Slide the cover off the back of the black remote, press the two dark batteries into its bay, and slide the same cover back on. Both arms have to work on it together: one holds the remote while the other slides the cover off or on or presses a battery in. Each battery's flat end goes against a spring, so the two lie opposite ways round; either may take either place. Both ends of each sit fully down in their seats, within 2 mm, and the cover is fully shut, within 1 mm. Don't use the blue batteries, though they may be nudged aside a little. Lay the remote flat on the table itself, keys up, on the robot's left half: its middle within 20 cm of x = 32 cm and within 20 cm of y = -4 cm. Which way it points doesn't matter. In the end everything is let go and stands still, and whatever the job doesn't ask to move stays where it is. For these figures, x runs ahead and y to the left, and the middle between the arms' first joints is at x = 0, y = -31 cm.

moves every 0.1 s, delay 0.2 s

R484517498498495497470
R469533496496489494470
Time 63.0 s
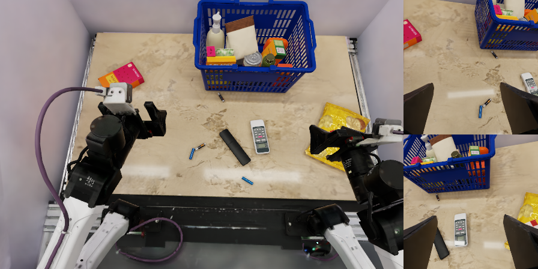C570 R583653307488519598597524507089 L465655320521537591596474489089

R456547495495485491478
R457546496497487490500
R461539499500490491500
R460536501500490491500
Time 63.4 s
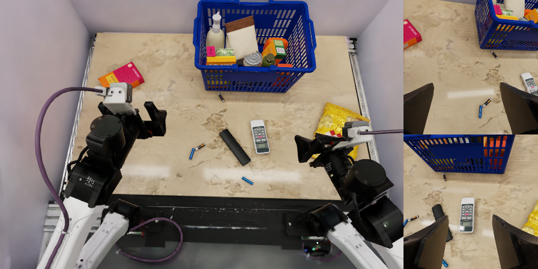C570 R570668304472530591595518524060 L465655320521537591596474489089

R459537503500490492500
R457536503501489492500
R455536502501488493500
R453534502501487495500
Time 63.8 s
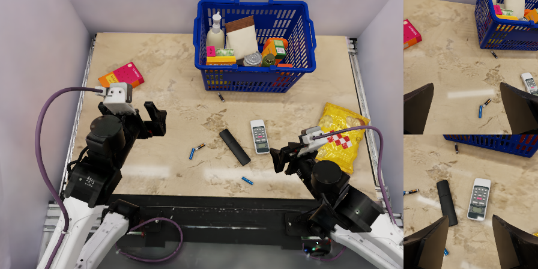C570 R557686302462542583592508538060 L465655320521537591596474489089

R457536503501486496500
R460539503502485497500
R469537503503487500500
R475533503504489503500
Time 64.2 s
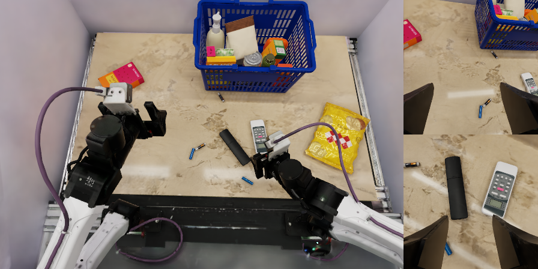C570 R546705301458554573587500550060 L465655320521537591596474489089

R480516505507493508500
R482505507508496509500
R484491509508498510500
R485483509508499509500
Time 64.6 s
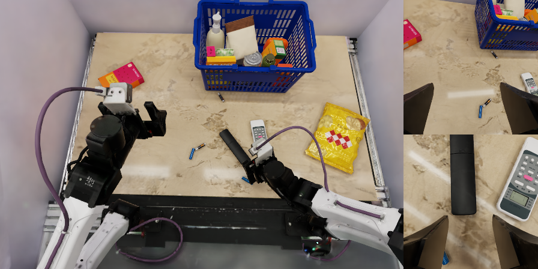C570 R544720299455558568582498557060 L465655320521537591596474489089

R488482507507499508500
R492486505505499505500
R494489504504499504500
R495491503504499503500
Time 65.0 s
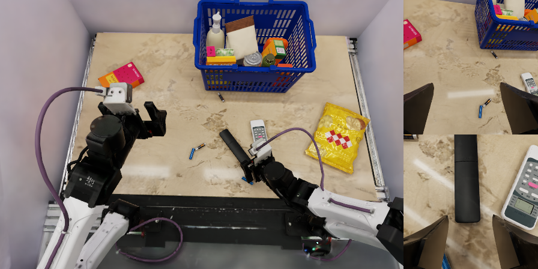C570 R541718301452553570582500557060 L465655320521537591596474489089

R495491503503499503500
R497494502503499502500
R498496500
R499498500
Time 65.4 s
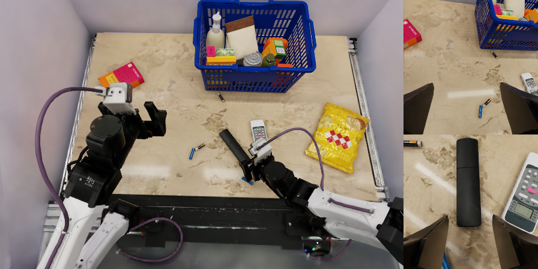C570 R540717302451551571582500557060 L465655320521537591596474489089

hold
hold
hold
hold
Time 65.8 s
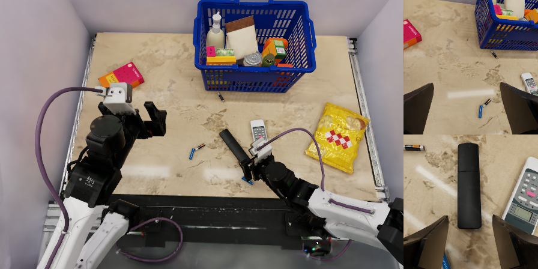C570 R540716302450549571582500558060 L465655320521537591596474489089

R500507499
R500512499
R500515500
R500512501
R498507502
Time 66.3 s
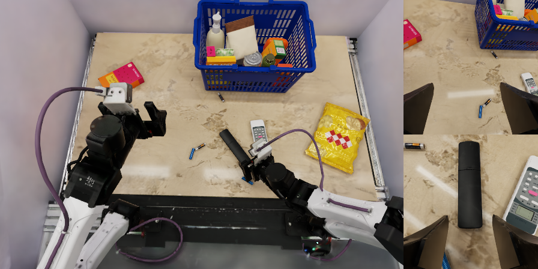C570 R540719301450550570581500558060 L465655320521537591596474489089

R497505503
R498508502
R499510501500500500500
R499509501
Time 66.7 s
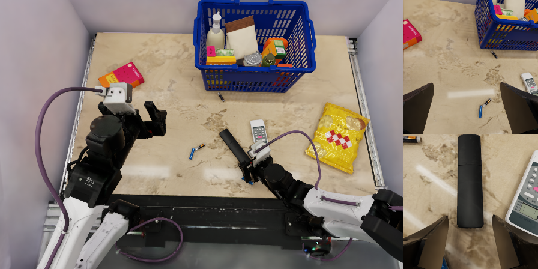C570 R540721301450550571581500558060 L465655320521537591596474489089

R498505502
R498503502
R498501501
hold
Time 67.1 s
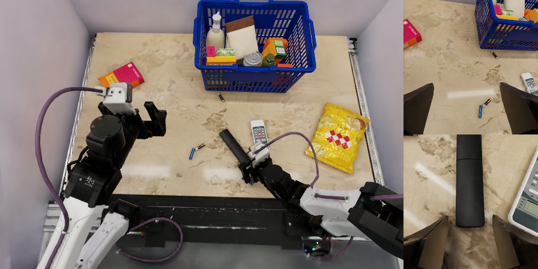C570 R540723302450550571581500558060 L465655320521537591596474489089

R500503500
R501504500
R501504500
R501502500
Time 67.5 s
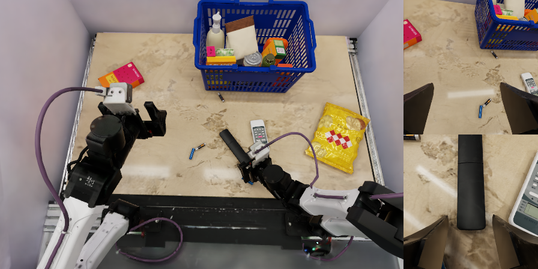C570 R539723302449549571581500558060 L465655320521537591596474489089

hold
hold
hold
R500500501500500500460 L512507497500507502465
R500500500500500500460 L523514494499514505465
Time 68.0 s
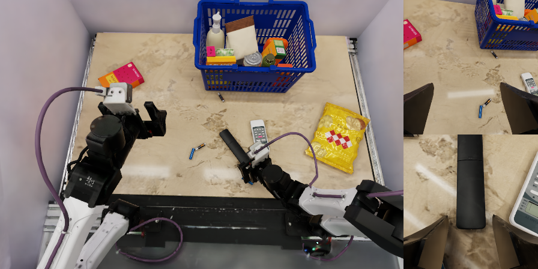C570 R539724302450550571581500558060 L465655320521537591596474489089

R500500500500500500460 L533520492499520507475
R500500500500500500463 L538520491500523507500
R500500501500500500463 L539517492502524507500
R500500501500500500463 L540517493502525507500
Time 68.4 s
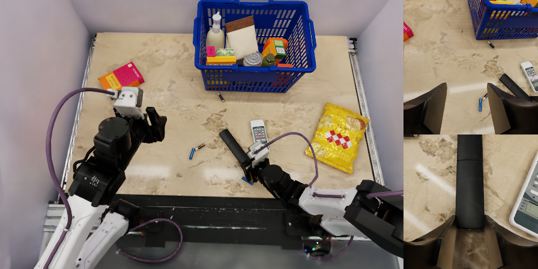C570 R539724302450550571581500558038 L471662317531542586595478477054

R500488500 L541516494503525507500
R500476500 L542515494503526507500
R500464500500497500490 L542515493503526506500
R498457502500494500490 L542514493503526506500
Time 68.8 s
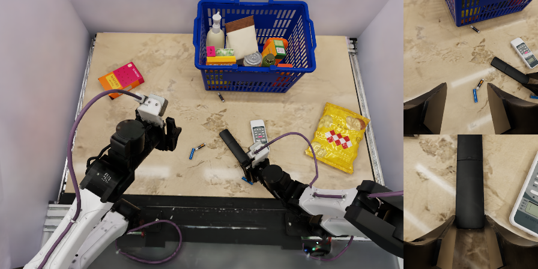C570 R540723301450550570581500558038 L482669314546547575588485455054

R502462500498487498490 L541515492503526506500
R510472497497482495490 L542516491503526506500
R517483491496477493490 L542515491503526505500
R517488487496474494490 L542515491503526505500
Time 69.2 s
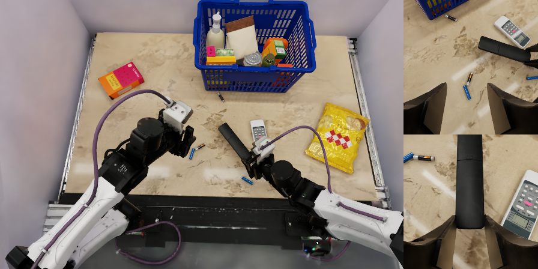C570 R540708303443545568577501564038 L494677311558553561576490436054

R515491484496473495490 L541516490503526504500
R514492483497472497490 L542514490503526504500
R513493482498471498490 L542511490504527503500
R514492482499471500490 L543510491503527503500
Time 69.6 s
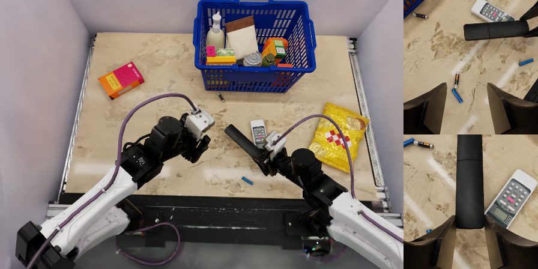C570 R549707302435551557566500575038 L504686307567559545560494420054

R512493482499470501490 L545506492504527502500
R511494482500470502490 L547501494505527501500
R507498482500470502490 L548500493505527500500
R505502481499472503490 L547502493504527501500
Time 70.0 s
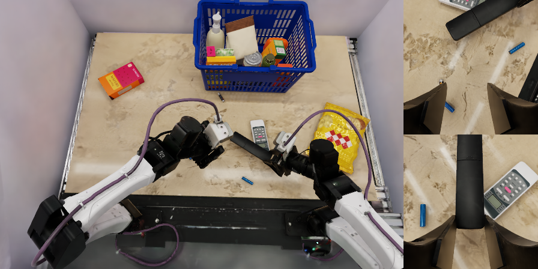C570 R557707301427553543550500586038 L515695303570567526539495408054

R502506482499473503490 L544506492503527501500
R500507484500474504490 L542510492502527501500
R497508487501474505490 L534518491501528502500
R496508490502476505490 L527520491501527503500
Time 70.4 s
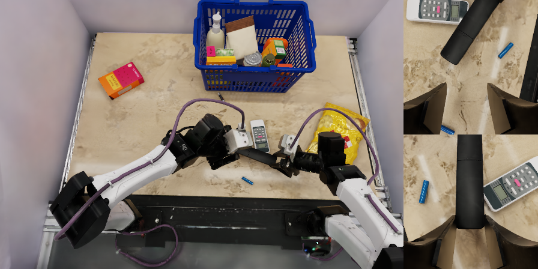C570 R561713298421556525531503595038 L526701301571570510517497402054

R494503491502481506490 L519514492501521501500
R493501493502487506490 L513511493501515499500
R493500495502492507490 L510507494500511497500
R493502496500495507490 L509508496500508497500
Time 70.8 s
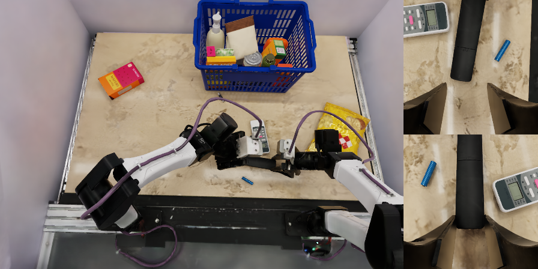C570 R561719296418556510514502599038 L531709299567574497499497400054

R494503496499497506490 L509510497500506497500
R494503495498498506490 L508510497500505497500
R494503494498498506490 L507509496500505497500
R494504493497498506490 L505509495499505498500
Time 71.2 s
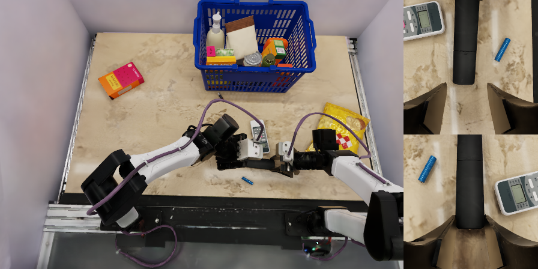C570 R561721297418556509510499599038 L532712299567574495495497400054

R495505492496499506490 L505510494499504498500
R496506491496499505490 L505510494498504498500
R497506491495499504490 L504509494498504498500
R498504491495500502490 L504505494498504498500
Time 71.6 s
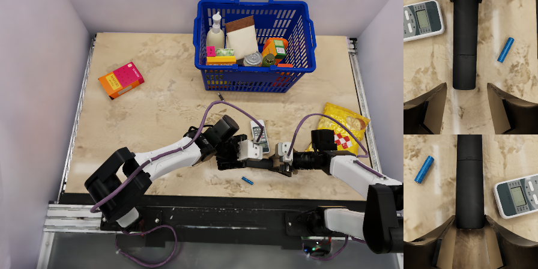C570 R560723297416553509509498600038 L532715299567574494494498400054

R499503490495500502490 L504502494499504498500
R499501490495500501490 L504500494499504498500
R500501490495500501490 L504500494498503498500
R500501490494500501490 L504501494498503498500
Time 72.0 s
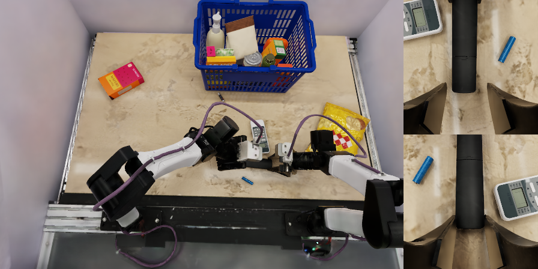C570 R560723298415552509509498600038 L533716299567574494493498400054

R500501490494500501490 L503501494498503498500
R499501491495500501490 L502501495499502499500
R499501492496500501490 L501501497
R499500494497500501490
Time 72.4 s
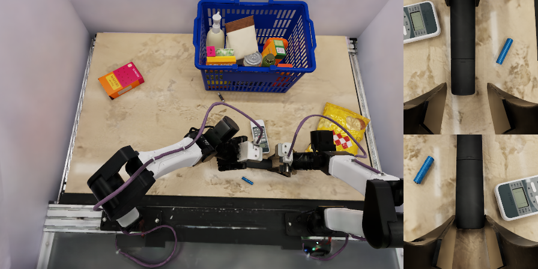C570 R560723297415552508509499600038 L533716298568573492491497400054

R500500496
R500500498
hold
hold
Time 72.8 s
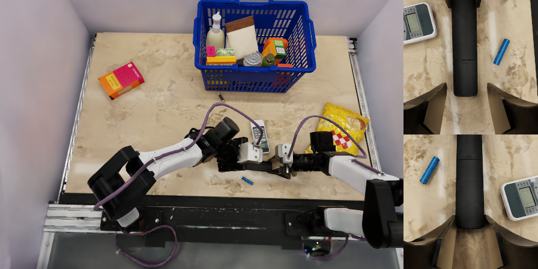C570 R559724295414551506509502600038 L533716297568573491490497401054

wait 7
L500504500500501500500
L501508500
L501510500500502500500
L501511499
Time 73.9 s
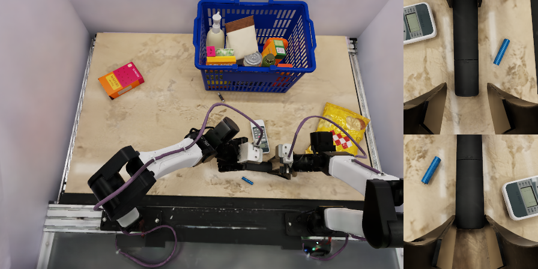C570 R559724295414551506509503600038 L534717298568573491490497401054

L500510499
L500509499
L500510499
L501507499
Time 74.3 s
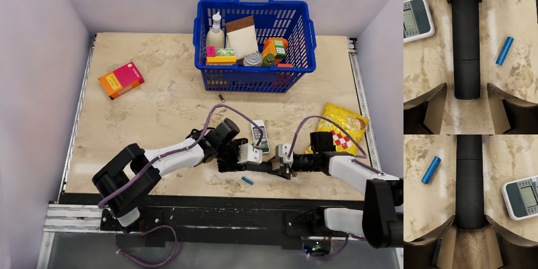C570 R559724295414551506509503600038 L534720298567573490490497401054

L501504499
hold
hold
hold
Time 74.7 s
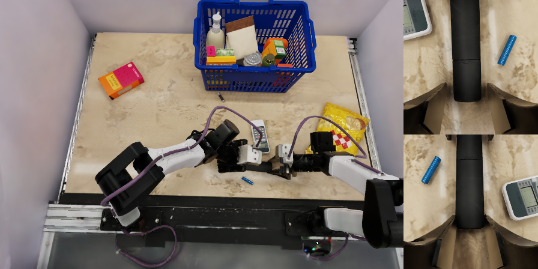C570 R559724295414551506509503600038 L534722298568573490489497401054

hold
L499500498
L499500498
hold
hold
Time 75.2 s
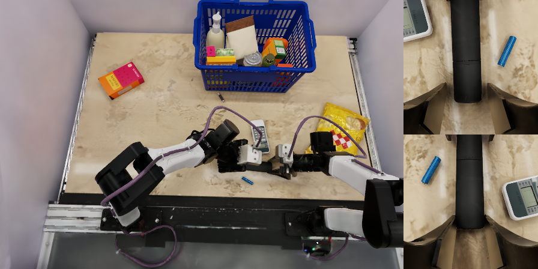C570 R559724295414551506509503600038 L534722297568573490489497401054

hold
hold
L500499500500500500460
L500499500500500500460
L500499500500500500460
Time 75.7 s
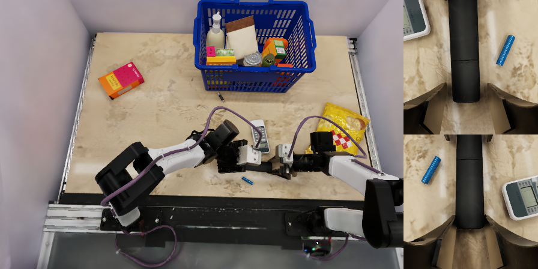C570 R559724295414551506509503600038 L534722297568573489489496401043

L500499500500500500463
L500499500500500500463
L500499500500500500463
hold
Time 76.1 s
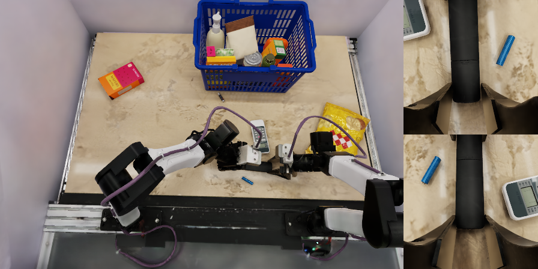C570 R559724295414551506509503600038 L534722297568573489488496401037

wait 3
L497500501
L494500501
L489500501
L483501500
L477501501
L472500501
L470501502
R502501501 L470502502500500503490
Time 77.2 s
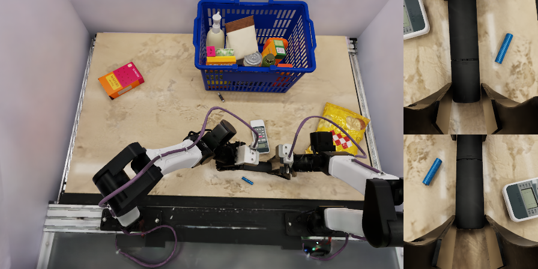C570 R559723295413550506508503600038 L532722297570570489487497401037

L479494502
L483489501
L481486501
L478486502
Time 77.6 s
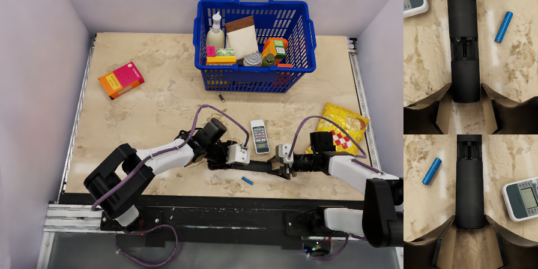C570 R559724295414550506508502600038 L525722298568572489487497401037

L471493502
L465501502
L469510499
L478514498
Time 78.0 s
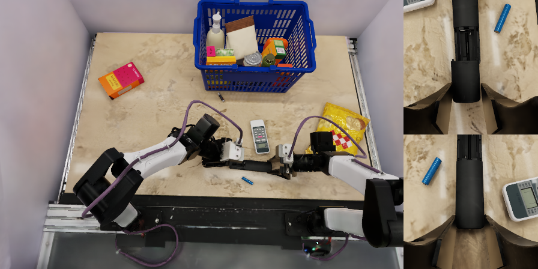C570 R559724295414551506508502600038 L518718299569572490488498401037

L489512498
L495510499
L498507502
L498506503
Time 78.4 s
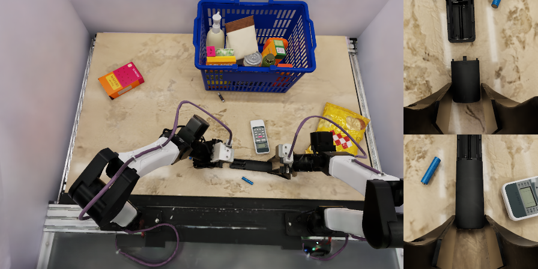C570 R559724295414551507509502600038 L513722298568573488487496401037

L498506502
L497506502
L497506501
L497506501
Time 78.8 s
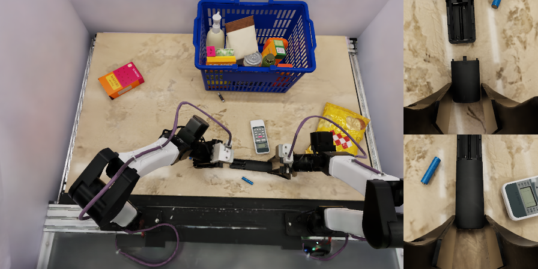C570 R559724295414551507509502600038 L514722299569572489487498401037

L497505501
L498503500
hold
hold
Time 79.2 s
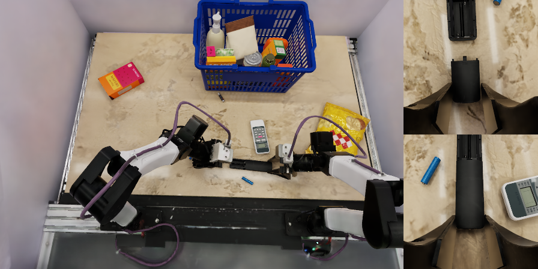C570 R559724295414551507509502600038 L513723299568572489488496401037

hold
hold
L500499500500500500515
L500499500500500500515
L500500500500500500515
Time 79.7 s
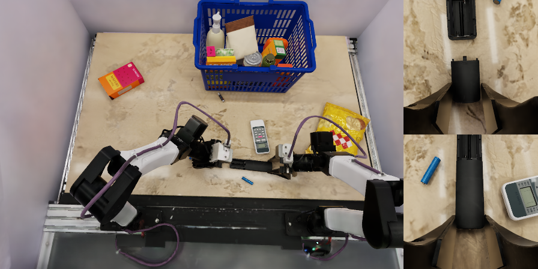C570 R559724295414551507509502600038 L513723299568572489488496401037

hold
hold
hold
hold
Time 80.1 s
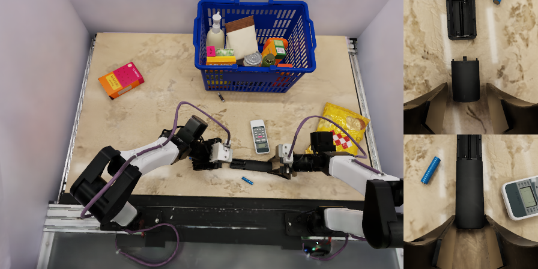C570 R559724295414551507509502600038 L513723299568572488488496401051

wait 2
L500478501500498500500
L500456501500497500500
L495446508501485497500
L492441518503474494500
L481458526503464493500
L471479530500458495500
L466500533498456495500
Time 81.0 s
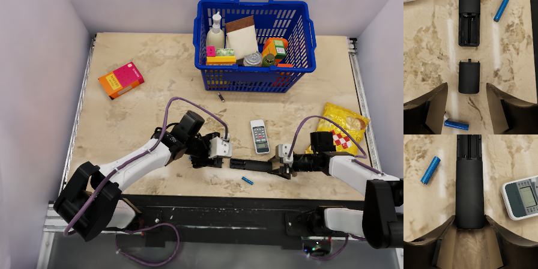C570 R559724295414551507509502600038 L512707302574567501502500400051

L468506538500455494500
L477514535503463494500
L486519531505472494500
L494517525506482495500
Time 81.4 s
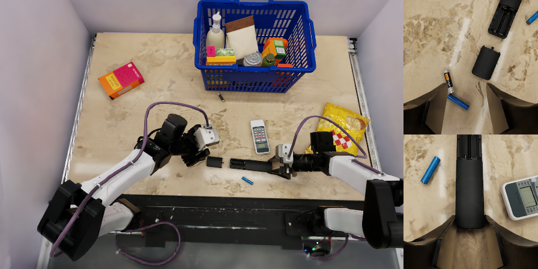C570 R559724295414551507509502600038 L501712308570567526539494408051

L499516522506488497500
L501506519506492498500
L502497517506493498500
L501493514506494498500
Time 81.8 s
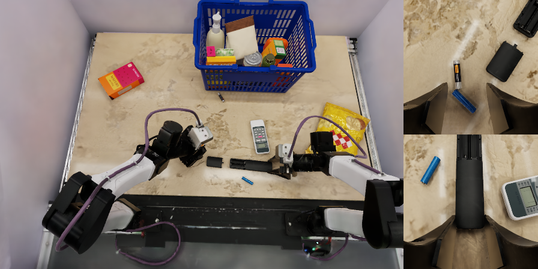C570 R559724295414551507509502600038 L499719311568565533549494413051

L500494511504495499500
L499496509503495500500
L498497508503496500500
L499497507503496500500
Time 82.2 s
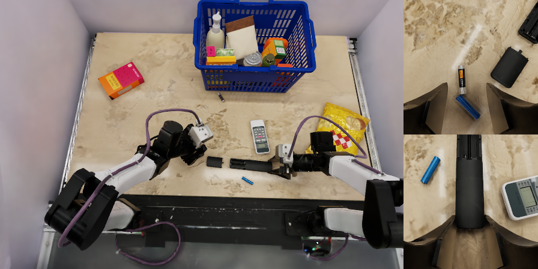C570 R559724295414551507509502600038 L500718312568563536550495413051

L499497505502497500500
L499499503
L500500500
hold
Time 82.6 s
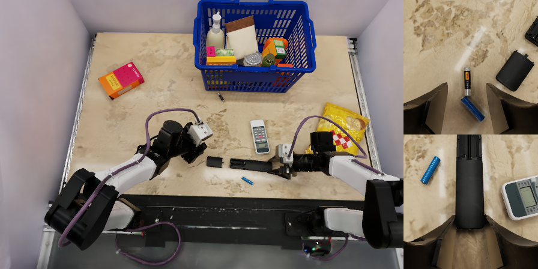C570 R559724295414551507509502600038 L499718314567562540553497415051

hold
L501500498
L501500498
hold
L502504500500502500482
L504507501500503500482
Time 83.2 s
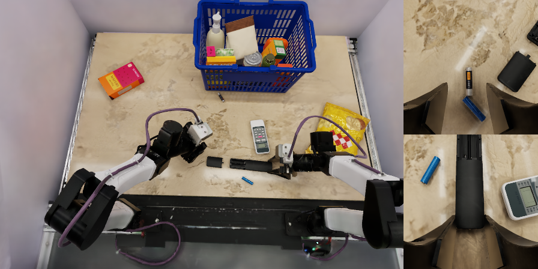C570 R559724295415551507509502600038 L499718314567563541554498416051

L504507501500503500487
L504510500499503500500
L503509499
L503508500501503499500
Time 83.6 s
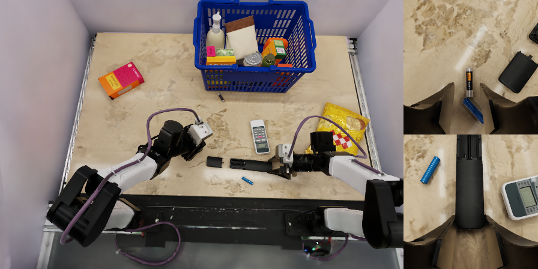C570 R559724295415551507509502600038 L500720315566563540554497416034

L503510498500503499500
L503510499500503499500
L504509499501503499500
L504506499501503499500
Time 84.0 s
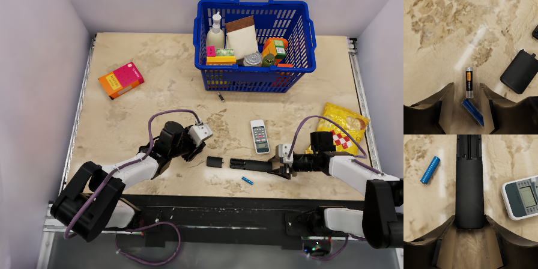C570 R559724295415551507509502600038 L500722315566563540554497416034

L503503499501503499500
L503501500501503499500
L503501500
L503502498500503500500
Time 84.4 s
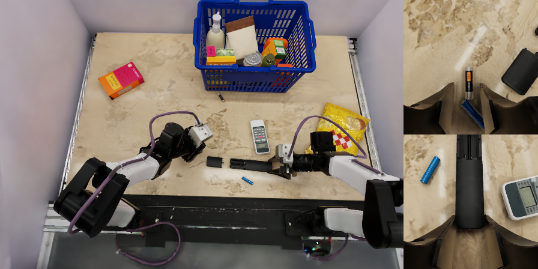C570 R559724295415551507509502600038 L500723315567562541554498416034

L502502498499503500500
L502502498
L502501499
hold
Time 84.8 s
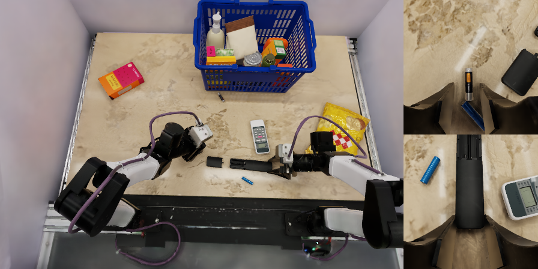C570 R559724295415551507509502600038 L500724315568562540552497415034

hold
hold
hold
L500499501500500500466
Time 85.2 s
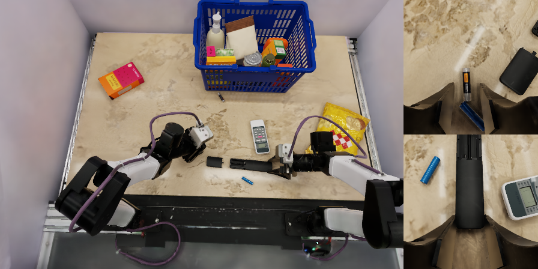C570 R559724295415551507509502600038 L500724314568562539551497414034

L500499501500500500466
L500499501500500500478
L498501501500499501491
L499500502500499501491
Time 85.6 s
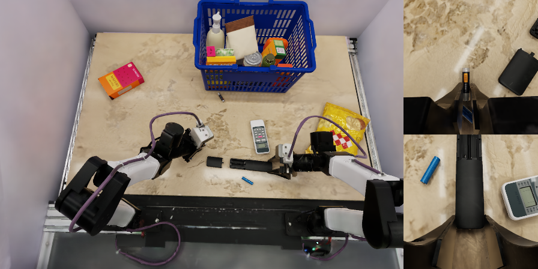C570 R559724295415551507509502600038 L501724314569562538551497414009

L499500502500499501491
L499500502
L499500502
L500477501501500501491
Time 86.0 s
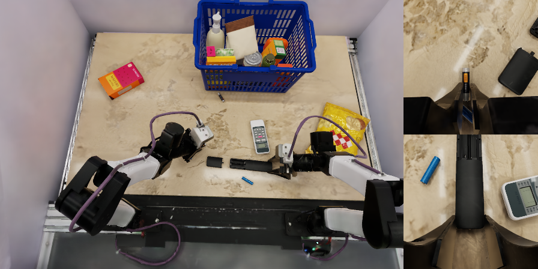C570 R559724295415551507509502600038 L501724314569562538551496414009

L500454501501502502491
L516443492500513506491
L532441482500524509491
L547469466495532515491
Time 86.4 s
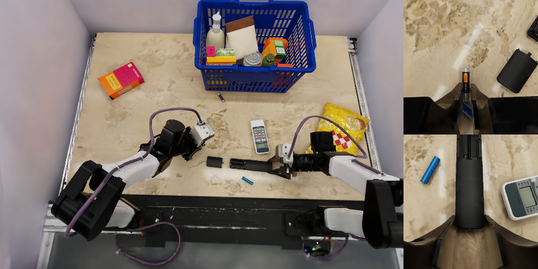C570 R559724295415551507509502600038 L502714316568563538550498413009

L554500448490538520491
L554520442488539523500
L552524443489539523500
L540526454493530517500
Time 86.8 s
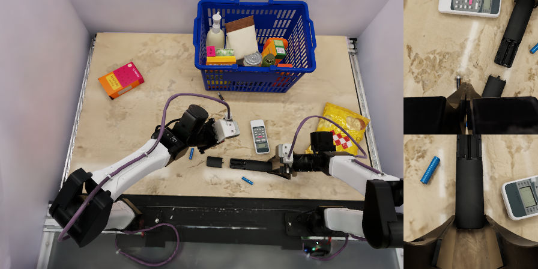C570 R559724295415551507509502600038 L521704309568572515518503402000

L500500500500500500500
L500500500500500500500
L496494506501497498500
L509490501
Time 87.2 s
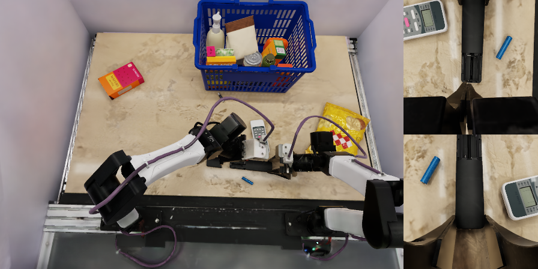C570 R559724295415551507509502600038 L529710301560580499500499400000

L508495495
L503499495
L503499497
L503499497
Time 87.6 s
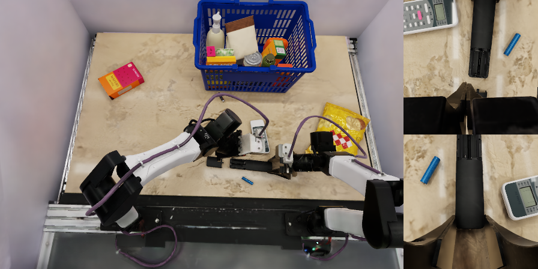C570 R559724295415551507509502600038 L530707303561579501500501400000

L487500509499494494540
L472501522499487488540
L458505531499481483540
L450503540499476479514
L464502536502480479510
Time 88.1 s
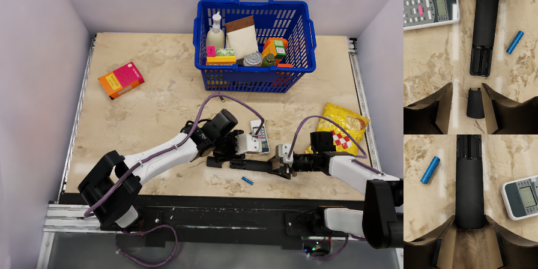C570 R559724295415551507509502600038 L523711306564577505508499400041

L478505529503485480500
L490507518503493485500
L495507512503497488500
L499504508502499492500
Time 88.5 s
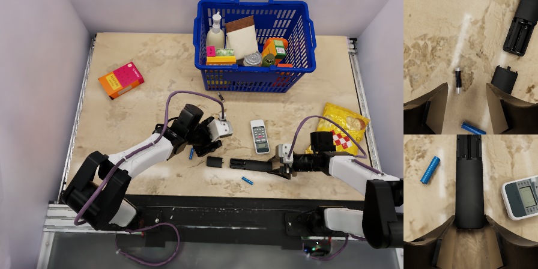C570 R559724295415551507509502600038 L511715316571568519528497404051

L500504503500500494500
L499503499499500496500
L498503498499500497500
L497504497498500497500
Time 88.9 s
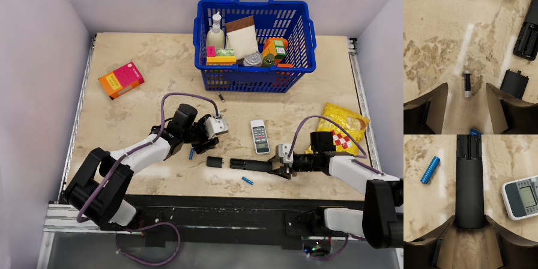C570 R559724295415551507509502600038 L512715318574563521528499404051

L496504497498500498500
L496504497
L498503497
L500502498
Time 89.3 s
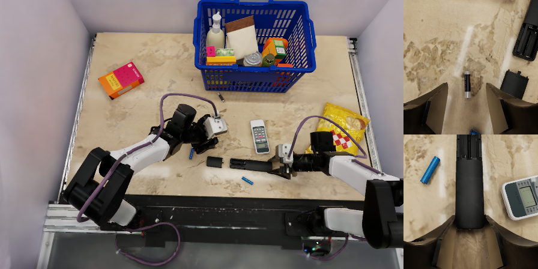C570 R559724295415551507509502600038 L511716318575562521528497404051

hold
hold
hold
hold
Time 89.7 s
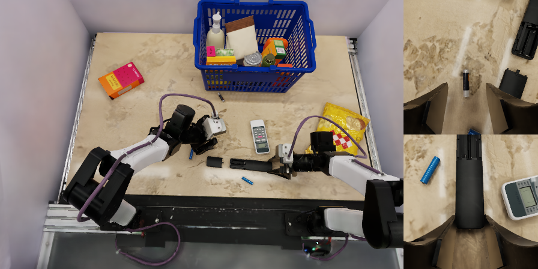C570 R559724295415551507509502600038 L511716318576562520528496404051

L497506500500497500477
L496510500500495500477
L495513499500494501483
L496512502501495501500
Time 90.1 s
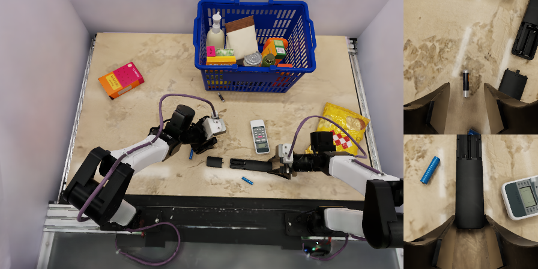C570 R559724295415551507509502600038 L511717317576562520529496404029

L498509506503496501500
L500507507503497501500
L500507506503497501500
L500507506503498501500
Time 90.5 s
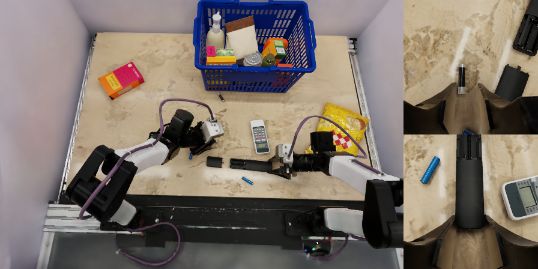C570 R559724295415551507509502600038 L510721316576562521531494405028

L499507504502498501500
L500505504502498501500
L499502504502498501500
L499500504502498501500
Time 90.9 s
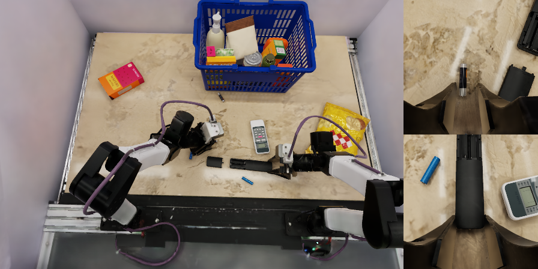C570 R559724295415551507509502600038 L510723317576562522532494405028

L499500504502498502500
L499500503502499502500
L499500503
L499500503
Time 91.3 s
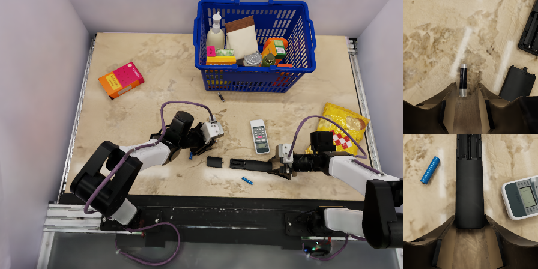C570 R559724295415551507509502600038 L510723317576562523532495406028

L500500502
hold
hold
hold
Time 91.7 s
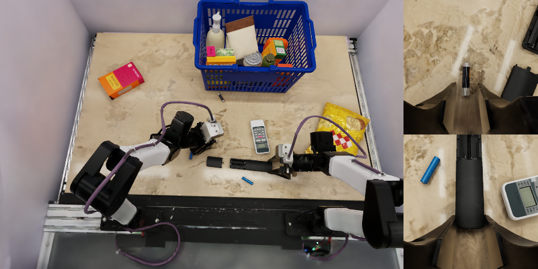C570 R559724295415551507509502600038 L509724318574562524534496406028

hold
hold
L501499501500500500472
L501499501500500500472
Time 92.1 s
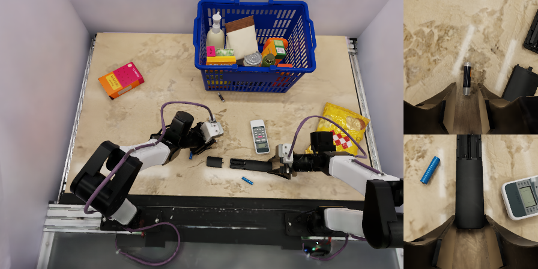C570 R559724295415551507509502600038 L509724318574562525534496406028

L501499501500500500482
L500499501500500500491
L500499501500500500491
L500499501500500500491
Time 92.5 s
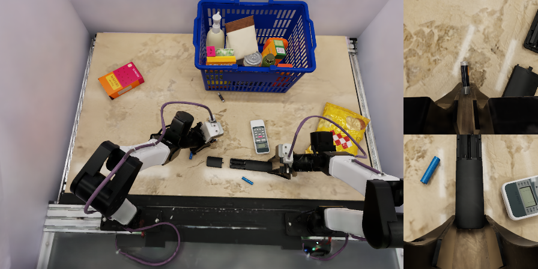C570 R559724295415551507509502600038 L509724318574562525534497406010

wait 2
L501478500
L501457500
L510445491500509504491
L519439483501517506491
L532461465499524511491
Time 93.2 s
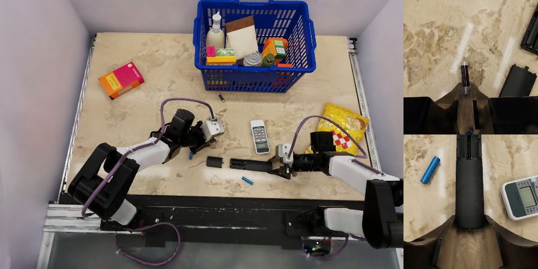C570 R559724295415551507509502600038 L510716319574563524533496406010

L536488447495527516491
L535510436492528519491
L534519439493528520491
L523530456495519516491
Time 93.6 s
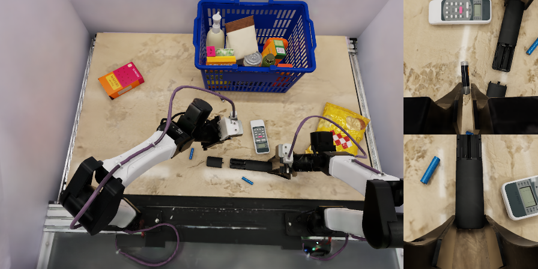C570 R559724295415551507509502600038 L524703308573568506507501400009

L513536470497512511491
L502535485498505507491
L497531495499501504491
L496522498
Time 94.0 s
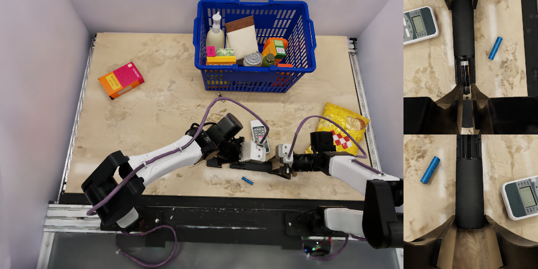C570 R559724295415551507509502600038 L532711296563577490488496401009

L496515498
L498508498
L498506499
L497506498
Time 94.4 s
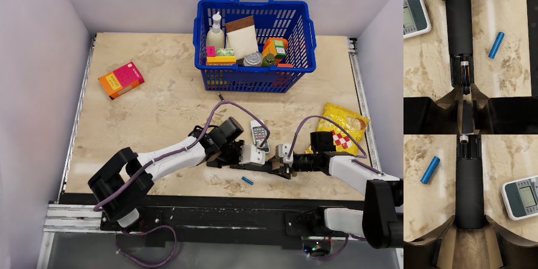C570 R559724295415551507509502600038 L532715296562578490488496401009

L498504498
L499502499
hold
hold
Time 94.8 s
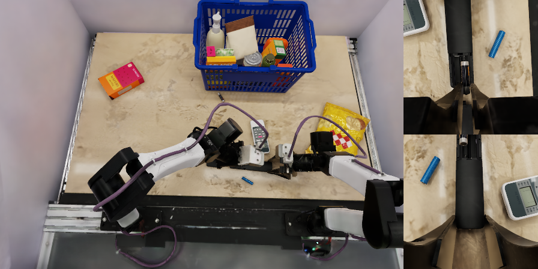C570 R559724295415551507509502600038 L531716296562578490489496401009

hold
L499505499
L498509500
L497511500500499500491
L498510500
L500508502
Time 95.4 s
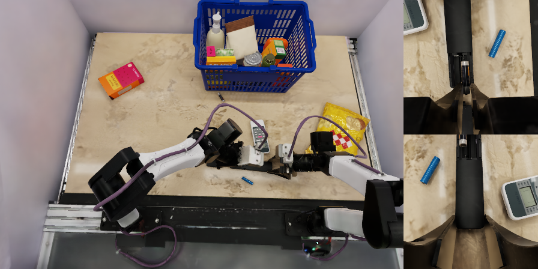C570 R559724295415551507509502600038 L531718295561578490489496401009

L502507503
L502506503
L501505501
L501504500
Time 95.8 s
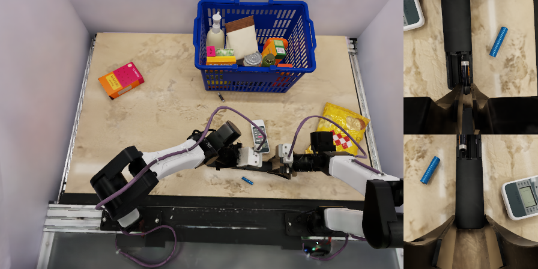C570 R559724295415551507509502600038 L531720296562578491489497401009

L500503499
L500502499
hold
hold
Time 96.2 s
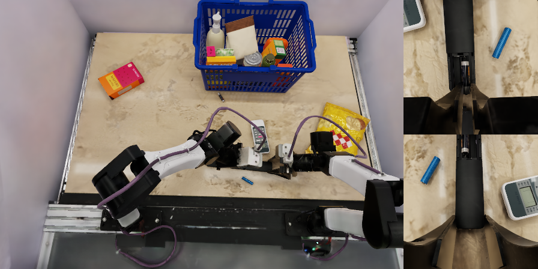C570 R559724295414551507509502600038 L531721296562578491489497401009

hold
L500501499499499500533
L500500499499499500533
L500500499499499500529
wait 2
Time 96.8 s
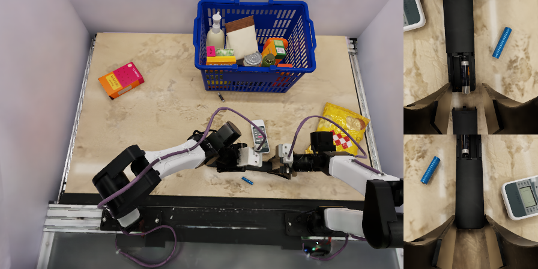C570 R559724295414551507509502600038 L531721296562578491489497401041

hold
hold
hold
hold
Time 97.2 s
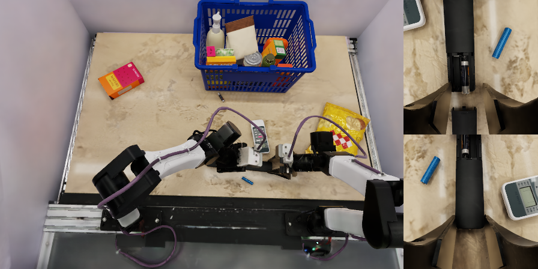C570 R559724295414551507509502600038 L531721296562578491490497401041

L500480500
L500460500
L486467502500501499500
L476475507502500496500
L480487505502501495500
L487500502
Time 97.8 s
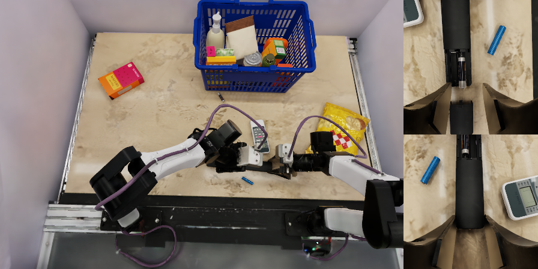C570 R559724295414551507509502600038 L529716296561578491490496401041

L502500500501503497500
L509498499501503497500
L509500499501503497500
L508501499500503498500
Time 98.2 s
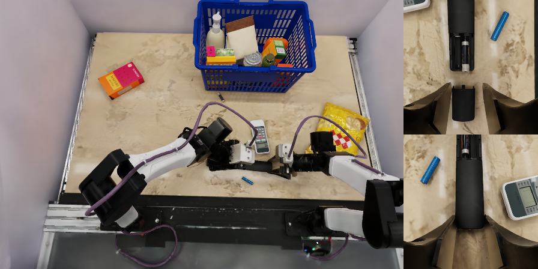C570 R559724295414551507509502600038 L525717297562578492492496400041

L507500499500503498500
L506498498500502498500
L506496499501503497500
L507495499501503497500
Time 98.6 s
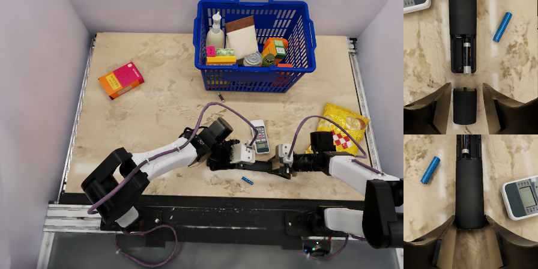C570 R559724295414551507509502600038 L525718297561579492492496400041

L506495498501503498500
L505496498500502498500
L504496499
L503496501
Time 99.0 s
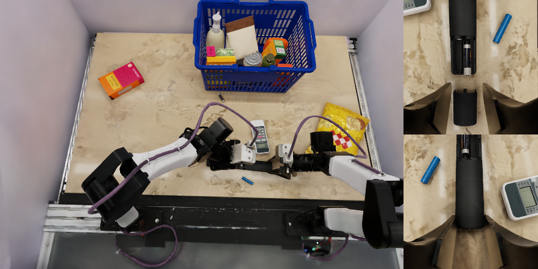C570 R559724295414551507509502600038 L526718297562578491491496400041

L502497502
L502497502
L502497502
L502497502
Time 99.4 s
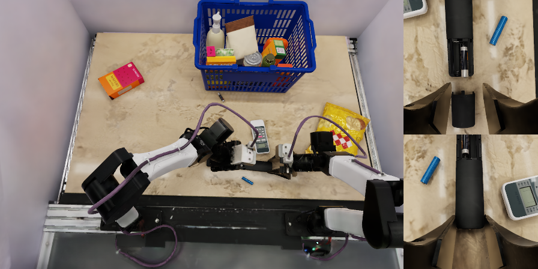C570 R559724295414551507509502600038 L526718296563577490490495401041

L502497502
L502497502
L501498502
L501499502
L500499501
hold
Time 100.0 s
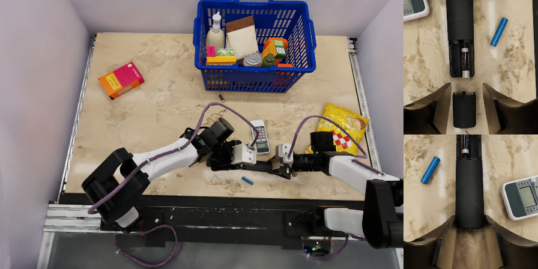C570 R559724295414551507509502600038 L527717297563577491490496401041

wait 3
L500500500501500500460
L501499499501501500460
L502501499501501500472
L504502499
L505504499
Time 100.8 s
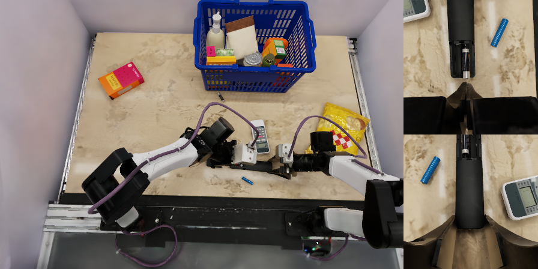C570 R559724295414551507509502600038 L527717297563577491490496401000

L506506499
L506508499
L505509500
L505509500
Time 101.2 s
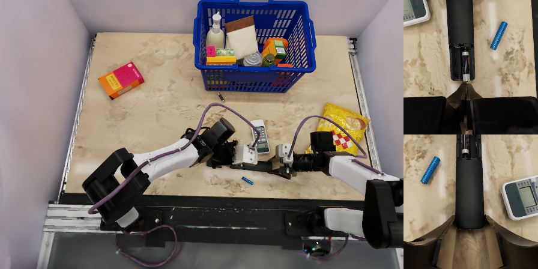C570 R559724295414551507509502600038 L528717296564576491489497401000

L505508500
L505509500
L504510500
L503511501
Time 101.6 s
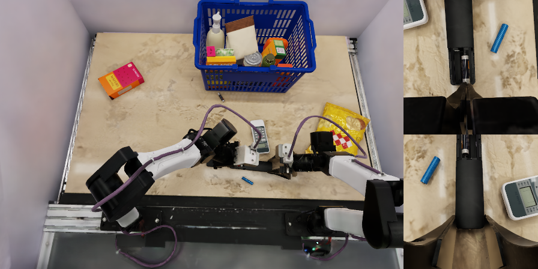C570 R559724295414551507509502600038 L530719296564576490488497401000

L502512501
L502511501
L501511500
L500510499
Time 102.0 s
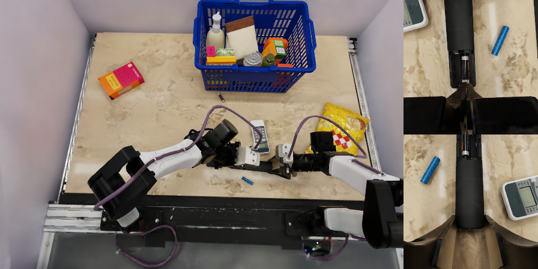C570 R559724295414551507509502600038 L531719297564576490488498401000

L500511499
L500511499
L500511499
L500509499
L499505499
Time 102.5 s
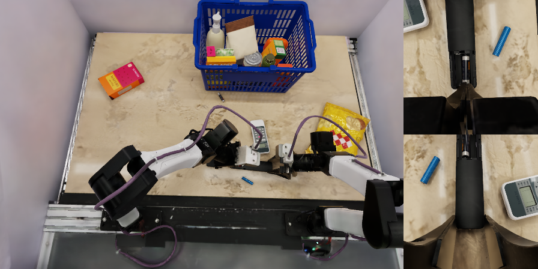C570 R560724295415551507509502600038 L531721296564576490488497401000

L496505500
L494505500499499503500
L494505500499499503500
L494505500
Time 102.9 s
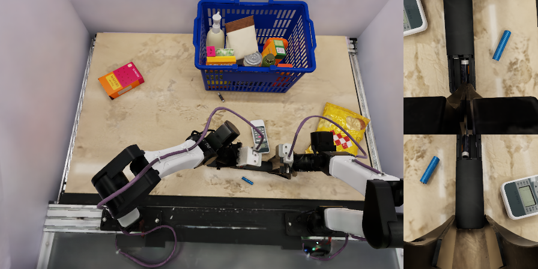C570 R560724296415551507509502600038 L532721296565576490488498401000

L494504500
L495504499
L495504498
L496504498
L496504498
L496481499500497501540
L496459500500495501540
L495451510503483497539
L499441521508473490508
L503445535514465483505
L502457543515460481500
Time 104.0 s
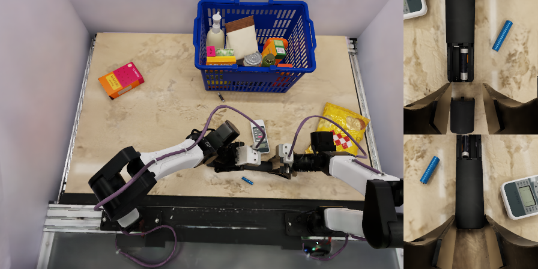C570 R560724296414551507509502600038 L528716298560580499500498400045

L503470548515458481500
L505474553516457480500
L506471556518456478500
L507469557520456477500
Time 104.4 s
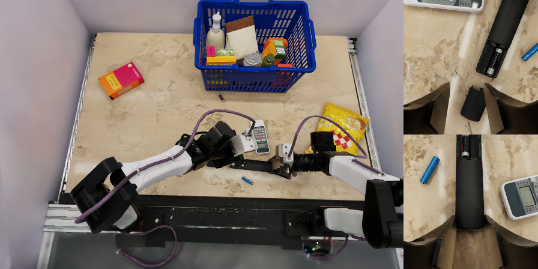C570 R560724296414551507509502600038 L525713308559575531537509408045

L506471556520456477500
L504473555520456477500
L501472554520456477500
L500470554521456477500
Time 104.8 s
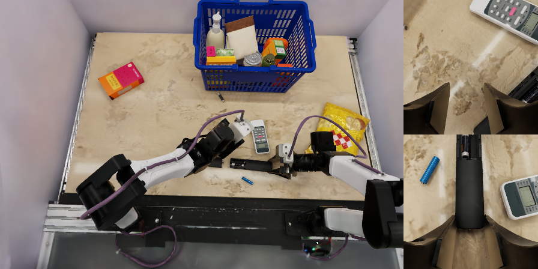C570 R560724296414551507509502600038 L523713322546563563571516432045

L501466555522455476500
L504461557524455475500
L505462558525456475500
L502467556524458476500
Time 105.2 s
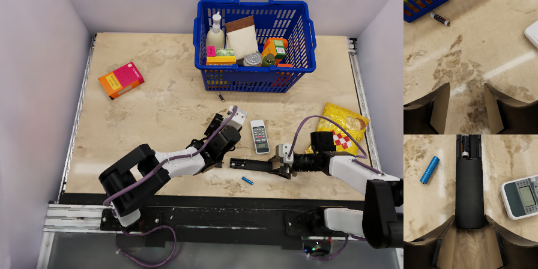C570 R560724296414551507509502600038 L520716335519550585593518468045

L500480554519470480500
L498490553515481483500
L497492545511489486500
L498488541510493487500
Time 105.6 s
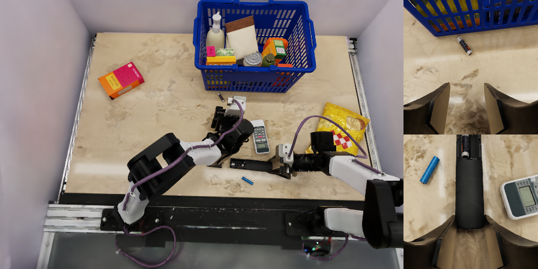C570 R560724296414551507509502600038 L521718348496537593599512499045

L504478530510497488500
L511472520509499488500
L511471515508500489500
L511472514508500490500
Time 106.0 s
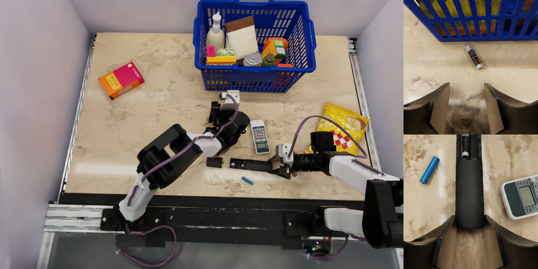C570 R560724296414551507509502600038 L518722355491535593599510506045

L510472513508500490500
L510472513507500490500
L509475512507500491500
L506479509505500493500
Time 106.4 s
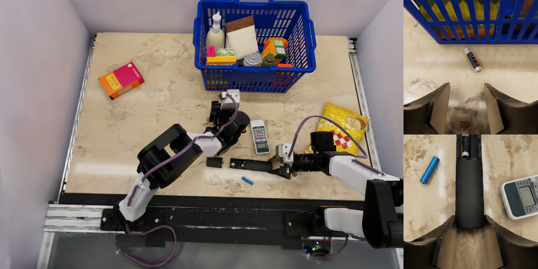C570 R560724296414551507509502600038 L519721356492533594600507506045

L504484506504501495500
L503489503502501497500
L503490501
L502492500
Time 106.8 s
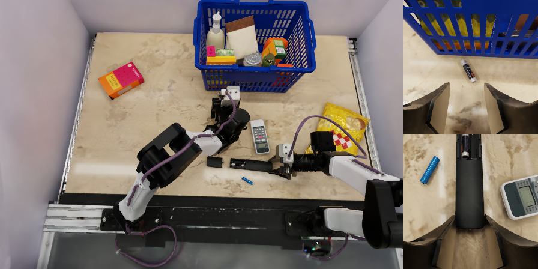C570 R560724296414551507509502600038 L520718358493530595600502507045

L501494500
L500497499
hold
L499503499
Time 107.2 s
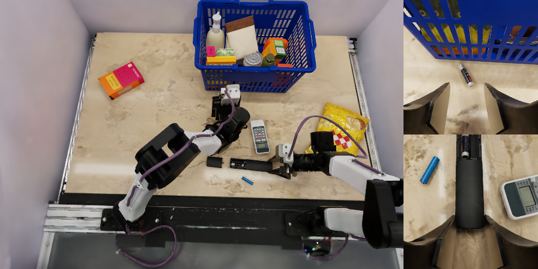C570 R560724296414551507509502600038 L521715358494529596600500506045

L499503499
L499503499
L499503499
L499503499
L499503499
L499503499
L499503499
L500502499
L500502499
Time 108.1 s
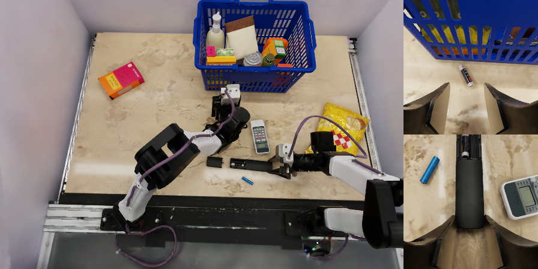C570 R560724296414551507509502600038 L521715358494529595600500506045

L500506508500500500490
L501509514500500500490
L501510516500500500492
L500517516
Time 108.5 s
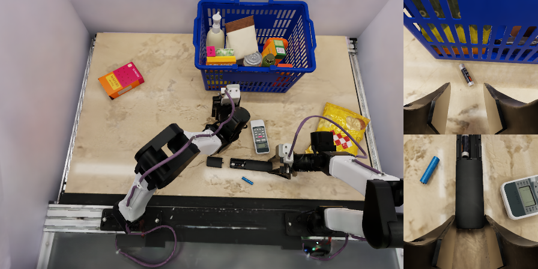C570 R560724296414551507509502600038 L521714359495529596600499506036

L498525511498500503500
L499527509498501503500
L500523507
L501519506
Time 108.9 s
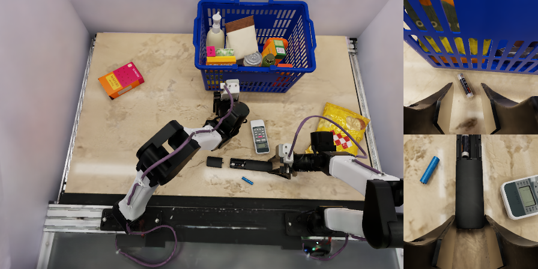C570 R560724296414551507509502600038 L520717363494529595600499507035

L501517506
L501517506
L500518505
L500518504
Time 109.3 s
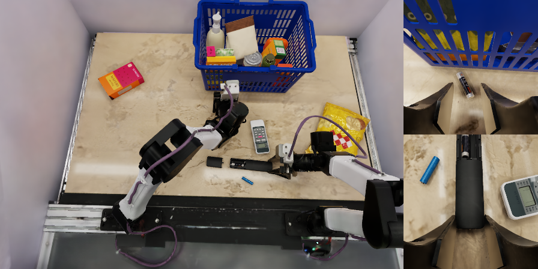C570 R560724296414551507509502600038 L521719364494530595600500506035

L500516503
L501513503
L500511503
L500511503
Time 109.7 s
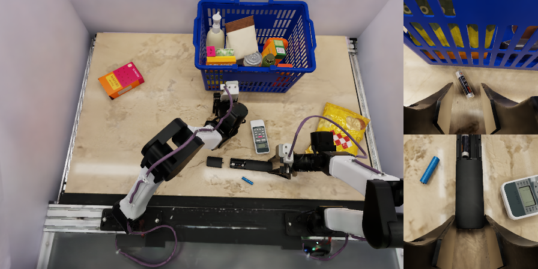C570 R560724296414551507509502600038 L520721364494530595600500506035

L500511502
L500511502
L499511502
L499507501
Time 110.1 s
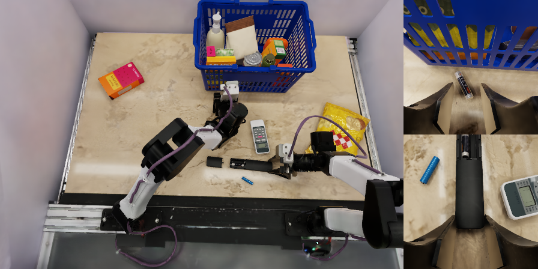C570 R560724296414551507509502600038 L521722365494530595600500506035

L500502501
L500502500
L500502499
L499502499
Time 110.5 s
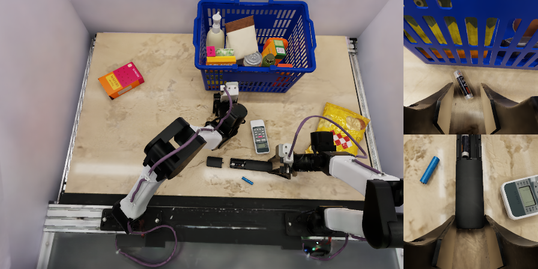C570 R560724296414551507509502600038 L521723365494529596600500506035

L499502499
L499502499
L499502499
L499502499
L499502499
L499502499
L499504499
L498506498
L498506498
L498506498
L498506498
L498506498
L498506498
L498506498
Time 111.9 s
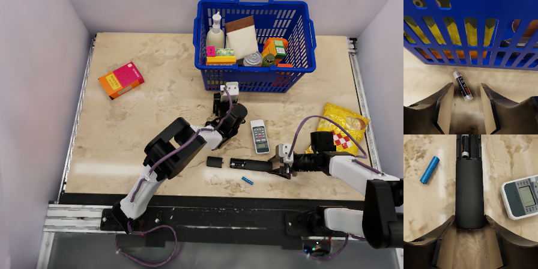C570 R560724296414551507509502600038 L521723365494529596600499506035

L498506498
L498506498
L498506498
L498506497
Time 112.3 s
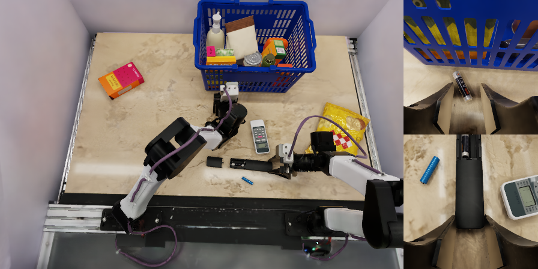C570 R560724296414551507509502600038 L521723366495528596600499506035

L498505497
L498505498
L498505498
L497508497499500501492
L496510497499500501492
L495510497499500502494
L496510497498500502500
L496510497497500502500
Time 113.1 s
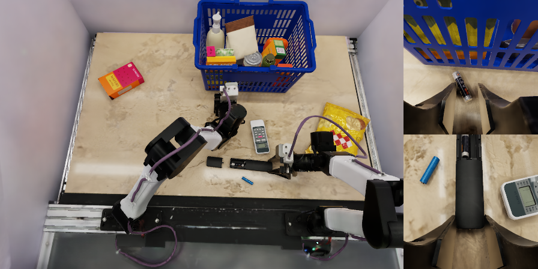C570 R560724296414551507509502600038 L521723366495527596600498506028

L496510497497500502500
L496510497497500502500
L496510497497500503500
L496510497497500503500
L496510497497500503500
L496509497497500502500
L497509497497500502500
L497508497498500502500
L497508497498500502500
L497508498498500502500
L497508497498500502500
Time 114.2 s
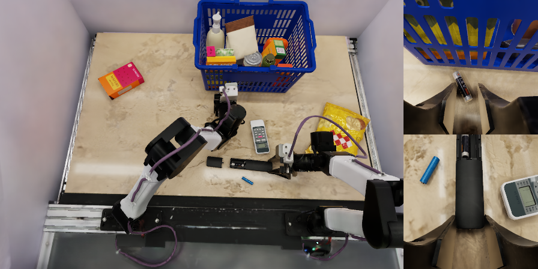C570 R560724296414551507509502600038 L521723366495527596600497506028

L497508497498500502500
L497508498498499502500
L497508498497500502500
L497508498497500502500
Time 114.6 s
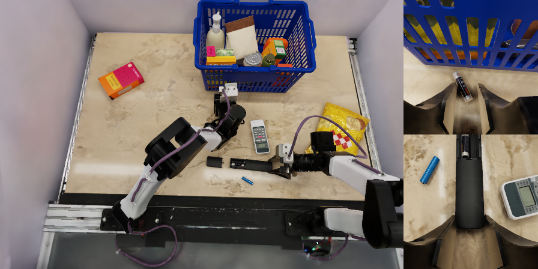C570 R560724296414551507509502600038 L521723366495526596600497506028

L497508498497500503500
L497508498497499503500
L498503498497499503472
L499498500497500503472
L502498500497501502483
L502498499497501502491
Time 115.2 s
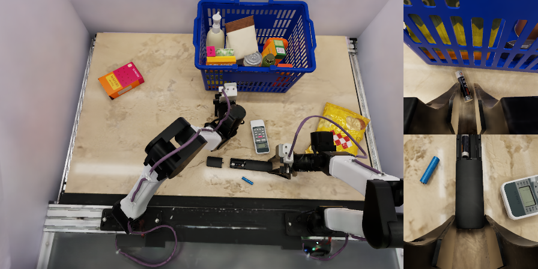C570 R560724296414551507509502600038 L520723366493526596600498507010

L502498499497501502491
L502498499498501502491
L503482488497501502491
L505466477497501502491
L507466470498511502491
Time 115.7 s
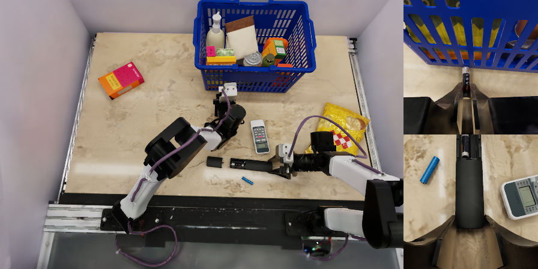C570 R560724296414551507509502600038 L520723366493527596600498508009

L511466468500522500491
L519467473503532496491
L526466479505538494491
L532466482506542493491
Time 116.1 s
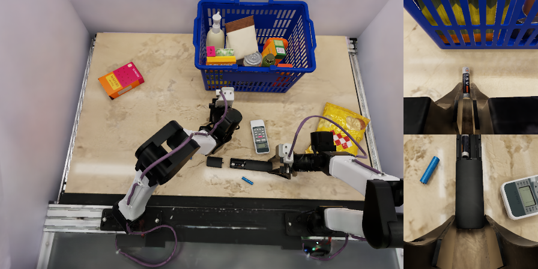C570 R560724296414551507509502600038 L515723355502535594600505496009

L532465484507544492491
L533465482507545492491
L535465479507547492491
L536465476507547492491
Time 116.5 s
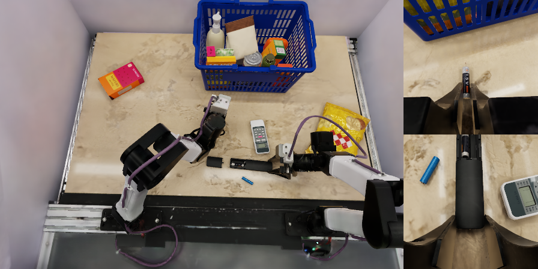C570 R560724296414551507509502600038 L516723350533538587593502464010

L535466474507548492491
L534466472507548492491
L532467471507548492491
L529473472507542492491
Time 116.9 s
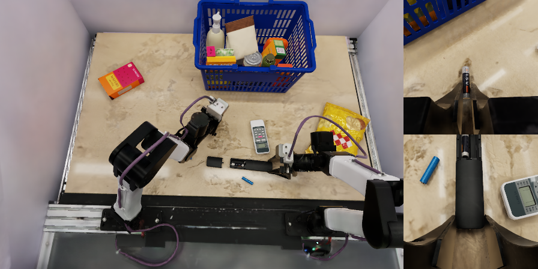C570 R560724296414551507509502600038 L519723344563539567574497432009

L528477472507536493491
L525485478508526493491
L522492485508518494491
L517494492508512494491
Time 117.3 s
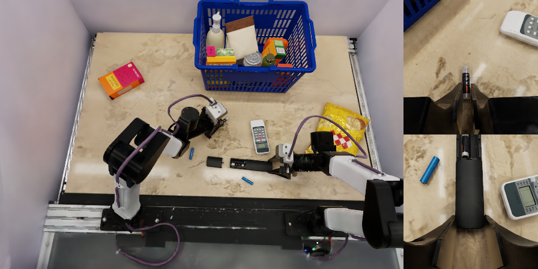C570 R560724296414551507509502600038 L522723337582537544550494413010

L514497495506508496491
L511496496504505497491
L509496496502504499491
L508496496501503499491
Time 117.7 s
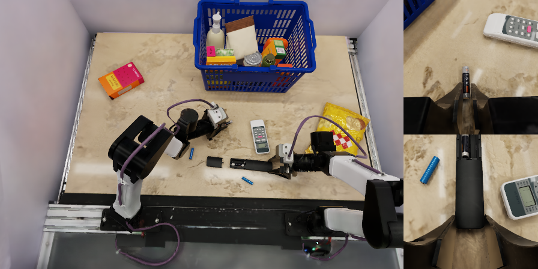C570 R560724296414551507509502600038 L524723336587530540543497410010

L507496496
L507496496
L507496496
L507496496
L507496496
L507496497
L506496498
L505496499
L505497498
L505496499
L505496499
L504497499
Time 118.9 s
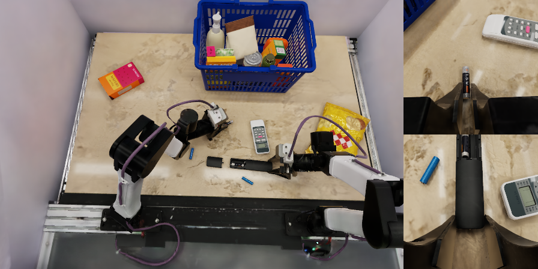C570 R560724296414551507509502600038 L524723336587529539542497409010

L504497500
L503497500
L503497500
L503497500
L502497501
L502497501
L501497501
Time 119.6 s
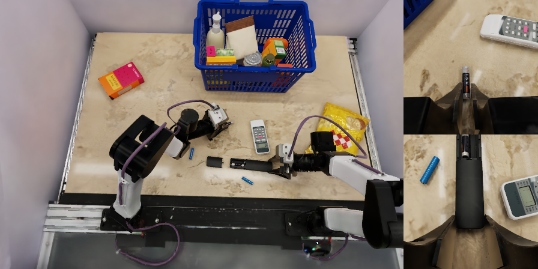C570 R560724296414551507509502600038 L525723336588530538541497409010

L501497502
L501497502
L501497502
L500497502
L500497502
L500497502
L500497502501499500521
L500498502501499500521
L499498502501499500519
L496498506501497500500
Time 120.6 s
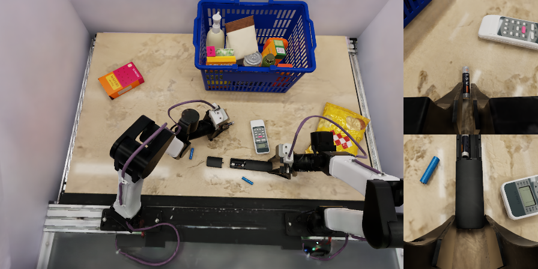C570 R560724296414551507509502600038 L527723334589530535538497408028

L495499507501496501500
L495499507501497501500
L495499507501497500500
L497495507499497506500
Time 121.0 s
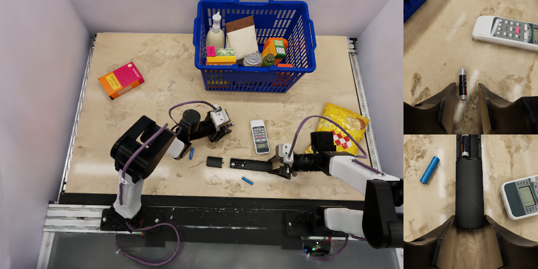C570 R560724296414551507509502600038 L527723334589530535538497407029

L500492506496498511500
L502491507493498518500
L501491508492498523500
L503492507493499525500
L503492505493500525500
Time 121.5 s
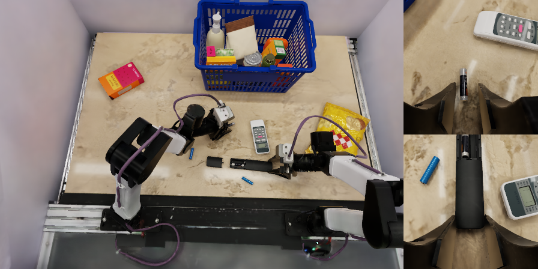C570 R560724296414551507509502600038 L527723335583545533540493409029

L503492504493501525500
L503492504493501525500
L504494505494502522500
L505499506495502520500
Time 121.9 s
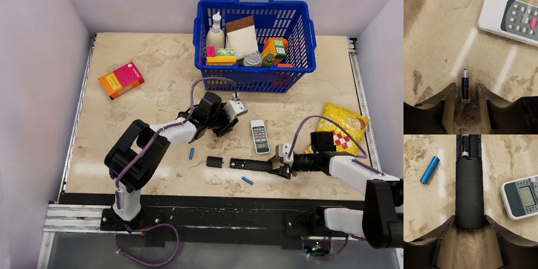C570 R560724296414551507509502600038 L529723336567569527542494410029

L502506504496502516500
L503505505498502511500
L505500507502502505500
L506500508504502501500
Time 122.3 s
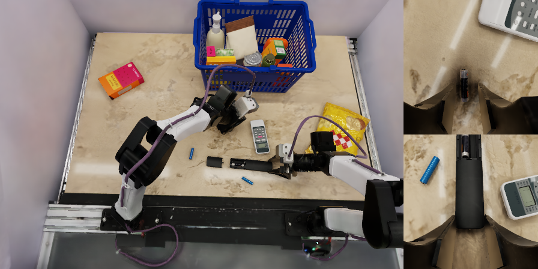C570 R560724296414551507509502600038 L529725335551584519543494410029

L507500508504502499500
L507499509504502498500
L508499509504502497500
L508499509504501497500
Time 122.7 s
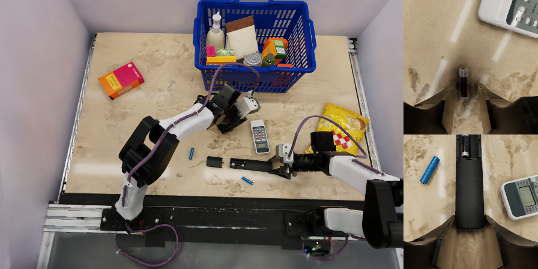C570 R560724296414551507509502600038 L529725335549585518542495410029

L508499509504501497500
L508499509504501497500
L507499509504501497500
L507499509504501497500
L507499508504501497500
L506499506503501498500
L504499504
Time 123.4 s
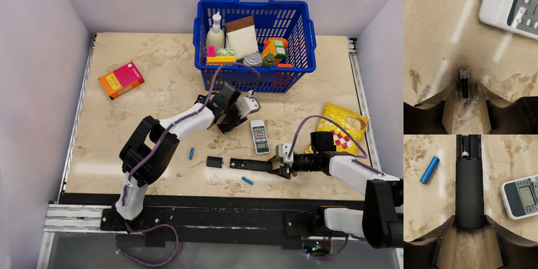C570 R560724296414551507509502600038 L529725336550585519542496409029

L502500502
hold
hold
hold
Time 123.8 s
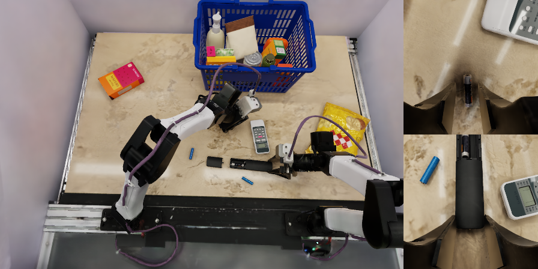C570 R560724296414551507509502600038 L530725337551584520541497409029

hold
L500500499500500500470
L500500499500500500470
L499500500500500500481
L498500500500499500491
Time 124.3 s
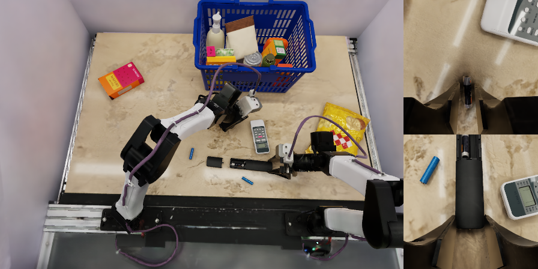C570 R560724296414551507509502600038 L531725337552583520541497409009

L498500499500499501491
L498500499500499501491
L498500499
L498500498
L499476497499501499491
L499452496500503498491
L503441477500511494491
L510430461503520488491
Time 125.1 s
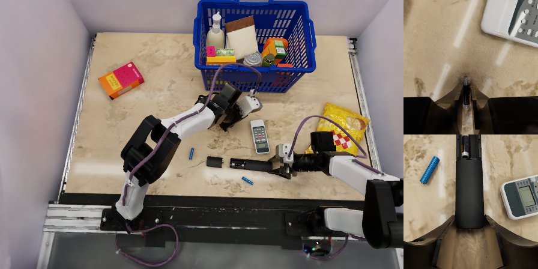C570 R560724296414551507509502600038 L530725337550584519541497409009

L519434443505527480491
L525448426505532477491
L528467418504534476491
L531478420504535476491
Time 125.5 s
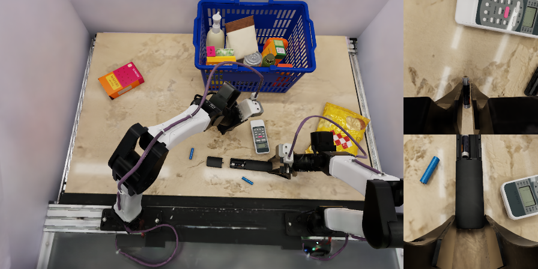C570 R560724296414551507509502600038 L530713324559580511524495403009

L529488438504528477491
L527493455505521479491
L523495478505513482491
L519495492505508485491
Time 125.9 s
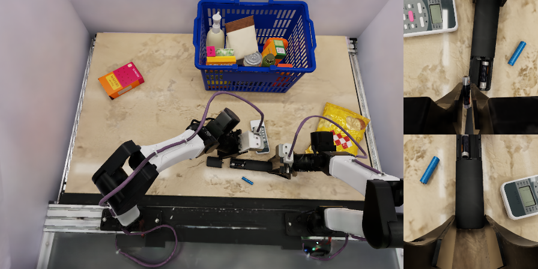C570 R560724296414551507509502600038 L534717301568573492497491400009

L518487500505506486491
L515486501504505489491
L511487498502505491491
L509488497501504493491
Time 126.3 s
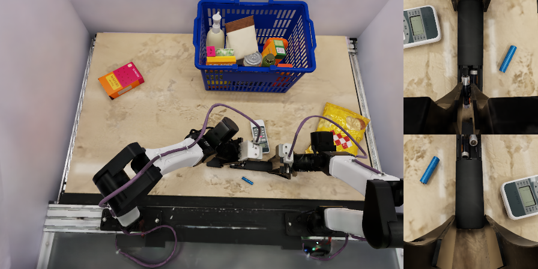C570 R560724296414551507509502600038 L536719299572568492493496400009

L507489495500504494491
L507490495499504494491
L506491495499504495491
L504491497500503496491
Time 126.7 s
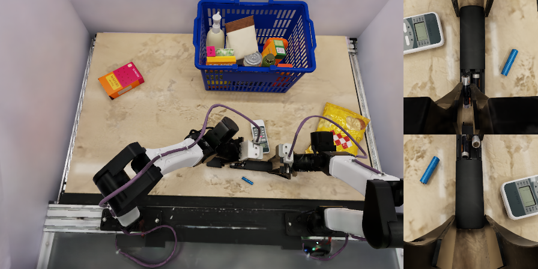C570 R560724296414551507509502600038 L537718299574567491492497400009

L502493498
L501495500
L500495501
L500496501
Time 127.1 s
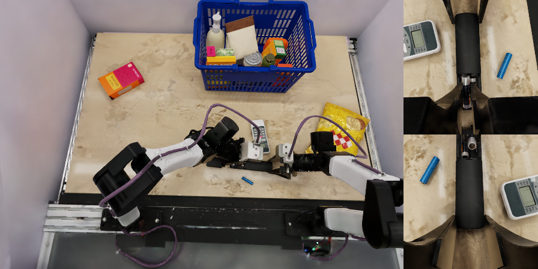C570 R560724296414551507509502600038 L538717298576564489489496401009

L500496502
L500496502
L500496501
L500497501
hold
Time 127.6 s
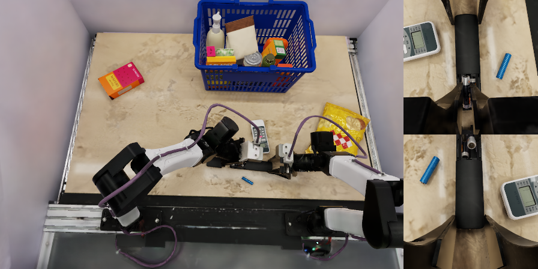C570 R560724296414551507509502600038 L538716298576564489488496401009

hold
L499502501
L499502501
L499502501
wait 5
L500505500
L500508500
L500510500
L499513501
L499516501
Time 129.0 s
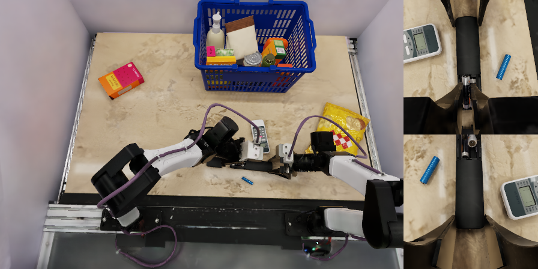C570 R560724296414551507509502600038 L538716298577563489488497401010

L500518501
L500516500
L500513500
L500510501
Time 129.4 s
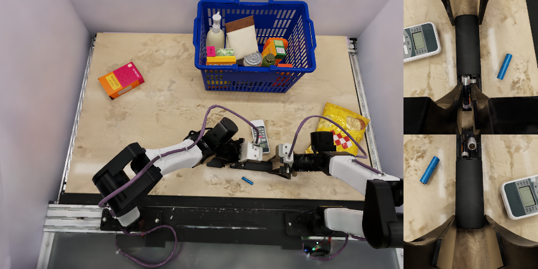C570 R560724296414551507509502600038 L538718298577563489488497401010

L500509501
L500509501
L499509500
L499506500
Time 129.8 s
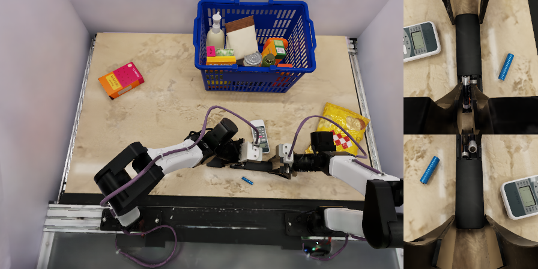C570 R560724296414551507509502600038 L539719298577563489488497401010

L499502500
hold
hold
hold
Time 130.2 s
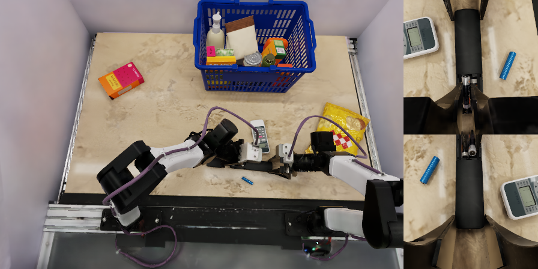C570 R560724296414551507509502600038 L538720298576564489489497401010

L500500500500500500533
L500500500500500500533
L500500500500500500529
hold
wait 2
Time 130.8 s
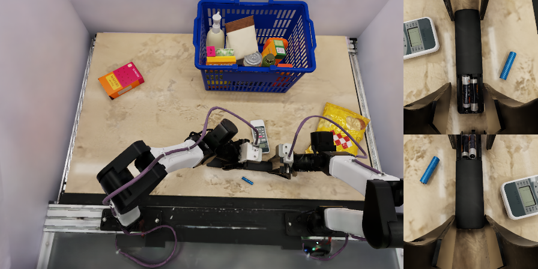C570 R560724296414551507509502600038 L538720298576564489489497401041

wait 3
L500480500
L500460500
L507464499499500496500
L517467502501500489500
L524480502500500485500
L526492499499500484500
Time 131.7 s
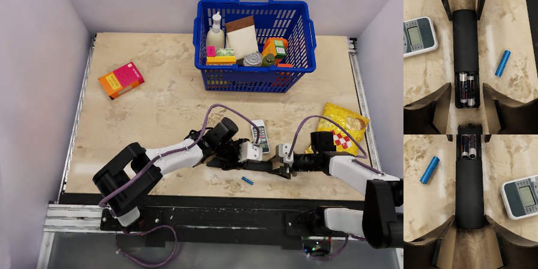C570 R560724296414551507509502600038 L538715298576564490489497401041

L521499496497501487500
L516504494497502492500
L512501495498502494500
L510498496498502495500
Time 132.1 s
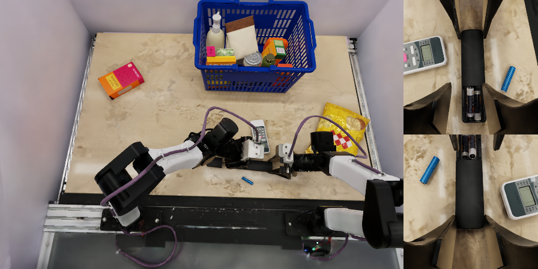C570 R560724296414551507509502600038 L543716299582556491490498400041

L508498495498502496500
L507500494498502497500
L505500494497502498500
L504499494497502498500
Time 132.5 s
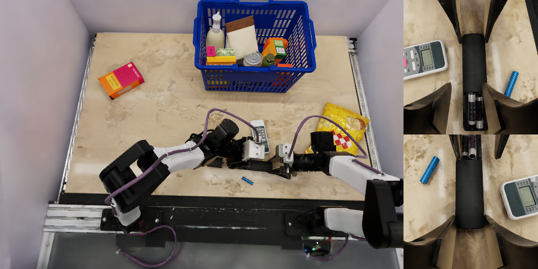C570 R560724296414551507509502600038 L544717300584554491490499400041

L504499494497502498500
L504498494497502498500
L503498494497502498500
L503498495498502499500
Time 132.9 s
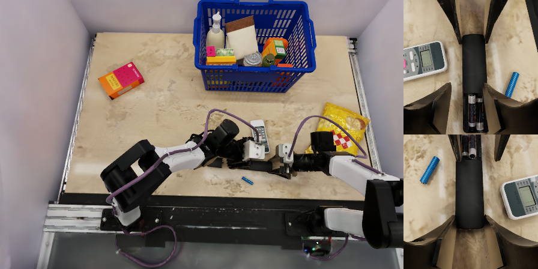C570 R560724296414551507509502600038 L545717299584553491490499401041

L502498496
L502499497
hold
hold
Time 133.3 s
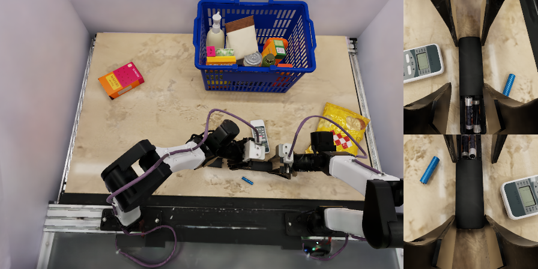C570 R560724296414551507509502600038 L545716298584552488488497401041

hold
hold
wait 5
L500500501500499500460
L500500501500499500460
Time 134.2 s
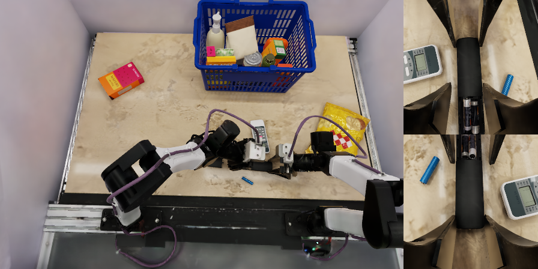C570 R560724296414551507509502600038 L545716298584552488488497401041

L500502501500499500472
L499506501
L499508501
L498509502
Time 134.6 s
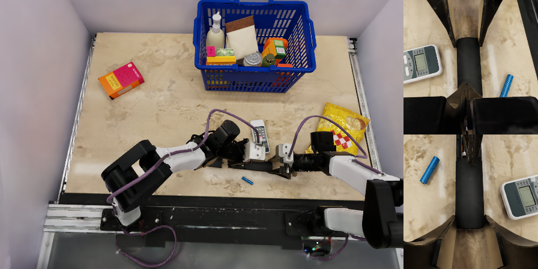C570 R560724296414551507509502600038 L545717298584552488488497401000

L495507502
L491506502
L489506501
L488507500
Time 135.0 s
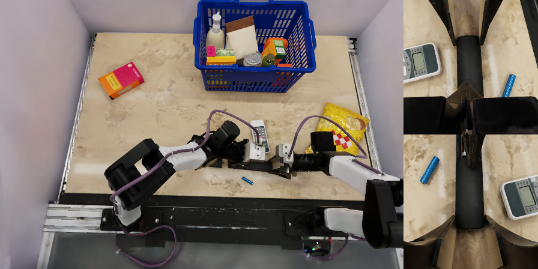C570 R560724296414551507509502600038 L545719298584552488488496401000

L489504501
L487505502
L485506502
L485506502
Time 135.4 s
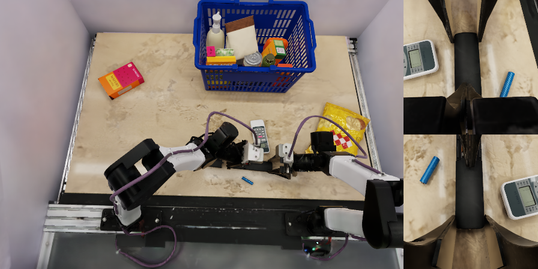C570 R560724296414551507509502600038 L545719297585552488488496401000

L486506502
L486506502
L486507502500498502500
L487506502499498503500
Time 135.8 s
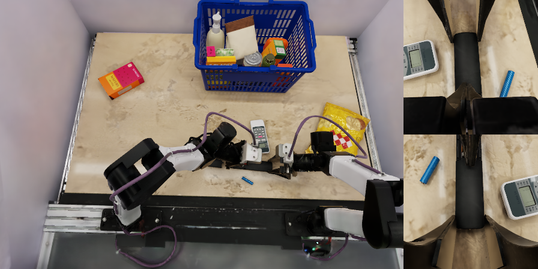C570 R560724296414551507509502600038 L544719297586550487486498401000

L490506501499498503500
L492506500499498504500
L494505500499498503500
L495505499499498503500
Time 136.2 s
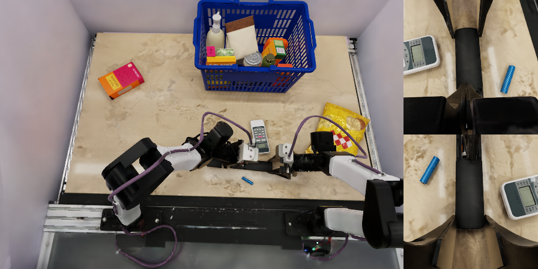C570 R560724296414551507509502600038 L542720298586550488487498401000

L497504500
L498503500
L499503500
L499503499
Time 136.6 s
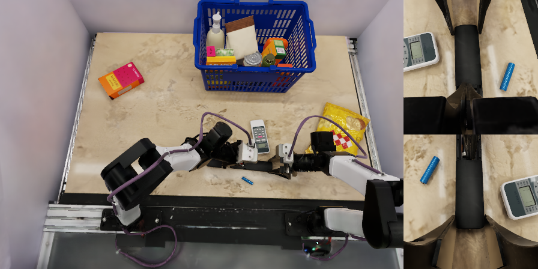C570 R560724296414551507509502600038 L541720298585551488488497401000

L499503499
L499502500
L499502500
L500502500
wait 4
L499481500500500501540
L499460500500500501540
L485449501500500501540
L479437505502502495516
L469441510505504490512
L460453509506506489505
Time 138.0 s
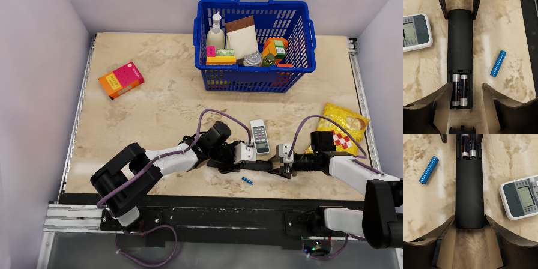C570 R560723296414551507509501600038 L533716296579560489494491401048

L455475501505509489500
L454492494503511490500
L473505493504513489500
L492511495505513487500
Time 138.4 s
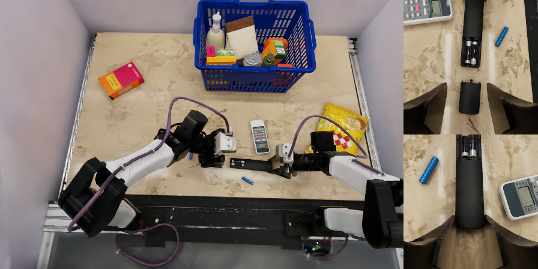C570 R560723296414551507509501600038 L514711301579561494499492400053

L510508498507513486500
L519505502508512485500
L522493508509510485500
L523482511510508484500
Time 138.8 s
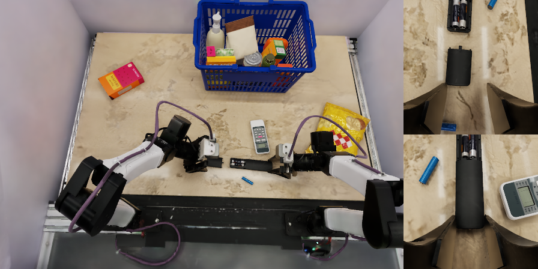C570 R560723296414551507509501600038 L507721297577562488496487401053

L523476512510508484500
L522477510509508484500
L521477509508508485500
L521477508508507485500
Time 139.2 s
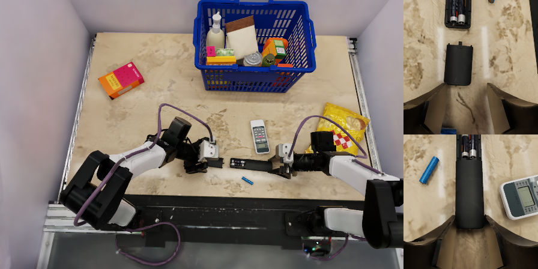C570 R560723296414551507509502600038 L507722297578562489495489401053

L519479508507506486500
L517482507506505488500
L513485505505504491500
L509489503503503494500
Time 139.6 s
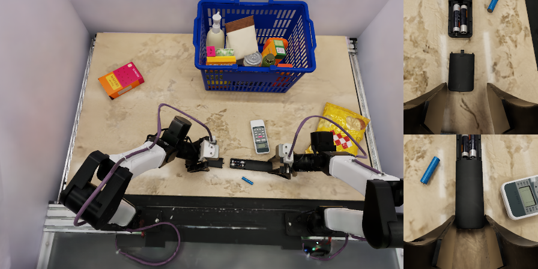C570 R560723295414551507509502600038 L510719298582556488490493401053

L506493502502502497500
L503496502
L502498502
L501499502
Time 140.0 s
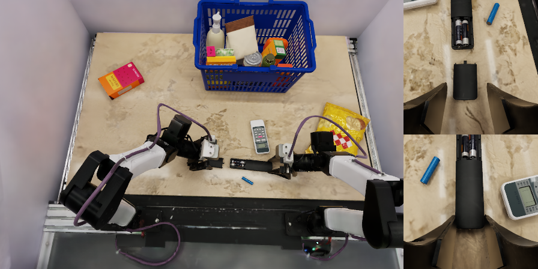C570 R560723295414551507509502600038 L512717299585552487487496401053

hold
hold
hold
hold
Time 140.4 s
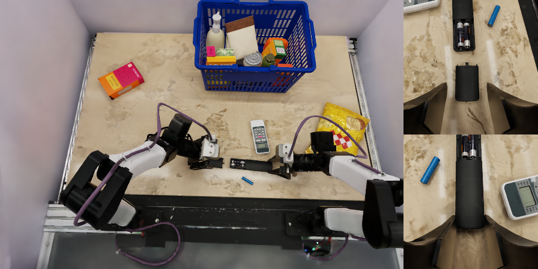C570 R560723295414551507509502600038 L512716299585551488487497401053

L500507499499501501500
L500511499499502501500
L501513499
L500511499
L501508500
L502507500
L501510500
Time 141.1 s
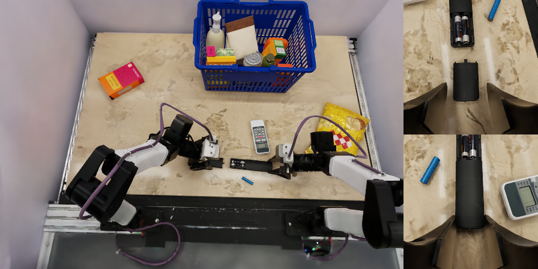C570 R560723295414551507509502600038 L512720299584553486486495401053

L500510498
L499508497
L499506496
L498504495
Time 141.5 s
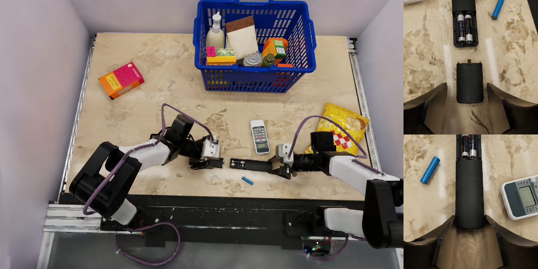C570 R560723295414551507509502600038 L513722300584552486486497401053

L498505494
L497505493
L497505493
L497505493
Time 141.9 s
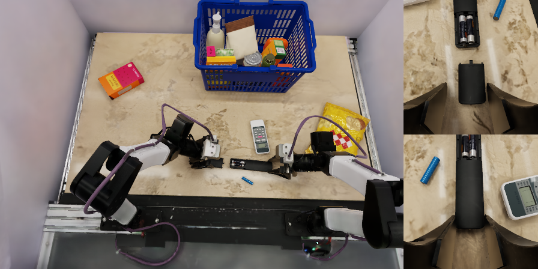C570 R560723295414551507509502600038 L513721301585552487486498401053

L497505494
L499503496
L500501498
hold
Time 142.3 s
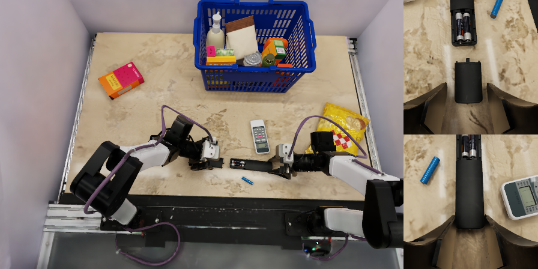C570 R560723295414551507509502600038 L513723300584552486486497401053

hold
hold
L500500500500501500460
L500500500500501500460
L500500500500500500460
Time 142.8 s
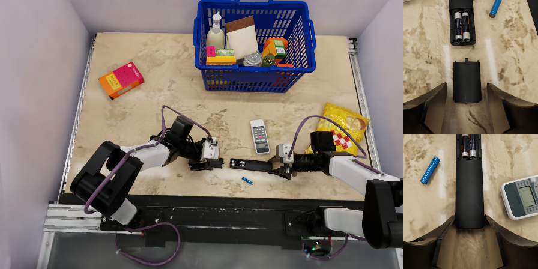C570 R560723295414551507509502600038 L513723299584552486485496401042

L500500500500500500463
L500500500500500500463
L499500500500500500463
hold
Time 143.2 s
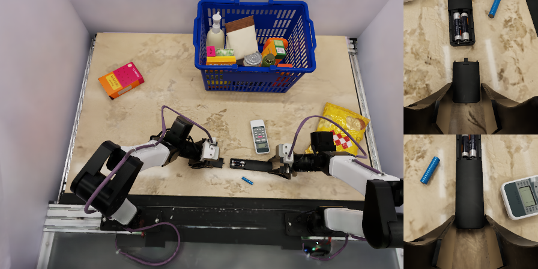C570 R560723295414551507509502600038 L513723299584551485485497401037

hold
L501476500
L502452500500499501490
L521445498500497502490
L543445499503496502490
L544482496501495504490
L533518497498493507490
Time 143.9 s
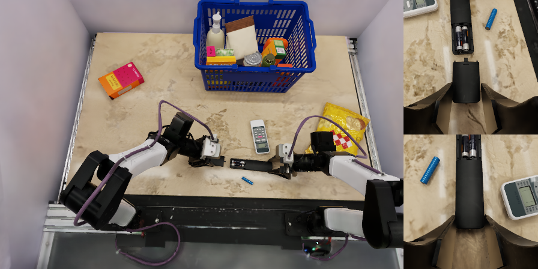C570 R560723295414551507509502600038 L518709299585550485483500401037

L514533508498490506490
L505531515500490504490
L503516513503492501490
L503503512504494499490
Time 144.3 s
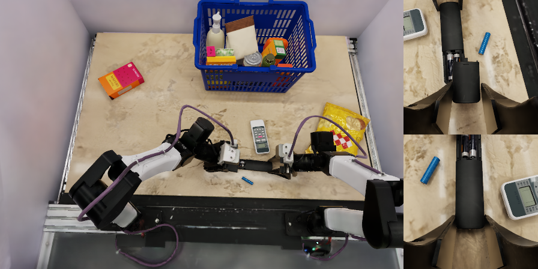C570 R560723295414551507509502600038 L525717294582555483484493401037

L504498511505495499490
L502498510504496499490
L501499508503496500490
L500500507502496500490
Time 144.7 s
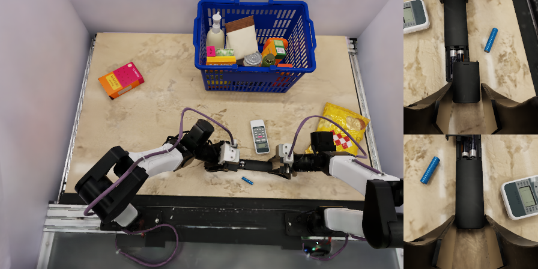C570 R560723295414551507509502600038 L526718296583555486486495401037

L500500506502497501490
L500500504
L500499503
L500499502
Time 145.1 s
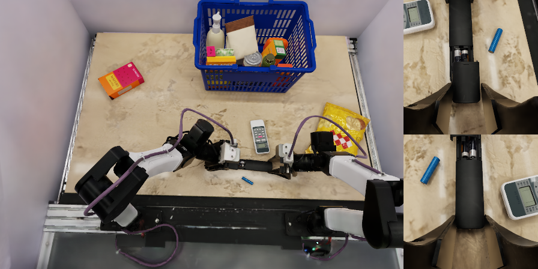C570 R560723295414551507509502600038 L526718297583555489489497401037

hold
L501498500
L501498500
L501498500
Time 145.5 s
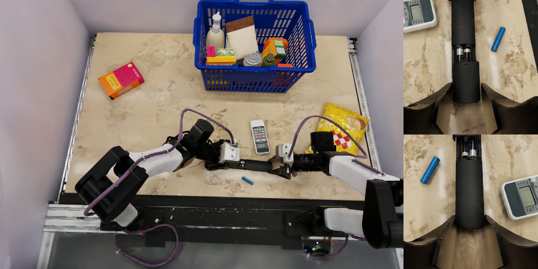C570 R560723295414551507509502600038 L526718297582556490490497401037

L501498500
L501498500
L501498500
L501498500
L500502500500499499490
L500505500
L500508500
L500512498
L501514498
L502515499
L503513500
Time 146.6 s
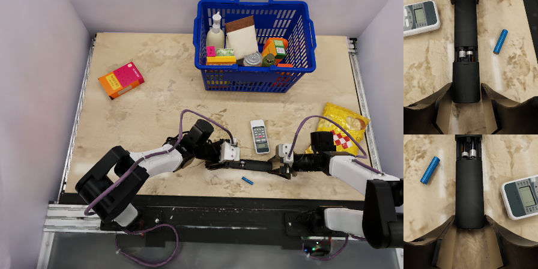C570 R560723295414551507509502600038 L526718298584554491490498401037

L504509501
L504509501
L504508501
L504508501
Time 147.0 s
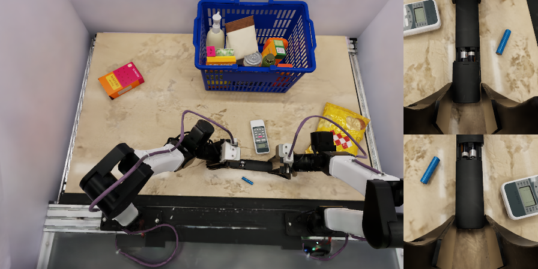C570 R560724295414551507509502600038 L527720299584553491490499400037

L502508501498500503490
L501508500498500503490
L500508500498500503490
L499508499498500503490
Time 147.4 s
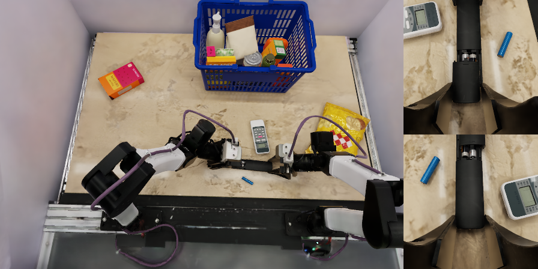C570 R560724295414551507509502600038 L528720299584553491490499401037

L499508499498500503490
L499508499
L498508499
L497507499
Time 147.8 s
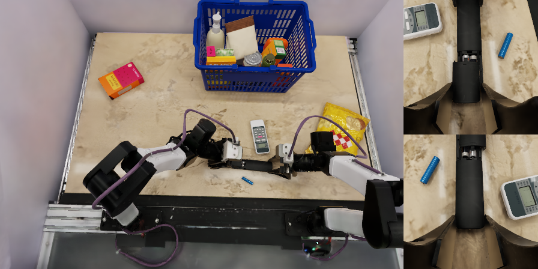C570 R560724295414551507509502600038 L529720299584553490489498401037

L496507499
L496507498
L496506498
L496506498
L496491498
L496476498
L497476498
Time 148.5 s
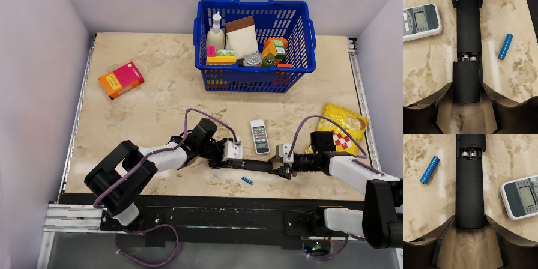C570 R560724296414551507509502600038 L529720299584553489489497401037

L497478498
L497487498503501496490
L495495497504501494490
L497494498504502493490
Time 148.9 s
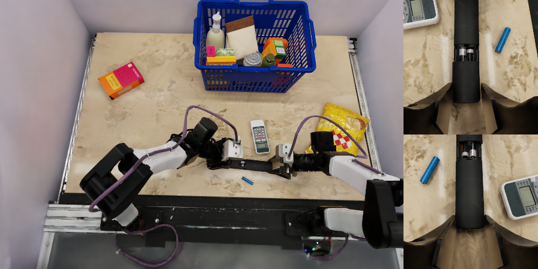C570 R560724296414551507509502600038 L526720298580560490492493401037

L500490498504502492490
L501489497502503494490
L501489497501502494490
L501489497501502494490
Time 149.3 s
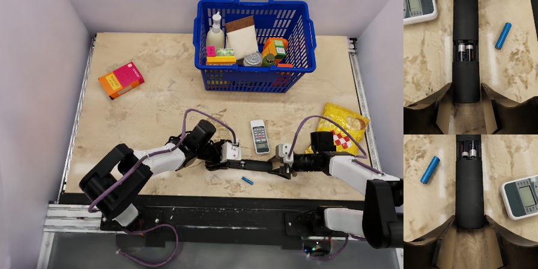C570 R560724295414551507509502600038 L526721298580559491492495400037

L501489497501502494490
L501489497501502495490
L501490497500502495490
L503490498500502496490
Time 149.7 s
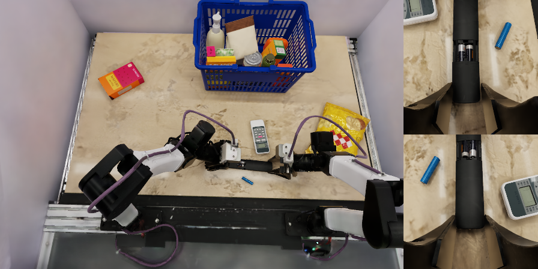C570 R560724295414551507509502600038 L525721298581558492492497400037

L504491499500502496490
L505492499500502497490
L504493499500502497490
L503495501
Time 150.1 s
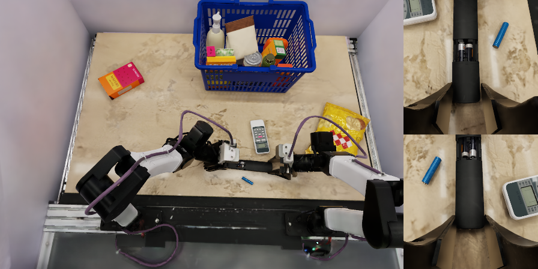C570 R560724295414551506509503600038 L525720297582556490491496400037

L502497504
L502498505
L501499505
L501499505
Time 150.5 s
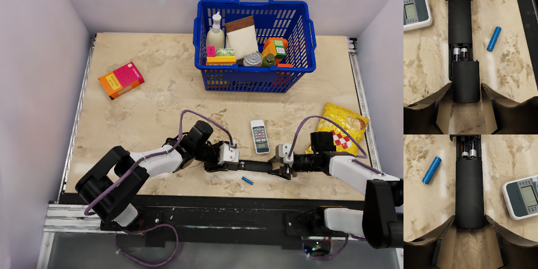C570 R560724295414551507509503600038 L525719296583555488489495401037

L501499505
L501499505
L501499505
L501499505
L501499505
L502498504
L502498503
L502498503
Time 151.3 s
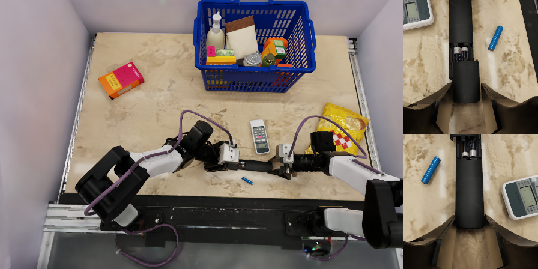C570 R560724295414551507509502600038 L525719296583555489490496401037

L502498502
hold
hold
hold
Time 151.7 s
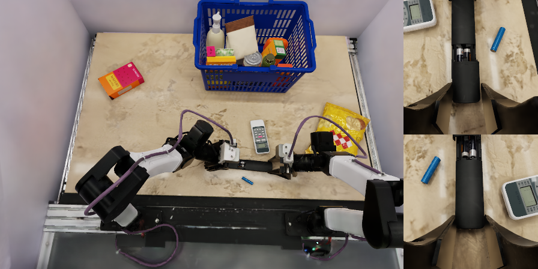C570 R560724295414551507509502600038 L526718297583555490490497401037

hold
L499503498
L499505498
L499508498
L499512497
L500514497
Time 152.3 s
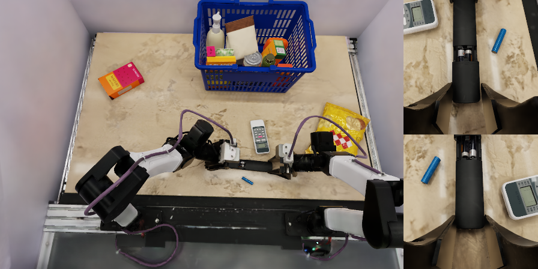C570 R560724295414551507509502600038 L526718298584554490490498401037

L500517497498500502490
L500517496497500503490
L501515497497500503490
L503512497497500502490
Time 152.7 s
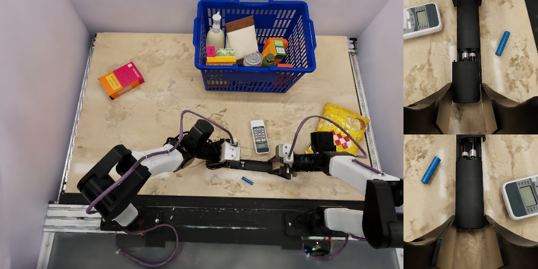C570 R560724295414551507509502600038 L527719299584553491490500400037

L504510499497500502490
L504508498
L502508498
L501509497
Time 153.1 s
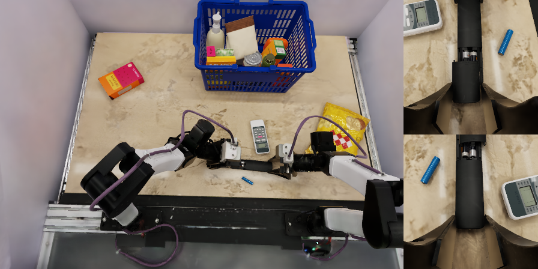C570 R560724296414551507509502600038 L528720300584553491491499400037

L500510496498501502490
L500510495498501502490
L500510495498501502490
L499510496498500502490
L498509496498500503490
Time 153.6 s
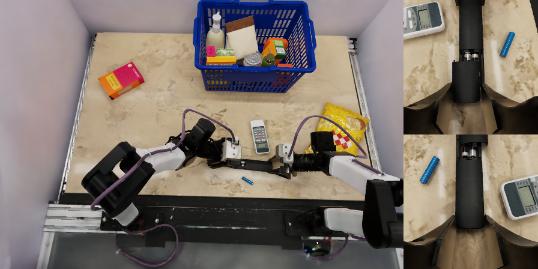C570 R560724296415551507509502600038 L528719300584553491490499400037

L497508497499500503490
L496507498499499503490
L496507498499499503490
L496507498499499503490
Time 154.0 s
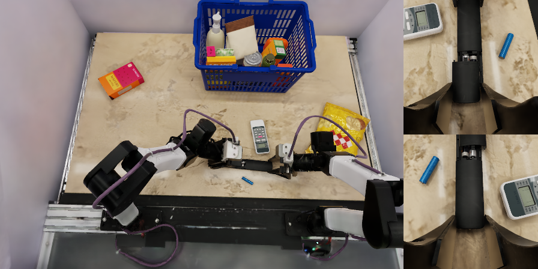C570 R560724296415551507509502600038 L529720300584553490490498401037

L496507497
L496506497
L496506497
L496506497
L496506497
L496506497
L496506497
L496506497
L496491497
L496476497
L496477497
L497478498
L497486498501502497490
L495495497502503495490
L496495497502503494490
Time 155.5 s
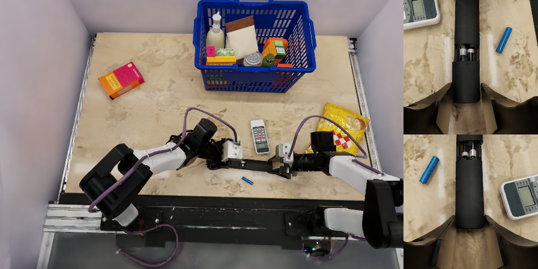C570 R560724296415551507509502600038 L527720299581559491493495400037

L497494495501503494490
L497494495500502496490
L496494495499502496490
L496494495499502497490
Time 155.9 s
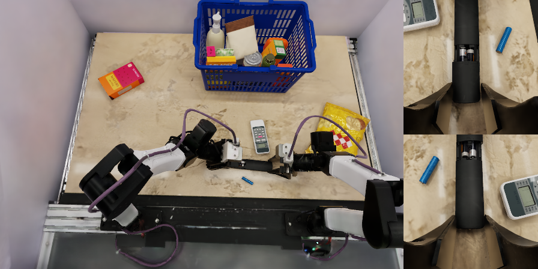C570 R560724296415551507509502600038 L527720299582557491491497400037

L496494495499502497490
L496494495499502497490
L498493496499501497490
L502490498500502496490
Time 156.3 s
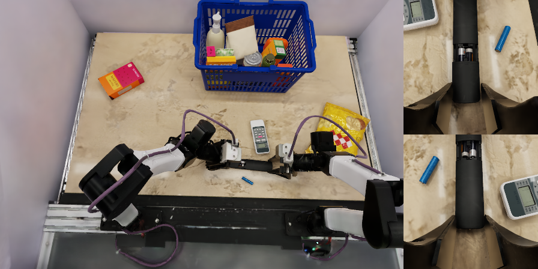C570 R560724295414551507509502600038 L525721298581557491491497400037

L504490499500502497490
L504492499500502497490
L504494500
L504495503
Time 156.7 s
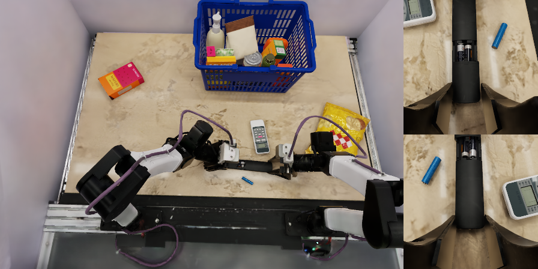C570 R560724295414551506509503600038 L525720297582556489490496401037

L503496504
L503497505
L503497505
L503497505
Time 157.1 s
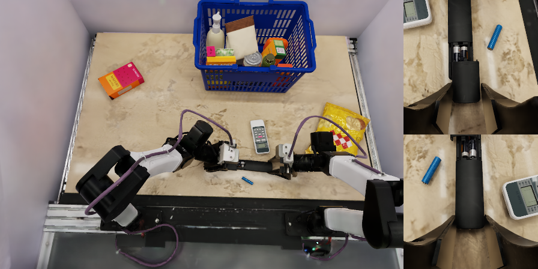C570 R560724295414551506509503600038 L525719296583555488489495401037

L503497505
L503497505
L502497505
L502498504
L501499503
L500500502
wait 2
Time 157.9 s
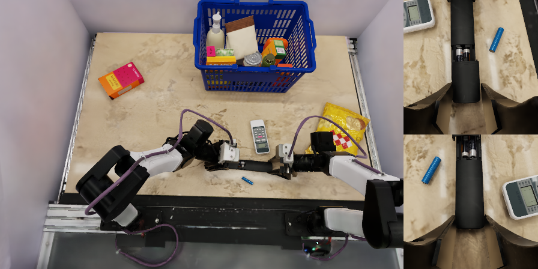C570 R560724295414551506509503600038 L526718297583554489489496401037

L499503501
L499505500500498500490
L500507500
L500511499
L500514497
L499518496497499503490
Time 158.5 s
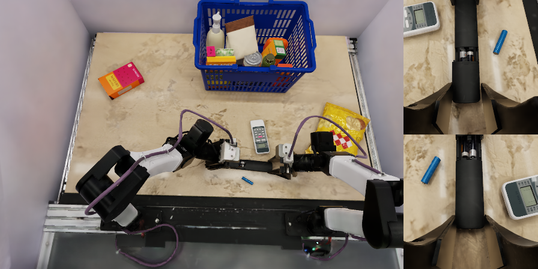C570 R560724295414551507509503600038 L527717299584553491490500401037

L499519495496500504490
L500519495495500504490
L502515496496500503490
L504512498497500503490
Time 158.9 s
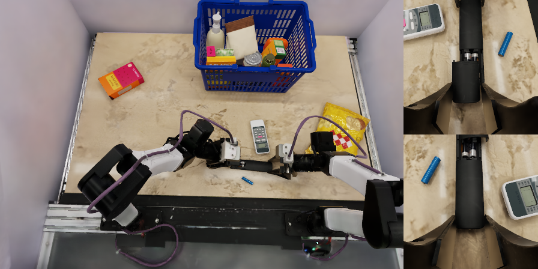C570 R560724295414551507509503600038 L527719299584553492491500400037

L503510498497500502490
L502510497497500502490
L500512495496500503490
L499512494496500503490
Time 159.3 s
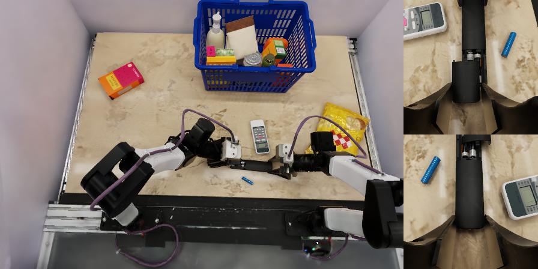C570 R560724295414551507509502600038 L528719301585553493491500400037

L499512494496500503490
L499512494496500503490
L499511494497501502490
L498510494497501503490
L497510493498501503490
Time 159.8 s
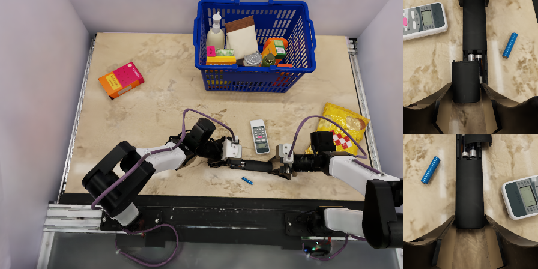C570 R560724295414551507509502600038 L529719301585553493492499400037

L496510493497500503490
L495510493497500503490
L494510494497500504490
L494510494497500504490
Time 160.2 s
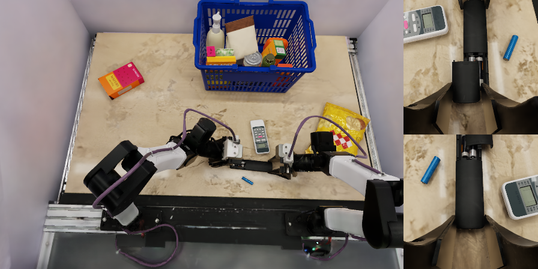C570 R560724295414551507509502600038 L530719301585552492491500400037

L494509494497500503490
L494494494497500503490
L494479494497500503490
L495479494498500503490
L496480497
L497487499503501498490
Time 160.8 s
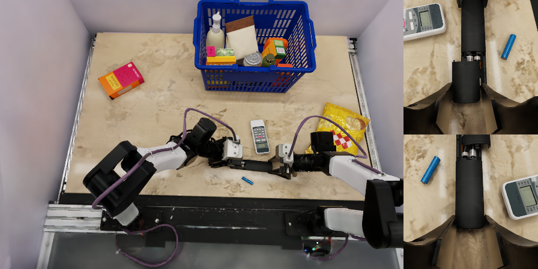C570 R560724295414551507509502600038 L527720298582556490491494401037

L496492498504502495490
L498490498504502493490
L498489498504502494490
L499489498502502495490
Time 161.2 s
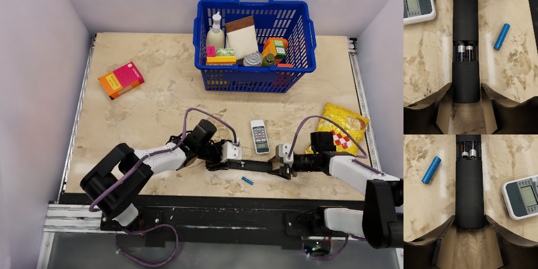C570 R560724295414551506509503600038 L526721298581558490492495400037

L499489498501502496490
L499489498501502496490
L499489498501502496490
L499489498501502496490
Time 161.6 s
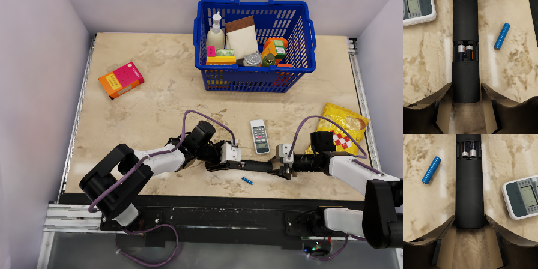C570 R560724295414551506509503600038 L526721298581558491492496400037

L501490497500502496490
R500500502 L502490498500502496490
R500500503 L503492499499501496490
R500500503 L503493499499501497490
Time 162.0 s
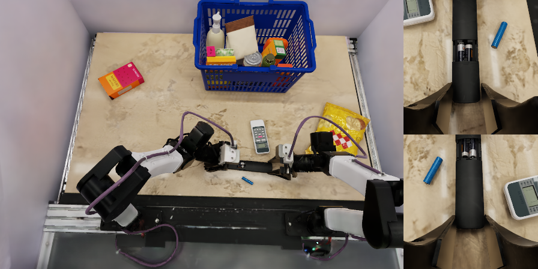C570 R559724295414551506509504600038 L525720297582557491491498400037

R500500501 L503495503
L503497505
L502497507503498499490
R500500497 L502498508503498499490
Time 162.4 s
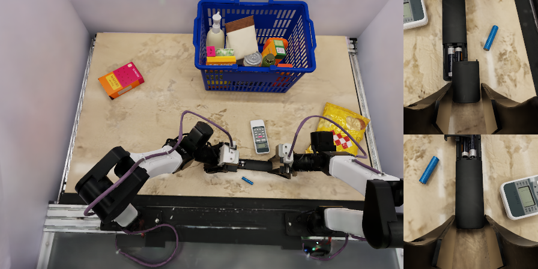C570 R560724296415551507509501600038 L525719295583555486488494401037

R500500497 L502498508503498499490
R500500497 L502498508503498500490
R500500497 L501498507503498500490
R500500498 L501499506503498500490
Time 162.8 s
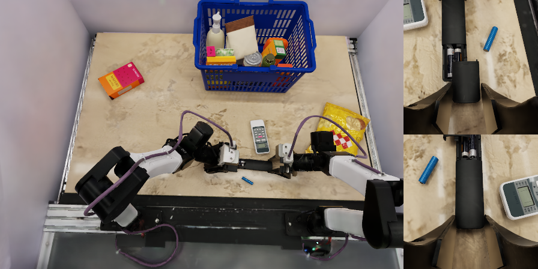C570 R560724296415551507509501600038 L526719295583554487488495401037

L501499506
L501499504
L500500503
hold
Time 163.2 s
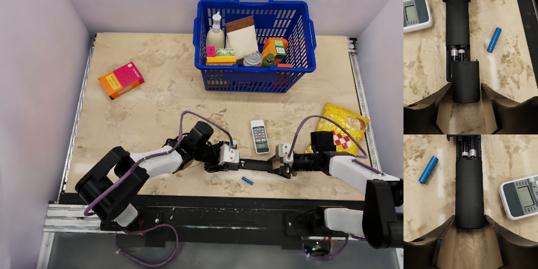C570 R560724296415551507509501600038 L526719296583554489489497401037

hold
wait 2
L500501501502500500490
L500502503504499499490
L500504503506499499490
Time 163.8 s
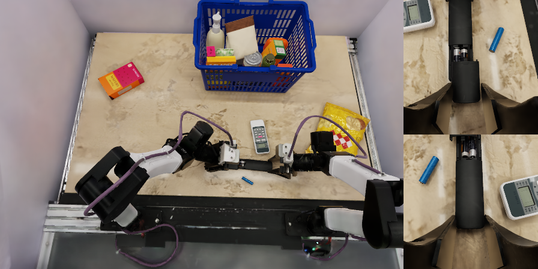C570 R560724296415551507509502600038 L526719297583555490490497401037

L500507501506500499490
L499509499504500500490
L500509498503501501490
L500509496
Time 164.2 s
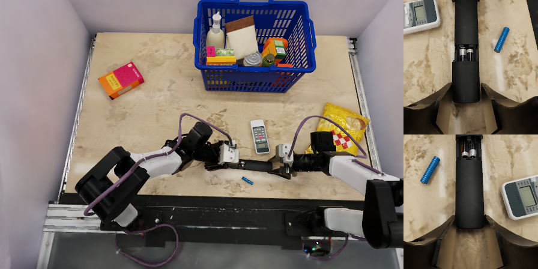C570 R560724295414551507509502600038 L526719298584554494492502400037

L499509495
L499510493
L499510493
L499510493
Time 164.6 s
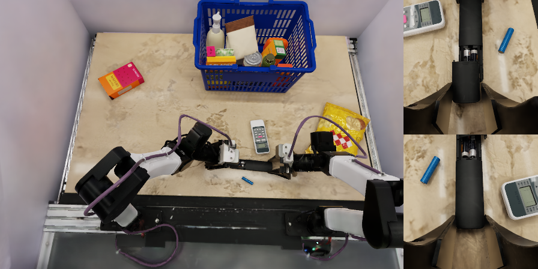C570 R560724295414551507509502600038 L526719299585553496492504400037

L499509494
L498508495
L499506496
L499505496
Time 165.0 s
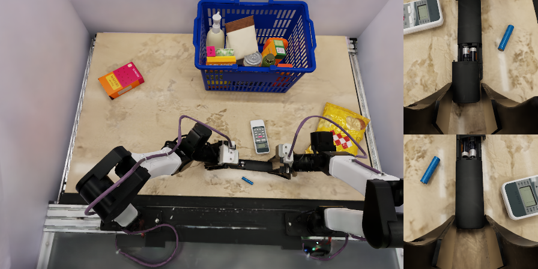C570 R560724295414551507509502600038 L526720299584554496492505400037

L499505496
L498505496
L498505496
L498505496
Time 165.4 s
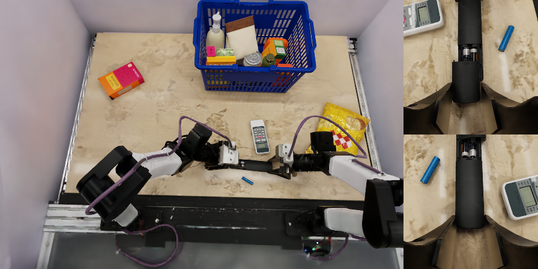C570 R560724295414551507509502600038 L526720299585553496491506401037

L498505496
L498505496
L497505496
L497505497
L498505497494500502490
L498506497490501502490
L498506498486501502490
L498506500484500503490
L496506499485498504490
L495506500487497504490
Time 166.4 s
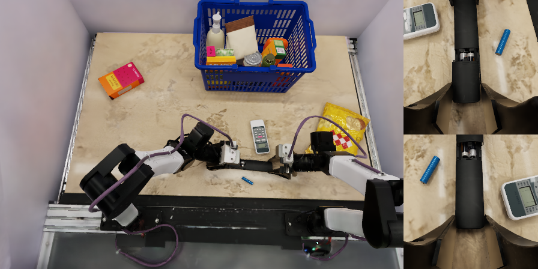C570 R560724295414551507509501600038 L528720298585552489488500401037

L494506499490497504490
L495506497492498503490
L495506496493498503490
L495506496494498503490
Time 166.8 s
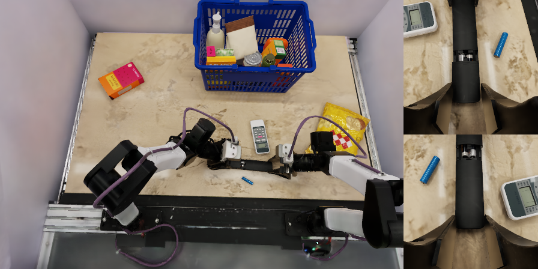C570 R560724295415551507509501600038 L528720298584552487488494401037

L496504496495498502490
L496502497496497502490
L496503497495497502490
L496503497495497502490
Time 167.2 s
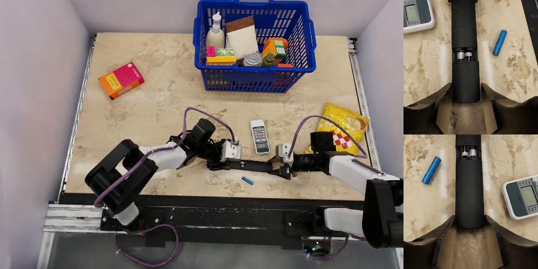C570 R559724295414551506509503600038 L528721298584553486488492401037

L496503497495497502490
L496503497496497502490
L496503497496498502490
L496503497496498502490
L496502498497498502490
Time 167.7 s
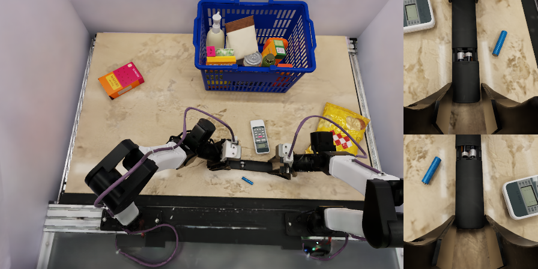C570 R559724295414551506509503600038 L528721298584552486489491401037

L496502498498499502490
L496502498
L496502498
L497502498
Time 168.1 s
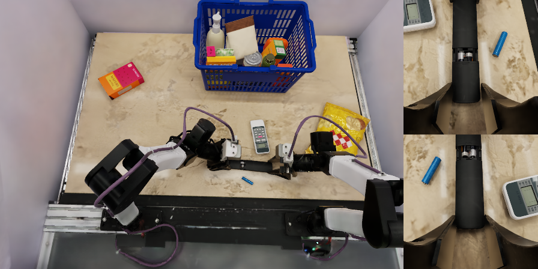C570 R559724295414551506509503600038 L528721298584552486490490401037

L497502498
L497502498
L497502498
L497502498
L497502498
L498502498
L498502498
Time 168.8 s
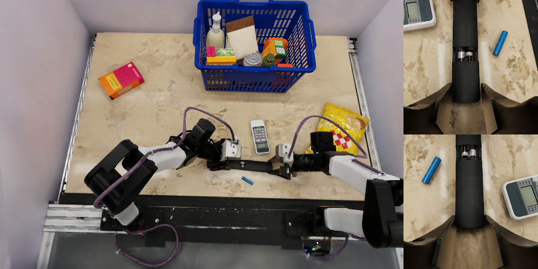C570 R559724295414551506509503600038 L528721298584553487491490401037

L499502498
L499502498
L499502498
L499502498
L499502498
L499502498
L499502498
L499502498
L505502499
L510502500500501500490
L510502500
L515502499
L518501499
L521501499
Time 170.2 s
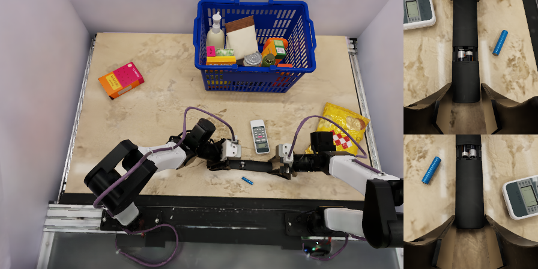C570 R559724295414551506509503600038 L528721298583554487491489401037

L518502499
L518502499
L518501499
L520501498
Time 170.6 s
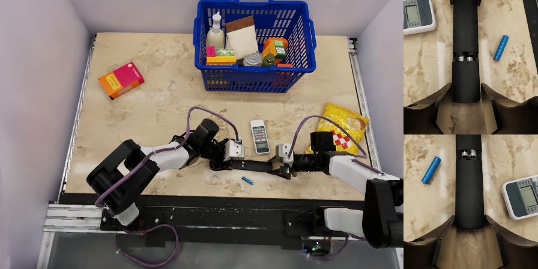C570 R560724295414551506509503600038 L530721298583555487492489401037

L521501498
L518501498
L516501499
L516500499501501497490
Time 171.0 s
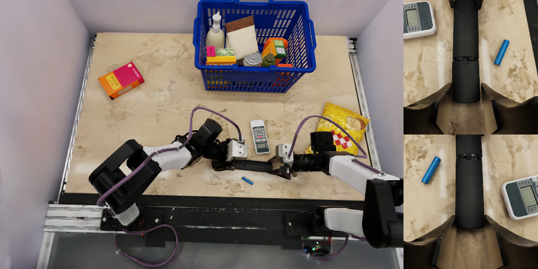C570 R560724295414551506509503600038 L532721298582555487492489401037

L516500499501501497490
L516500499501501497490
L515500499501502497490
L516500499501502497490
L516500499501502497490
L516500499501502497490
L516500499501502497490
L515500499501502497490
L515500499501502497490
L516500499501502497490
L511500499501502497490
L507501499501502497490
L504501500501502497490
L503501499501502497490
L500502500501502497490
L497502500501502497490
L497503500501502498490
L497504498500502498490
L497506498
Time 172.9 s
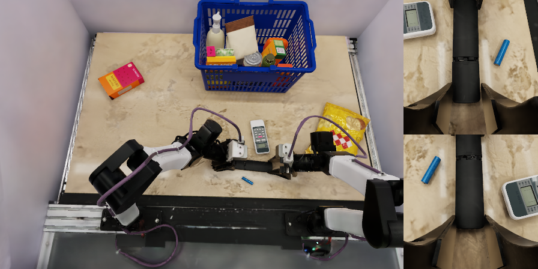C570 R560724295414551506509503600038 L532721297583555487491490401037

L497505498
L498505498
L498505498
L498506498
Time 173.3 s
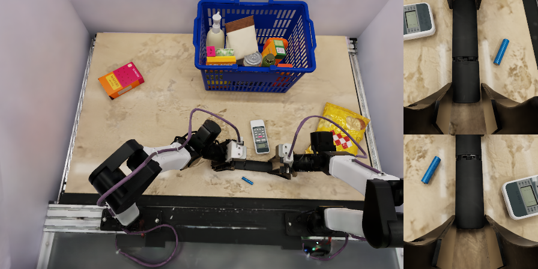C570 R560724295414551506509503600038 L531721297583554487490491401037

L498505498
L498505498
L498505498
L498506498
L498506498
L498505498
L498505498
L498505498
L498505498
L497506498498500498490
L496506498498500496490
L499505498498500496490
L503505498497499498490
L506505498497500499490
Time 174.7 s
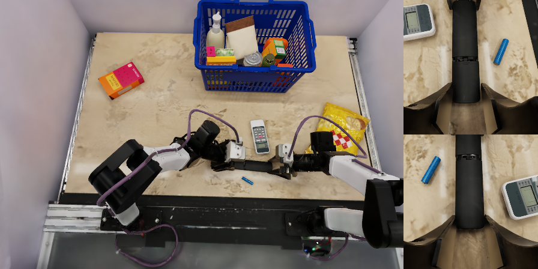C570 R560724295414551506509503600038 L531721297585552487490493401037

L509505498497500499490
L509505500
L511504500
L514503500
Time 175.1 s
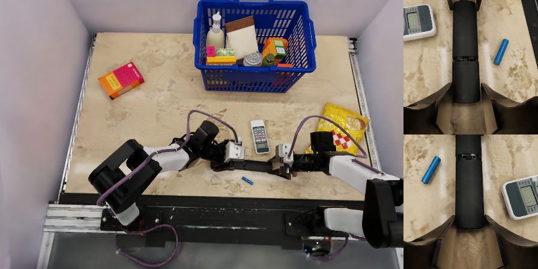C570 R560724295414551506509503600038 L531721297585551488491492401037

L514503500
L514503500
L514503500
L514503500
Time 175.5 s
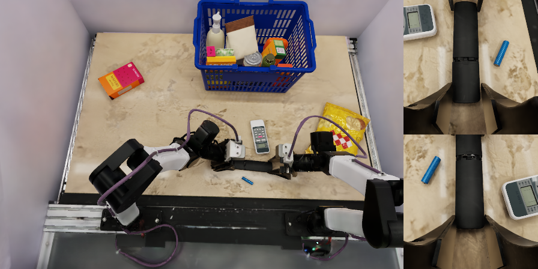C570 R560724295414551506509503600038 L531721297585551488492490401037

L513503500
L513502500
L513502500
L513502500
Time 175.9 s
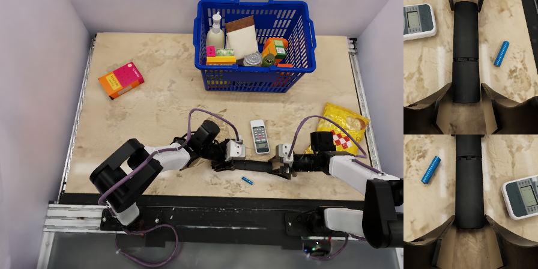C570 R560724295414551506509503600038 L532721298585552487492489401037

L513502500
L513502500
L513502500
L513502500
L513502500
L513502500
L515502499501503498490
L518502498501504498490
L518502498501504498490
L518502498501504498490
L517502497501504497490
L517502497501504497490
L517502497502503497490
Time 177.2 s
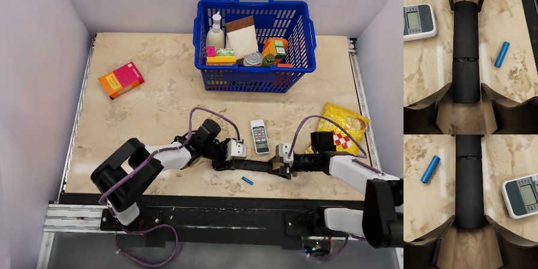C570 R560724295415552507510503599038 L532721298584552486492488401037

L517502497502503497490
L517502497502503497490
L517502497501503497490
L517502497501503497490
L517502497501503497490
L517502497502503497490
L517502497502503497490
L517502497501503497490
L516502497501503497490
L515504496502503498490
L514506494502503499490
L513508494502503499490
L512509493502503500490
L510511491502503501490
L510511492502503501490
L510511492502503501490
L510511492502503501490
L510511492501503501490
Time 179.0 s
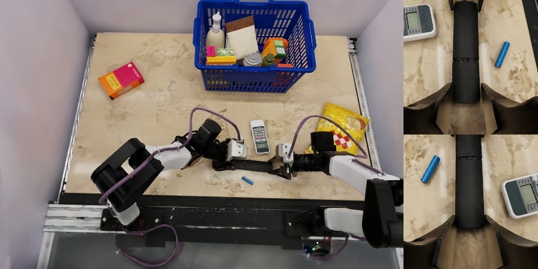C570 R560724295415552507510503599038 L532721298584553487491489401037

L510511492501503501490
L510511492501503501490
L510511492501503501490
L510511492501503501490
L510511492501503501490
L510511492501503501490
L510511492501503501490
L510511492501503501490
L510511492501503501490
L515505490503505498490
L519499489504507495490
L523493488505509492490
L526489487506511490490
L526489487506511490490
L525490486505510491490
L519492490503507493490
L513495493501505495490
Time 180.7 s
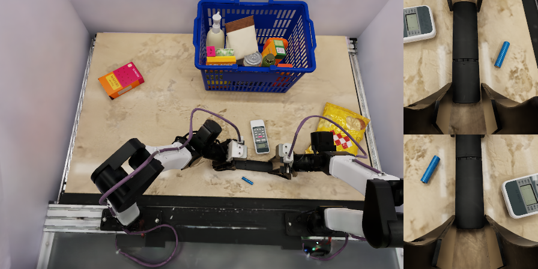C570 R560724295415552507510503599038 L533721298584553487490491401037

L508496495499503496490
L505497496499502497490
L506497496499502497490
L506497496499502497490
L506497496499502497490
L506497496499502497490
L506497496499502497490
L506497496499502497490
L506497496499502497490
L506497496499502497490
L506497496499502497490
L506497496499502497490
L506497496499502497490
L506497496499502497490
L506497496499502497490
L503496498499502497525
L500496500499502497525
L500492500499502497524
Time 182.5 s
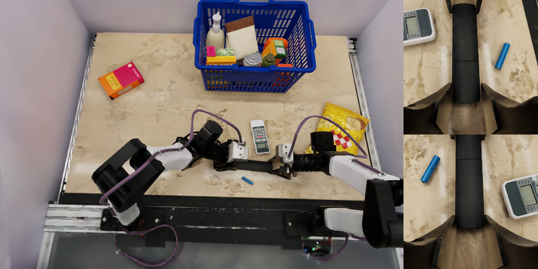C570 R560724295415552507509503600038 L533721297584553487490492401037

R501501498 L506484506502502495500
R501501498 L504466507504502495500
R501501498 L500449507505502494500
R502502498 L500433510513501491500
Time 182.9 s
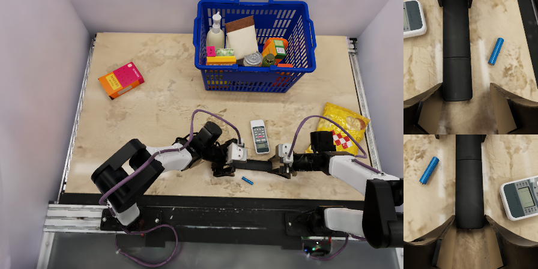C570 R559723296414551506508501600038 L531723295582555484489488401062

R505504500499502497490 L505420516523502486500
R508487502497504495490 L511418527530502483500
R509466502495505494490 L515419536535503481500
R505457501481510500490 L519433541533503481500
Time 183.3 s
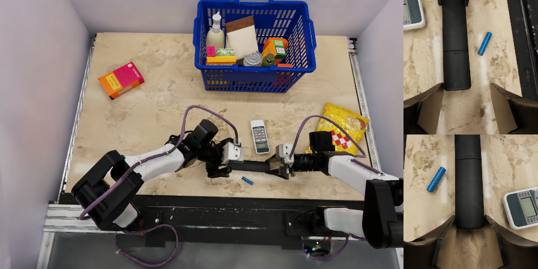C570 R558722296413548506508501600038 L525711293580558486490491401062

R501460495466514505490 L521441544531502482500
R500477487450518509490 L523443546529501482500
R498484483442520512490 L525440548530501481500
R495480486442521514490 L527436549530501480500
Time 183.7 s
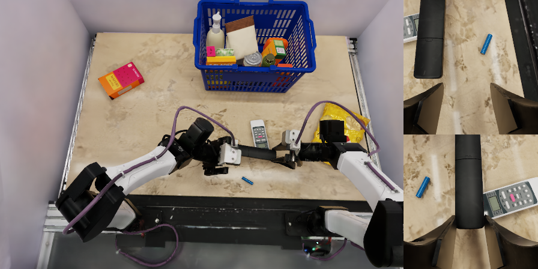C570 R561709303414550512520511597038 L524708295581558490487501401062

R493474491444522515490 L528434550531501479500
R492471495445523516490 L529433551531501479500
R491471497445523517490 L529433551531501478500
R491472499445523517490 L530431552532501478500
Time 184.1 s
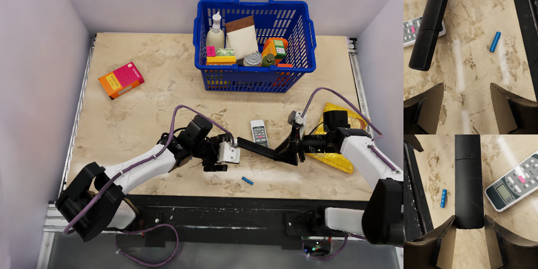C570 R562706304412547510537554575038 L524706298581558494487508401062

R491472501445523518490 L530431552532501478500
R491472504445523518490 L531432552532501478500
R492472506445524518490 L531432552532501479500
R492472508446524517490 L531434552532501479500
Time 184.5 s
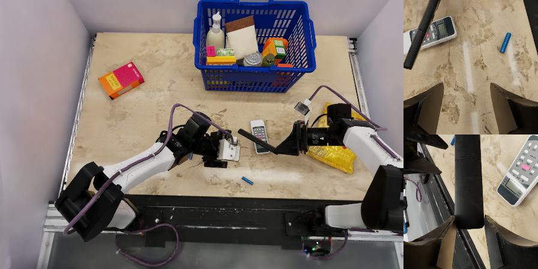C570 R562701307410541512542584534038 L525703302583556498486516402062

R493472509447524517490 L532434552532501479500
R493472512449524517490 L534435551532500479500
R494472513449524517490 L535436550532500479500
R494473512449524517490 L538437547532500479500
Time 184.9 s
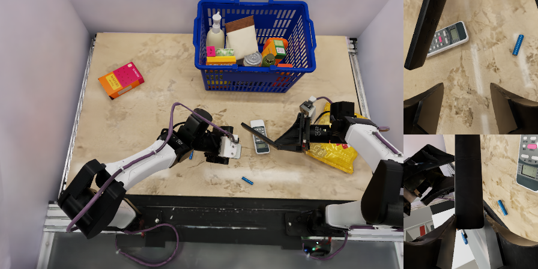C570 R561696310409537517534592481038 L527702307584554501486524404062

R494473509449523517490 L541438543531501479500
R495475506453521516490 L544439539529501480500
R495477504457519515490 L545438537527501480500
R495483502465515513490 L543437534526502480500
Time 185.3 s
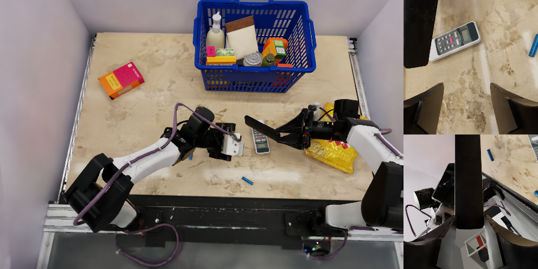C570 R561690315410535524514577438038 L529704311585553506488530405062

R495487499471512511490 L539436533525501480500
R496492496480507508490 L534435532524501480500
R496496494487503506490 L532435531523501480500
R496499493492501504490 L532434530523502480500
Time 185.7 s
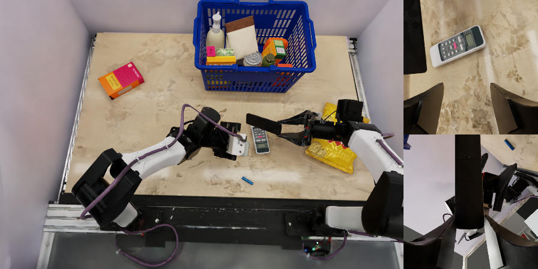C570 R560685317410534528497559419038 L533705312585553507487533406062

R496500492494500504490 L531435529522502480500
R496500491495499503490 L530435529522502480500
R496500491496499503490 L530436528522502480500
R496499492497498503490 L528439527521502481500
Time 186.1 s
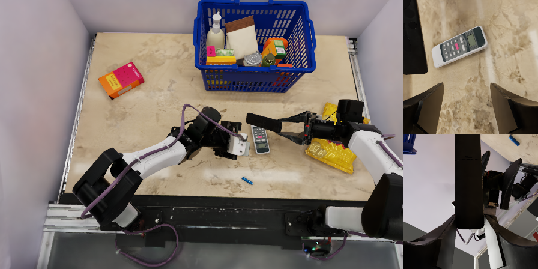C570 R560685318410534529494555417038 L533704313585552507487534407062

R497499493497499503490 L523449521519501484500
R498498495498499502490 L517460515515501487500
R498499496 L513470510511501489500
R499499498 L510475509509500491500
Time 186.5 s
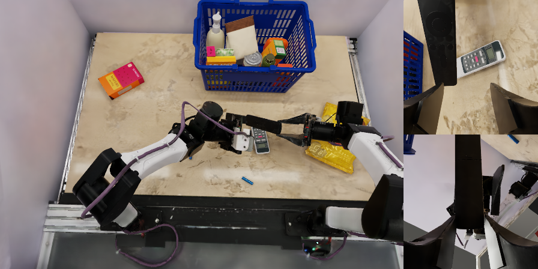C570 R560685316410533528494554416038 L538695317590543511490544411062

R499499498 L508478508508500492500
L506483506506500494500
L504487504504500495500
L502491503503500497500
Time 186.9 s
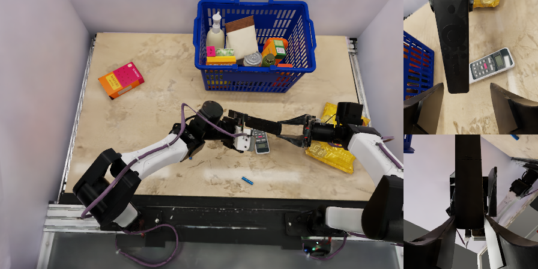C570 R560685316410533527493553415038 L540691319592538513492550414062

L501495501
L500498500
hold
hold
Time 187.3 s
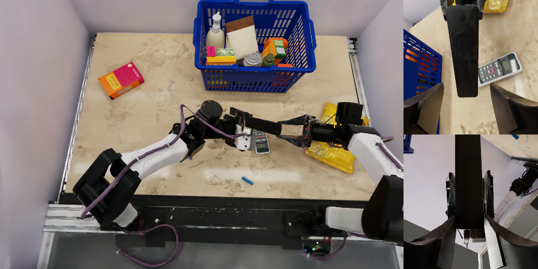C570 R560685316410533527493552415038 L541689320593534514494553415062

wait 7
L506503500499501500500
L512505502
L517506503499502499500
L515510503
L513516503
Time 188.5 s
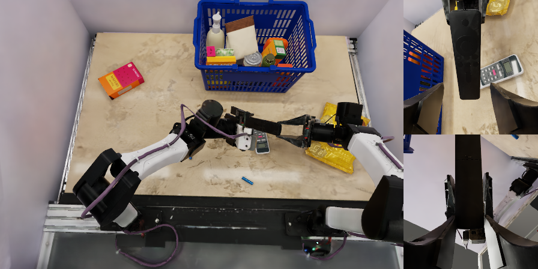C570 R560685316409533527493552415038 L543687320593533514494554416062

L511515503
L512512504498500499500
L513510504
L513511505
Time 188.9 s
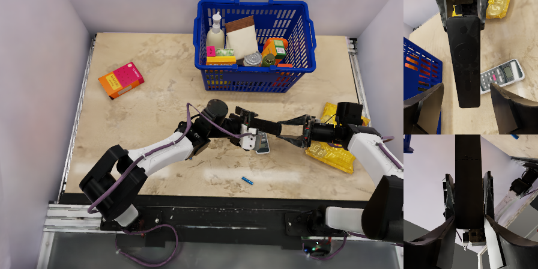C570 R560685316409533527494552415038 L546689320594533512492553416062

L513511505498500499500
L511510505
L507510504
L504509503
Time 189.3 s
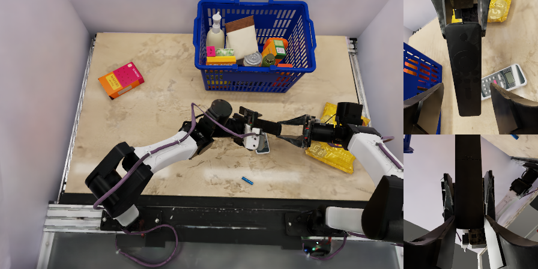C570 R560685316409533527494552415038 L549690321594532511492553416062

L504508502
L504509502
L504509502
L503509502
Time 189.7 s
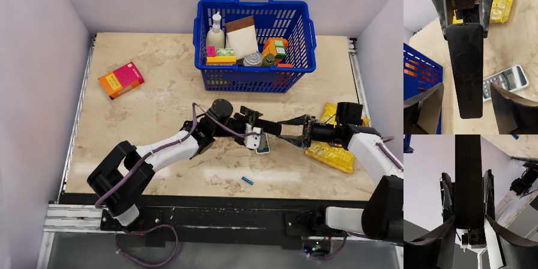C570 R560685316409533527494552415038 L549690321594532511492553416062

L501506502
hold
L500498501
hold
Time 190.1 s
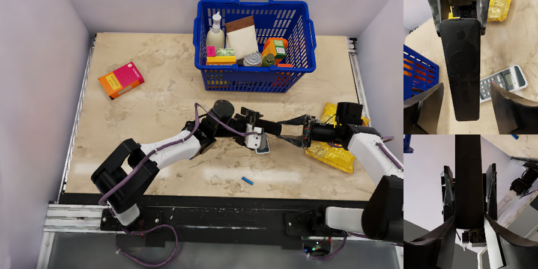C570 R560685316409533527494552415038 L550693321594533511492551415062

hold
hold
L500500501500500500460
L500499500500500500460
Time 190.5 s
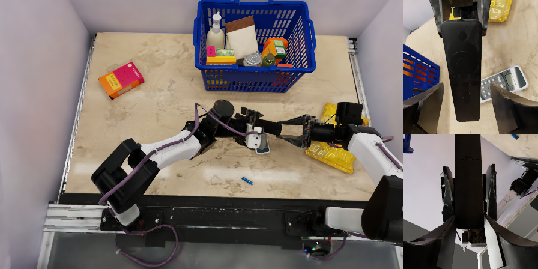C570 R560685316409533527494552415038 L550692321594532511492552415062

L500500500500500500460
L499500501501499500463
L500500501501500500463
L500500501501500500463
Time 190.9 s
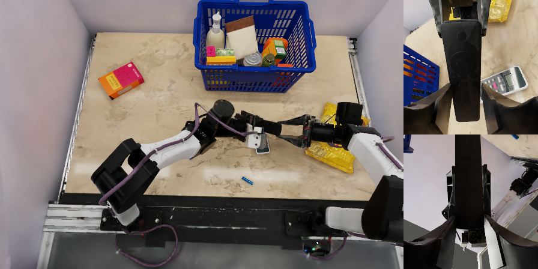C570 R560685316409533527494553415038 L550692321594532511492551415038

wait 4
R500500501500500500533
R500500501500500500533
R500500501500500500531
hold
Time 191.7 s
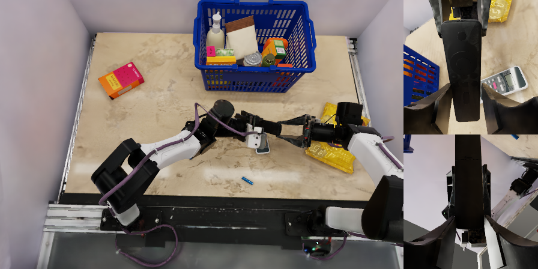C570 R560685316409533527494553415067 L550692321594532511492551415038

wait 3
R513500507500505500500
R525501513500510500500
R539496517500515500500
R548492520500519500500
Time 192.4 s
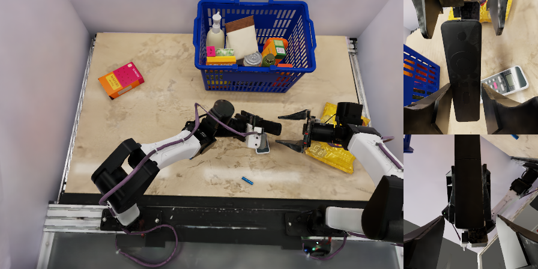C570 R561685316410533529492553415070 L550692321594532511492552415038

R545488516500517500500 L480504500495496507490
R540485512500515500500 L460508500490492514490
R528487506499510501500 L442512499486489521490
R519490502499507501500 L430509498484487524490
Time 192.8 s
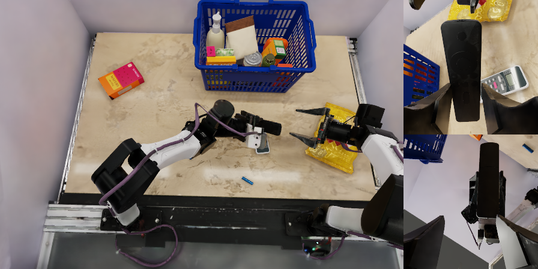C570 R575682322417533546477554419070 L549694321593536511491549413038

R510495499498504501500 L424511498483486525490
R505497498498502501500 L423517495481486527490
R503497499 L424520492480486528490
R503497499 L423520490480486529490
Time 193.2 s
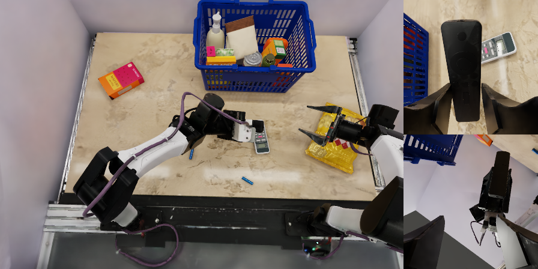C570 R579681323420533550472553420070 L531696323581555517494537407038

R503498500 L422517489480487528490
R503498500 L421515488480487528490
R503498500 L420515487480487528490
R503498500 L420517484479487528490
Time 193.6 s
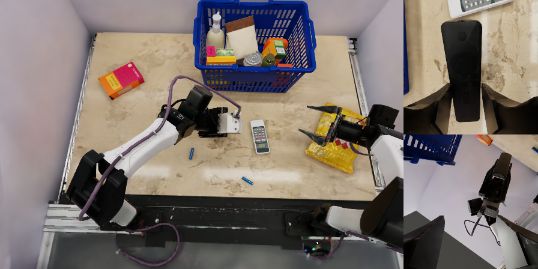C570 R579680323420533550472553420070 L512701325562576517500521402038

R502499500 L427530482478487528490
L433544481477487529490
L451553480479490525490
L466553481482492520490
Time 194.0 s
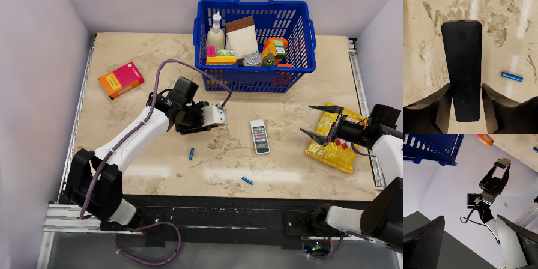C570 R580680323420533550471552420070 L494706326541590513510509401038

L478541484488494513490
L484533485491495508490
L488525485494496505490
L489522484494497504490
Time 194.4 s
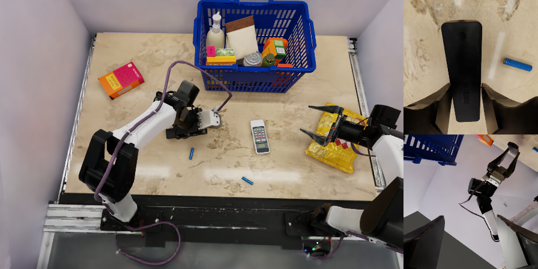C570 R580680323420533550471553420070 L488719326527596505514501401038

L489517484493497503490
L490513483493497503490
L490510482493498503490
L489509481492498503490
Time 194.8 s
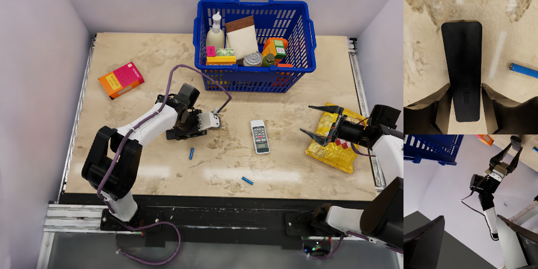C570 R580680323420533550471553420070 L488722326527596506514502401038

L489509480492498504490
L489509480492498504490
L489508481492498503490
L491505485493498503490
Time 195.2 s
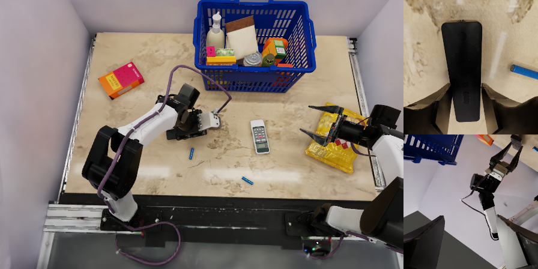C570 R580680323420533550471553420070 L488723326527596505515502401038

L494502491496499502490
L497500496
L498500499
hold
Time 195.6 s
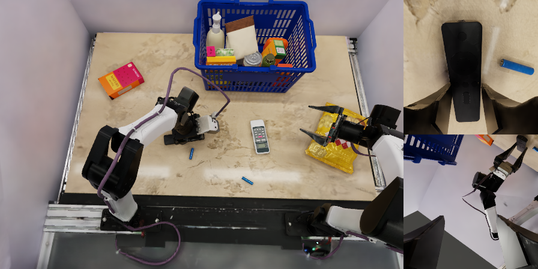C570 R580680323420533550471553420070 L486725322524597500516497401038

hold
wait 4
L501499501500500500521
L501498501500500500521
L501498501500500500520
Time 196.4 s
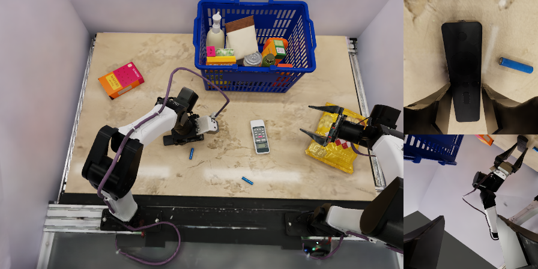C570 R580680323420533550471553420070 L485725322524597500516496401038

L500497501
L501481502
L501466502
L502450504
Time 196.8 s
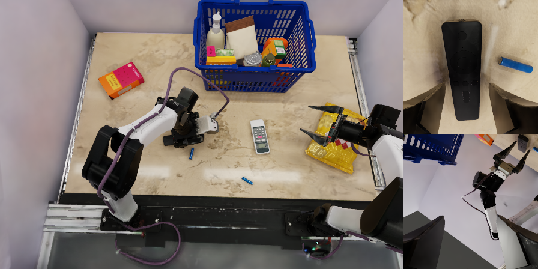C570 R580680323420533550471553420070 L485725321523597499516495401058

L503438505503500498500
L502433503503500498500
L500433500
L499452497
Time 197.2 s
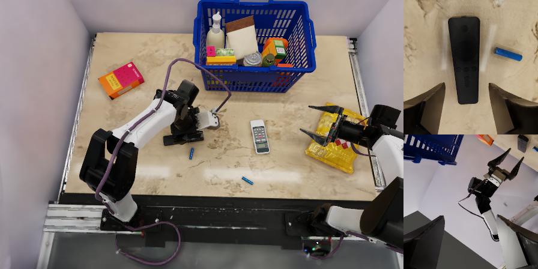C570 R580680323420533550471553420070 L486712323524597500516496401058

L498471495
L497486493
L499490496
L501490500
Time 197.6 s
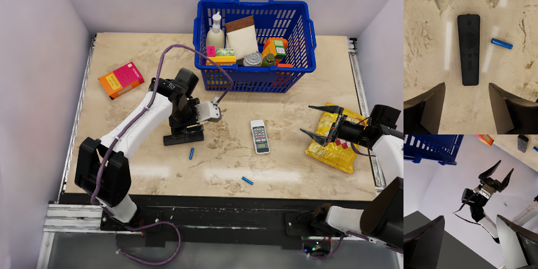C570 R580680323420533550471553420070 L485703322523597499516495401058

L502490502503500498500
L502490504503500498500
L502492503503500498500
L502496503
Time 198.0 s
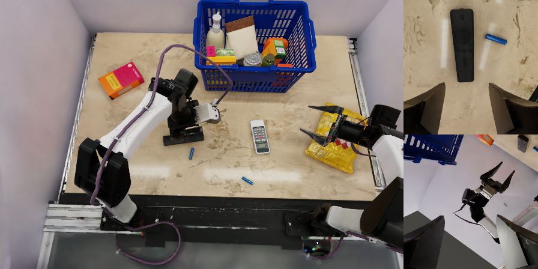C570 R580680323420533550471553420070 L485701321523597499516495401058

hold
L501502501
L501503500
L501503500
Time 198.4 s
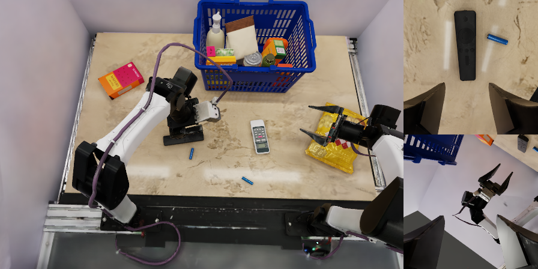C570 R580680323420533550471553420070 L485699322524597501516497401058

L501503500
L501502500
L501502500
L501502500
L501502500
L500502499
L500502499
L500502499
L500502499
L500502499
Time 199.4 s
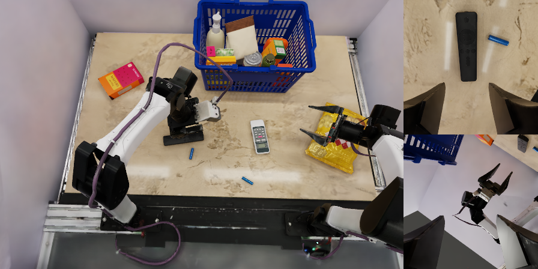C570 R580680323420533550471553420070 L486699322524597501516497401058

L500502499
L500502499
L500502499
L500502499
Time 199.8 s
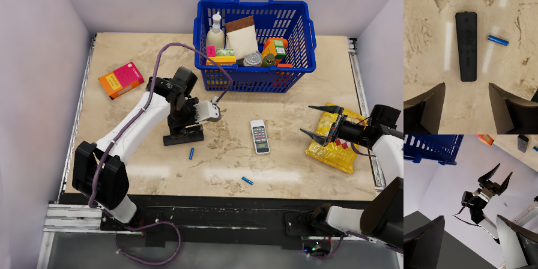C570 R580680323420533550471553420070 L486699322524597501516497401058

L500502499
L500502499
L500502499
L500502499
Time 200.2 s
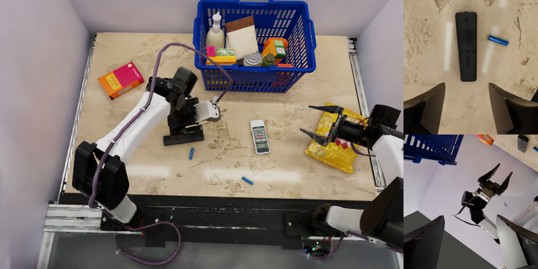C570 R580680323420533550471553420070 L486699322524597501516497401058

done
